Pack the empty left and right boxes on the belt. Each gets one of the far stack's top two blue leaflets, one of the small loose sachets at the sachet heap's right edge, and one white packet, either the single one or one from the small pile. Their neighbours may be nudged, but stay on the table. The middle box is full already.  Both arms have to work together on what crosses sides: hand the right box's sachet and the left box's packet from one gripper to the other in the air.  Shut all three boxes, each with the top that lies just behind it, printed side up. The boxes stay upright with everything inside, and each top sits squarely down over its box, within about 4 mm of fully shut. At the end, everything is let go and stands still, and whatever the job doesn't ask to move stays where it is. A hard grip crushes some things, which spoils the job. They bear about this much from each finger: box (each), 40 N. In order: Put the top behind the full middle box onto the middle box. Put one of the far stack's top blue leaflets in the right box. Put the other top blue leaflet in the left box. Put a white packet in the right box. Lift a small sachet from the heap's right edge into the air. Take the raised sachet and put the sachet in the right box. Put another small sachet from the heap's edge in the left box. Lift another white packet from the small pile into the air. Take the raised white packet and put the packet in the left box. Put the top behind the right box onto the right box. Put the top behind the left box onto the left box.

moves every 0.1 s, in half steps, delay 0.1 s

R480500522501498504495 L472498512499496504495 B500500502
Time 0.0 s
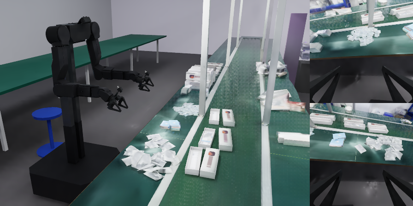C520 R454659659576554465467487406099e340635692 L497661785580556481468514406099e387635829

R463500551505494507495 L443496524498492507495
R449500565505492507500 L425492529496490508495
R463502551504494505500 L447492519495492504500
R471496555504494505495 L453482510492494503495
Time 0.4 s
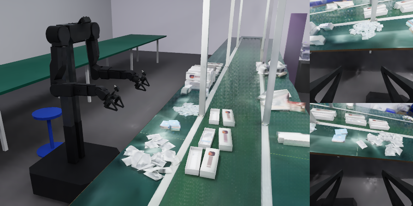C520 R446659664574559467469487406095e334635695 L487662791578561486472513405093e380635832

R467492563506492506495 L441482514494492506492
R455496575506490506500 L428484525494488506494
R465502557504494505500 L444494516495492504500
R469498556504494505495 L450488514495492504492
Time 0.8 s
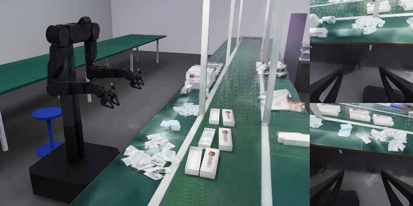C520 R438658673572563471473488405090e326635698 L476661795575565488476510403085e370635833

R464494561506492504495 L442484521496490506495
R451496572506492506500 L428484525494490506500
R463504558506494506500 L445494517496492506500
R471496555506494504495 L451488517495492504492
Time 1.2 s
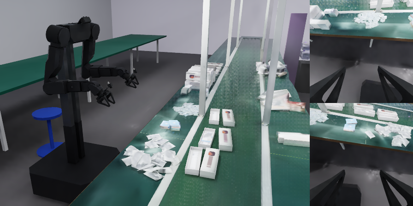C520 R430658682570567475476489404085e319634703 L465660799572569491481508402079e359633834

R464494559505494507495 L443484520495490504495
R451496572505492507500 L427486528494488508494
R464502559506492504500 L443494518496492508500
R467496552506494504495 L453486517496492501495
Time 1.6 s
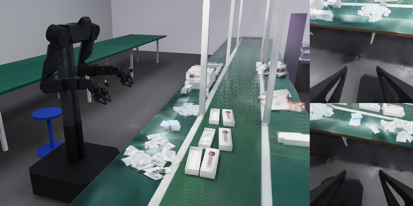C520 R422658691568571479480491403080e312633707 L454660804568573495486506401071e349631835

R462492556506494506495 L445484524495490504492
R451496570507492508500 L424490531495488510493
R464500555504494505500 L444492522496490508500
R467496552506494504495 L453486517497490503492e457476511
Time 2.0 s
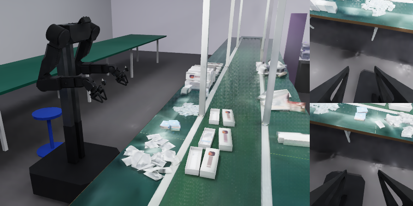C520 R414658700564575483483492402076e305631711 L443659809565576497491504400061e339627837

R461494558506494506495 L443484520495490504495e450470515
R449496571507494508500 L423488523496494508500
R464498555506494506500 L445492519498494507500
R467494552506494504495 L454488519498492505492
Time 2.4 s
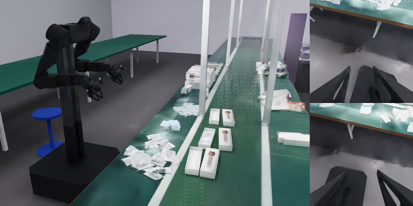C520 R406658709561578487487494401071e298628716 L432658813561579500497502400055e329621839

R462492556506494504495 L446484521495488504495
R450496569509494507500e459476521 L427488528496488508494e440450515
R462498554506496506500e472482512 L445492524498490507500e458460519
R474494541503494503495 L480490505
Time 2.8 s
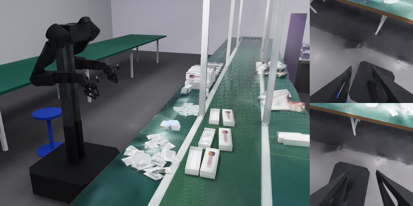C520 R398658718558581491489497401066e292624719 L421657818556583503505501400047e321615840

R475494537504496505495 L502488495
R473498537504496505500 L505490496
R479498531503496503500 L503492497
R484496527 L503492497e507496519
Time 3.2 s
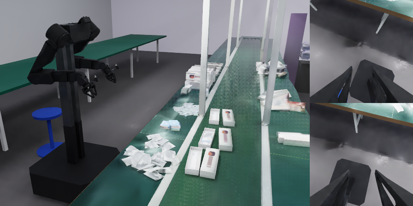C520 R393657723556583494492498400061e288622721 L419657819555583504506501400046e319613842

R488496526503498501500 L503492497e507496521
R488496526e493496498 L503494497
R490496525503498503500e494496496
R490496525503494503500
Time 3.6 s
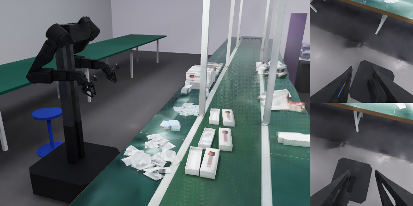C520 R391657726555583495491499400061e287620722 L420656819557582503505500400046e320613844

R487498517
R488500513
R491500512
R496498508
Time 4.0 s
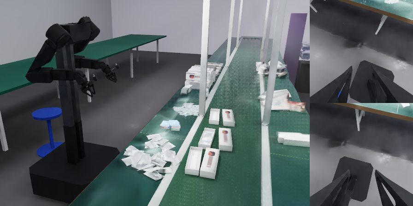C520 R390657728554584496492500400061e286620722 L420656819557582503505500400046e320613844

R498498507
R498498507
R498498507
R498500505
R497500503
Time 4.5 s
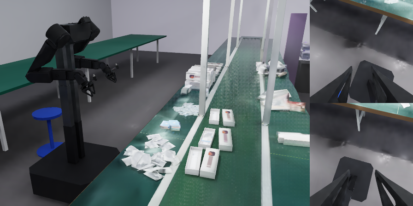C520 R390657729554584497493500400061e286620722 L420656818557582503505500400046e320613844

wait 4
B505498500
B509497499
B514495499
B517493499
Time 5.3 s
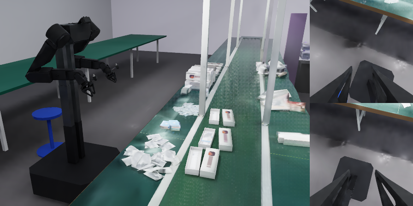C520 R390657729554584497493500400061e286619722 L420656818557582503505500400046e321612843

B519492499
B519492499
B519492499
B519492499
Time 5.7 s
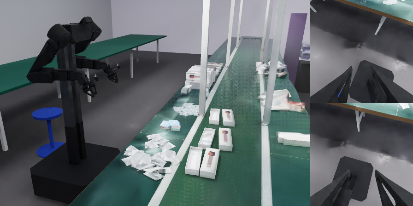C520 R393657726554584497493500400061e289619719 L424656815557582503505500400046e324612840

B519492499
B520492499
B520492499
B520492499
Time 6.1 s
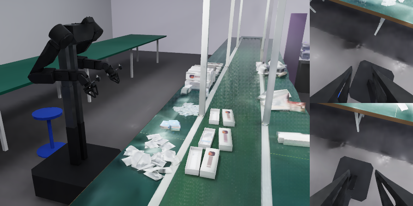C520 R397657722554584497493500400061e293619715 L427656812557582503505500400046e328612837

B519492498
B519492498
B519493498
B519493499
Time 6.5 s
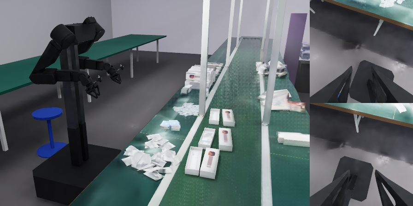C520 R401657719554584497493500400061e297619712 L431656808557582503505500400046e332612834

B519493499
B519492499
B519492498
B519492498
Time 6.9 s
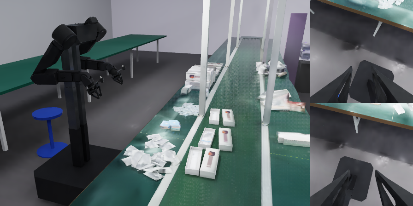C520 R404657716554584496493500400061e300619709 L435656805557582503504500400046e336612831

B519492498
B519492499
B519492499
B519492499
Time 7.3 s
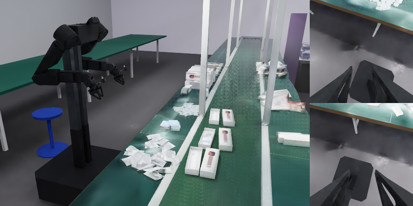C520 R408657712554584496492500400061e304619706 L439656801557582502504500400046e339612827

B520492498
B520492498
B520492498
B519492499
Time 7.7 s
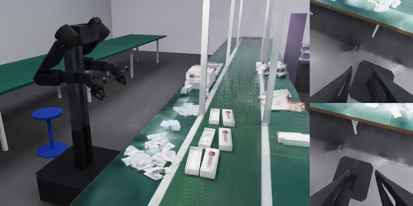C520 R412657709554584496492500400061e308619703 L443656798557582502504500400046e343612824

B519492499
B519493499
B519493498
B519493498
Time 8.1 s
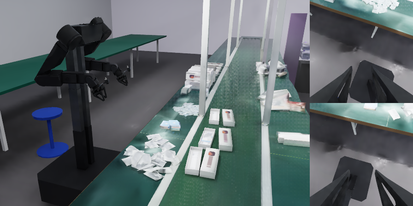C520 R415657705554584496492500400061e311619699 L447656794557582502504500400046e347612821

B519492498
B519492499
B519492499
B519492499
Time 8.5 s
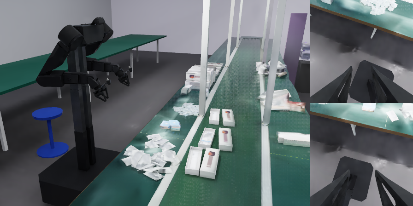C520 R419657702554584496492500400061e315619696 L450656791557582502503500400046e351612818

B519492499
B519492498
B519492498
B519492498
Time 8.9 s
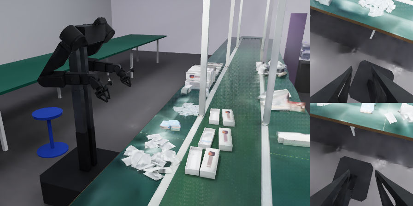C520 R422657698554584496492500400061e318619693 L454656787557582502503500400046e355612814

B520492499
B520492499
B520492499
B519492498
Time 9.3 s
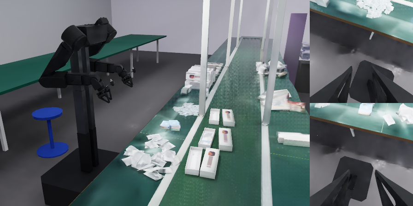C520 R426657695554584496491500400061e322619690 L458656784557582502503500400046e359612811

B519492498
B519493498
B519493499
B519493499
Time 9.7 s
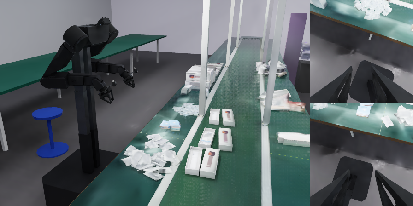C520 R430657691554584496491500400061e325619687 L462656780557582502503500400046e363612807

B519492498
B519492498
B519492498
B519492499
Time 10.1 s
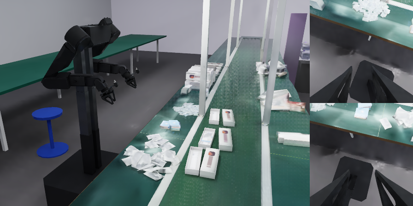C520 R433657688554584495491500400061e329619683 L466656776557582501502500400046e367612804

B519492499
B519492499
B519492498
B520492498
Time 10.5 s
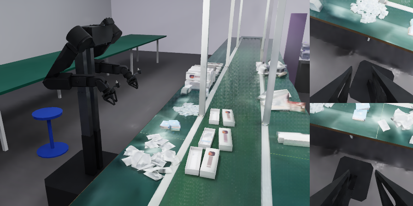C520 R437657684554584495491500400061e333619680 L469656773557582501502500400046e370612801

B520492498
B520492499
B519492499
B519492499
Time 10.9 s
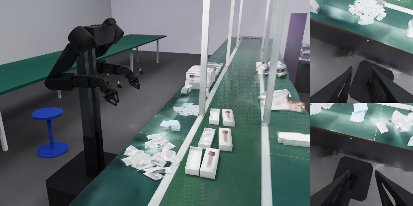C520 R440657681554584495490500400061e336619677 L473656769557582501502500400046e374612797

B519493499
B519493498
B519493498
B519492498
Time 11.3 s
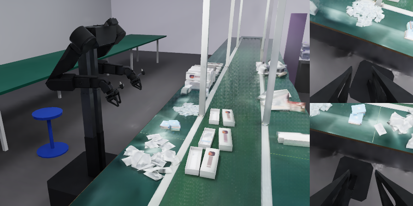C520 R444657677554584495490500400061e340619674 L477656766557582501502500400046e378612794

B519492499
B519492499
B520492499
B520492498
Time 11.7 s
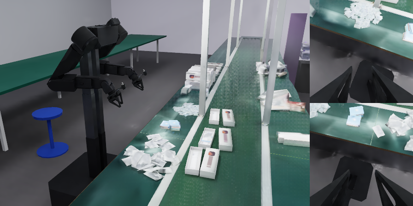C520 R447657674554584495490500401061e343619670 L481656762557582501502500400046e382612791

B520492498
B519492498
B519492498
B519492499
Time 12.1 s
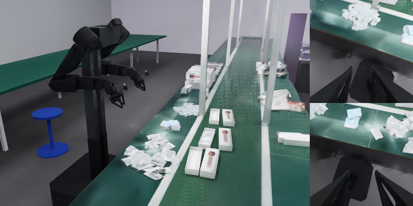C520 R451657670554584495490500401061e347619667 L484656758557582501501500400046e386612787

B519492499
B519492499
B519493498
B519493498
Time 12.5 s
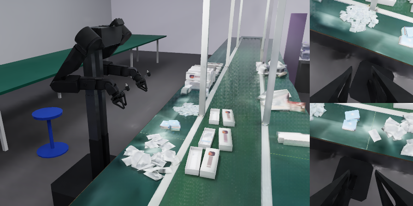C520 R454657666554584495489500401061e350619664 L488656755557582501501500400046e389612784

B519493498
B519492499
B519492499
B519492499
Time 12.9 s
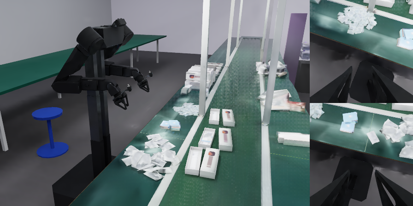C520 R458657663554584494489500401061e354619660 L492656751557582501501500400046e393612781

B520492498
B520492498
B520492498
B519492499
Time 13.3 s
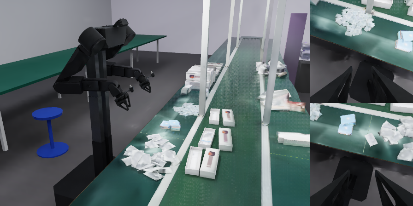C520 R461657659554584494489500401061e357619657 L496656747557582500501500400046e397612777

B519492499
B519492499
B519492498
B519492498
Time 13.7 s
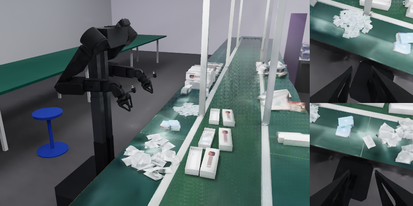C520 R465657656554584494489500401061e361619654 L499656744557582500500500400046e401612774

B519493499
B519493499
B519493499
B519492498
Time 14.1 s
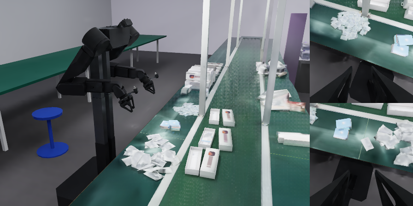C520 R468657652554584494488500401061e364619650 L503656740557582500500500400046e405612770

B520492498
B520492498
B520492498
B519492499
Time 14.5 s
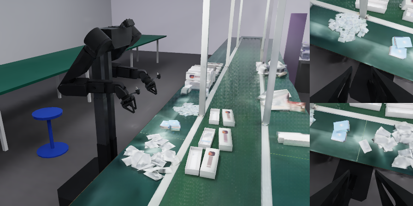C520 R472657649554584494488500401061e368619647 L507656736557582500500500400046e408612767

B519492499
B519492499
B519492499
B519492498
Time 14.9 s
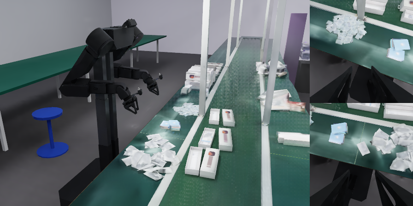C520 R475657645554584494488500401061e371619644 L510656733557582500500500400046e412612763

B519492498
B519493498
B519493499
B519493499
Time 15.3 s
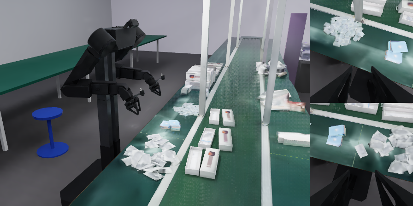C520 R479657641554584494488500401061e374619640 L514656729557582500499500400046e416612760

B519492499
B520492498
B520492498
B520492499
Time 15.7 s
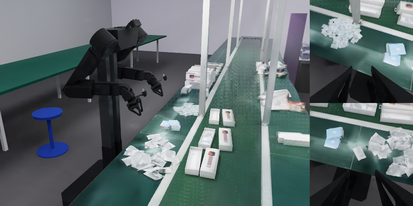C520 R482657638554584494487500401061e378619637 L518656725557582500499500400046e419612756

B519492499
B519492499
B519492498
B519492498
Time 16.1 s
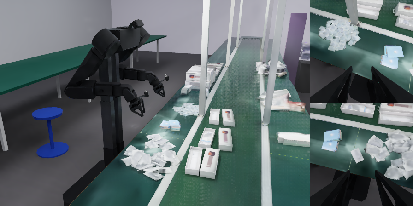C520 R486657634554584493487500401061e381619633 L521656722557582499499500400046e423612753

B519492498
B519493498
B519493499
B519493499
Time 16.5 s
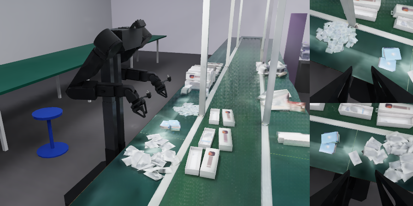C520 R489657630554584493487500401061e385619630 L525656718557582499499500400046e427612749

B520492499
B520492498
B520492498
B519492498
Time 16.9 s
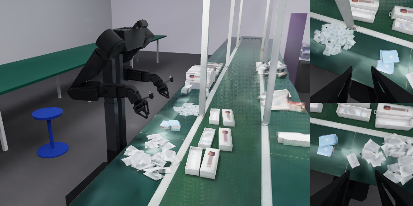C520 R493657627554584493487500401061e388619627 L529656714557582499498500400046e431612746

B519492498
B519492499
B519492499
B519492499
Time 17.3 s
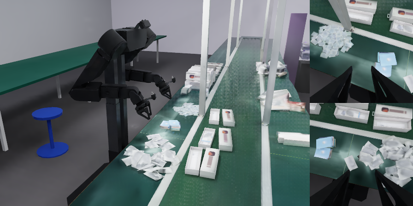C520 R496657623554584493486500401061e392619623 L532656710557582499498500400046e434612742

B519492499
B519493498
B519493498
B520493498
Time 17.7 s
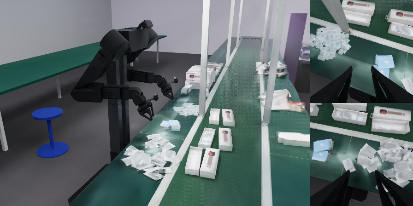C520 R499657620554584493486500401061e395619620 L536656707557582499498500400046e438612739

B520492499
B520492499
B519492499
B519492498
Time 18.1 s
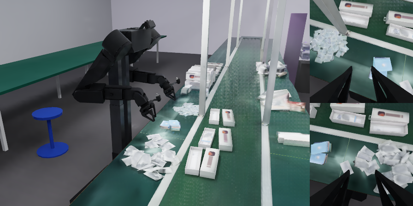C520 R503657616554584493486500401061e399619617 L539656703557582499498500400046e442612735

B519492498
B519492498
B519492499
B519492499
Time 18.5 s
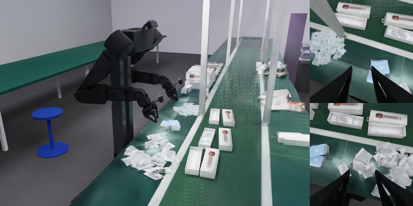C520 R506657612554584493486500401061e402619613 L543656699557582499497500400046e445612732

B519493499
B519493498
B519493498
B519492498
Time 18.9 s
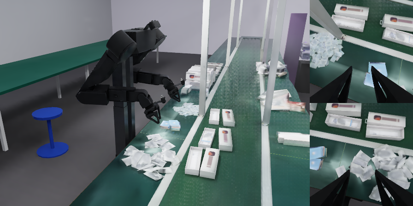C520 R509657609554584493486500401061e405619610 L546656695557582498497500400046e449612728

B515494499
B510496500
B506497500
hold
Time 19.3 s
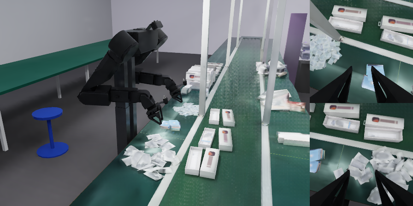C520 R512657606554584492485500401061e408619607 L549656692557582498497500400046e452612726

hold
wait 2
L521504479503518501500
L543510459503534503500
L561512451505540502509
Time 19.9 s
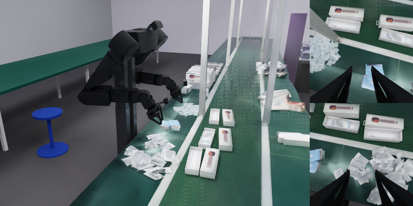C520 R512657605554584492485500401061e408619607 L551656690556583495489501401046e456613727

L557522451506538504509
L550526451505538506510
L551526453507538506506
L557522455508538503508
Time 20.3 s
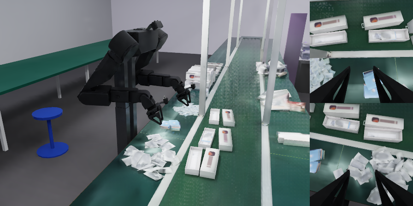C520 R512657605554584492485500401061e408619607 L562657679551584482461504408057e475620734

L554524454507538506505
L553526457507538506508
L556526458507538506506
L554528458510538507508
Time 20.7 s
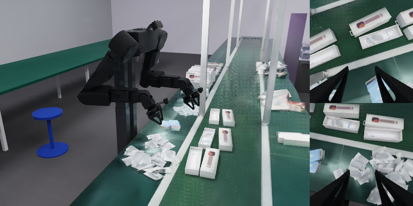C520 R512657605554584492485500401061e408619607 L573660669542586471436505423066e496623737

L556526460509536505505
L556526460509536505508
L555528462510536507506
L557526461510536507508
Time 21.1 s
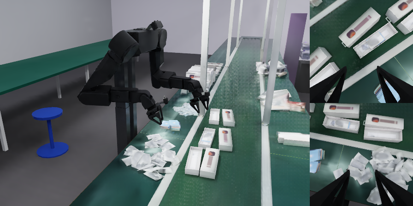C520 R512657605554584492485500401061e408619607 L583663658530588464417506445075e517622736

L560526462510536507505
L559528461510534507508
L561528464510534507506
L557528461510534507508
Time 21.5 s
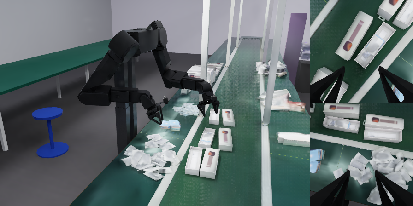C520 R512657605554584492485500401061e408619607 L593665649517591461404506472084e538619730

L561528466511534504505
L558528463510534507508
L557530461510532509506
L552530450508534508508
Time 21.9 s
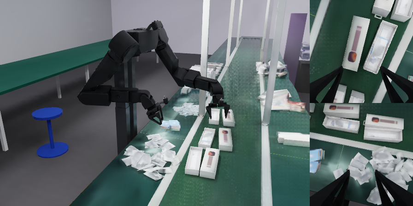C520 R512657605554584492485500401061e408619607 L604668642504593463400505500093e557612720

L543530450508532508505
L526524469508518508500
L510534487505504506500
L498544495
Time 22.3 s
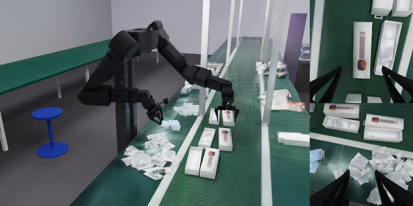C520 R512657605554584492485500401061e408619607 L613670634496594465402503518098e571605706

L490548493504502505500
L492536488
L497522484
L501518487501502502500
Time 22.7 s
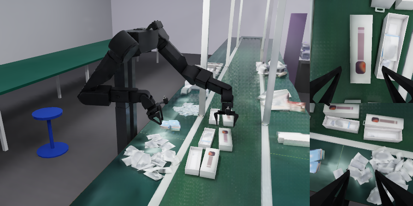C520 R512657605554584492485500401061e408619607 L612678635494594467402501519098e572605703

L499518487
L498520486
L498518486
L496516486501502502500
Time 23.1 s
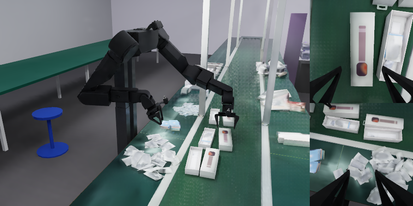C520 R512657605554584492485500401061e408619607 L613681634494594467402501520098e573604701

L497510488
L497504488
L496502486
L495502485
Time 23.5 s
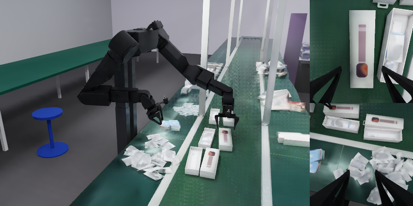C520 R512657605554584492485500401061e408619607 L613682635493594467402500520098e573604700

L495502485
L497502488
hold
hold
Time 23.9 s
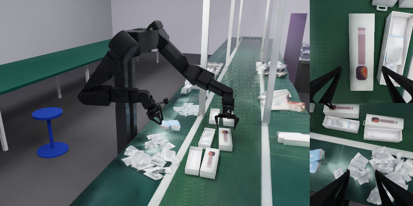C520 R512657605554584492485500401061e408619607 L613682633493594467402500521098e573604699

hold
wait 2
L499518494
L498532490
L492528493501502502500
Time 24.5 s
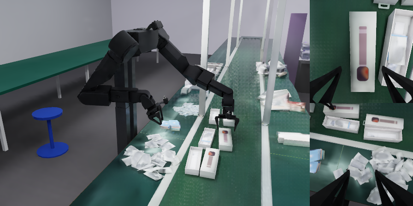C520 R512657605554584492485500401061e408619607 L613685632494594467402501521098e574604697

L496524500
L502522505
L502514504
L498514501
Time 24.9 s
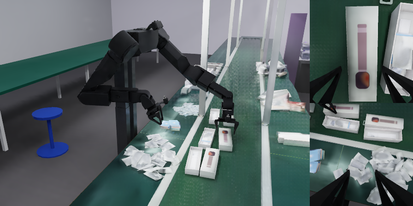C520 R512657605554584492485500401061e408619607 L613689632493594467402501522098e575603693

L500514500
L499516503
L499510503
L498510501
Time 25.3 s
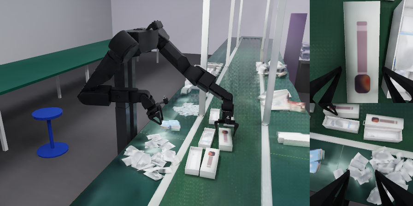C520 R512657605554584492485500401061e408619607 L613692632493594467402500522098e575603691

L502512499
L499512498
L500508500502498499495
L499504503500500500495
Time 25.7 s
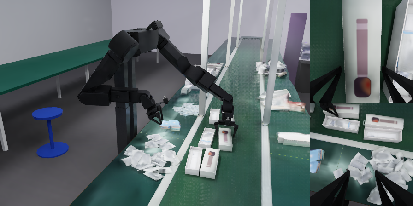C520 R512657605554584492485500401061e408619607 L613694631493594467402501522098e575603689

L496502502498500501492
L499502503500500500492
L498502501501500502492
L497502503501500502492
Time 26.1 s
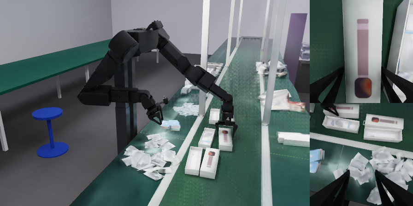C520 R512657605554584492485500401061e408619607 L613694631494594467402501521085e575603689

L498500501500500500492
L499498498500500500492
L499498498498500501492
L499498498498500501492
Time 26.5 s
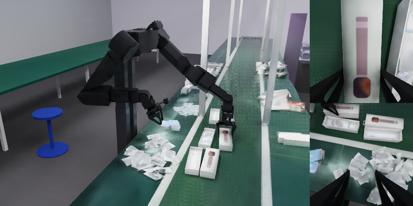C520 R512657605554584492485500401061e408619607 L613694632493594467402500521074e575603689

L500500500500500500495
L500500500500500500495
L500500500500500500506
hold
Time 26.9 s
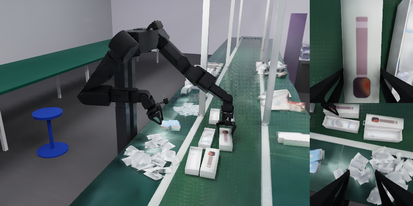C520 R512657605554584492485500401061e408619607 L613694632493594467402500521074e575603689

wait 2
L504486498
L509472496
L514450492
L519438498
L509436509496498495500
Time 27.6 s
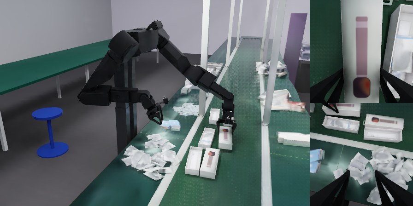C520 R512657605554584492485500401061e408619607 L613688629492595468403499523074e575603691

L489442514
L461468506501506508500
L450484496508510518500
L454486485513510520500
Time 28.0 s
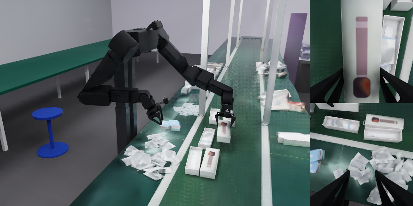C520 R512657605554584492485500401061e408619607 L608680632487595472403494525074e572605698

L452486471512510521500
L452488471510510522500
L456488480512508521500
L465504496509502516500
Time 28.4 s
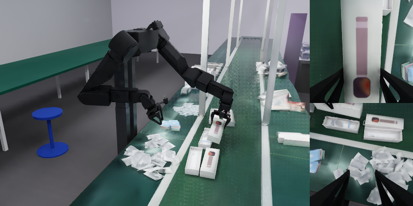C520 R512657605554584492485500401061e408619607 L597677629471594483408477532074e572607692

L472520501503500507500e499502498
L477530512e500500509
L479536521
L490534526
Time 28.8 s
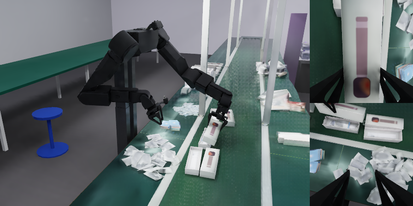C520 R512657605554584492485500401061e408619607 L592679626466592484410472533074e571607690

L492530526
L494524527
L495520528
L496516535
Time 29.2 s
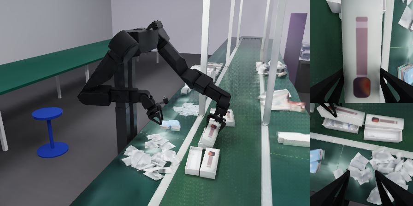C520 R512657605554584492485500401061e408619607 L590682627466593484410473534074e570608691

L496512539
L495508537e501496532
L497504532e503492531
L501504532
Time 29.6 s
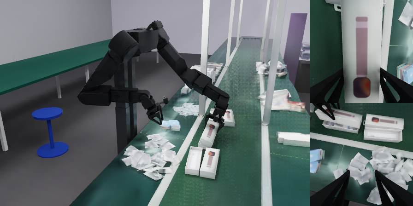C520 R512657605554584492485500401061e408619607 L588684632465593485410471532074e570609694

L500502524498498496500
L494504520496498495500
L492508526496500495500
L496508526495498494500
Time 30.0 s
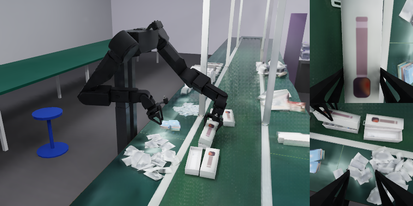C520 R512657605554584492485500401061e408619607 L588684634467593483409474533074e569609699

L497508523494496492500
L495510524491498491500
L495510522492498493500
L494510520492498493500
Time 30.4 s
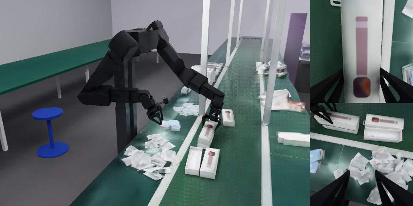C520 R512657605554584492485500401061e408619607 L586686636472593477408481533074e566611704

L493510518491498491500
L491508519493498490500
L491506519495500489500
L489502516497500488500
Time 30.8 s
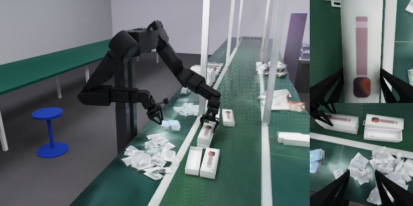C520 R512657605554584492485500401061e408619607 L585688637479593471406489533074e562612710

L491502515499500487500
L490506511496500486500
L492508512496500486500
L493506514499500494500
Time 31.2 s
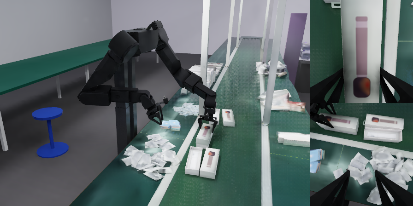C520 R512657605554584492485500401061e408619607 L583689637487594468406499533074e559614714

L497502512
L500502511
L500502511
L500502511
L500502511
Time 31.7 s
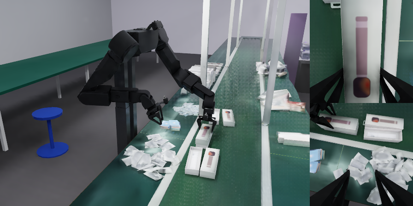C520 R512657605554584492485500401061e408619607 L583689638489594468406501534074e558614715

L501502508
L501502506
L500502504
L500502504
hold
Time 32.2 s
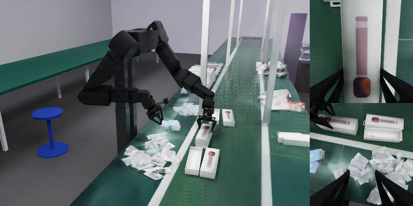C520 R512657605554584492485500401061e408619607 L583689639489594468406500533074e558614715

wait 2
L509502491
L518506481
L527508473
L532508464
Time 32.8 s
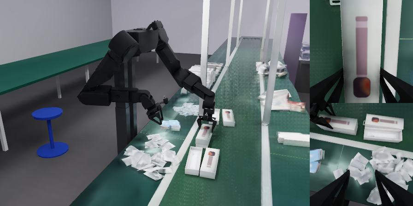C520 R512657605554584492485500401061e408619607 L584690639488594468406500533074e558614715

L519508465
L508512474
L497518484
L494516483
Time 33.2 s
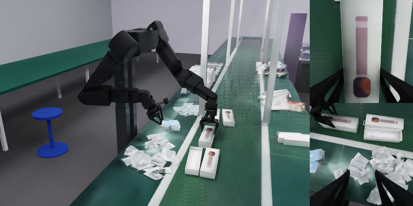C520 R512657605554584492485500401061e408619607 L587692637489594469406500533074e561613711

L495508480498502501527
L495504480498502501527
L498502481500502500518
L498500481
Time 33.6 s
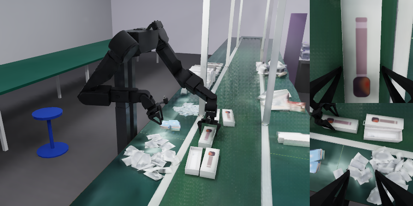C520 R512657605554584492485500401061e408619607 L587694637489594468406500533098e561614710

L497500479
L497500479
L501498482
L504476494
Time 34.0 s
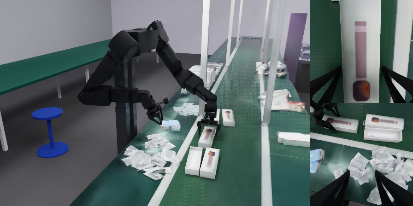C520 R512657605554584492485500401061e408619607 L586694635488594468406500533100e561614709

L504456498
L498426496
L498412505494500496500
L490438522497484497500
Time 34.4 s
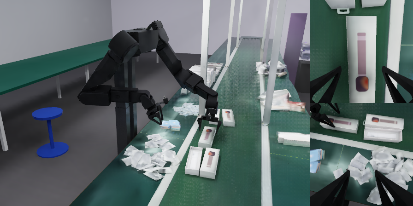C520 R512657605554584492485500401061e408619607 L586685633488594469406499533100e560614711

L475466528498470501500
L457488532498466505500
L458488534497466503500
L464484536497464503500
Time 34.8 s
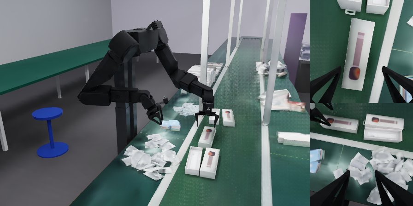C520 R512657605554584492485500401061e408619607 L582680637494594468401498512100e551617719

L463482534497464503500
L463484534498466501500
L460482533496466502500
L460482533497464503500
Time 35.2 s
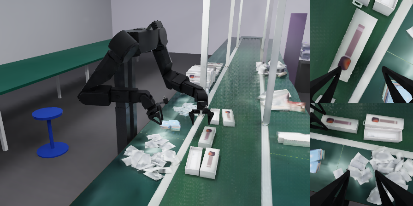C520 R512657605554584492485500401061e408619607 L575679644501594467401495484100e538621727

L459482531497464503500
L459482527496466502500
L456480520496466502500
L455480518495464504500
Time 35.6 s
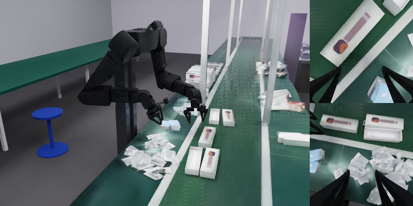C520 R512657605554584492485500401061e408619607 L568678651507595469409493458100e523623732

L458482519495464502500
L460482522496464502500
L457482521497464503500
L459482521497464503500
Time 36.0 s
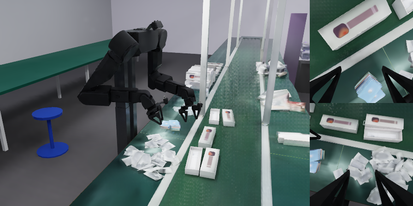C520 R512657605554584492485500401061e408619607 L561676657513595472424491435100e508625733

L460482522495462504500
L459482527497462503500
L459484527497462503500
L460482524496464502500
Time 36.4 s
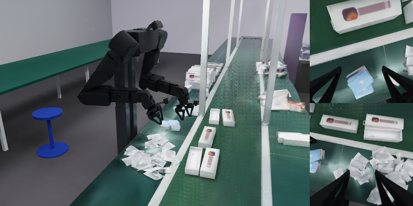C520 R512657605554584492485500401061e408619607 L554675662517596476445489417100e492626731

L461482526496462502500e427490489
L461484526497462503500
L462484528499464503500
L463484525497462503500
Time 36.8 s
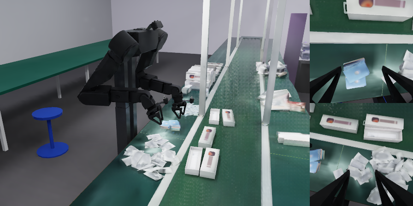C520 R512657605554584492485500401061e408619607 L546674667520596482470488405100e478624728

L461484531499462503500
L467492528500462504500
L469500525499464507500
L485512515498482510500
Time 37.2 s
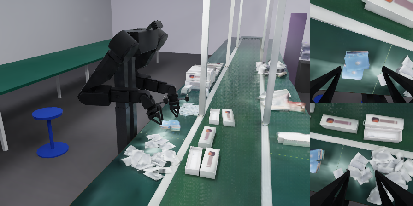C520 R512657605554584492485500401061e408619607 L539674672520597487496487401100e466623722

L492520512499496512500
L497526512501500513500
L503524512502500510500
L508518512502500505500
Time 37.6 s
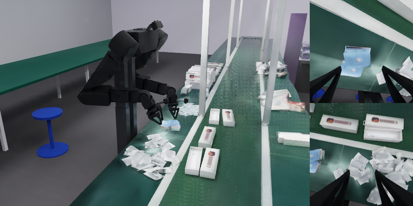C520 R512657605554584492485500401061e408619607 L536677672514598487502486401100e465623720

L505518515502502505500e522502521
L502518514503502507500e526502523
L504516514502502505500
L502514504500502504500
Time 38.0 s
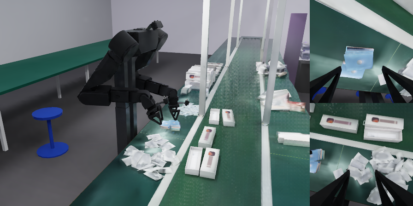C520 R512657605554584492485500401061e408619607 L537680674509599487503487401100e468624721

L501510508
L504504509
L506500508
L504500509
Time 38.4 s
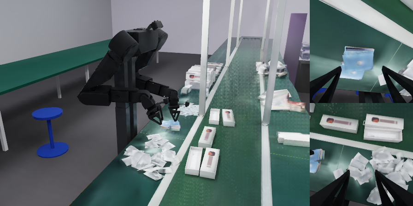C520 R512657605554584492485500401061e408619607 L536682673508599487503487401100e469624721

L504500509
L504500509
L502500505
hold
hold
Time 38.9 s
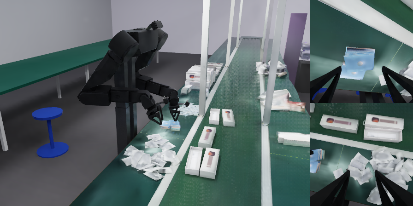C520 R512657605554584492485500401061e408619607 L537682674508599487503487401100e469624722

hold
L501510502500498500500
L501518502501496502500
L499520503501494502500
L499516503500494500500
L496510502
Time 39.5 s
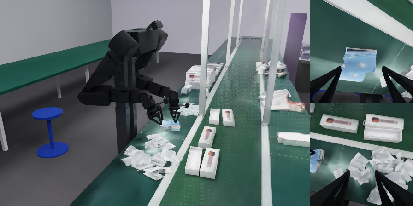C520 R512657605554584492485500401061e408619607 L537685675507599488504487401100e470625721

L496512500
L497514497
L495514498
L496508495
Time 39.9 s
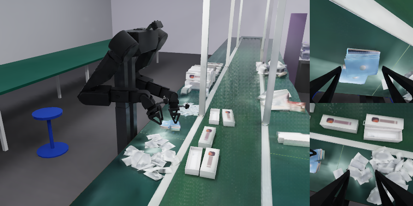C520 R512657605554584492485500401061e408619607 L537687676507599488504488401100e470625721

L498506495
L499504494
L498502495e502500499
L498500495
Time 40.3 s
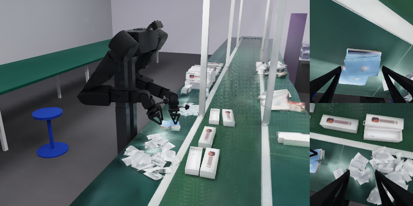C520 R512657605554584492485500401061e408619607 L537688676507599488505488401100e470625721

L498500495
L498500495
hold
hold
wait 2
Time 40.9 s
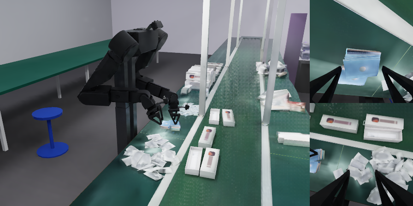C520 R512657605554584492485500401061e408619607 L537688675507599488506488401100e470625721

hold
hold
L500502500
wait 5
L500504500
hold
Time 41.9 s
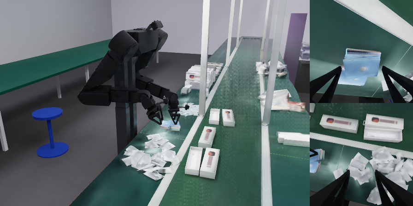C520 R512657605554584492485500401061e408619607 L537688675507599488506488401100e470625721

hold
hold
hold
L500498500
L500496500
L500496500
L502496499
L502496499
L502496499
L500496500
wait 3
L500498500500500500495
L500498500500500500495
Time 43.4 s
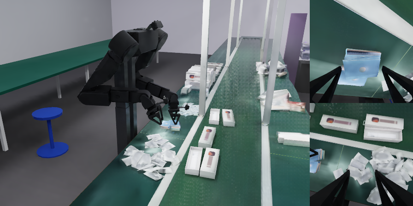C520 R512657605554584492485500401061e408619607 L537688675507599488506488401099e470625721

L500500500500500500492
L500500500500500500492
L500500500500500500492
L500500500500500500492
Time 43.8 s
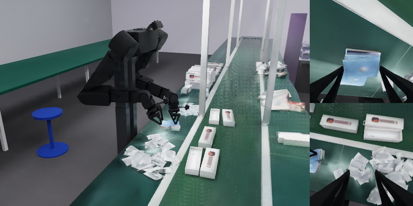C520 R512657605554584492485500401061e408619607 L537688675507599488506487401087e470625721

L500500500500500500492
L500500500500500500492
L500500500500500500492
L500500500500500500492
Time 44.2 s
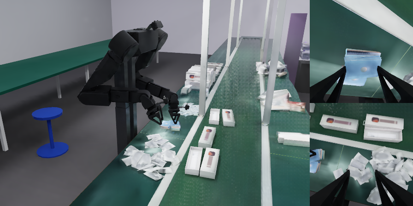C520 R512657605554584492485500401061e408619607 L537688675507599488506487401074e470625721

L500500500500500500492
L500500500500500500492
L500500500500500500492
L500500500500500500492
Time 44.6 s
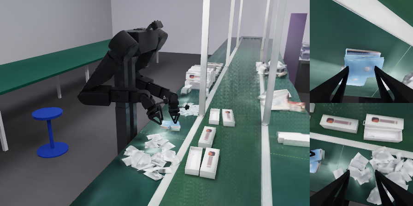C520 R512657605554584492485500401061e408619607 L537688675507599488506487401061e470625721

L500500500500500500492
L500500500500500500492
L500500500500500500492
L500500500500500500492
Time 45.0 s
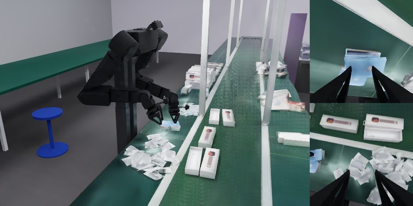C520 R512657605554584492485500401061e408619607 L537688675507599488506487401048e470625721

L500500500500500500492
L500500500500500500492
L500500500500500500492
L500500500500500500492
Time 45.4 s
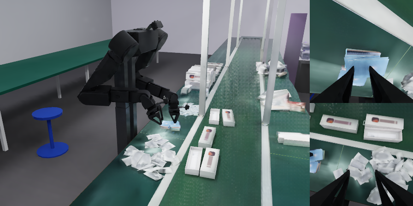C520 R512657605554584492485500401061e408619607 L537688675507599488506487401035e470625721

L500500500500500500492
L500500500500500500492
L500500500500500500492
L500500500500500500492
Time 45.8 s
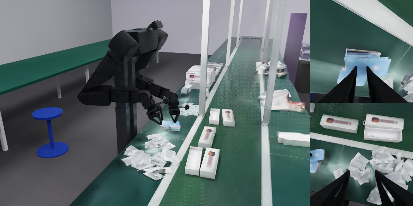C520 R512657605554584492485500401061e408619607 L537688675507599488506487401022e470625721

L500500500500500500492
L500500500500500500493
L500500500500500500495
hold
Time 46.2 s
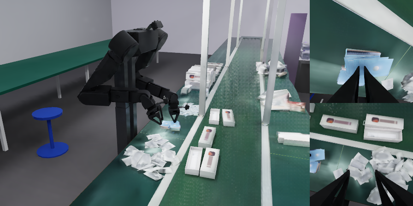C520 R512657605554584492485500401061e408619607 L537688675507599488506487401009e470625721

hold
hold
hold
hold
L500490500500500500518
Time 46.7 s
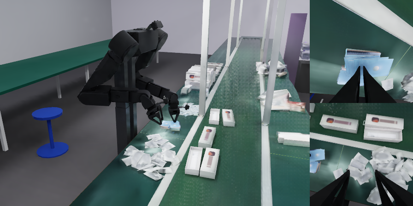C520 R512657605554584492485500401061e408619607 L537688675507599488506487401007e470625721

L500482500500500500518
L503484488505500498536
L502494475511498495527
L498500457509498496540
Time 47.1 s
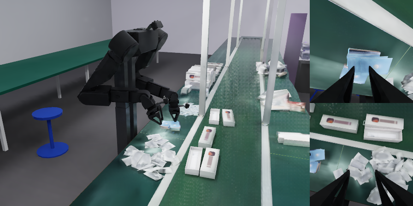C520 R512657605554584492485500401061e408619607 L537686676509599493506492400041e470625720

L499502450508498499528
L499506468504498500516
L494510476505498502528e517510488
L493510484507498501526e518510492
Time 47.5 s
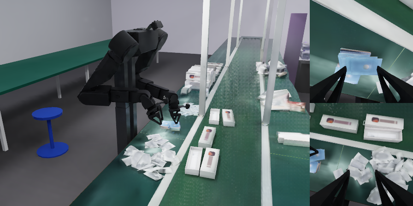C520 R512657605554584492485500401061e408619607 L537684669512599498508497400080e471628714

L499508478506504499515
L501508488509500500500
L498510490
L496516486500500509500
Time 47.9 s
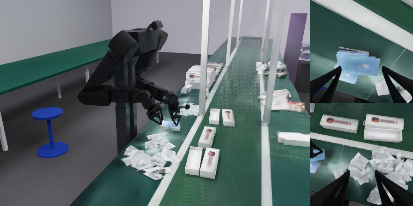C520 R512657605554584492485500401061e408619607 L537684667513599503508502400099e473629712

L495520494499500513500e528508503
L499518498500500509500e527508507
L504512505
L500510511
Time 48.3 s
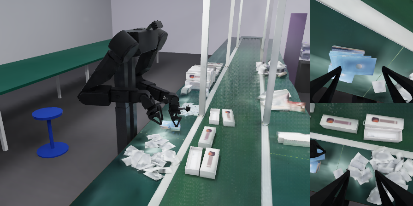C520 R512657605554584492485500401061e408619607 L537686664508600501508500400099e476630711

L499510507
L499510507
L501506506
L502504504
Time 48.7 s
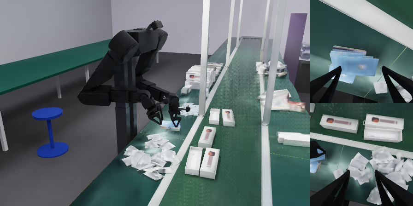C520 R512657605554584492485500401061e408619607 L536687665507600502508501400099e476630712

hold
hold
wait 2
L500504500503506501500
L500508500504514500500
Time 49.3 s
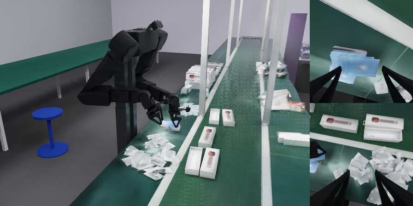C520 R512657605554584492485500401061e408619607 L537687665506600502507502400099e477630712

L501508502504512498500
L500508504
L498510501
L498512501
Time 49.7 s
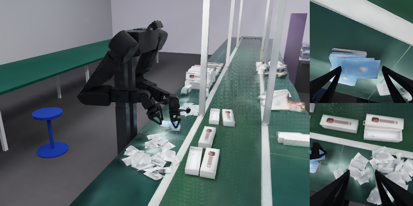C520 R512657605554584492485500401061e408619607 L537689665507600503502503400099e478631714

L497508499
L497504499
L497504499
L497504499
L497504499
L497504499
L497504499
L497504499
L497504499
L497504499
L497504499
L497504499
L497504499
L497504499499500503495
L497502499499500503495
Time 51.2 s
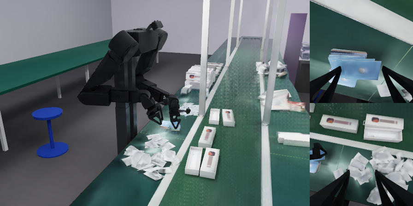C520 R512657605554584492485500401061e408619607 L537689665507600504502503400099e479631714

L497504499501500502492
L497502497498500501492
L498502495498500501492
L496502495498500501492
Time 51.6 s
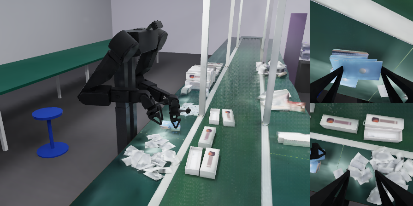C520 R512657605554584492485500401061e408619607 L537689666507600504502504400089e479630714

L495502494499500503492
L494502492499500503492
L497502493498500501495
L497502493498502501495
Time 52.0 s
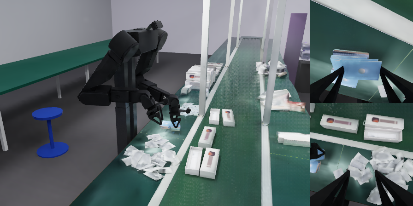C520 R512657605554584492485500401061e408619607 L537689666507600504502504400085e479630714

L495502494499500503506
L495502494
L497502493
L497502493
L498502495
L496502495
L496502495
L495502494
L495502494
L496502495
L496502495
L495502494
L495502494
L496492495
L496480495
L511452471496506495500
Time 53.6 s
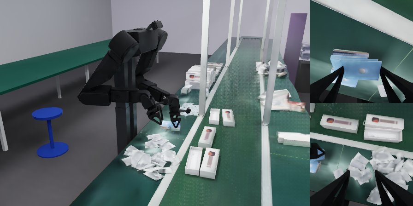C520 R512657605554584492485500401061e408619607 L537689666506600504502504400085e479631714

L527426448492510488500
L544436428490508487500
L551458423490506487500
L543474420491504491500
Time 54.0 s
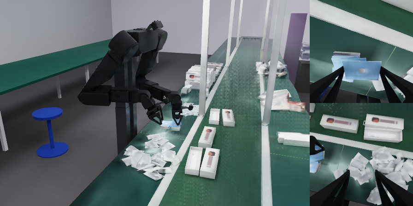C520 R512657605554584492485500401061e408619607 L542681659510599502497503400085e483633711

L517486444495504498500
L516490447495504498500
L526488440496504495500
L536482423495506494500
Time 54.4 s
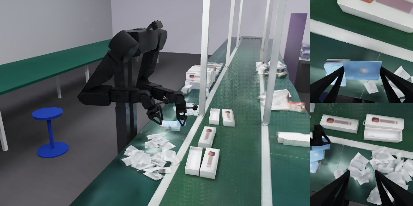C520 R512657605554584492485500401061e408619607 L548678649514599500494500400085e489635704

L524484441496504495500
L513490446497504497500
L511492436497504497500
L517486416494506496500e539506445
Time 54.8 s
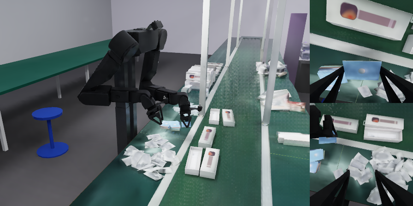C520 R512657605554584492485500401061e408619607 L554677639517599498490500400085e496637696

L515484436494504496500e537504464
L508490444496506495500
L497496434497504497500
L492494414495506498500
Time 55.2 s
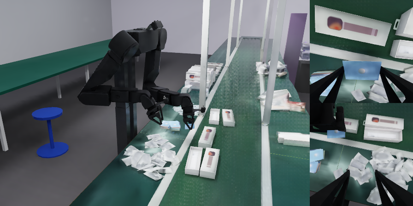C520 R512657605554584492485500401061e408619607 L557675628520598496487498401085e502638689

L500486432494506496500e526498460
L500490441497504497500e532498468
L500496436498506495500
L503494422496506495500
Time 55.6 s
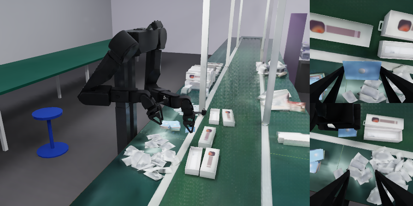C520 R512657605554584492485500401061e408619607 L558675615522597493483496401085e506638680

L493490435494504501500
L492488433495506498500e534492463
L498492431496506495500e544490461
L505490419499510492500
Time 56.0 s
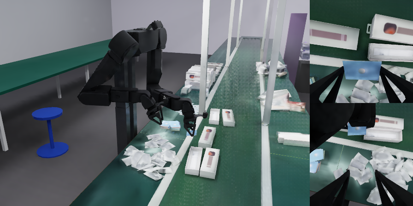C520 R512657605554584492485500401061e408619607 L558674603524596489481494402085e511636672

L501494447
L488492438496504500500e525486458
Re500500500 L490494458e537488479
Re500500500 L503490477500506496500e535492491
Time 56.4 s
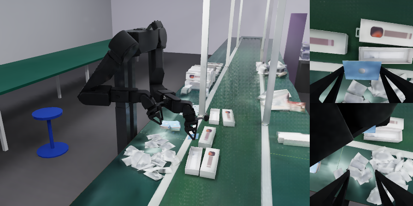C520 R512657605554584492485500401061e408619607 L558674592526596488478493403085e517634666

L502492464497504497500
Re500500500 L502500475e526490484
L497496460499504498500e530484469
Re500500500 L502488464498506495500e527486477
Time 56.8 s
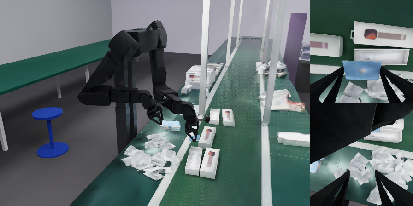C520 R512657605554584492485500401061e408619607 L559674587527595486476493403085e523632662

L497494473
L493508475499504498500
L491522475
L488524479e506492484
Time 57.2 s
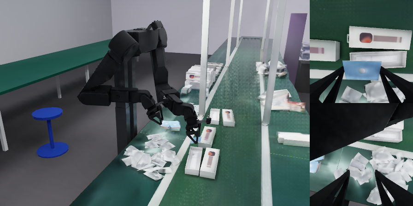C520 R512657605554584492485500401061e408619607 L561675584529595486473494404085e527630659

L491518484e512492488
L501508487
L497508488
L493512490
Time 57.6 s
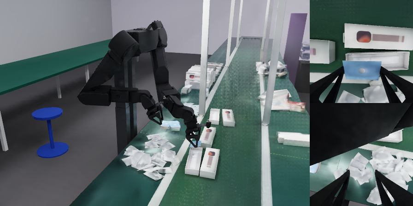C520 R512657605554584492485500401061e408619607 L560680582529595486473494404085e528629658

L491504489e506496495
L490496487e506496495
L499486487496504495500
L498490490
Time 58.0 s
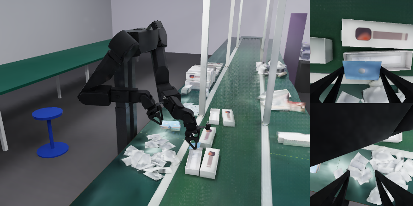C520 R512657605554584492485500401061e408619607 L559682581527595486474493404085e529629657

L495492494
L495492494
L497490493
L497492493
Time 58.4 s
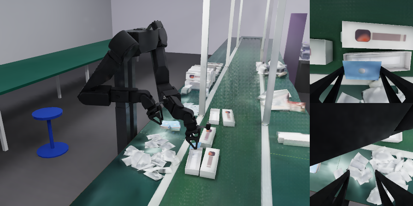C520 R512657605554584492485500401061e408619607 L560681581528595485473493404085e529629657

L498494495
L497498499
hold
hold
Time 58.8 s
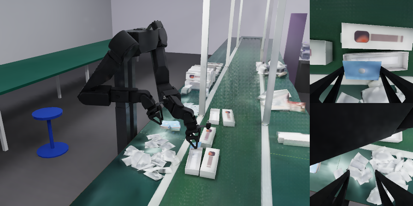C520 R512657605554584492485500401061e408619606 L560680580529594484473492404085e529629657

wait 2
R486500493
R475500489
R466500489
R466502489
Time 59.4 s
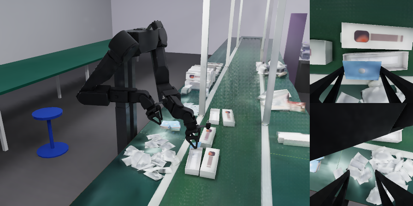C520 R511657605554584493486501401061e406618605 L560680580529594484473492404085e529629657

R476498491
R478498490
R479498492
R478500490
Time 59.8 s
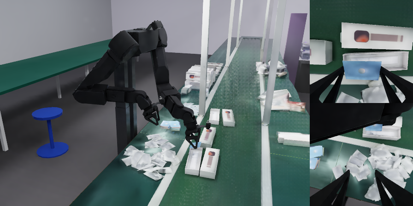C520 R507657603554584493486501401061e403615603 L560680580529594484473492404085e529629657

R478500490
R483500492
R489498496
R495498498
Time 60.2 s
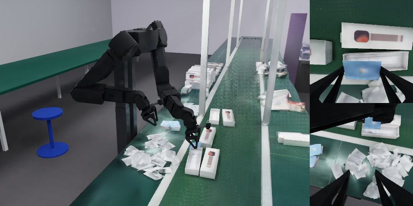C520 R505657602554584493486500401061e400613602 L560680580529594484473492404085e529629657

R495498498
R495498498
R495498498
R495500498
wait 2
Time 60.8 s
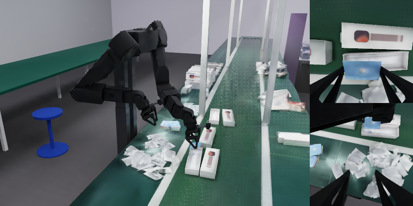C520 R504657602554584493486500401061e400613602 L560680580529594484473492404085e529629657

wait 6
L499502498498498501500e497500499
L499502498496494500500e494502501
L497502499495494502500e494502501
L497500497495496504500e496502500
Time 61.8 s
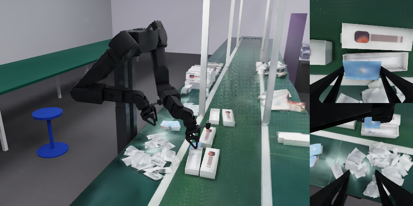C520 R504657602554584493486500401061e400613602 L560681580530594484474491404085e529629657

hold
hold
hold
hold
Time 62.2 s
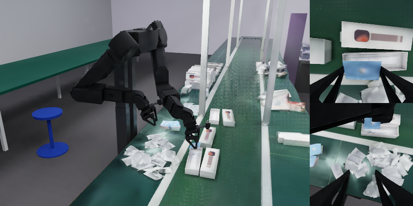C520 R504657602554584493486500401061e400613602 L560681580529594483475490404085e528629657

hold
hold
hold
hold
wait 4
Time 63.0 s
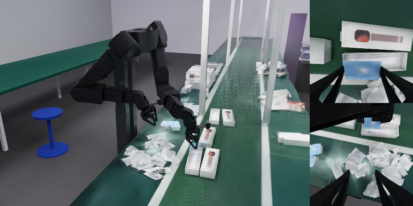C520 R504657602554584493486500401061e400613602 L560681580529594483476490404085e528629657

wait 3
B501497494
B501495489
B501492485
B501491482
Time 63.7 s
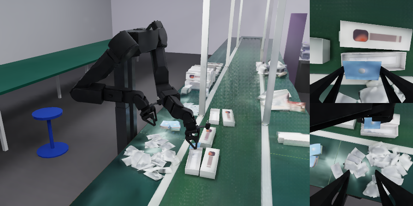C520 R503657601554584492485500401061e399613602 L559681579529594482475489404085e528629656

B501490482
B500492487
B500495492
hold
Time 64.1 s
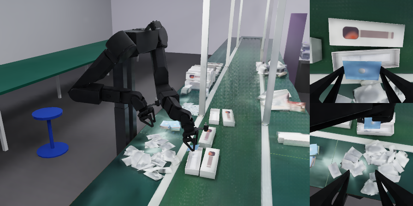C520 R501657597553584490482500402061e397613602 L555681573528594481472489405085e527629652

hold
hold
hold
L509512513504498498500
L517522525505494497500
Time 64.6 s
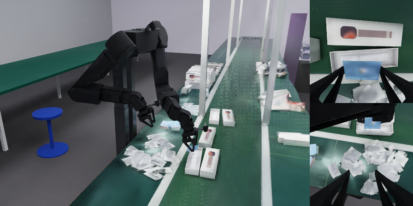C520 R500657597553584490481500402061e396613602 L555681572528594481471489405085e527629651

L523532538508492498500
L516530532507494501500
L510526529508498503500e513500512
L506522526507498501500e513500509
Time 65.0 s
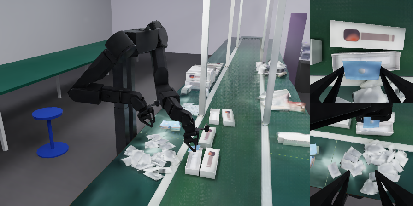C520 R500657597553584490481500402061e396613602 L557682573529594481474489404085e527629651

L512518523507500496500
L509514518505500497500
L510512515
L509510513
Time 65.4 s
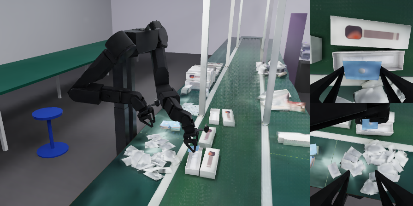C520 R500657597553584490481500402061e396613602 L557683575528594483475490404085e528629652

L506506508
L504502503
hold
hold
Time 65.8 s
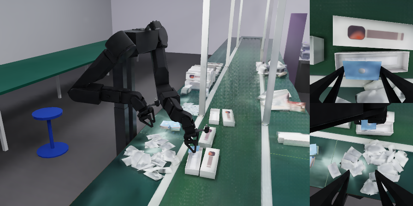C520 R500657597553584490481500402061e396613602 L558685577529594484475492403085e528630653

hold
L504500503496500502500
L505502506490500503500
L502514508492498502500
L496520504495496503500
L483528502498498505500e501500502
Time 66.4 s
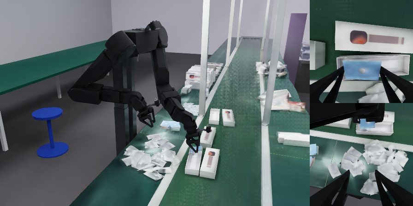C520 R500657597553584490481500402061e396613602 L561685577531593481475489404085e529630655

L486530503499498507500e507498501
L499518503
L507512505
L504506503
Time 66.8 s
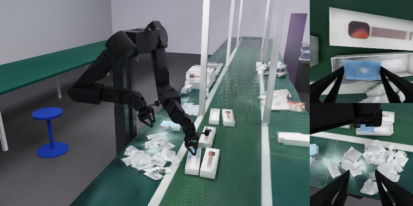C520 R500657597553584490481500402061e396613602 L558690578528594481476488404085e529630655

L501504502
L501502502500500500514
L501502502500500500511
L501502502500500500507
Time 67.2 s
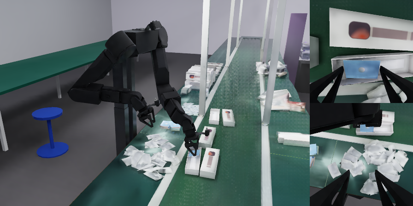C520 R500657597553584490481500402061e396613602 L559691578529594481475488404092e529630656

hold
hold
hold
L500488500
L500474500
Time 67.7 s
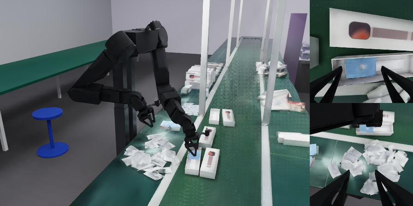C520 R500657597553584490481500402061e396613602 L559691578528594481476488404095e530630657

L505448527491502500500e533502548
L505426546484506499500e541508587
L507436563488504495500
L489454557492498497500
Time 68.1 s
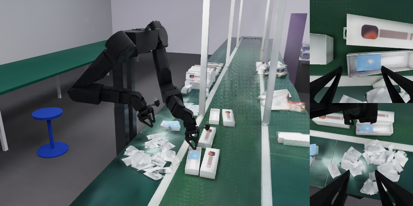C520 R500657597553584490481500402061e396613602 L561684588527594480476487404095e535631666

L457472553496502502500
L464480527
L479484538497500499500
L473482549500496500500
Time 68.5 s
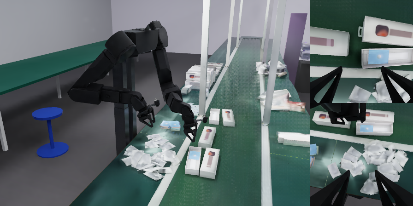C520 R500657597553584490481500402061e396613602 L559679598528594480478486403095e536632677

L464486565501496502500
L470492542
L472486539499500503500e472508537
L468482548501496502500e468508543
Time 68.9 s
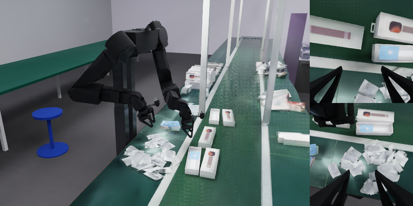C520 R500657597553584490481500402061e396613602 L556678610529594484482489402095e535632686

L463490568502492504500
L475492548
L476488541498500501500e467504541
L469488549499496503500e452506547
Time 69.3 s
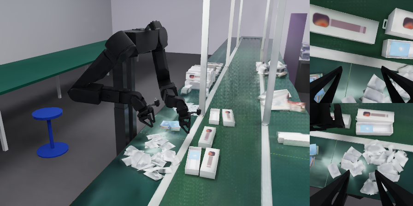C520 R500657597553584490481500402061e396613602 L553677621530595488485493401095e531633695

L462496571504492507500
L481492550
L483488542499498498500e456500542
L472488548498496501500e437502548
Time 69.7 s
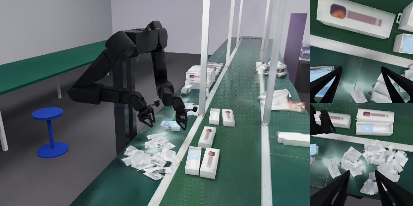C520 R500657597553584490481500402061e396613602 L550676633530595493489496401095e525633704

L455498570502490508500
L474492547
L488488547500494500500e454492541
L482486554500492500500e438490545
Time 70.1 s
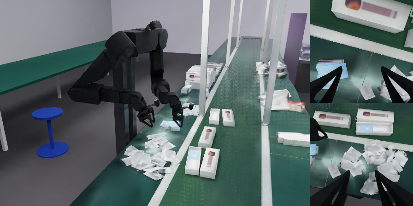C520 R500657597553584490481500402061e396613602 L545676644529596497492499400095e517632713

L462494571501488506500
L472492546
L488488547500494500505
L482492554500494500505e445480541
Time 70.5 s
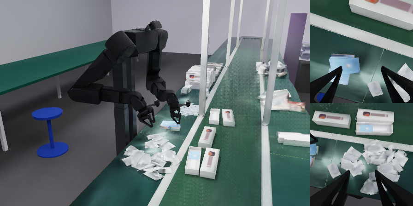C520 R500657597553584490481500402061e396613602 L541676655528596501497502400096e508629722

L472496568504492503500e429474550
L468498552503490505500
L489512519498496510500
L502524504497498515500
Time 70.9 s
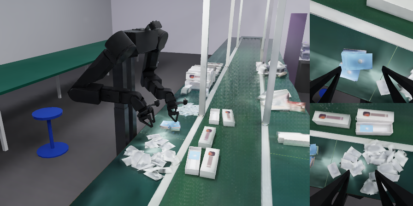C520 R500657597553584490481500402061e396613602 L536677666524597504501504400099e500625728

L508526507499498512500
L505528506499498512500e501502497
L502522508503498510500
L500514504501498506500
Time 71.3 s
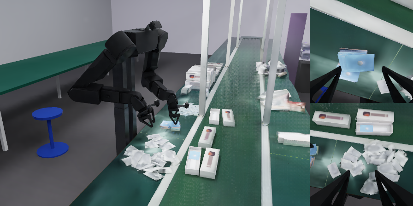C520 R500657597553584490481500402061e396613602 L537682667515599503501503400099e501625729

L501512497498500505500
L501512497499498507500
L502514499501498506500
L503514496499498507500
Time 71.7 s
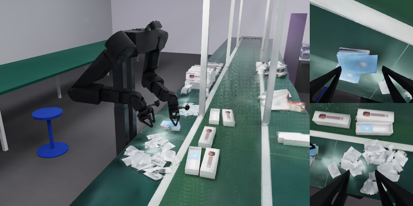C520 R500657597553584490481500402061e396613602 L537685668511599504501504400099e501625729

L498516496499498507500
L501510497
L499504494
L498500492
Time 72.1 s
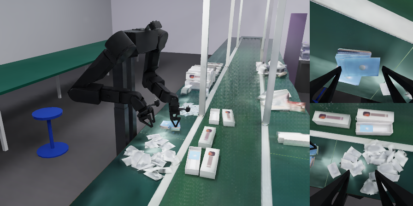C520 R500657597553584490481500402061e396613602 L537687668508600505501505400099e502625728

L498500492
L498500492
L498500492
L499500494
L499500494
L497500495
L497500495
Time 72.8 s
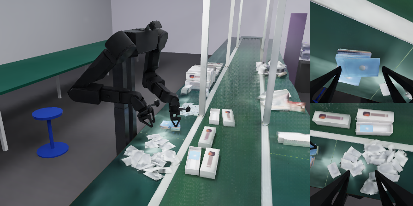C520 R500657597553584490481500402061e396613602 L537687668508600504501504400099e502626728

L498500496
hold
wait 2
L496504497496494502500
L493508495495488503500
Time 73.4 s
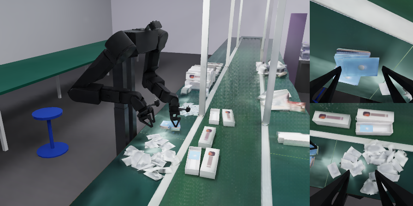C520 R500657597553584490481500402061e396613602 L537688667507600503502503400099e502626727

L493506499499490503500
L490504503
L495506507
L494510505
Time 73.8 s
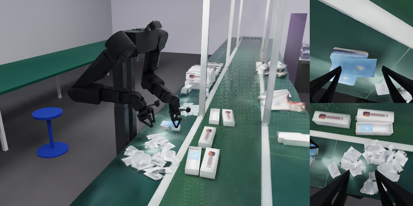C520 R500657597553584490481500402061e396613602 L537688666506600502507501400099e500627726

L494512505
L494512505
L494510505
L494510505
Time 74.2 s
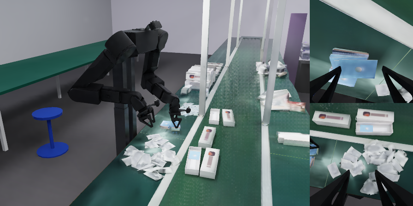C520 R500657597553584490481500402061e396613602 L537689666506600501507501400100e500627726

L494508505
L492508506
L492510506
L492508506
L492508506
L492508506
L494508505
L494508505
L492508506
L492508506
L492508506
L492502506
L492496506
L493496508
L496496511
L496496511
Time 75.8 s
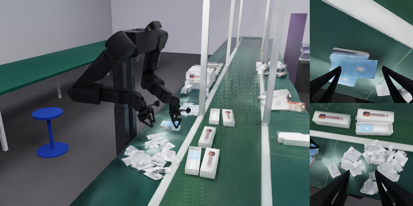C520 R500657597553584490481500402061e396613602 L537689666506600502508501400100e500627726

L494498510
L493500508
L493504508
L492506511
L494508510
L492508511
L492508511
L492508511
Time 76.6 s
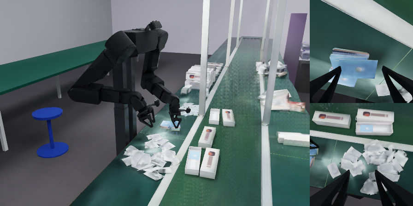C520 R500657597553584490481500402061e396613602 L537689666506600501508501400100e500627726

L492508511
L492508511
L492508511
L492508511
L492508511
L492508511
L494508510
L492508511
L492508511
L492508511
L492502511
L492496511
L493496513
L496496513
L495496512
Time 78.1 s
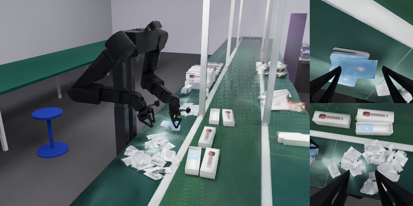C520 R500657597553584490481500402061e396613602 L537689666506600501508501400100e500627726

L494498510
L494500510
L494504510
L495506512
L492510511
L492510511
L492508511
L493508513
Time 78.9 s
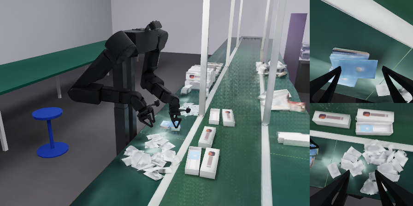C520 R500657597553584490481500402061e396613602 L537689666506600501507500400100e499627726

L493508513
L492508511
L492508511
L493508513
L495508512
L492508511
L494508510
L492508511
L495508512
L493508513
L493502513
L492496511
L495496512
L496496511
L496498511
L496498511
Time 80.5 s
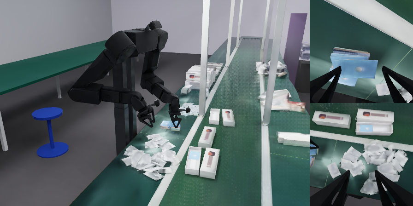C520 R500657597553584490481500402061e396613602 L537689667506600501508501400100e499627726

L496502511
L498504510
L496508509
L496510509
L496510509
L496508509
L496508509
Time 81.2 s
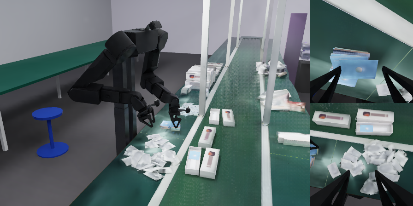C520 R500657597553584490481500402061e396613602 L537689667506600501507501400100e499626726

L496508509
L496508509
L496508509
L496506509
L496506509
L496506509
L496506509
L496506509
L496506509
L496506509
L495506507
L496504509503500501495
L496504509503500501495
L496504506503500501492
L496502504503502501492
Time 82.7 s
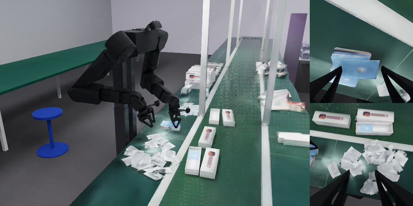C520 R500657597553584490481500402061e396613602 L537690667506600502508501400094e499626727

L496502502500502500492
L499502498500502500492
L496502496500502500492
L497502495500502500492
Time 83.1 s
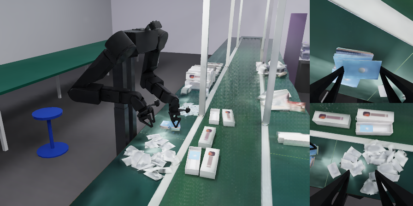C520 R500657597553584490481500402061e396613602 L537690669506600502508502400085e499626727

L497502495500502500495
L497502495500502500495
L497502495500502500506
L497502495
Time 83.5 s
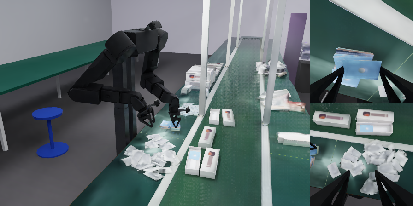C520 R500657597553584490481500402061e396613602 L537690669506600502508502400085e499626727

L497502495
L497502495
L497502495
L497502495
L497502495
L497490495
L497478495
L511452499503504487500
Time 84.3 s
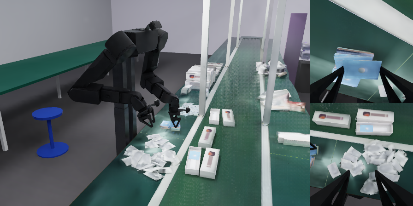C520 R500657597553584490481500402061e396613602 L536690669505600503508503400085e499626727

L530426502505506470500
L523436493499506476500
L534458492498504483500
L555468503502502486500
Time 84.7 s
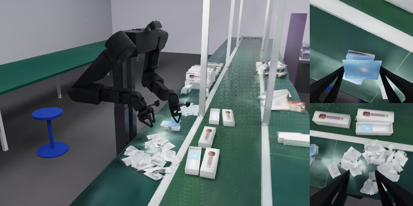C520 R500657597553584490481500402061e396613602 L540681672518598509508508401085e502625729

L579468509504500482500
R499510521499492507500 L594466508504500478500e535500498
R498520539497486513500 L588472509503500480500e528500497
R502522553500482513500 L581478517504496482500
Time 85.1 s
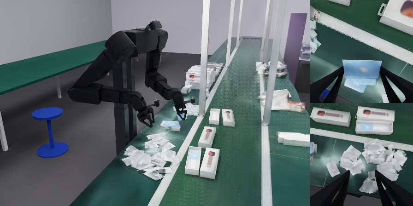C520 R499657598551586490484498401061e396613602 L552677675527595513508511401085e507624730

R503518537502490508500 L557482507502498486500
R512514532501490506500 L562480511503500487500
R508520538499486512500 L568482515504502489500
R513524552501484511500 L590476522505502484500
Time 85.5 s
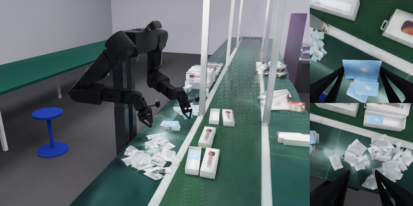C520 R497661605543590494493497400061e398614603 L561676678532593516510514401085e511623731

R509526554499482512500 L591478528501506488500
R507526553500482513500 L578484530498512496500
R509524554500484513500 L582478542502512495500
R512524550497484513506 L583480536499512498500
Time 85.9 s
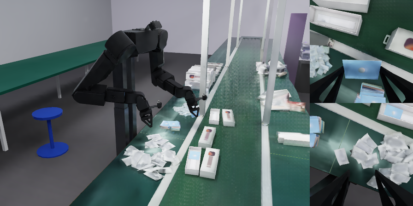C520 R497666615534594498506496400061e402617605 L575675684535592515504515401085e518619735

R511516535501490506505e529522490 L558482518500506496500e531480516
R510516533501488506500 L558480522501504493500
R510510520500488504500e525520478 L536486504498506496500e518488509
R507510505e519518470 L530482511e514490506
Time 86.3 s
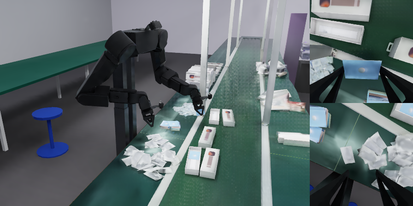C520 R498669623528596502513498401065e406621606 L584675689534593512498514401085e523615739

R505504497e516516461 L518484495e509498500
R502514517496490506500 L538486505498508496500
R505514518496490506500 L538486505496508497500
R507510510e517512489 L536480513502500495500e516490505
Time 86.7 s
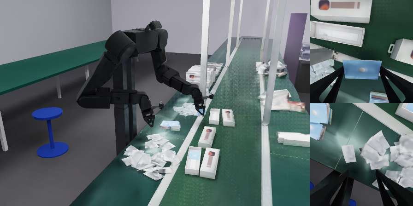C520 R497670625525597502517498401065e409623601 L587675691534593511495514401085e524614741

R510502502e518512478 L518484495e508500498
R512500501e519514466 L512486487e506502495
R505512515498490505500 L537486502498508496500
R503514514498488505500e522514482 L538486501498508496500e518490504
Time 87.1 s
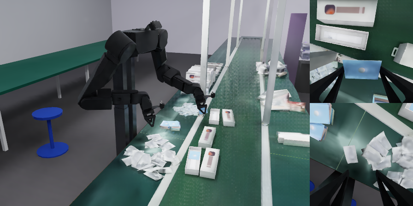C520 R498670627524597502518498402065e412625599 L589674692534593511494514401085e526612742

R505508511e521514476 L531484513e513490504
R505500502e520514465 L513490503e505496502
R501512515498492505500 L533492512499506498500
R499514516496492506500e526514485 L530492511e515486508
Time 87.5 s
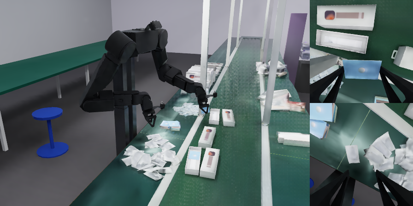C520 R498672629521598503521498402065e415627596 L593674693534593509491513401085e528611742

R504508512e525512478 L527486518e512490505
R505510522498492505500 L535490516499504498500
R505510518500490504500 L530494511
R503508510e520508486 L528488520e513490504
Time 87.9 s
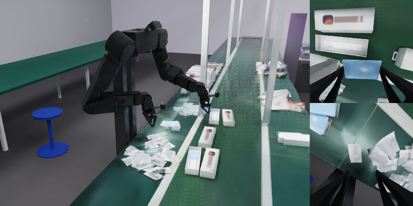C520 R497674632517599503526498403065e419629594 L597674696534594507488512402085e530609743

R505500502e521510476 L511492504e507496501
R507514514497494504500 L530494511500506500500
R500518509496494504500e528512484 L533494512500508500500e518486504
R497526521497492508500 L552490532504506498500
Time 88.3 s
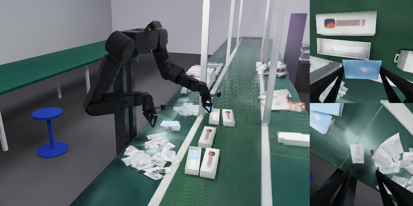C520 R497675635515599504528499404065e422630592 L601673698534594507486512402085e532607744

R502514517500492504500e529512487 L533494517e518488504
R504520516499492507500 L540492527502502499500
R505512511499494503500e526510489 L527492513e515488503
R505512509499498503500 L526490516502500499500
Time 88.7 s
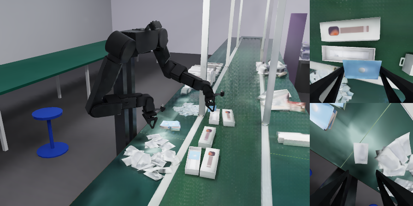C520 R497679638510599504533500406065e426632591 L607673701533594506481513403085e535605745

R504518507 L519508506
R504526504 L516522505
R505526502 L508530503498500501500
R507520501e506502508 L503530496
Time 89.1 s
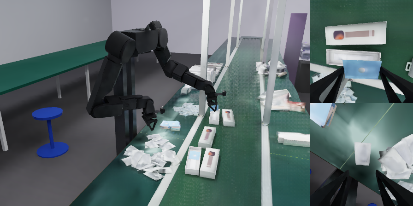C520 R496683639509600504535500406065e427632591 L611675705535593507481514403085e537604745

R509516500e506502508 L499528489
R507514501 L498524483
R501514502 L496522484497502504500
R503514501 L498520483
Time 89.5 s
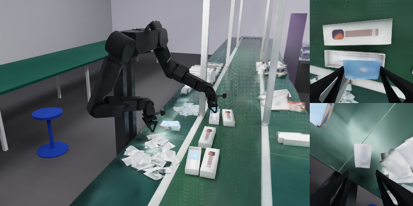C520 R496686639510599504535500406065e428633591 L612678706535594507481515403085e538605744

R503512501 L498520483
R504510500 L497520481
R504506500 L495514482
R507502501 L495508482
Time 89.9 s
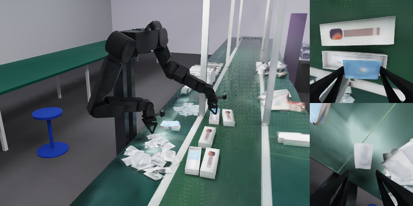C520 R496688639509600504535500406065e428633591 L613681707534594508481515403085e538605743

R507500501 L495504480
R507500501 L495504480
R507500501 L496504479
R506500499 L497504481
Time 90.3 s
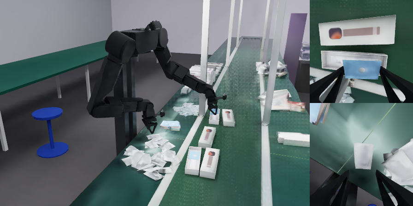C520 R496688639509600504535500406065e428633592 L612682706534594507481514403085e538606743

R506498499 L499500489
R504498500 L498500496
hold
hold
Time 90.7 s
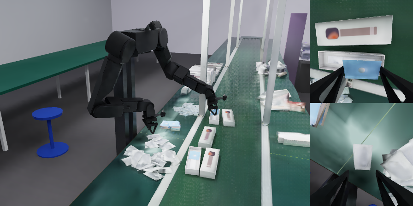C520 R497688639509599504534500406065e428633591 L612682705534594506480513403085e538606742

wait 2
L502514495499504498500
L502528490498506496500
L495540498
L495540507
L496530511
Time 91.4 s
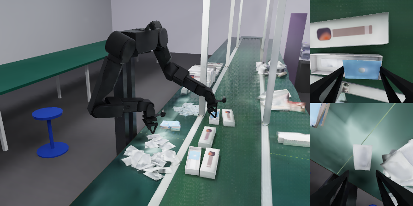C520 R497688639510599504534500406065e428633591 L612687702536593503477512403085e538608740

L496524511
L497518508
L496516506
L499510507
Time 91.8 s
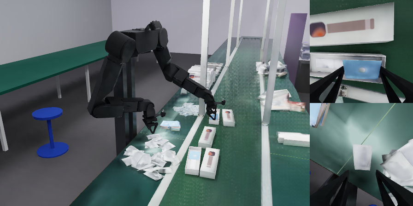C520 R497688639510599504534500406065e428633591 L611691703535594503478512403085e537609739

L501506506
L501504506503500501514
L501504506503500501511
L503502505500500500506
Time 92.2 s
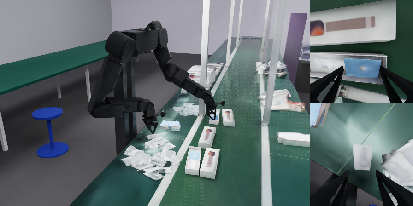C520 R497688639510599504534500406065e428633591 L611691703535594504478512403092e537610739

hold
hold
hold
L501484502
L501470502
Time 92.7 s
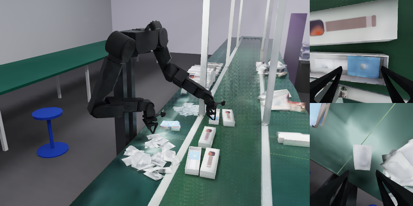C520 R497688639510599504534500406065e428633592 L611692704535594504478512403095e537609739

L500442496
L497420495
L498428501
L476448488500506500500
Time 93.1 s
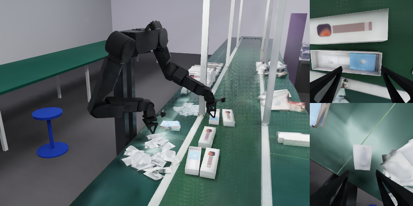C520 R497688639510599504534500406065e428633592 L610683702534594504479512403095e536608742

L447464475500506504500
L435470470498510505500
L433472478500510504500
L433472487500510504500
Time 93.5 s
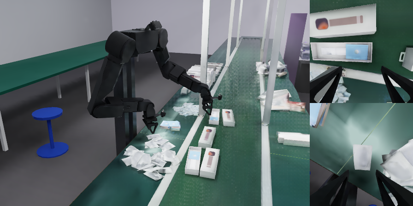C520 R497688639510599504534500406065e428633592 L600678698530595503477510403095e533606745

L428478491500510504500
L427484506501510506500
L428486517501510506500
L430488526501508506500
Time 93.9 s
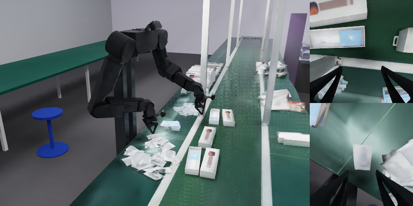C520 R497688639510599504534500406065e429633591 L586677697525597502472509404095e527604749

Re508502489 L462486517e482474527
R513512503 L463486516499506503500
R525524501497500499500 L453486522499506503500
R525534501 L432490534501506506500
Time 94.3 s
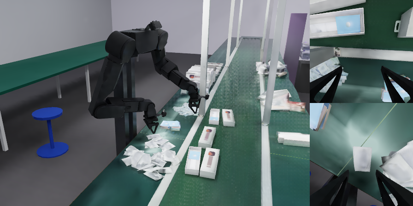C520 R499688639510599504534500406065e431634591 L576677700522598501469508405095e522599754

R513526507 L428492530499508507500
R502522499 L436486528500508504500
R493520495 L438486529501508506500
R495518496 L444488540500508509495
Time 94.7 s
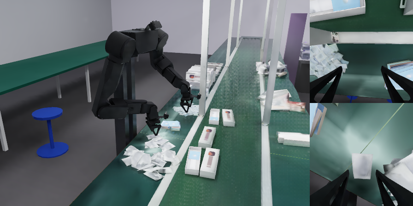C520 R502692641510599503534500406065e434635592 L562677707516599501466506406095e515592760

R497518495e495498507 L456488554499508507495
R498516496e496498509 L466486562503508505492
R495514498 L480488571504506507492
R489516501 L493490575502506508492
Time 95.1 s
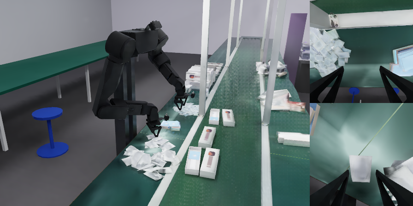C520 R503695640510599503533500406065e434635593 L552677715510599498462502408086e511583766

R489516501 L506494591507506505492
R491512500e504500494 L507496562506504504492e514458513
R494510501 L502498562505502504492
R497510499 L501496564501504506492
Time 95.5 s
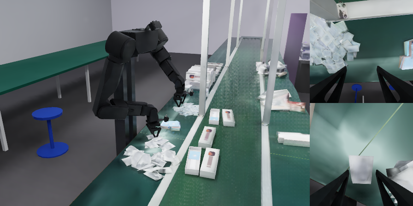C520 R502697640510599503532500405065e435635593 L551676726506600497459500409072e513573769

R495512498 L502498589508504507492
R493510499 L508496563506504504492
R493506499501502502495 L507512537504502500492
R496504500501502502495 L505524518503502501492
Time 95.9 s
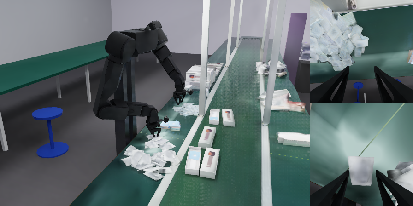C520 R502698640510599503533500405065e435635593 L551677737503600498457499410059e514568770

R496504497500502500492 L503530514503500501492
R496504497500500500492 L503524510502500499492
R495504498499500503492 L495522507501500502492
R495504498499500503492 L494520505501500502495
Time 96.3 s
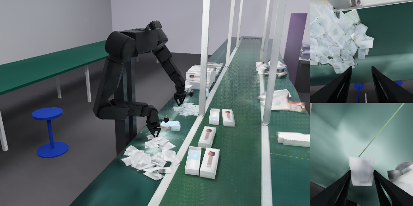C520 R502698640510599503532500405053e435635593 L551681739503600499457500410046e515570770

R497502499500500500492 L500516504
R497502499500500500495 L500516504
R497502499500500500495 L497518504
R498502501500500500506 L496514505
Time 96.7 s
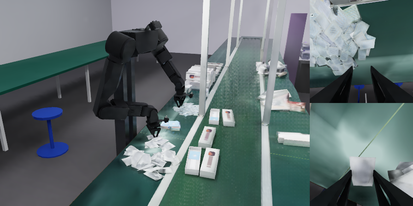C520 R502698640510599503532500405051e435635593 L552684740503600499457500410043e515573769

L496508502
L496504502
hold
hold
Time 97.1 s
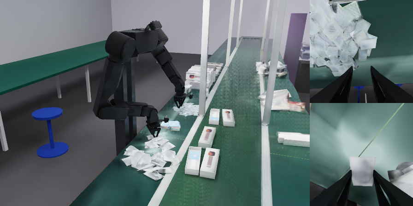C520 R502698640510599503532500405051e435635593 L551686741503600499457501410043e515574769

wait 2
R497488504
R497488504e504500494 Le502500499
R500474509
R505448502502494499500
R516422487502492495500
R520428483502494490500
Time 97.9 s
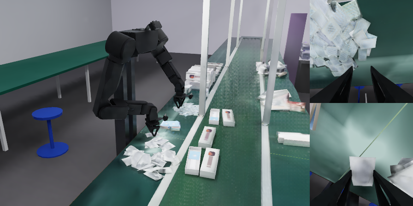C520 R500693642506600504534502406051e435635592 L551686741503600499457500410043e515574768

R527440464502490490500
R527446443501484493500
R535444424500484491500e508496433
R530458449500492491500e502496463
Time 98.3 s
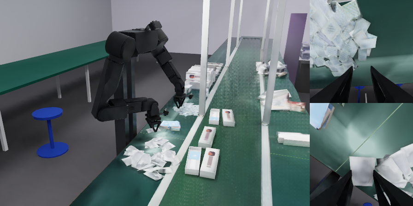C520 R501684635506600506544503410051e436635585 L551686741503600499457500410043e515574768

R531464451501494493500
R526466442502484495500
R539462413497484490500
R531472433497492490500
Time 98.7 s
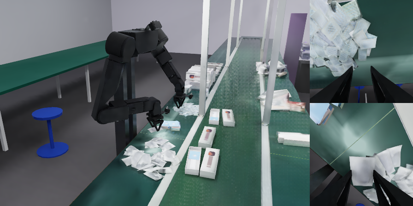C520 R505679627506599509553504415051e437634575 L551686741503600499457500410043e515574768

R530476444500492491500
R526480442503484496500
R539480413496484493500
R536482430495492491500
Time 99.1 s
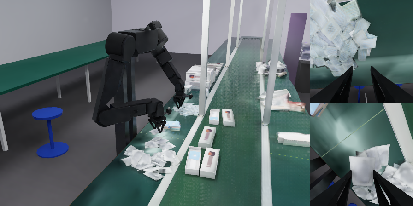C520 R508677616506599512561506421051e441631564 L551686741503600499457500410043e515574768

R527482443498492492500
R525482443502484495500
R535484415496482493500e540456406
R533486432495492494500e536464426
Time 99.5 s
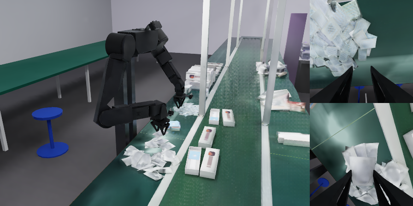C520 R513675605507599515568506427050e445627552 L551686741503600499457500410043e515574768

R525490438493488495500 L499508498498502501500
R514492448502482499500 L496518500
R525490425496482497500 L495524503
R526492428493492495500 L492518502
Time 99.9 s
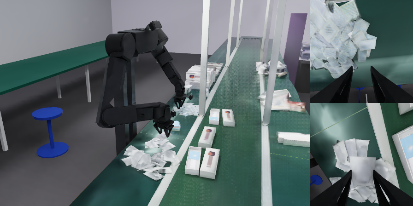C520 R517674595508598516576505435050e450620540 L551688741503600499455500410043e516575768

R525490443496492497500e526460451 L487520500499500503500
R524490445501484497500e533452445 L488524499
R538488411493480495500 L489528501500502500500
R525492435495492498500 L488520499
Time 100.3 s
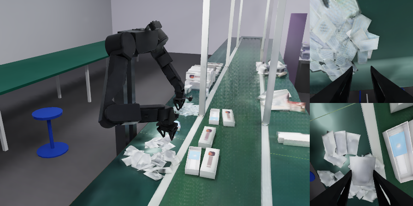C520 R522673583508598517582503443050e456613530 L551691741502600498454500411043e516578767

R529496451497490499500 L489518501
R538494456502482499500 L496518500
R559490432497484495500 L496520497
R543488449495492496500 L493516499
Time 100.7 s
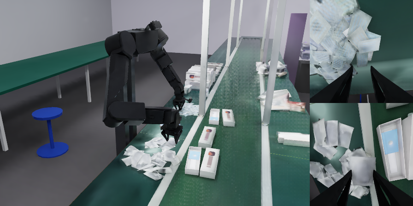C520 R528673574507598519588503452050e461607525 L550694741502600498454500411043e515580766

R538494456496492500500 L493512499
R544496459499484498500 L495512498
R568492445498484496500 L494514496
R552490465498490496500 L494512496
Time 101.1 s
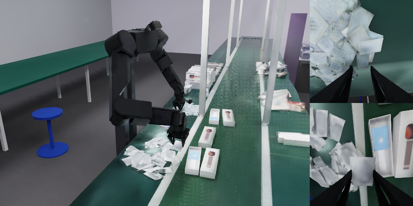C520 R535672564505598519592503461050e468602522 L550696741502600499454500411043e515582766

R548496471498490496500 L494510496
R545502470501482497500 L494510496
R561496460499484498500 L495510496
R557488467498490496500 L496510497
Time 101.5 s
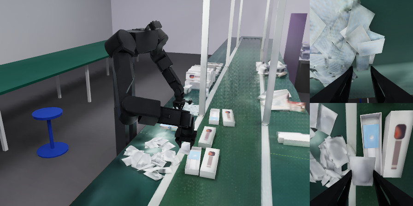C520 R544673557505598521595502470050e477599521 L550697741502600499454500411043e515583765

R530510485 L495506498500498500495
R509530500 L494504496500498500495
R505532504 L491504496498500501492
R506526508500494500500 L493504495498500501492
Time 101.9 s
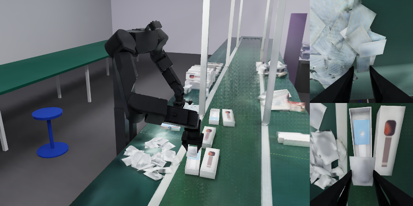C520 R550675552506598520596500472050e483597522 L550698741502600498454500411037e515584765

R504520507 L495502498501500502492
R504514507 L496502500501500502492
R507512505 L496502497500500500492
R510512506 L497502499500500500492
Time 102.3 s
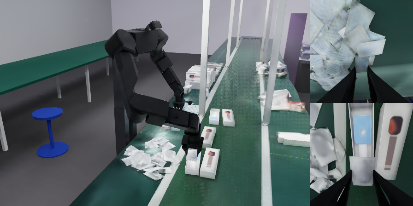C520 R550679552505598520596501473050e485598523 L550698741503600499454500411025e515584765

R510510506 L496502497498500501495
R512506505 L496502497498500501495
R512500505 L496502500501500502506
R512494505 L496502500
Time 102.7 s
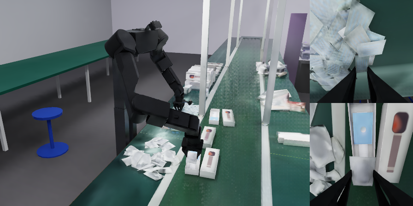C520 R549683552504598521596501473050e486599524 L550698741503600498454500411025e515584765

R513492507
R513492507
R511492508
R511492508
R511492508
R506494504
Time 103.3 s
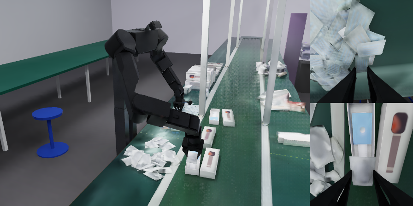C520 R550682552505598521596501474050e487599524 L550698741503600498454500411025e515584765

R502496504
hold
hold
hold
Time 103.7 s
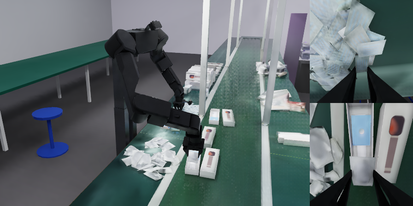C520 R551682553505598520597500474050e487599524 L550698741503600498454500411025e515584765

hold
R493516504501496502500 L492490502
R488530508499492503500 L485480505
R488536508499496503500 L472458489493500504500
R496536505 L473436473487500505500
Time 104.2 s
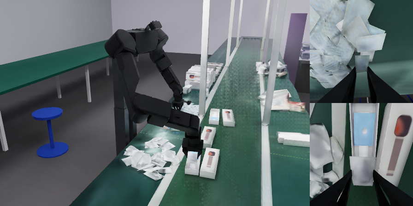C520 R550684554505598520598500478050e488599525 L546697741501600498455498411025e514582765

R492526497 L497446477491506500500
R492522497 L516458461487506502500
R495520498 L517466435480504506500
R496522500 L518464421478504505500
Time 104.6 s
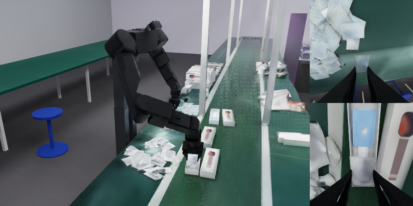C520 R551688554505598520598499478050e490600526 L540691735495599489457488411025e512577768

R495516498 L525470447487504500500
R495510498499500503514 L524470445485504501500
R496506497499500503508 L516468434480504506500
R497506499 L518466421478504505500
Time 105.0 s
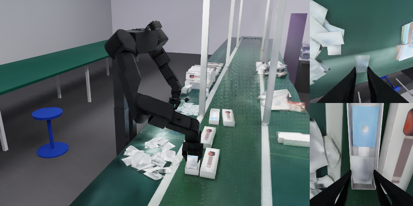C520 R550690554504598520598500479057e491600527 L539687724489597477458475413025e512578768

R499504498 L516474443483504502500
R501494497 L509474444484504504500
R503484496 L500472433480502510500
R507476496 L502468416477502507500
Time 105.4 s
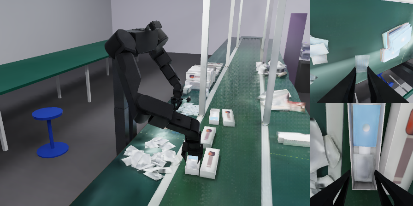C520 R550690554503598520598501479058e491600527 L540683713484593466459463416025e514579767

R509478495 L503478440484502504500
R509464500504502495500 L499478440482502505500
R500450504507502496500 L496474430479502508500
R496442497506502495500 L499470415475502508500
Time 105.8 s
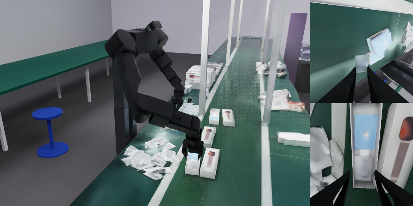C520 R550685556503598522598502479058e490600526 L539680702479587456462451421025e514583765

R495462494504502495500 L500474439482502505500
R489476505512504494500 L501476444484502504500
R482482518521504492500 L495472433479502508500
R473484518523504493500 L497468414475502508500
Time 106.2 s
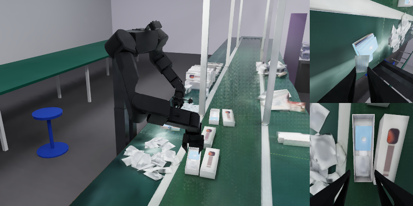C520 R551677557507596528597499478058e486598523 L538677690475580445466440428025e514588763

R470498511515504499500 L500476442482502505500
R471496515516504496500 L500476446483502506500
R476488523523506493500 L497472437480502510500
R466488522523506493500 L498470420477502507500
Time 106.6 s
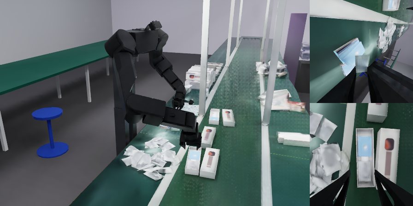C520 R549674561513590541597497475058e481598521 L537673678470570436470429436025e514593760

R471496510514504497500 L498478447484502504500
R473494514514502497500 L496476448483502506500
R477486521521504494500 L497470437480502510500
R467486523524506494500 L499470422477500507500
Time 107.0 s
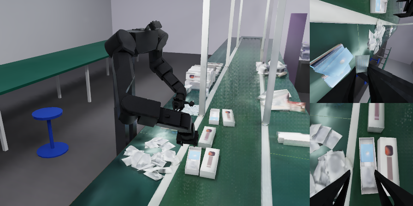C520 R546671566518583553596496473058e475599520 L536670667466560428474420446025e513600756

R469498509515504499500 L499478449484500504500
R472494512514504497500 L496480453485502505500
R478486518519506493500 L497476441482502509500
R466488522523504493500 L499474424476500510500
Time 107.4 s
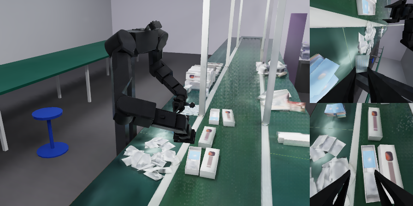C520 R544669570523574563595495470058e470599519 L534666655463549421479413456025e513606750

R469498514515502499500 L500484455486500507500
R474496511513504498504 L498490461488500508500
R478484518521506494500 L499484449485500510500
R466486522524506494500 L497478428479500511500
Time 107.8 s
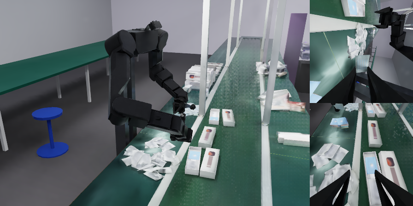C520 R541666574528564572594495467060e465600520 L533662643460536416484407468025e513613744

R471498513513504498500 L499484453486500507500
R475494513514504497500 L500488460488500506500
R478484518521504494500 L500484451484500508500
R469488518521504494500 L498478429479500511500
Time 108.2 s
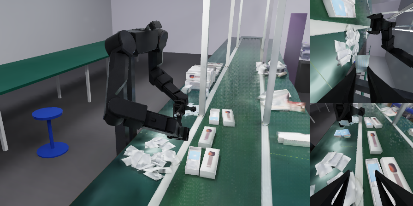C520 R538663579533552579593495464061e461601520 L532658632459523412490403479025e513620736

R471498510513504498500e466510508 L499486453486500507500
R472496512513504498500e467512510 L500490460488500508500
R478484518521504494500 L499488449485502510500
R471486526523504493500 L497480428479500511500
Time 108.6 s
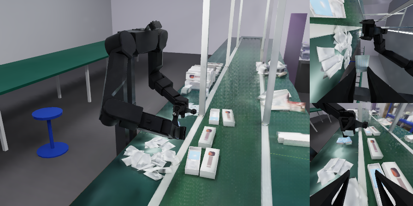C520 R535660582537539584592496462061e456603521 L531655621458510410496400491025e512625727

R476496514514504497500 L500486451486500507500
R470490520521504496500 L502500490
R469478527531506491500 L505506509
R459484539534506492500 L507504510
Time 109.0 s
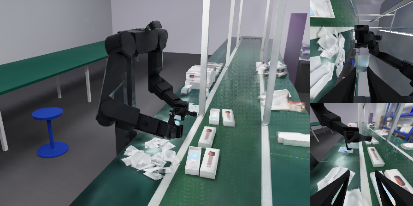C520 R532656587541522588591497458061e452605523 L530652611457499410500400501025e512630719

R461486542534506492500 L507504510
R477492525520504494500 L507504510
R494496528508502498500 L507504510
R507494532 L507504510
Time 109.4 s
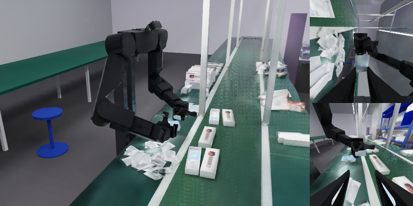C520 R527654592545505589589499455061e448608526 L530652611457499410501400501025e512630719

R506492538506500499500 L507504510
R501494533507500501500 L505502506
R498498523
R497498521504500500500
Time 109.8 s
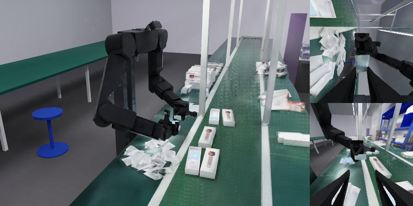C520 R529653597545503589589499455061e449610528 L530652613457500410500400500025e513629720

R496498522
R497498524
R496498522505500502500
R496498518
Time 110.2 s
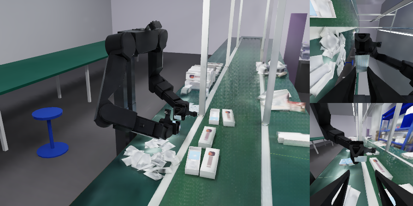C520 R530652600545502589589499455061e450612530 L530652613457500410500400500025e513629720

R493500513
R493502508
R492502506
R492502506
R492502506
R492502506
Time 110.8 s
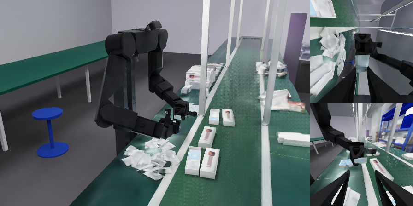C520 R531652601545501589589499455061e450612530 L530652613457500410500400500025e513629720

R494500505
R497498504
hold
hold
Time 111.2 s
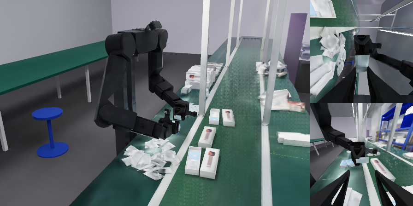C520 R530652602545500589589500455061e450613531 L530652613457500410500400500025e513629720

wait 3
R510500520499502498500
R518500536
R518496545
R512496528
R510500515
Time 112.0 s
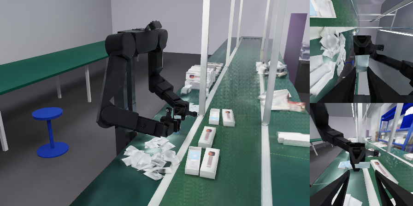C520 R533652608546500589589500454061e451616534 L530652613457500410500400500025e513629720

R510502515
R509500518
R505500511
R504502507
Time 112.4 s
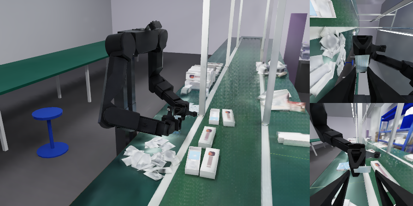C520 R535652611546500589589499454061e453618536 L530652613457500410500400500025e513629720

R505502511
R507502514
R507502514
R506504508
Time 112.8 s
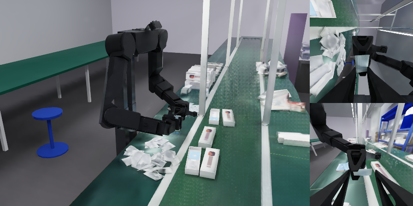C520 R535652613546500589589499454061e453619537 L530652613457500410500400500025e513629720

R504504503
hold
R501502497500502500495
R501502497500502500495
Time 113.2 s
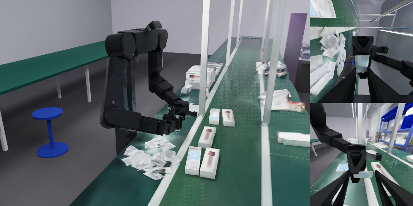C520 R536652614546499589589499454061e454619538 L530652613457500410500400500025e513629720

R499502498500500500492
R499504498500500500492
R501502497498500501492
R503502496498502501492
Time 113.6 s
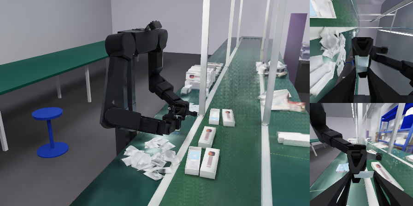C520 R536652615546500589589500454050e454619538 L531652613457500410500400500025e513629720

R503500496500502500492
R501500497500500500492
R499500498500500500492
R501500497500500500492
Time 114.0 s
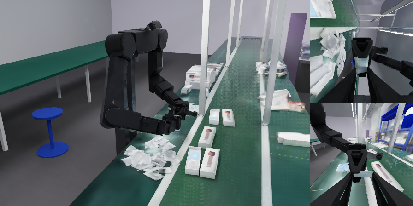C520 R536652615546500589589500454044e454619538 L531652613457500410500400500025e513629720

R501500497500500500492
R501500497500500500495
R501500497500500500495
R502500499500500500506
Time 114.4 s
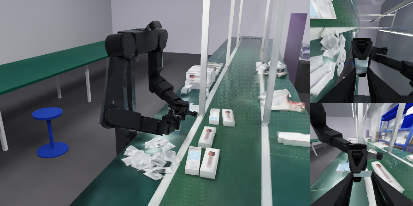C520 R536652615546500589589500454042e454619538 L531652613457500410500400500024e513629720

hold
hold
hold
L499500498500500500522
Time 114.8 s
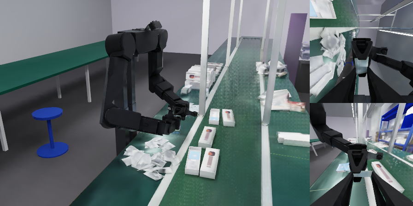C520 R535652615546500589589500454042e454619538 L531652613457500410500400500024e513629720

L499500498500500500522
L499500498500500500514
hold
hold
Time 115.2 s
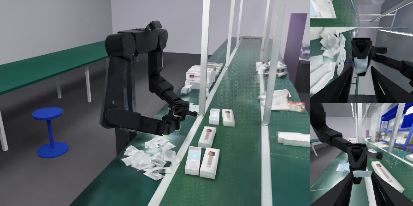C520 R536652615546500589589500454042e454619538 L531652613457500410500400500045e513629720

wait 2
L508500516
L515500533
R492500484 L528502555
R483500466 L536506571
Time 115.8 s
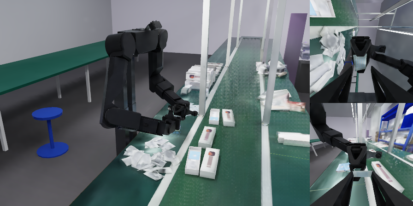C520 R536652615546499589589500454042e454619538 L532651616456499410500400501045e514628722

R478504453 L535510578506496499500
R484506463 L524512551506496499500
R493508472494504505500 L516514553515498495500
R498508474491506509500 L514514563521498489500
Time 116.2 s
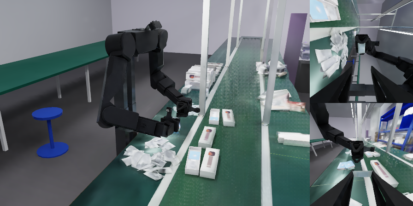C520 R533652608547500588588500453042e451616534 L536652627456502410499400498045e515623730

R494506471493506508500 L512510572522500486500
R496510475491508513500 L513506570521500485500
R501514484488510520500 L511504566522502482500
R500508491488508517500 L511502566520502487500
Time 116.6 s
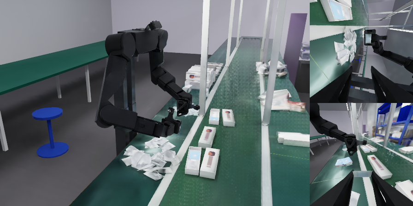C520 R535654603552511585585505448042e449614533 L538656640457521412491402482045e516616740

R504508489488510517500 L512504568522500486500
R507510487487512518500 L512506568523500484500
R504508491488510515500 L509502565520502486500
R503508492488510517500 L510504564521502485500
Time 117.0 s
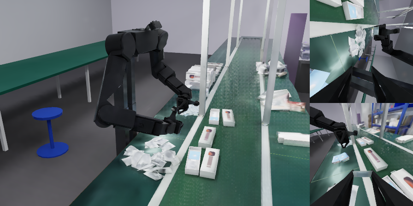C520 R538657600556526579580510440042e448614533 L540659654459538417482408466045e517607749

R506510490488510520500 L511504566523502484500
R504510491488508515500 L509502565520502487500
R509508491488510515500 L513504565520502487500
R512508489488512517500 L512506568523502484500
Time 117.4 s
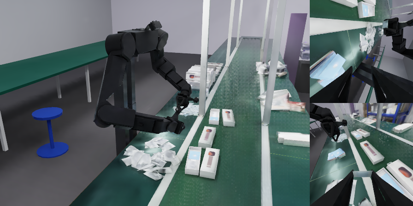C520 R540660597557542571573514433042e448614533 L542661666462554425474416453045e518598757

R512502496491510513500 L510504564521500485500
R512504496489510514500 L509504563522502486500
R517504498488510515500 L511508566524502486500
R518498504491508513500 L511504562520502487500
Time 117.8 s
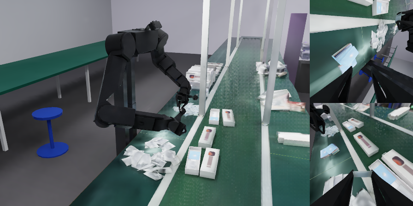C520 R542664593556557560564516425042e448614533 L544664680468570436466428440045e518589762

R521496503491508513500 L512506563520502487500
R527498495488510513500 L513510565523502484500
R529494496489510510500 L511508562522502486500e492468515
R526494498490510512500 L510508560520502487500
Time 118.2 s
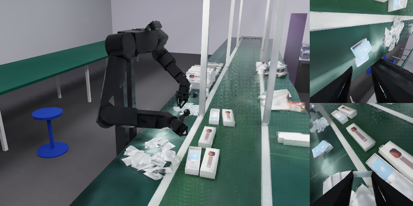C520 R544667590552570549556516418042e450617535 L546667693474582449459443429045e518581766

R527496495489510514500 L516510562521502485500
R528494497490508512500 L511508562521502489500
R530494498488508511500 L514508563520502487500
R525500496488510515500 L517514570523502484500
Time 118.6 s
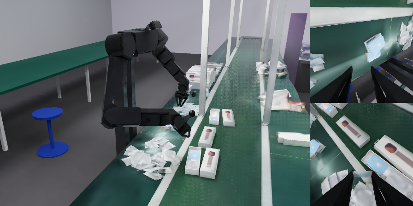C520 R547668587546580538546515413042e455619537 L547670705481591462453458422045e517575768

R526498498488508513500e531516522 L511512566523500488500
R526502498488508513500e534516523 L513514570523498488500
R527506495488512515500 L518516576526500485500
R528504488487510514500 L514514571523500488500
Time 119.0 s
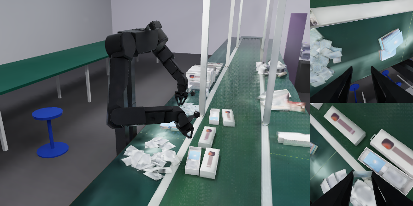C520 R550670586538588527538512408042e460622541 L549673717491597477449475418045e517571769

R529504490487510514500 L514516571523500488500
R526510489484512517500 L518520579529500485500
R521510498488508515500 L513518570524498490500
R521510501489508514500 L504538543513498495500
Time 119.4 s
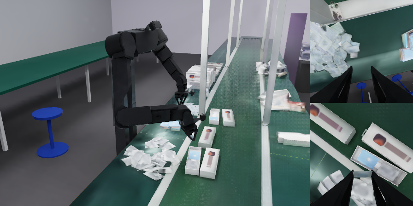C520 R554671582529595515528507404042e467623544 L553676730500600493447494415045e516570769

R517514494486510516500 L498560528508500498500
R517512498488508515500 L500568518
R515506503494504510500e540488495 L497548513
R513518503e529488490 L495524512
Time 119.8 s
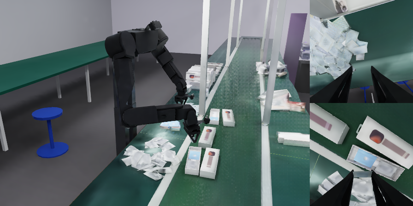C520 R556674581518598506520502402042e474624547 L553685735502600498446499416045e516575768

R509528495 L498510505
R501536493 L500506500
R500532496 L500506500
R499526498497500504500 L498506501
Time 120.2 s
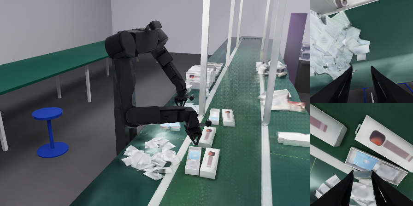C520 R557678581518598505520501402042e477623546 L553687736501600499446500416045e516577767

R501520502 L498506501
R503518505e516494496 L498504501
R504516507e518492495
R504514500
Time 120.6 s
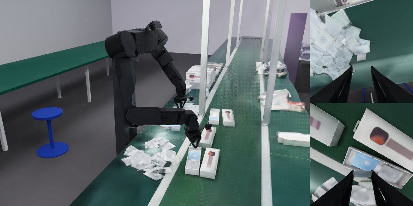C520 R557682581517598505520502402042e478623546 L553687736501600499447500415045e516577767

R506510495
R504506495
R504502498
R504500498
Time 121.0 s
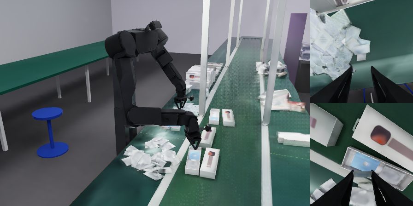C520 R557684580517598504520501402042e478622546 L553687736502600499447500415045e516577767

R504498500
R504498500
R504498498
hold
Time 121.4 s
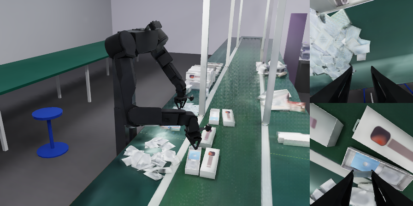C520 R557684580517598504520501402042e479622546 L553687736502600499447500415045e516577767

hold
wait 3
R497520508498498501500
R495540516496498502500
R493546517
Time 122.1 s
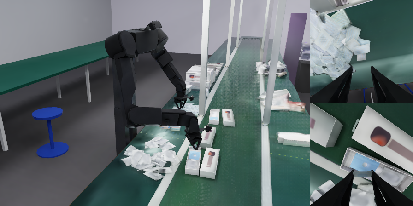C520 R558686580517598503520500402042e479622546 L553687736502600499447500415045e516577767

R493540517
R494534505
R495530503
R495520507501498502514
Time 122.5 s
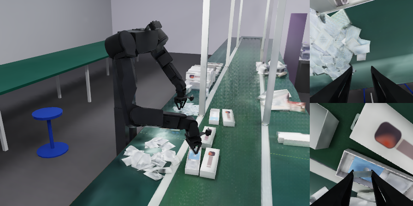C520 R558692581517599502521499402042e481623548 L553687736502600499447500415045e516577767

R495510512501498502510
R496504511501500502505
R496502511
R496502511
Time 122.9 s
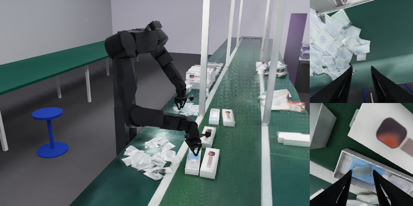C520 R558694581516599503521499402052e481623549 L553687736502600499447500415045e516577767

R496502511
R500488509
R505474504
R505446502
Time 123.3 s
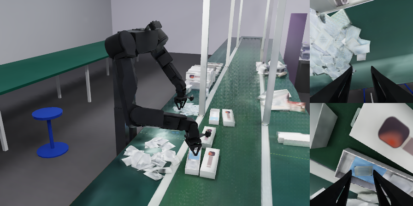C520 R557693582515599503521499402052e481623549 L553687736502600499447500415045e516577767

R503426501
R508432498501500493500
R484452499499510494507
R457464513498518496507
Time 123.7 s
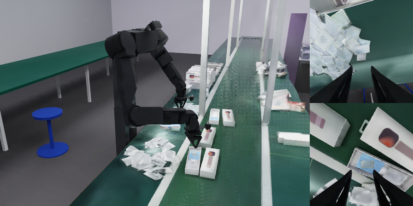C520 R557683584515599503521500402053e480623548 L553687736502600499447500415045e516577767

R447474529504514498500
R431490542505514502509
R431492533502518499509e453514508
R431490540504516498505e455512509
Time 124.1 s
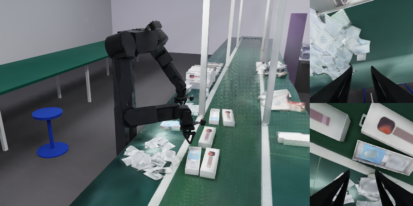C520 R549678589516599500506499400063e473626551 L553687736502600499447500415045e516578767

R428494539500514500509 L500518500501504497495
R425494543503518501509 L500534500499508498495
R427494546504516503505 L496542500498506501500
R428492548503516501509 L497534508
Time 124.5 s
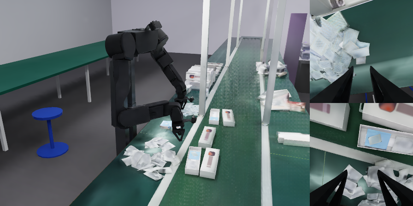C520 R536676595517599497492498400073e465629555 L553691735503600497444500417040e516580766

R433490550504518498509 L496524506
R432490557507516501505e461514533 L497520504
R430492556505516502509e459512534 L496516502
R437488548504516498509 L498514501
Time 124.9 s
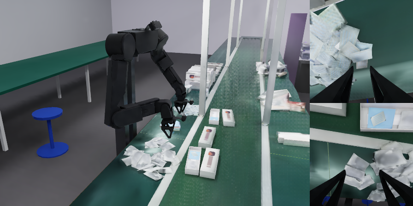C520 R524675602517598494478497403083e456632561 L553696736503600498443500418040e516584765

R431492553507516501505 L498512501
R428494552505518502510 L500510500
R433494550505518502509 L498510501
R439494547505516502505e425504574 L498510501
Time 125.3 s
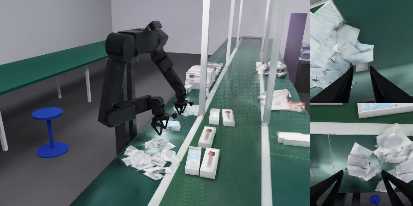C520 R512674609517598491465498406095e447634570 L554698736503600498443500418040e516585764

R456496533504510503500e433500563 L497506499
R472514519506510504500 L497504499501502502495
R491524500 L497504499501500502495
R493530495 L498504501500500500492
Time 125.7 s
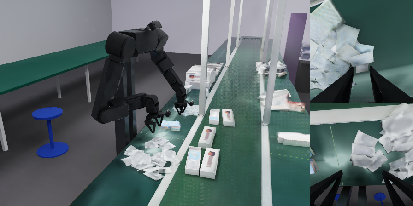C520 R505674616516598493460501408097e437634579 L554698736503600498443500418037e516586763

R490530494e479496515 L496504502500500500492
R488526495e474496520 L495504503501500502492
R481522503503506505500 L495504503503500501492
R485520505 L495504503503500501492
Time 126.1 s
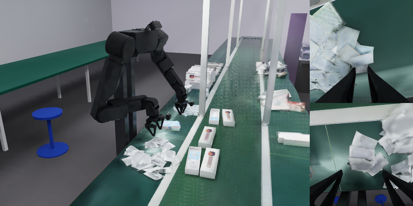C520 R505679615517598492459500409097e435634581 L554698736503600497443500418027e517586763

R489518501 L494502501501500502492
R487520502 L494502501501500502495
R487516502 L494502501500500500495
R487510500 L496502500500500500506
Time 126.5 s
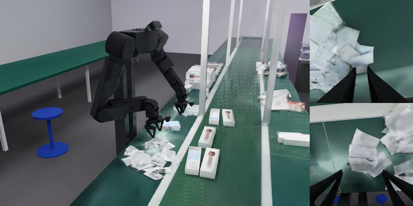C520 R505681616517598493459500409097e435634582 L554698736503600497443500418026e517586763

R489506501 L493502504
R489506501 L493502504
R489504501 L495502503
R489504501 L495502503
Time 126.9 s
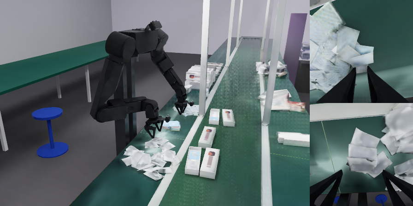C520 R505682616516598493459500409097e435634582 L554698736503600497443500418026e517586763

R492504502 L493502504
R496502500 L493502504
L493502504
L495502503
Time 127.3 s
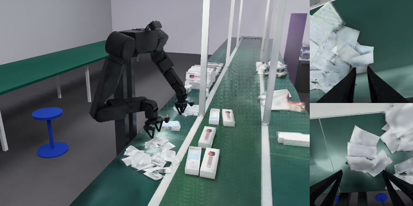C520 R504682616515599493458500409097e434634582 L554698736503600497443500418026e516586764

L495502503
L493502504
L493502504
L493502504
L488492506
L480480513
L475456508503494501500
L479436495502488499500
L512436458496484493500
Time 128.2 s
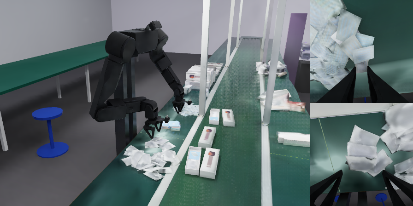C520 R503682616515599493458500409097e434634582 L549695738503600500448501415026e514583765

L532450430495478491500
L532466430494482492500
L526470419489480492500
Re494500510 L525468426495472494500
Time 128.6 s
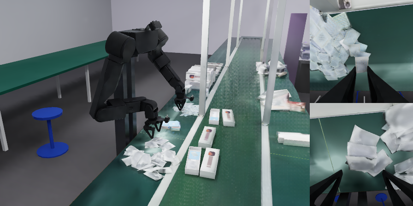C520 R503682616515599493458500409097e434634582 L553687731507600503461505408026e510583765

Re492500511 L528470427492480493500
L533468423491482491500
R505498502 L533466432496472493500
R507498501 L527470430494480492500
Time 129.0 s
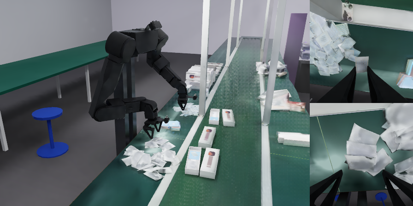C520 R503683616514599493458500409097e432634583 L557683721509599505481506402026e508591762

R505498502 L534472431493482490500
R504498500 L540474442496474493500
L535480444493482495500
L545482452494484492500
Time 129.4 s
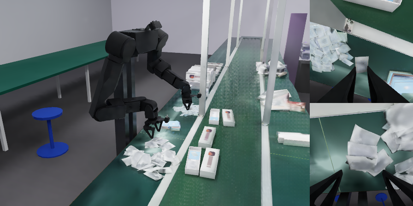C520 R503682616515599493458500409097e433634583 L565679712513599506500506400026e509600756

L553484471499474494500
L548490467495480496500
Re494500510 L552494478497480495500
Re493498513 L555500493503474496500
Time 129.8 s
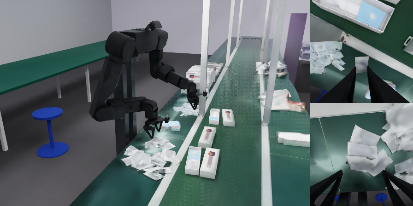C520 R504682616515599493459500409097e433634584 L575675706517598506516503401026e514608749

R495502503 L551500485501478497500
R491502505 L558496482500478496500
R495502503 L560498490500472496500
L551502485498478496500
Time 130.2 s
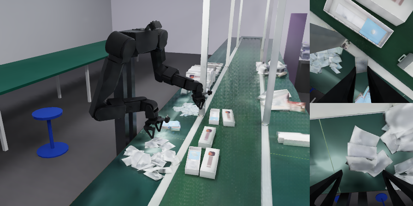C520 R504682616515599493458500409097e432634585 L585674704518598510534504406026e521613743

R500514500500502504500 L555498485500478496500
R504526500501502506500 L558500491501472497500
R506526499501502506500 L553500485499478498500
R508524494 L554498486501478497500
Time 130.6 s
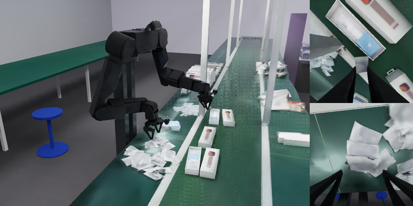C520 R503685617512599494457500409097e432634586 L597673701520597513551501414026e530617734

R512524492 L550504493503474496500
R512522492 L546506485499478498500
R512514492 L527520491500488500500
R512508494 L510532506
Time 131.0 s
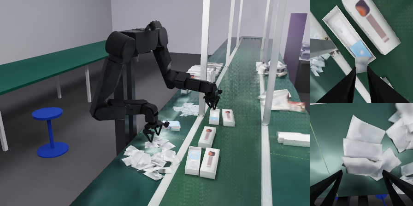C520 R502690617511599494457499410097e432634586 L607673698520597516563500422026e537620726

R514506493 L497536504
R512504494 L497530504
R514504493 L497524504496496502500e489514483
R512504494 L499520503e489512483
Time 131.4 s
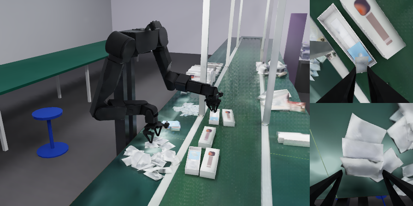C520 R502691617511599494457499410097e432634586 L608679699520596517564501423026e537622722

R512504494 L499518503
R512502494 L500516504
R513502495 L503514505501496502500
R513502495 L503512501
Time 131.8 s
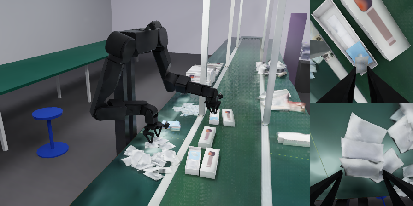C520 R502691617511599494457499410097e432634586 L608682699519597517564501423026e536624720

R513502495 L502506499
R512500494
R511500495
R505500497
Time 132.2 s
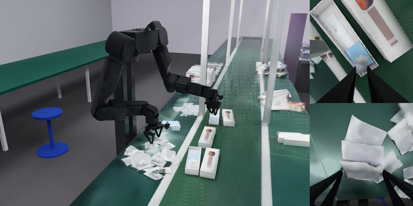C520 R503692616511599493457499410097e433634586 L608684699519597518565501424026e536624718

hold
hold
hold
hold
R500500500502500499495
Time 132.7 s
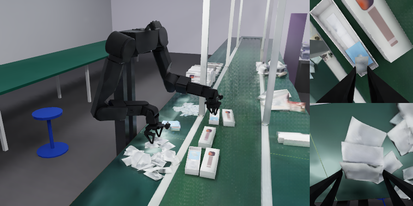C520 R504692616512599493457499410097e433634586 L608684699519597517565501424026e536624719

R500500500500500500495
R499498498500500500492
R500498500500500500492
R500498500500500500492
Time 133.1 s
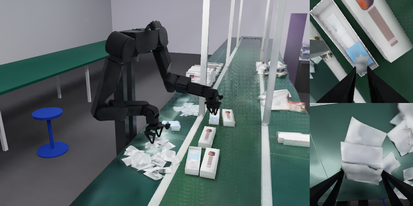C520 R504692616512599493457499410089e433634586 L608684699519597517565501424026e536624719

R500500500500500500492
R500500500500500500492
R500500500500500500492
R500500500500500500492
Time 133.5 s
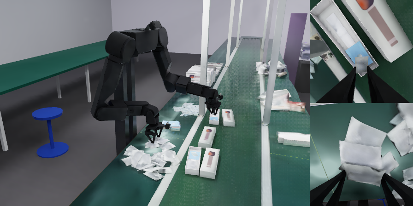C520 R504692616512599493457499410080e433634586 L608684699519597517565501424026e536624719

R500500500500500500495
R500500500500500500495
R500500500500500500506
hold
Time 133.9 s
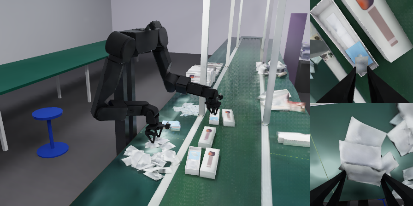C520 R504692616512599493457499410079e433634586 L608684699519597517565501424026e536624718

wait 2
R500484500 L500518496
R500470500 L498536492
R509446500503496492500 L492544488
R513430503504492489500 L488544486
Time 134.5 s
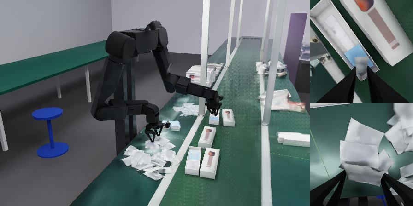C520 R504688616511599494457499410079e433634586 L609687699520596518565501424026e536625717

R514444497507486478500 L493534495
R518466495511478468500 L497526495
R512478487507476470500 L496516493498498501514
R510480493508478471500 L495508489498498501508
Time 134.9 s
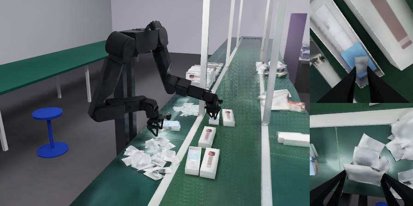C520 R509679617528596502468511406079e431633579 L609692699519596518566501424028e535626714

R512478496510478470500 L497490490
R510480497511476472500 L499476489
R506484490506478477500 L503446487
R512484487504482478500 L505422488502506495500
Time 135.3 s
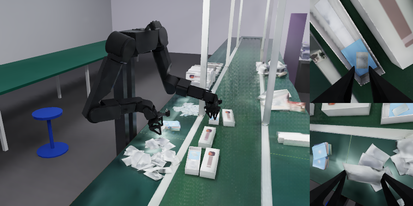C520 R512675617547587516488524404079e427629569 L607691698516597517568501427034e535626714

R512484489505486479500e488484468 L513422498503508492500
R512486489505484479500e490482462 L495444482488514490500
R512486489508482476500 L475462459476520492500
R512486485506480472500 L455470447468522494500
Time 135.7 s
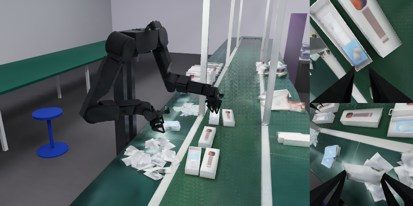C520 R516671619558576528506531405079e426626562 L608679694520598510564495423034e535624719

R517488480505480470500 L460468444467520492500
R516492483506478472500 L458468443466520490500
R515498481505478475500 L451472438464520491500
R515498481505480475500 L439478441466520495506
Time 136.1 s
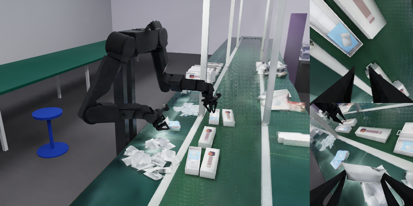C520 R521666619569557544529534411079e428622552 L601674684523596483551473418034e525625724

R514498484505480475500 L439476446466518495506
R512500485505478475500 L440474452465518493508
R512500487505478475500 L435474452465518493505
R512502485505480475500 L433478456467518497507
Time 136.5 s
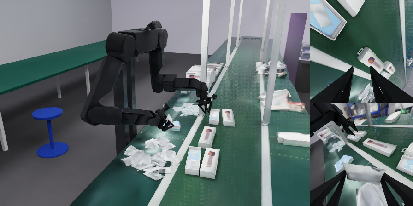C520 R526661618572537559550531419079e434619544 L590670673522587456538451422041e512627725

R512502487505478475500 L434476455467518497505
R513504487503478476500 L438478457468518494508
R517502485503480476500 L435478456468518494506
R515500486505478475500 L434480457467518497508
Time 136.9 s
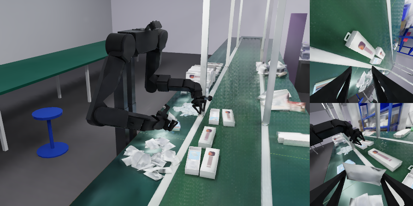C520 R530657617568516572568523431079e442618539 L578666663517573433526432432050e500627725

R515500490505478475500 L434480457467518497505
R520500490505480475500 L435482459470518497507
R521496496509480473500 L433486460469518500505
R523494502509478473500 L435490459469516500508
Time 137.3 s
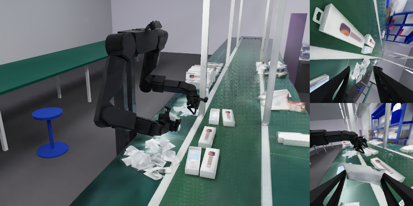C520 R532654615556498583582510444079e451617535 L567660654508553416513415448058e491627724

R522496500507478474500 L433494460469516500506
R514502497504490487500 L427496458469518500508e477494503
R506510499 L426496457470520502505e487492509
R493510504 L425500457472524503507
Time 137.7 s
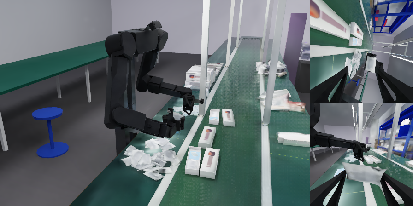C520 R537651615545486588589498454079e461617535 L556655646499530404504405470067e486627723

R491508505 L431496461471522501505
R491508505 L433494456470520502508
R491508505 L435494452470518502506e512502501
R493506504 L455500464481512503500e524496517
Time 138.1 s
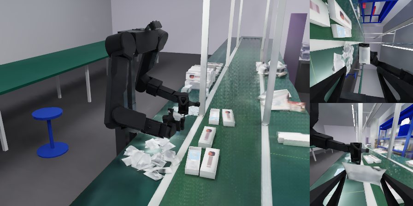C520 R537652615545486588589499454079e461617535 L544652638485507401499400493076e485627722

R495504503 L465512475497512504500
R495504503 L484506477
R495504503 L483500466
R497502504 L483498466e513504500
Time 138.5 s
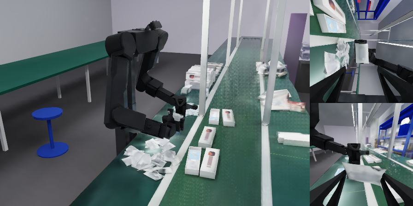C520 R536652615546486588589499454079e461617535 L540653633481502402500400498077e488627722

L484494468496502500500e514502502
L481496476497506499500
L491498487
L490500485
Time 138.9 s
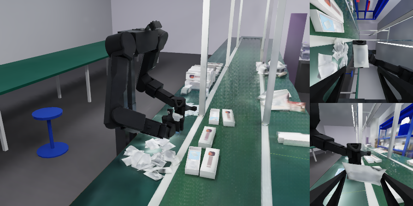C520 R536653615545486588589500454079e461617536 L538652628481500402501400500077e489628721

L489498483499504498500
L489498483
L490498485
L490500489
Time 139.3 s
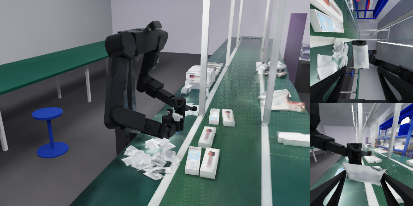C520 R536653616546486588589500454079e461618536 L537652626480501402500400499077e490628721

L490500489
L490500489
L490500489
L490500489
L493500495
L496500497
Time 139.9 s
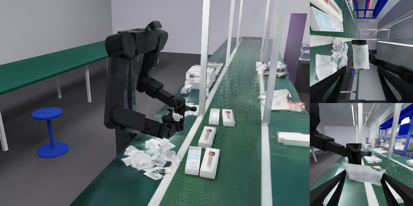C520 R536652616545486588589500454079e461618536 L536652625479500402500400500077e489629720

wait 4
L496502484
L493502468
L492500457
L494502461
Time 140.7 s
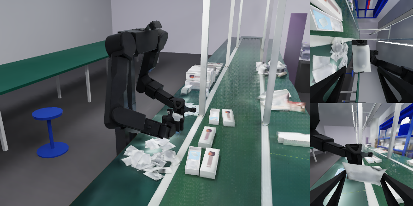C520 R536652616545486588589500454079e461618536 L535653621479501402500400499077e489629718

L497504477
L498502483
L498504483
L496500479
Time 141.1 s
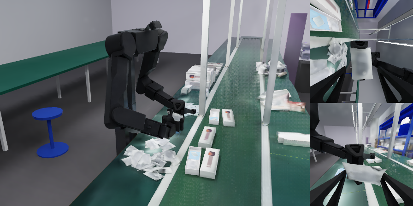C520 R536652616545486588589500454079e461618536 L534653616479500402500400500077e489631714

L498500487
L498500492
L499502489
L499502485
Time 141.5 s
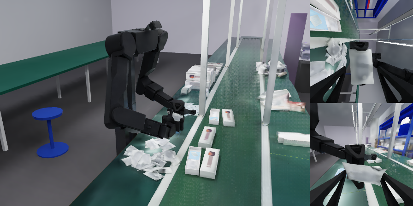C520 R536652616545486588589500454079e461618536 L534653613479500402500400500077e489632712

L498500483
L499502489
L500500496
L500502500
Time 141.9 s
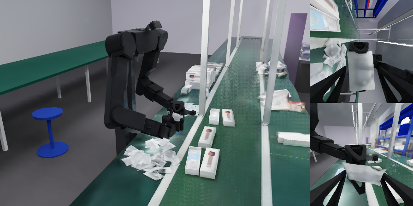C520 R536652616545486588589500454079e461618536 L533653611479500402500400500077e489632710

L500502500501502502495
L500502500501502502495
L503500501500500500492
L501500502500500500492
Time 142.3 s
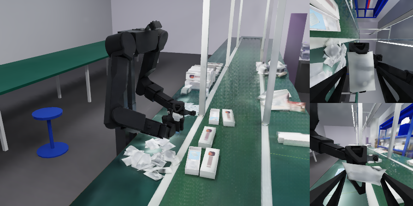C520 R536652616545486588589500454079e461618536 L533653610479500402500400500071e489632710

L501502502500500500492
L501502502500500500492
L501502502500500500492
L501500502500500500492
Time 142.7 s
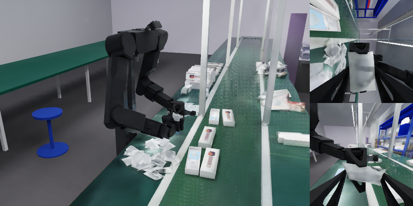C520 R536652616545486588589500454079e461618536 L533653610479500402500400500058e489632710

L501500502500500500492
L501500502500500500492
L501500502500500500492
L501500502500500500495
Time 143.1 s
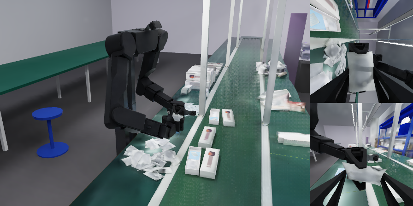C520 R536653616546487588589500454079e461618536 L533653610479500402500400500050e489632710

L501500502500500500495
L501500502500500500506
hold
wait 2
R499500498500500500521
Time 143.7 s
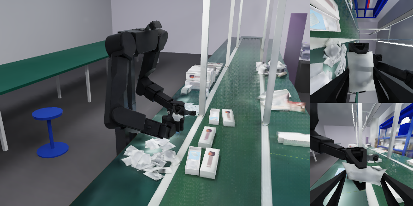C520 R536653616546487588589500454079e461618536 L533653610479500402500400500050e489632710

R499500498500500500521
R500502500498500501513
hold
hold
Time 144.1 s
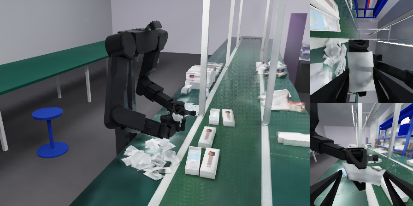C520 R536653616546486588589500454099e461617535 L533653610479500402500400500050e489632710

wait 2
R491504482
R483506466
R477514445 L505500520
R473520424492500502500 L509500540
R478524426490500503500 L513506552
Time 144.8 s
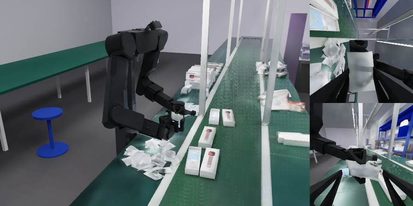C520 R533652610545484588589500454099e459615533 L534652611479498402501400502050e489632711

R504522437479498508500 L521510563510494502500
R531520446468498512500 L527508567513490504500
R552506443464498509500 L541504567519484506500
R552506444464496509500 L553502561525478505500
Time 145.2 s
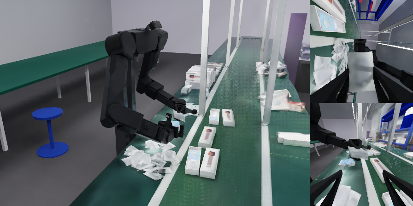C520 R533658601544501590590501456099e459610528 L539655622483505402506400494050e489630718

R552506444464496509500 L555498555525476505500
R555508445464498509500 L553498556525478505500
R537504459479500504500 L530494537516488501500
R536504461480500505500 L531492536518488500500
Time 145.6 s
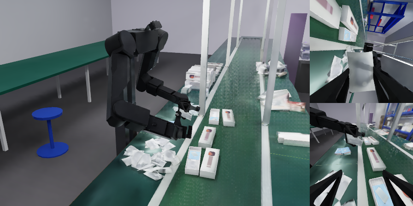C520 R542660593540525588591498459099e466605523 L549657632498521402516403479050e488627723

R539516458471498513500 L542502544524482508500
R541500461479500504500 L532494537515488499500
R545498466479500502500 L535492538517488498500
R542512468471496510500 L543502545524482508500
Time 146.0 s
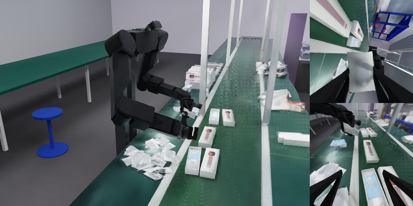C520 R547662585537542583592498460099e471602521 L556659638507533406524408469050e489626726

R537502477482498505500 L536492536516488501500
R550496470479500504500e537492502 L540490536517488498500
R544512462470496511500 L549498543524482503500
R543500474484500504500 L543486532516488496500
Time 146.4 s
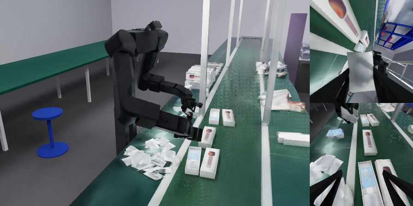C520 R551666580530559575593499463099e477600521 L562662646514548413536416460050e490625727

R554490466481500503500 L549482531516488496500
R544510458470498511500 L552496541523482506500
R542502472480500505500 L545486531514488497500
R546496475481498503500 L549482531516488496500
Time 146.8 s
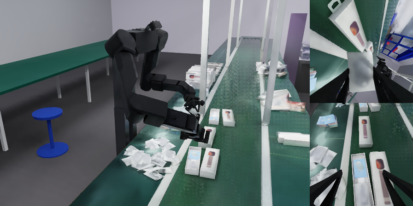C520 R559668574526572565593498464099e485598522 L570663653520560422545424453050e494625728

R541512461471496510500 L549498545523482506500
R555510454466496513500 L567492553526478503500
R565504451465498511500 L570490559528478502500
R557510453465498511500 L558492558527478504500
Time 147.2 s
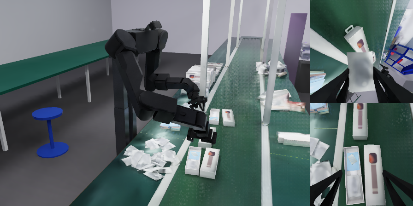C520 R567670568518584550594499467099e496594525 L578666662525573437557436449050e501626727

R546518454464498514500 L556494561530478505500
R531540469478498509500 L551494557525480505500
R524558481490500503500 L546496551522484504500
R507566483494502505500 L537504546520486503500
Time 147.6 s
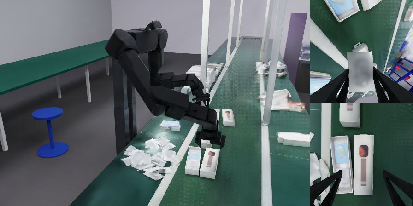C520 R575676562512593535595499470099e508591531 L587666673528585455569450448050e510626727

R501538484495502503500 L539506554523482506500e540498495
R503510487 L540510562528478511500
R504498491 L548506559526478512500
R504496494 L550506569530478510500
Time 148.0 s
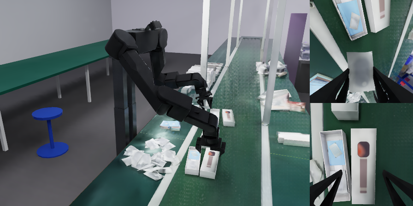C520 R575683561511594533595500469099e513592535 L594668684527593474580463452050e518625726

R503496492 L533504544519488506500
R504496494 L528506542519488506500
R504496496 L532510558526480512500
R504496496 L531502545519486506500
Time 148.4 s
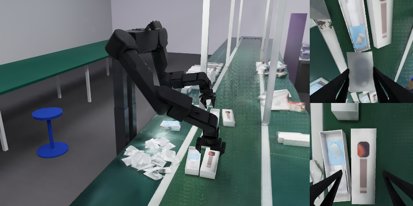C520 R575683561511594534595500469099e513592535 L600669693523597491587476458050e528624725

R504496496 L539500545518486504500
R504496496 L534510559525480510500
R503496496 L521514528513486512500
L514524506507486514500
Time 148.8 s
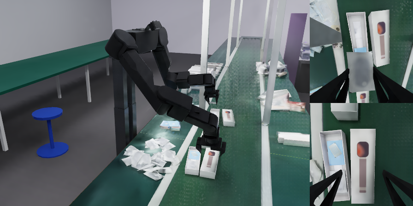C520 R575683561511594533595500469099e513592535 L608668706520597510593485466050e536623721

L516524537520482512500
L515526517508486512500
L509526509504492504500
L499536507
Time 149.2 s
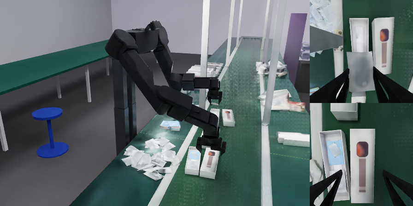C520 R575682561511594533595500469099e513592535 L612671711513597520596493472050e541623714

L494540496500496504500e486526446
L496532493e490522449
L496528484493496504500
L497522495
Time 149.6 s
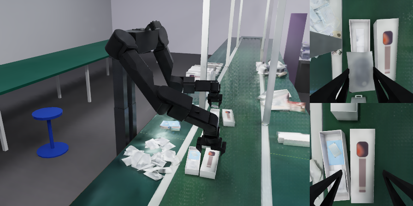C520 R575682561511594533595500469099e513592535 L612677712512597522596495473050e540627707

L500518500
L499518494e495512467
L497520490e494512461
L495520485495496503500
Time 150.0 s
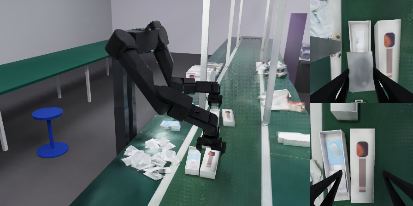C520 R575682561511594533595500469099e513592535 L613679714512596524596495473050e539628704

L497512490
L500502496
L500502496
L500502496
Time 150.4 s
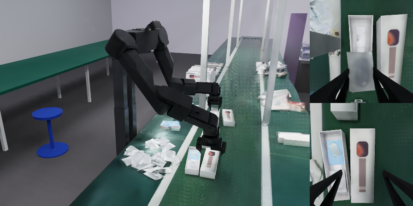C520 R575682561511594533595500469099e513592535 L612681713510597522597496474050e539628701

L500502496
L499502494
L500502496
hold
hold
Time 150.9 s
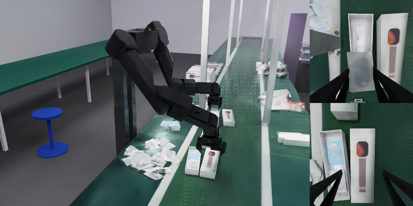C520 R575682561511594533595500469099e513592535 L612682712510597522597496475050e539629701

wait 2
L503514501502504499500
L505528506502510499500
L497536499496506502500
L494536501
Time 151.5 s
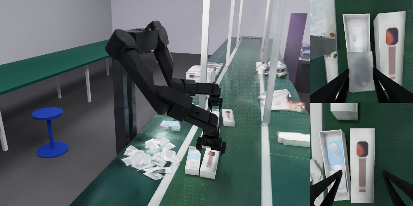C520 R575682561511594533595500469099e513592535 L614684713513597523595495470050e539629700

L495530498
L497524495
L499514498498498501514
L499506498498498501507
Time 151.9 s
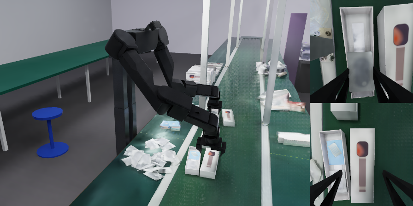C520 R575682561511594533595500469099e513592535 L613690713512597522595495470052e539629698

hold
hold
hold
hold
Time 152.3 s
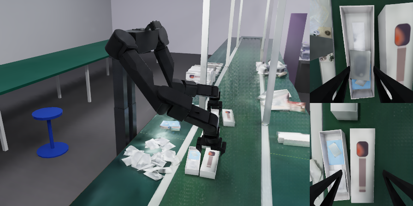C520 R575682561511594533595500469099e513592535 L613690713512597522596495471057e539629698

hold
R496520502499502503495 L499486498
R491538505497502504495 L502472499
R489544501496502504492 L517444503504502496504
R493540517502498504494 L530422505508502494500
R491532518 L532432515509502491500
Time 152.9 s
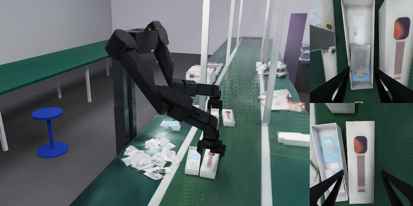C520 R576686558512594532595499468090e514592537 L612686709509598519596497472059e540629698

R489528510 L552448514512500487519e529490486
R490528507 L569458499510496488519e545486457
R492530511 L570470469499492489511
R495530516 L558484464501494493521
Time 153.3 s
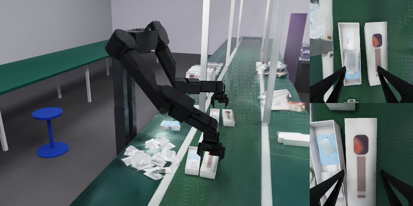C520 R576689558512594532595499468088e516593540 L623675710516595526596491473077e547626695

R496528513 L551492477504492496520
R495524507 L544496480503492496511
R496520504 L534494478
R496514506499500503495 L512518489
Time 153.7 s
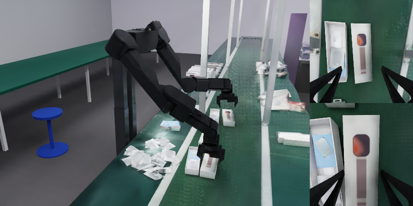C520 R576693559511594533595500469088e519593543 L634672705520594529596487477097e556622687

R498508510498500501495 L500534500
R498506510498500501492 L493538499
R498506514503500501492 L496530497
R496506515503498501492 L502520495
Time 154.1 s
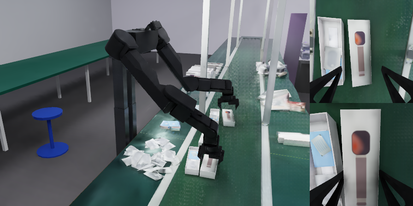C520 R576693558511594531595499468079e520593544 L635677705519594529597487477097e557620685

R496506511501500502492 L503516496
R496506509501500502492 L501516497
R496506509501500502492 L500516500
R496506509501500502495 L501516502500498500500
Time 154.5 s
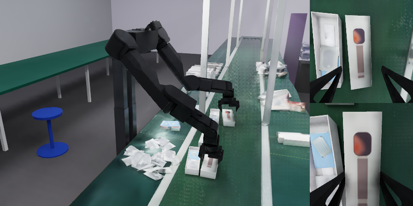C520 R576693559511594532595500468074e520593544 L636681704519594529597487477097e559619684

R497506508501500502495 L501510502
R497506508501500502506 L499504503
R496506506 L502500504
R496506504 L500500504
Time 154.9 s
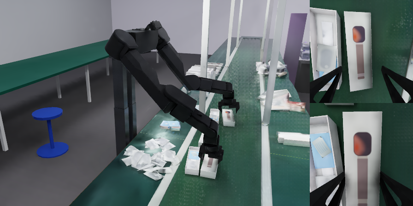C520 R576693559511594532595500468074e520593544 L636683703519594529597487478097e559619683

R496506504 L500498504
R494506505 L500498504
R494506505 L501498506
R494504505 L501498506
R496504504 L501498506
R496504504 L501498506
R496504504 L500498504
R496504504
R496504504
R496504504
R499490503
R505476502
R507456496
R518432486
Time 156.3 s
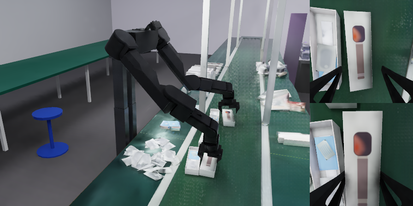C520 R575692562508594532595503469074e519594543 L636683703519594529597487478097e559619683

R511422477498500492500
R500424478498500492500
R487442488507496501500
R477466494513492512500
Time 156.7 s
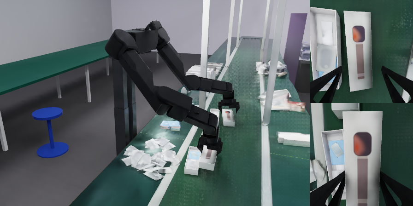C520 R573682562507594533595504469074e512593536 L636683703519594529597487478097e559619683

R479476481511494517500
R486476471509496518500
R498466470506494517500
R502464468505494515500
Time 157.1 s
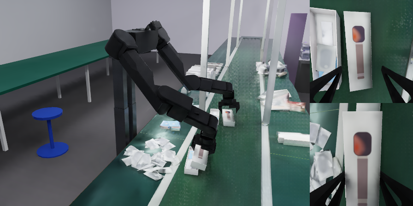C520 R562681564490589545595523477074e514591536 L636682703519594529597487478097e559619683

R501482470500498509500
R495498473495500503500
R492506479
R491512482
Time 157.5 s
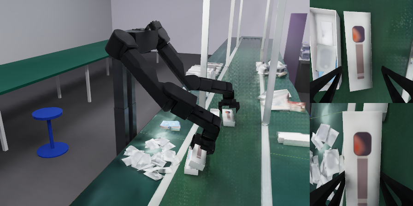C520 R560681564483586548593530480074e519589539 L636682703519594529597487478097e559619683

R489516488e501496497
R489518483e504494500
R490510480
R496504484
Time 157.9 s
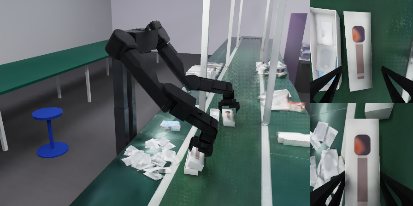C520 R558685565482586548593530481074e518590540 L636682703519594529597487478097e559619683

R498496492
R499490498
R502486504
R501488502e491492482
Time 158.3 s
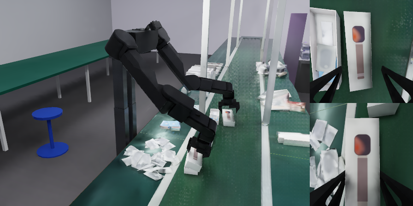C520 R556687567481587546593531480074e517592539 L636682703519594529597487478097e559619683

R503488501e490490480
R500490491493496495500
R505488488495500489500
R498490492495502491500
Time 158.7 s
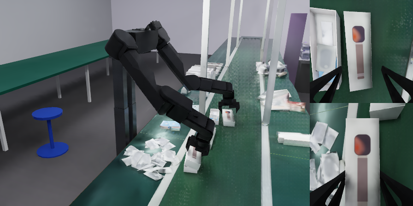C520 R555687570483587546594529480074e514593538 L636682703519594529597487478097e559619683

R495492491493500490500
R494496496492498488500
R490498498493498490500 L501518502
R489500501494498492500e478498480 L501536506501502497500
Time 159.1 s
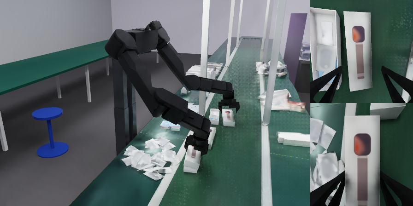C520 R554687570488590541595522479074e509594534 L637682703520593530596486477097e559619683

R493500499495498494500 L491538500
R487504497493496495500 L487532505496498506500
R484506495491498491500 L493528508
R480506501493498490500 L495528507
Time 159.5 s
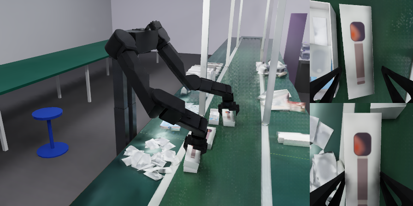C520 R554687571493593537596516478074e506595531 L637688703521593529596485476097e559619683

R477506503495498491500 L496526502
R477508498497498495500 L497520499
R477508498499498494500 L497518499
R475510495497498495500 L498518501
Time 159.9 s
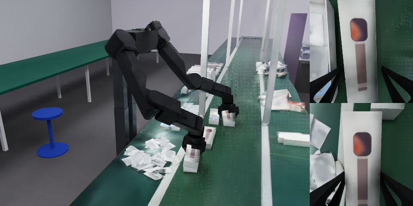C520 R553687571500594535597508477074e501595529 L637692703521593529596486476097e561618685

R473510496497498495500 L498518501
R473516496496498493500 L496512500499498503495
R471522497495498491500 L496506500496500502495
R471520497 L497504499496500502492
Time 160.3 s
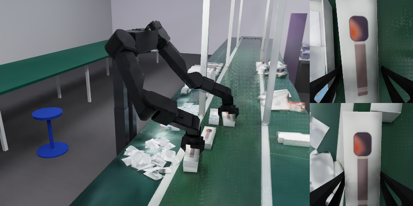C520 R553686571507594534597501478074e497596527 L637694703521593529596486477093e562617685

R470520495 L497502504501500502492
R472520494 L499502503500500500492
R472520494 L497502504500500500492
R472520494 L497502504501500502492
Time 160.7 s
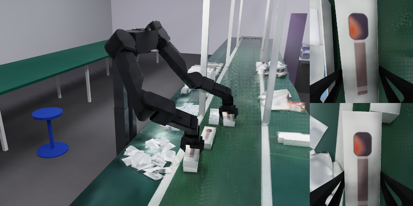C520 R553686571510594534597498477074e496596526 L637694703521594528596486477081e562617685

R472520494 L501500502500500500492
R472520494 L499502503500500500492
R472520494 L497502504500498500495
R472520494 L498500501500500500495
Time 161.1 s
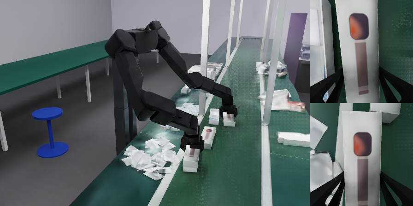C520 R553686571510594534597498477074e496596526 L637694703521594529596486477077e562617685

R472520494 L498500501500500500506
R472520494
R472520494
R472520494
R475516495 L506486499
R479512495497500504500 L510472497
R485506497 L516450496
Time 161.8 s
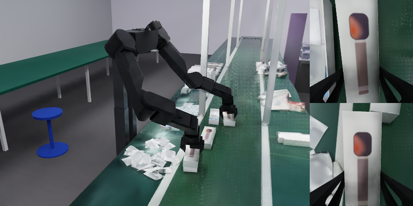C520 R553686571510594534597498477074e496596526 L637693703520594528597486478077e562617685

R489502497499500503500 L519438493
R494498496 L502440490
R498494496500500500500 L482448491
R501482497 L468468503502504508500
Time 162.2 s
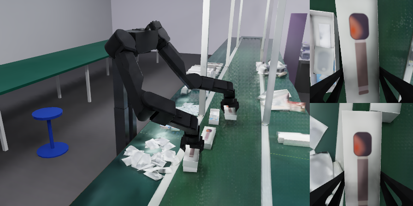C520 R552686571509594533597499477074e495596526 L637682705519594528597487479077e561618685

R505466493 L468480512500506518500
R508452498495498485500 L471484517500508522500
R509444504491496473500 L473478540505508522500
R502442508487494466500 L465486542506508526500
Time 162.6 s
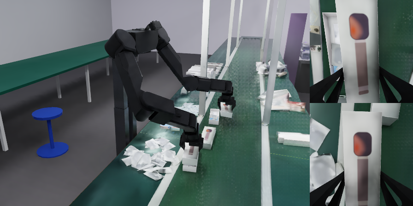C520 R552683573513594530597494477074e493596525 L630678705507597524597499475077e559619690

R501444506484496463500 L459494534505508527500
R500462504493496477500 L463512524504506521500
R503484501500498491500 L463526524508502512500
R512492483 L465534511504500507500
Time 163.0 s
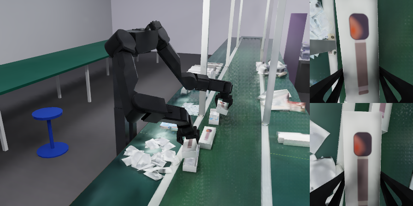C520 R551677577528593525595477481074e486597522 L624676711495597525595512472077e559617698

R511492478 L471536504
R511490477 L478534493e482518478
R511490477 L481532485e484516472
R511490477 L477532472493498504500
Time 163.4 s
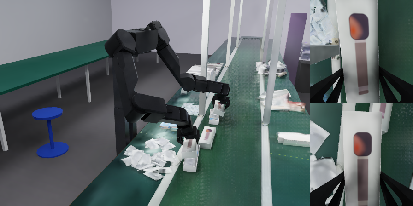C520 R551678577528593525595476481074e485597522 L621680716495596529595514472077e556620699

R511490478 L479526472496500505500
R511490481 L477520478
R508492485 L475516472
R508492485 L476512470
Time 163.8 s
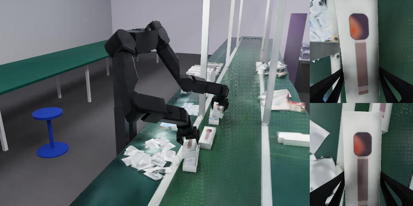C520 R551678577528593525595476481074e485597522 L618683714493596528595515473077e554621697

R509492491 L482506469
R508492494 L487504471498504496500
R505494497 L488504472497504495500e473520473
L484508477499504494500e468524469
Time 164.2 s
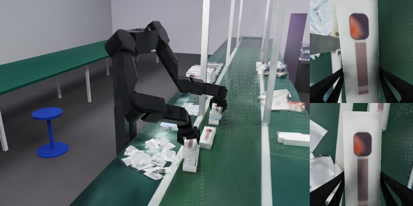C520 R552677575529593524595475480074e485596521 L615683712494596528595514473077e551624696

L483512471495500494500
L482512478498502492500
L483512484502502490500
L480516479501500488500
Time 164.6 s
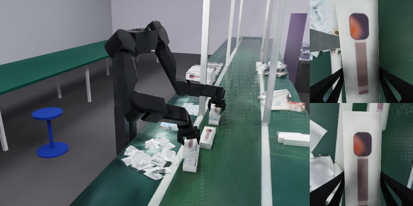C520 R552677575529593523595475480074e485596521 L613684710499596529595509471077e545627692

L479518477499500489500
L479518481499502489500
L479518486498502487500
L479514486496500488500e456518471
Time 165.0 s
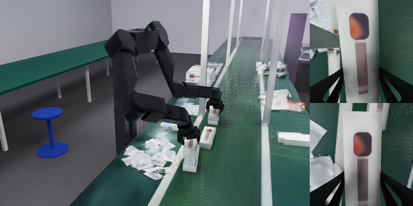C520 R552677575529593523595475480074e485596521 L611686709508594532595502470077e538631689

L479512486495498489500e459516472
L480508488495498489500
L482506491492500488500
L483510493494498488500
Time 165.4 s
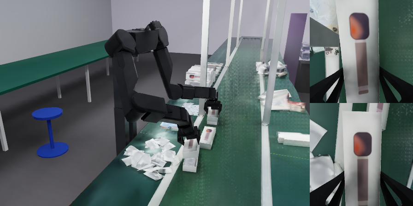C520 R552677575529593523595475480074e485596521 L609687709517594530595493470077e532633686

L484514495494498488500
L485514488495500494500
L487508491
L492506488
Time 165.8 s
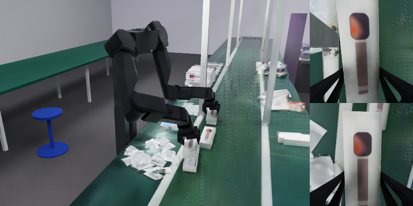C520 R552677575529593523595475480074e485596521 L608688710523593528594486470076e527635685

L494506488
L494506488
L494506488
L495504489
L496504493
L495502496
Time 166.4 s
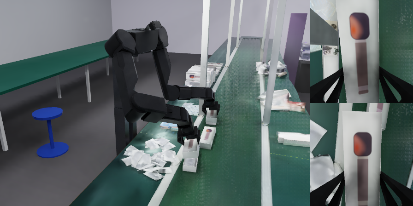C520 R552677575529593523595475480074e485596521 L607689709523593528594486470076e526635684

L497502499
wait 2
R504500503497504499500 L510504502
R505498506497506499500 L521506503
R488500517500504496500 L530510502
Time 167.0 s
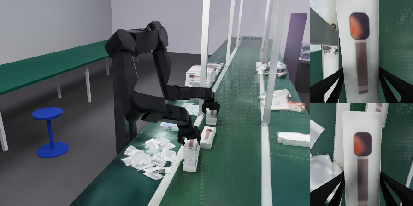C520 R553677573530593521594474479074e485596521 L607689709523593528594486470076e527635684

R467506523501500493500 L538506505
R455518525 L532504511
R455534521 L521508514
R475534517 L509512513
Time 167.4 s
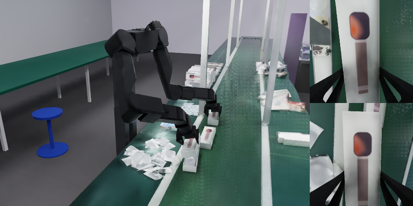C520 R551676574535592519592469477074e482597521 L611692708523594527594486470076e530634683

R483536515 L506512512
R483540511 L508504512500498500524
R481542512 L505502511500498500524
R488534513 L508476512500498500516
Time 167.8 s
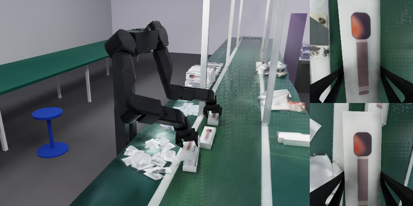C520 R551680573536592519592469477074e481598521 L610694708523594527594486470091e530634683

R490526512 L509452509
R493520504 L519432515504502495500
R496518497 L522432516506502495500
R500514491 L514438524507502496500
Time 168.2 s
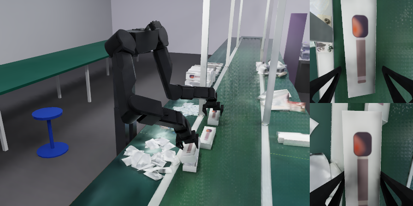C520 R551682572535591520592469476074e482598522 L610688706521595524595487471100e531634684

R506510486 L515438521506502495500
R513506486 L515456521508500494500
R518504491 L516474519506500495500
R515506499502498504500 L512486514
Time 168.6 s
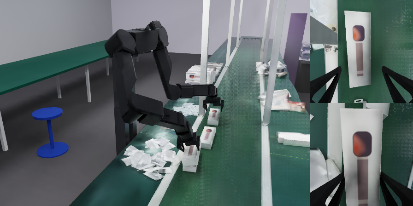C520 R552683568534592519593470476074e483597521 L611681707522594525595486471100e530634686

R515508503505496504500 L512486514
R515510503506498508500 L512486514
R513512503508498512500 L512486514
R513514504510498511500 L509490513
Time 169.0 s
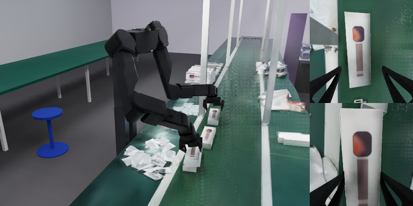C520 R554684566530592523594475477074e486596522 L611680708522594526595486471100e531634686

R513514504510498511500 L506492508
R511516504510498511500 L503496501
R511516504508498512500
R508514503505500513500
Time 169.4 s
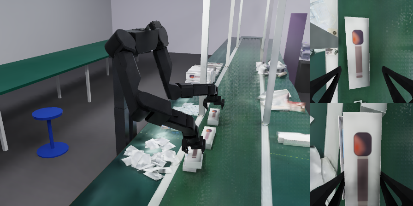C520 R557685566524592531596483477074e491595523 L612679709523594527595486471100e531634687

R509512504502500513500
R508512507502500513500
R509512509503500514500
R507516510503500514500
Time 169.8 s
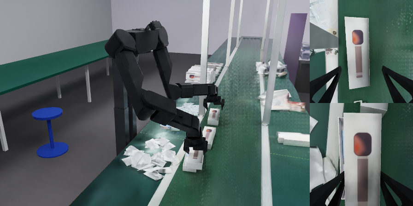C520 R558686565515593534597493476074e496594525 L612679709523593527595486471100e531634687

R507522510502500513500
R503520510500500509500
R499518512
R497518513
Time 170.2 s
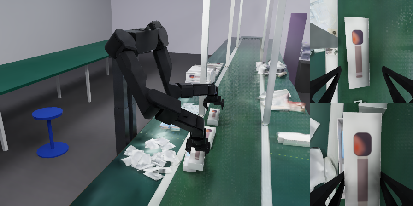C520 R559686565509593536597499476074e501594528 L612679709523593527594486471100e531634687

R496518513
R496518513
R496518513
R496518513
R497518513
R497518513
R496518513
R496518513
R496518513
R497516513
R497516513
R498512510
R496506506
R499500503
R500496500
R497482504
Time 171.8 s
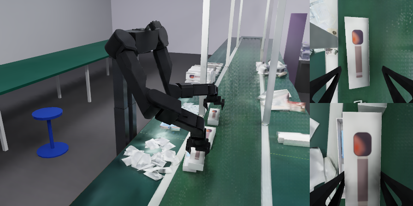C520 R559686565509593535597500476074e501594527 L612679709523593527594486471100e531634687

R498468510
R482466522496498488500
R472470532491498478500
R446478557495496478500
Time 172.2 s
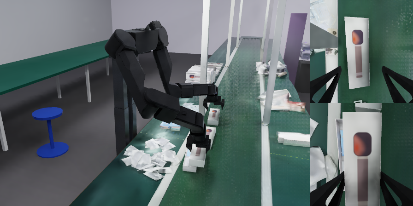C520 R560680564515595529596492474074e497593524 L612679709523593527594486471100e531634687

R426496576496494479500
R431494576494492480500
R444486562495494482500
R462486549498496487500
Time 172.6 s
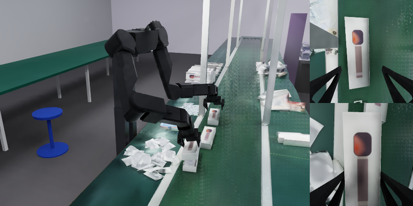C520 R551677571530593521594475476074e484596520 L612679709523593527595486471100e531634687

R471506535
R482524522
R485524514
R484530513
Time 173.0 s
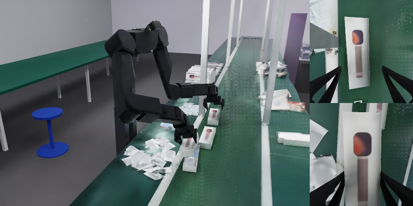C520 R549676575535592520593469478074e480597520 L612679709523593527595486471100e531634687

R487532514
R487534514
R488526520
R487526522
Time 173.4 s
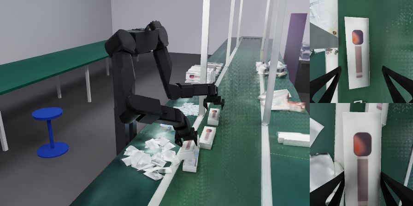C520 R550678573535592519592469477074e480598521 L612679709523593527595486471100e531634687

R489528522e497522515
R489532519
R489524522
R491516518
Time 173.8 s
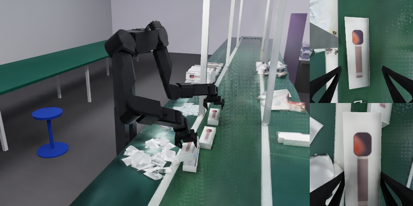C520 R549681573535592519593470477074e480599522 L612679709523593527595486471100e531634687

R491512518
R491512518
R491512518
R492510520
R492508515
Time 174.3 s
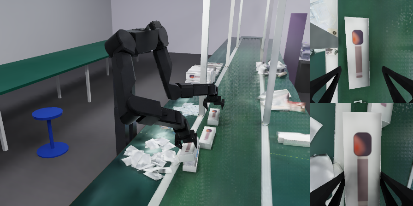C520 R549682574534592520593470477074e480600522 L612679709523593527595486471100e531634687

R494506510
R497504504
hold
hold
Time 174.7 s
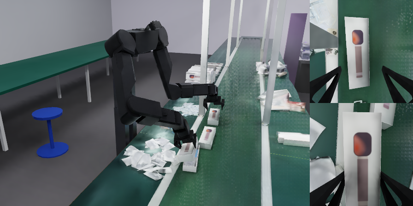C520 R548683575533592520593471477074e480601523 L612679709523593527595486471100e531634687

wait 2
R503504496502500499500
R505510493
R507510483
R508504480
R512498476
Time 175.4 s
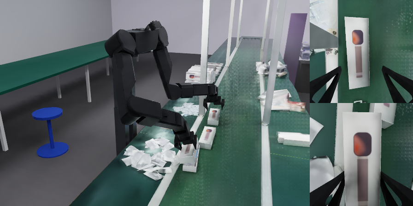C520 R549685574533592522593471477074e481601523 L612679709523593527595486471100e531634687

R516496474
R522492473
R528488472
R528486477
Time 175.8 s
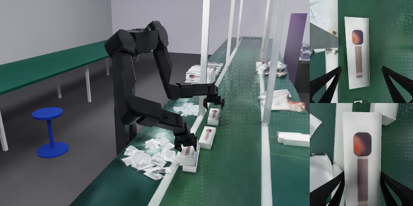C520 R549686572532592523593473477074e481601523 L612679709523593527595486471100e531634687

R527488477
R526488480499500498500
R527490477501500502500
R528492477505500504500
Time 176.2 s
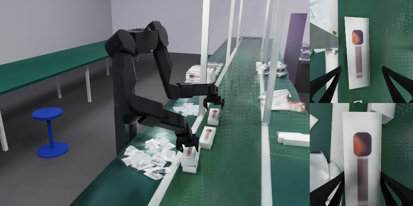C520 R551686571531592524594474477074e483600523 L612679709523593527595486471100e531634687

R530494476507500505500
R528498477505500506500
R528498477505500506500
R526498480506500508500
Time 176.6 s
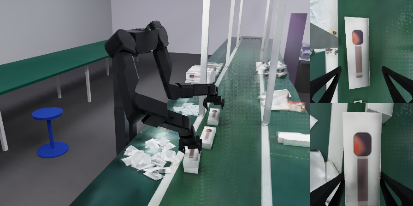C520 R553687569526592530595481477074e487599524 L612679709523593527595486471100e531634687

R526498480506502508500
R527496482502502508500
R524496481500502509500
R524492486500500509500
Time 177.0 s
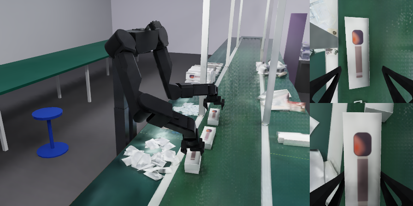C520 R555688568518592535597490476074e493598526 L612679709523593527595486471100e531634687

R524492486498500510500
R525496487498502510500
R523498488500502509500
R519496488
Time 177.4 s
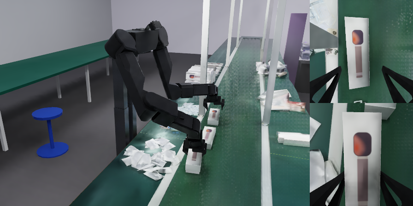C520 R556690568510592537597499477074e498597528 L612679709523593527595486471100e531634687

R518492486
R514488488
R514488488
R515488490
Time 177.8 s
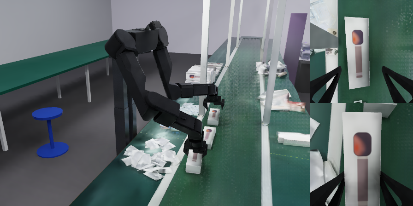C520 R557690568508593537597501476074e500597529 L612679709523593527595486471100e531634687

R515488490
R513488491
R507494496
hold
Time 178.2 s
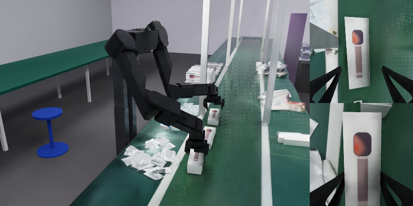C520 R558689567509593536597500476074e501596529 L612679709523593527595486471100e531634687

hold
hold
R492506497
R483514497
R483520497
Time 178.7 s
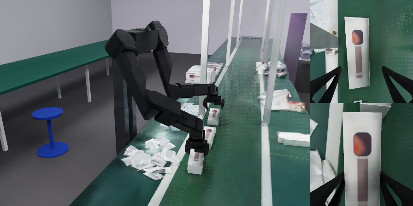C520 R559689567510593536597499476074e501596529 L612679709523593527595486471100e531634687

R485526501
R485528501
R484530499
R484526504500500504526
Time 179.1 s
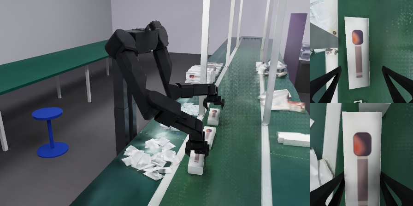C520 R559691566511592536597498476074e501596529 L612679709523593527595486471100e531634687

R482520505500500504526
R480516506500500504516
R481514507
R482514509
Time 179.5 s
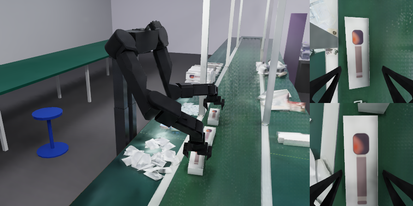C520 R559692566511593536597498476098e502597530 L612679709523593527595486471100e531634687

R482514509
R484512508
R491486505
R498458501
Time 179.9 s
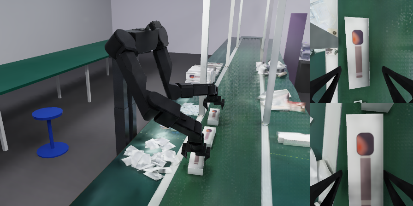C520 R557693566509593536597500476098e501597530 L612679709523593527595486471100e531634687

R505440506
R506438490
R507440487
R515436490
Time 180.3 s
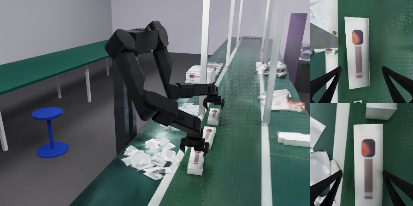C520 R554686569507593536597502476098e498596527 L612679709523593527595486471100e531634687

R520450490501500493500
R519468488499500494500
R512484487
R510486488
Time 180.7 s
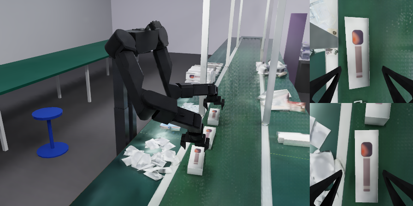C520 R555681569508593537597501477098e496594525 L612679709523593527595486471100e531634687

R511484490
R511486490
R510486488
R507490492
R503496496
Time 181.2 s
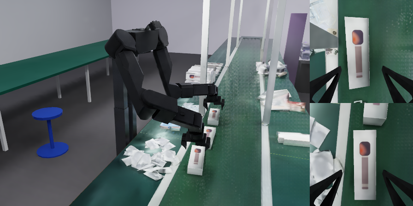C520 R557680568509593536597500476098e496594524 L612679709523593527595486471100e531634687

hold
hold
hold
hold
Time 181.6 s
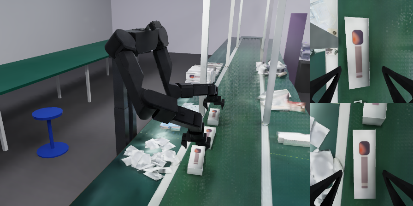C520 R557679567509593536597500476098e496593524 L612679709523593527595486471100e531634687

hold
hold
hold
hold
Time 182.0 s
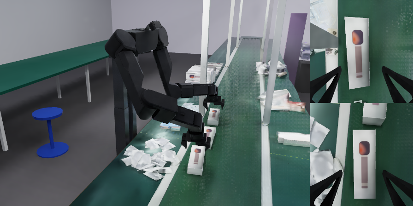C520 R557679567509593536597500476098e496593524 L612679709523593527595486471100e531634687

hold
hold
hold
hold
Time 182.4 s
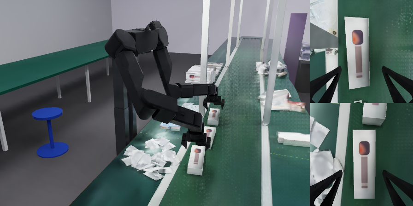C520 R557679567509593536597500476098e496593524 L612679709523593527595486471100e531634687

done
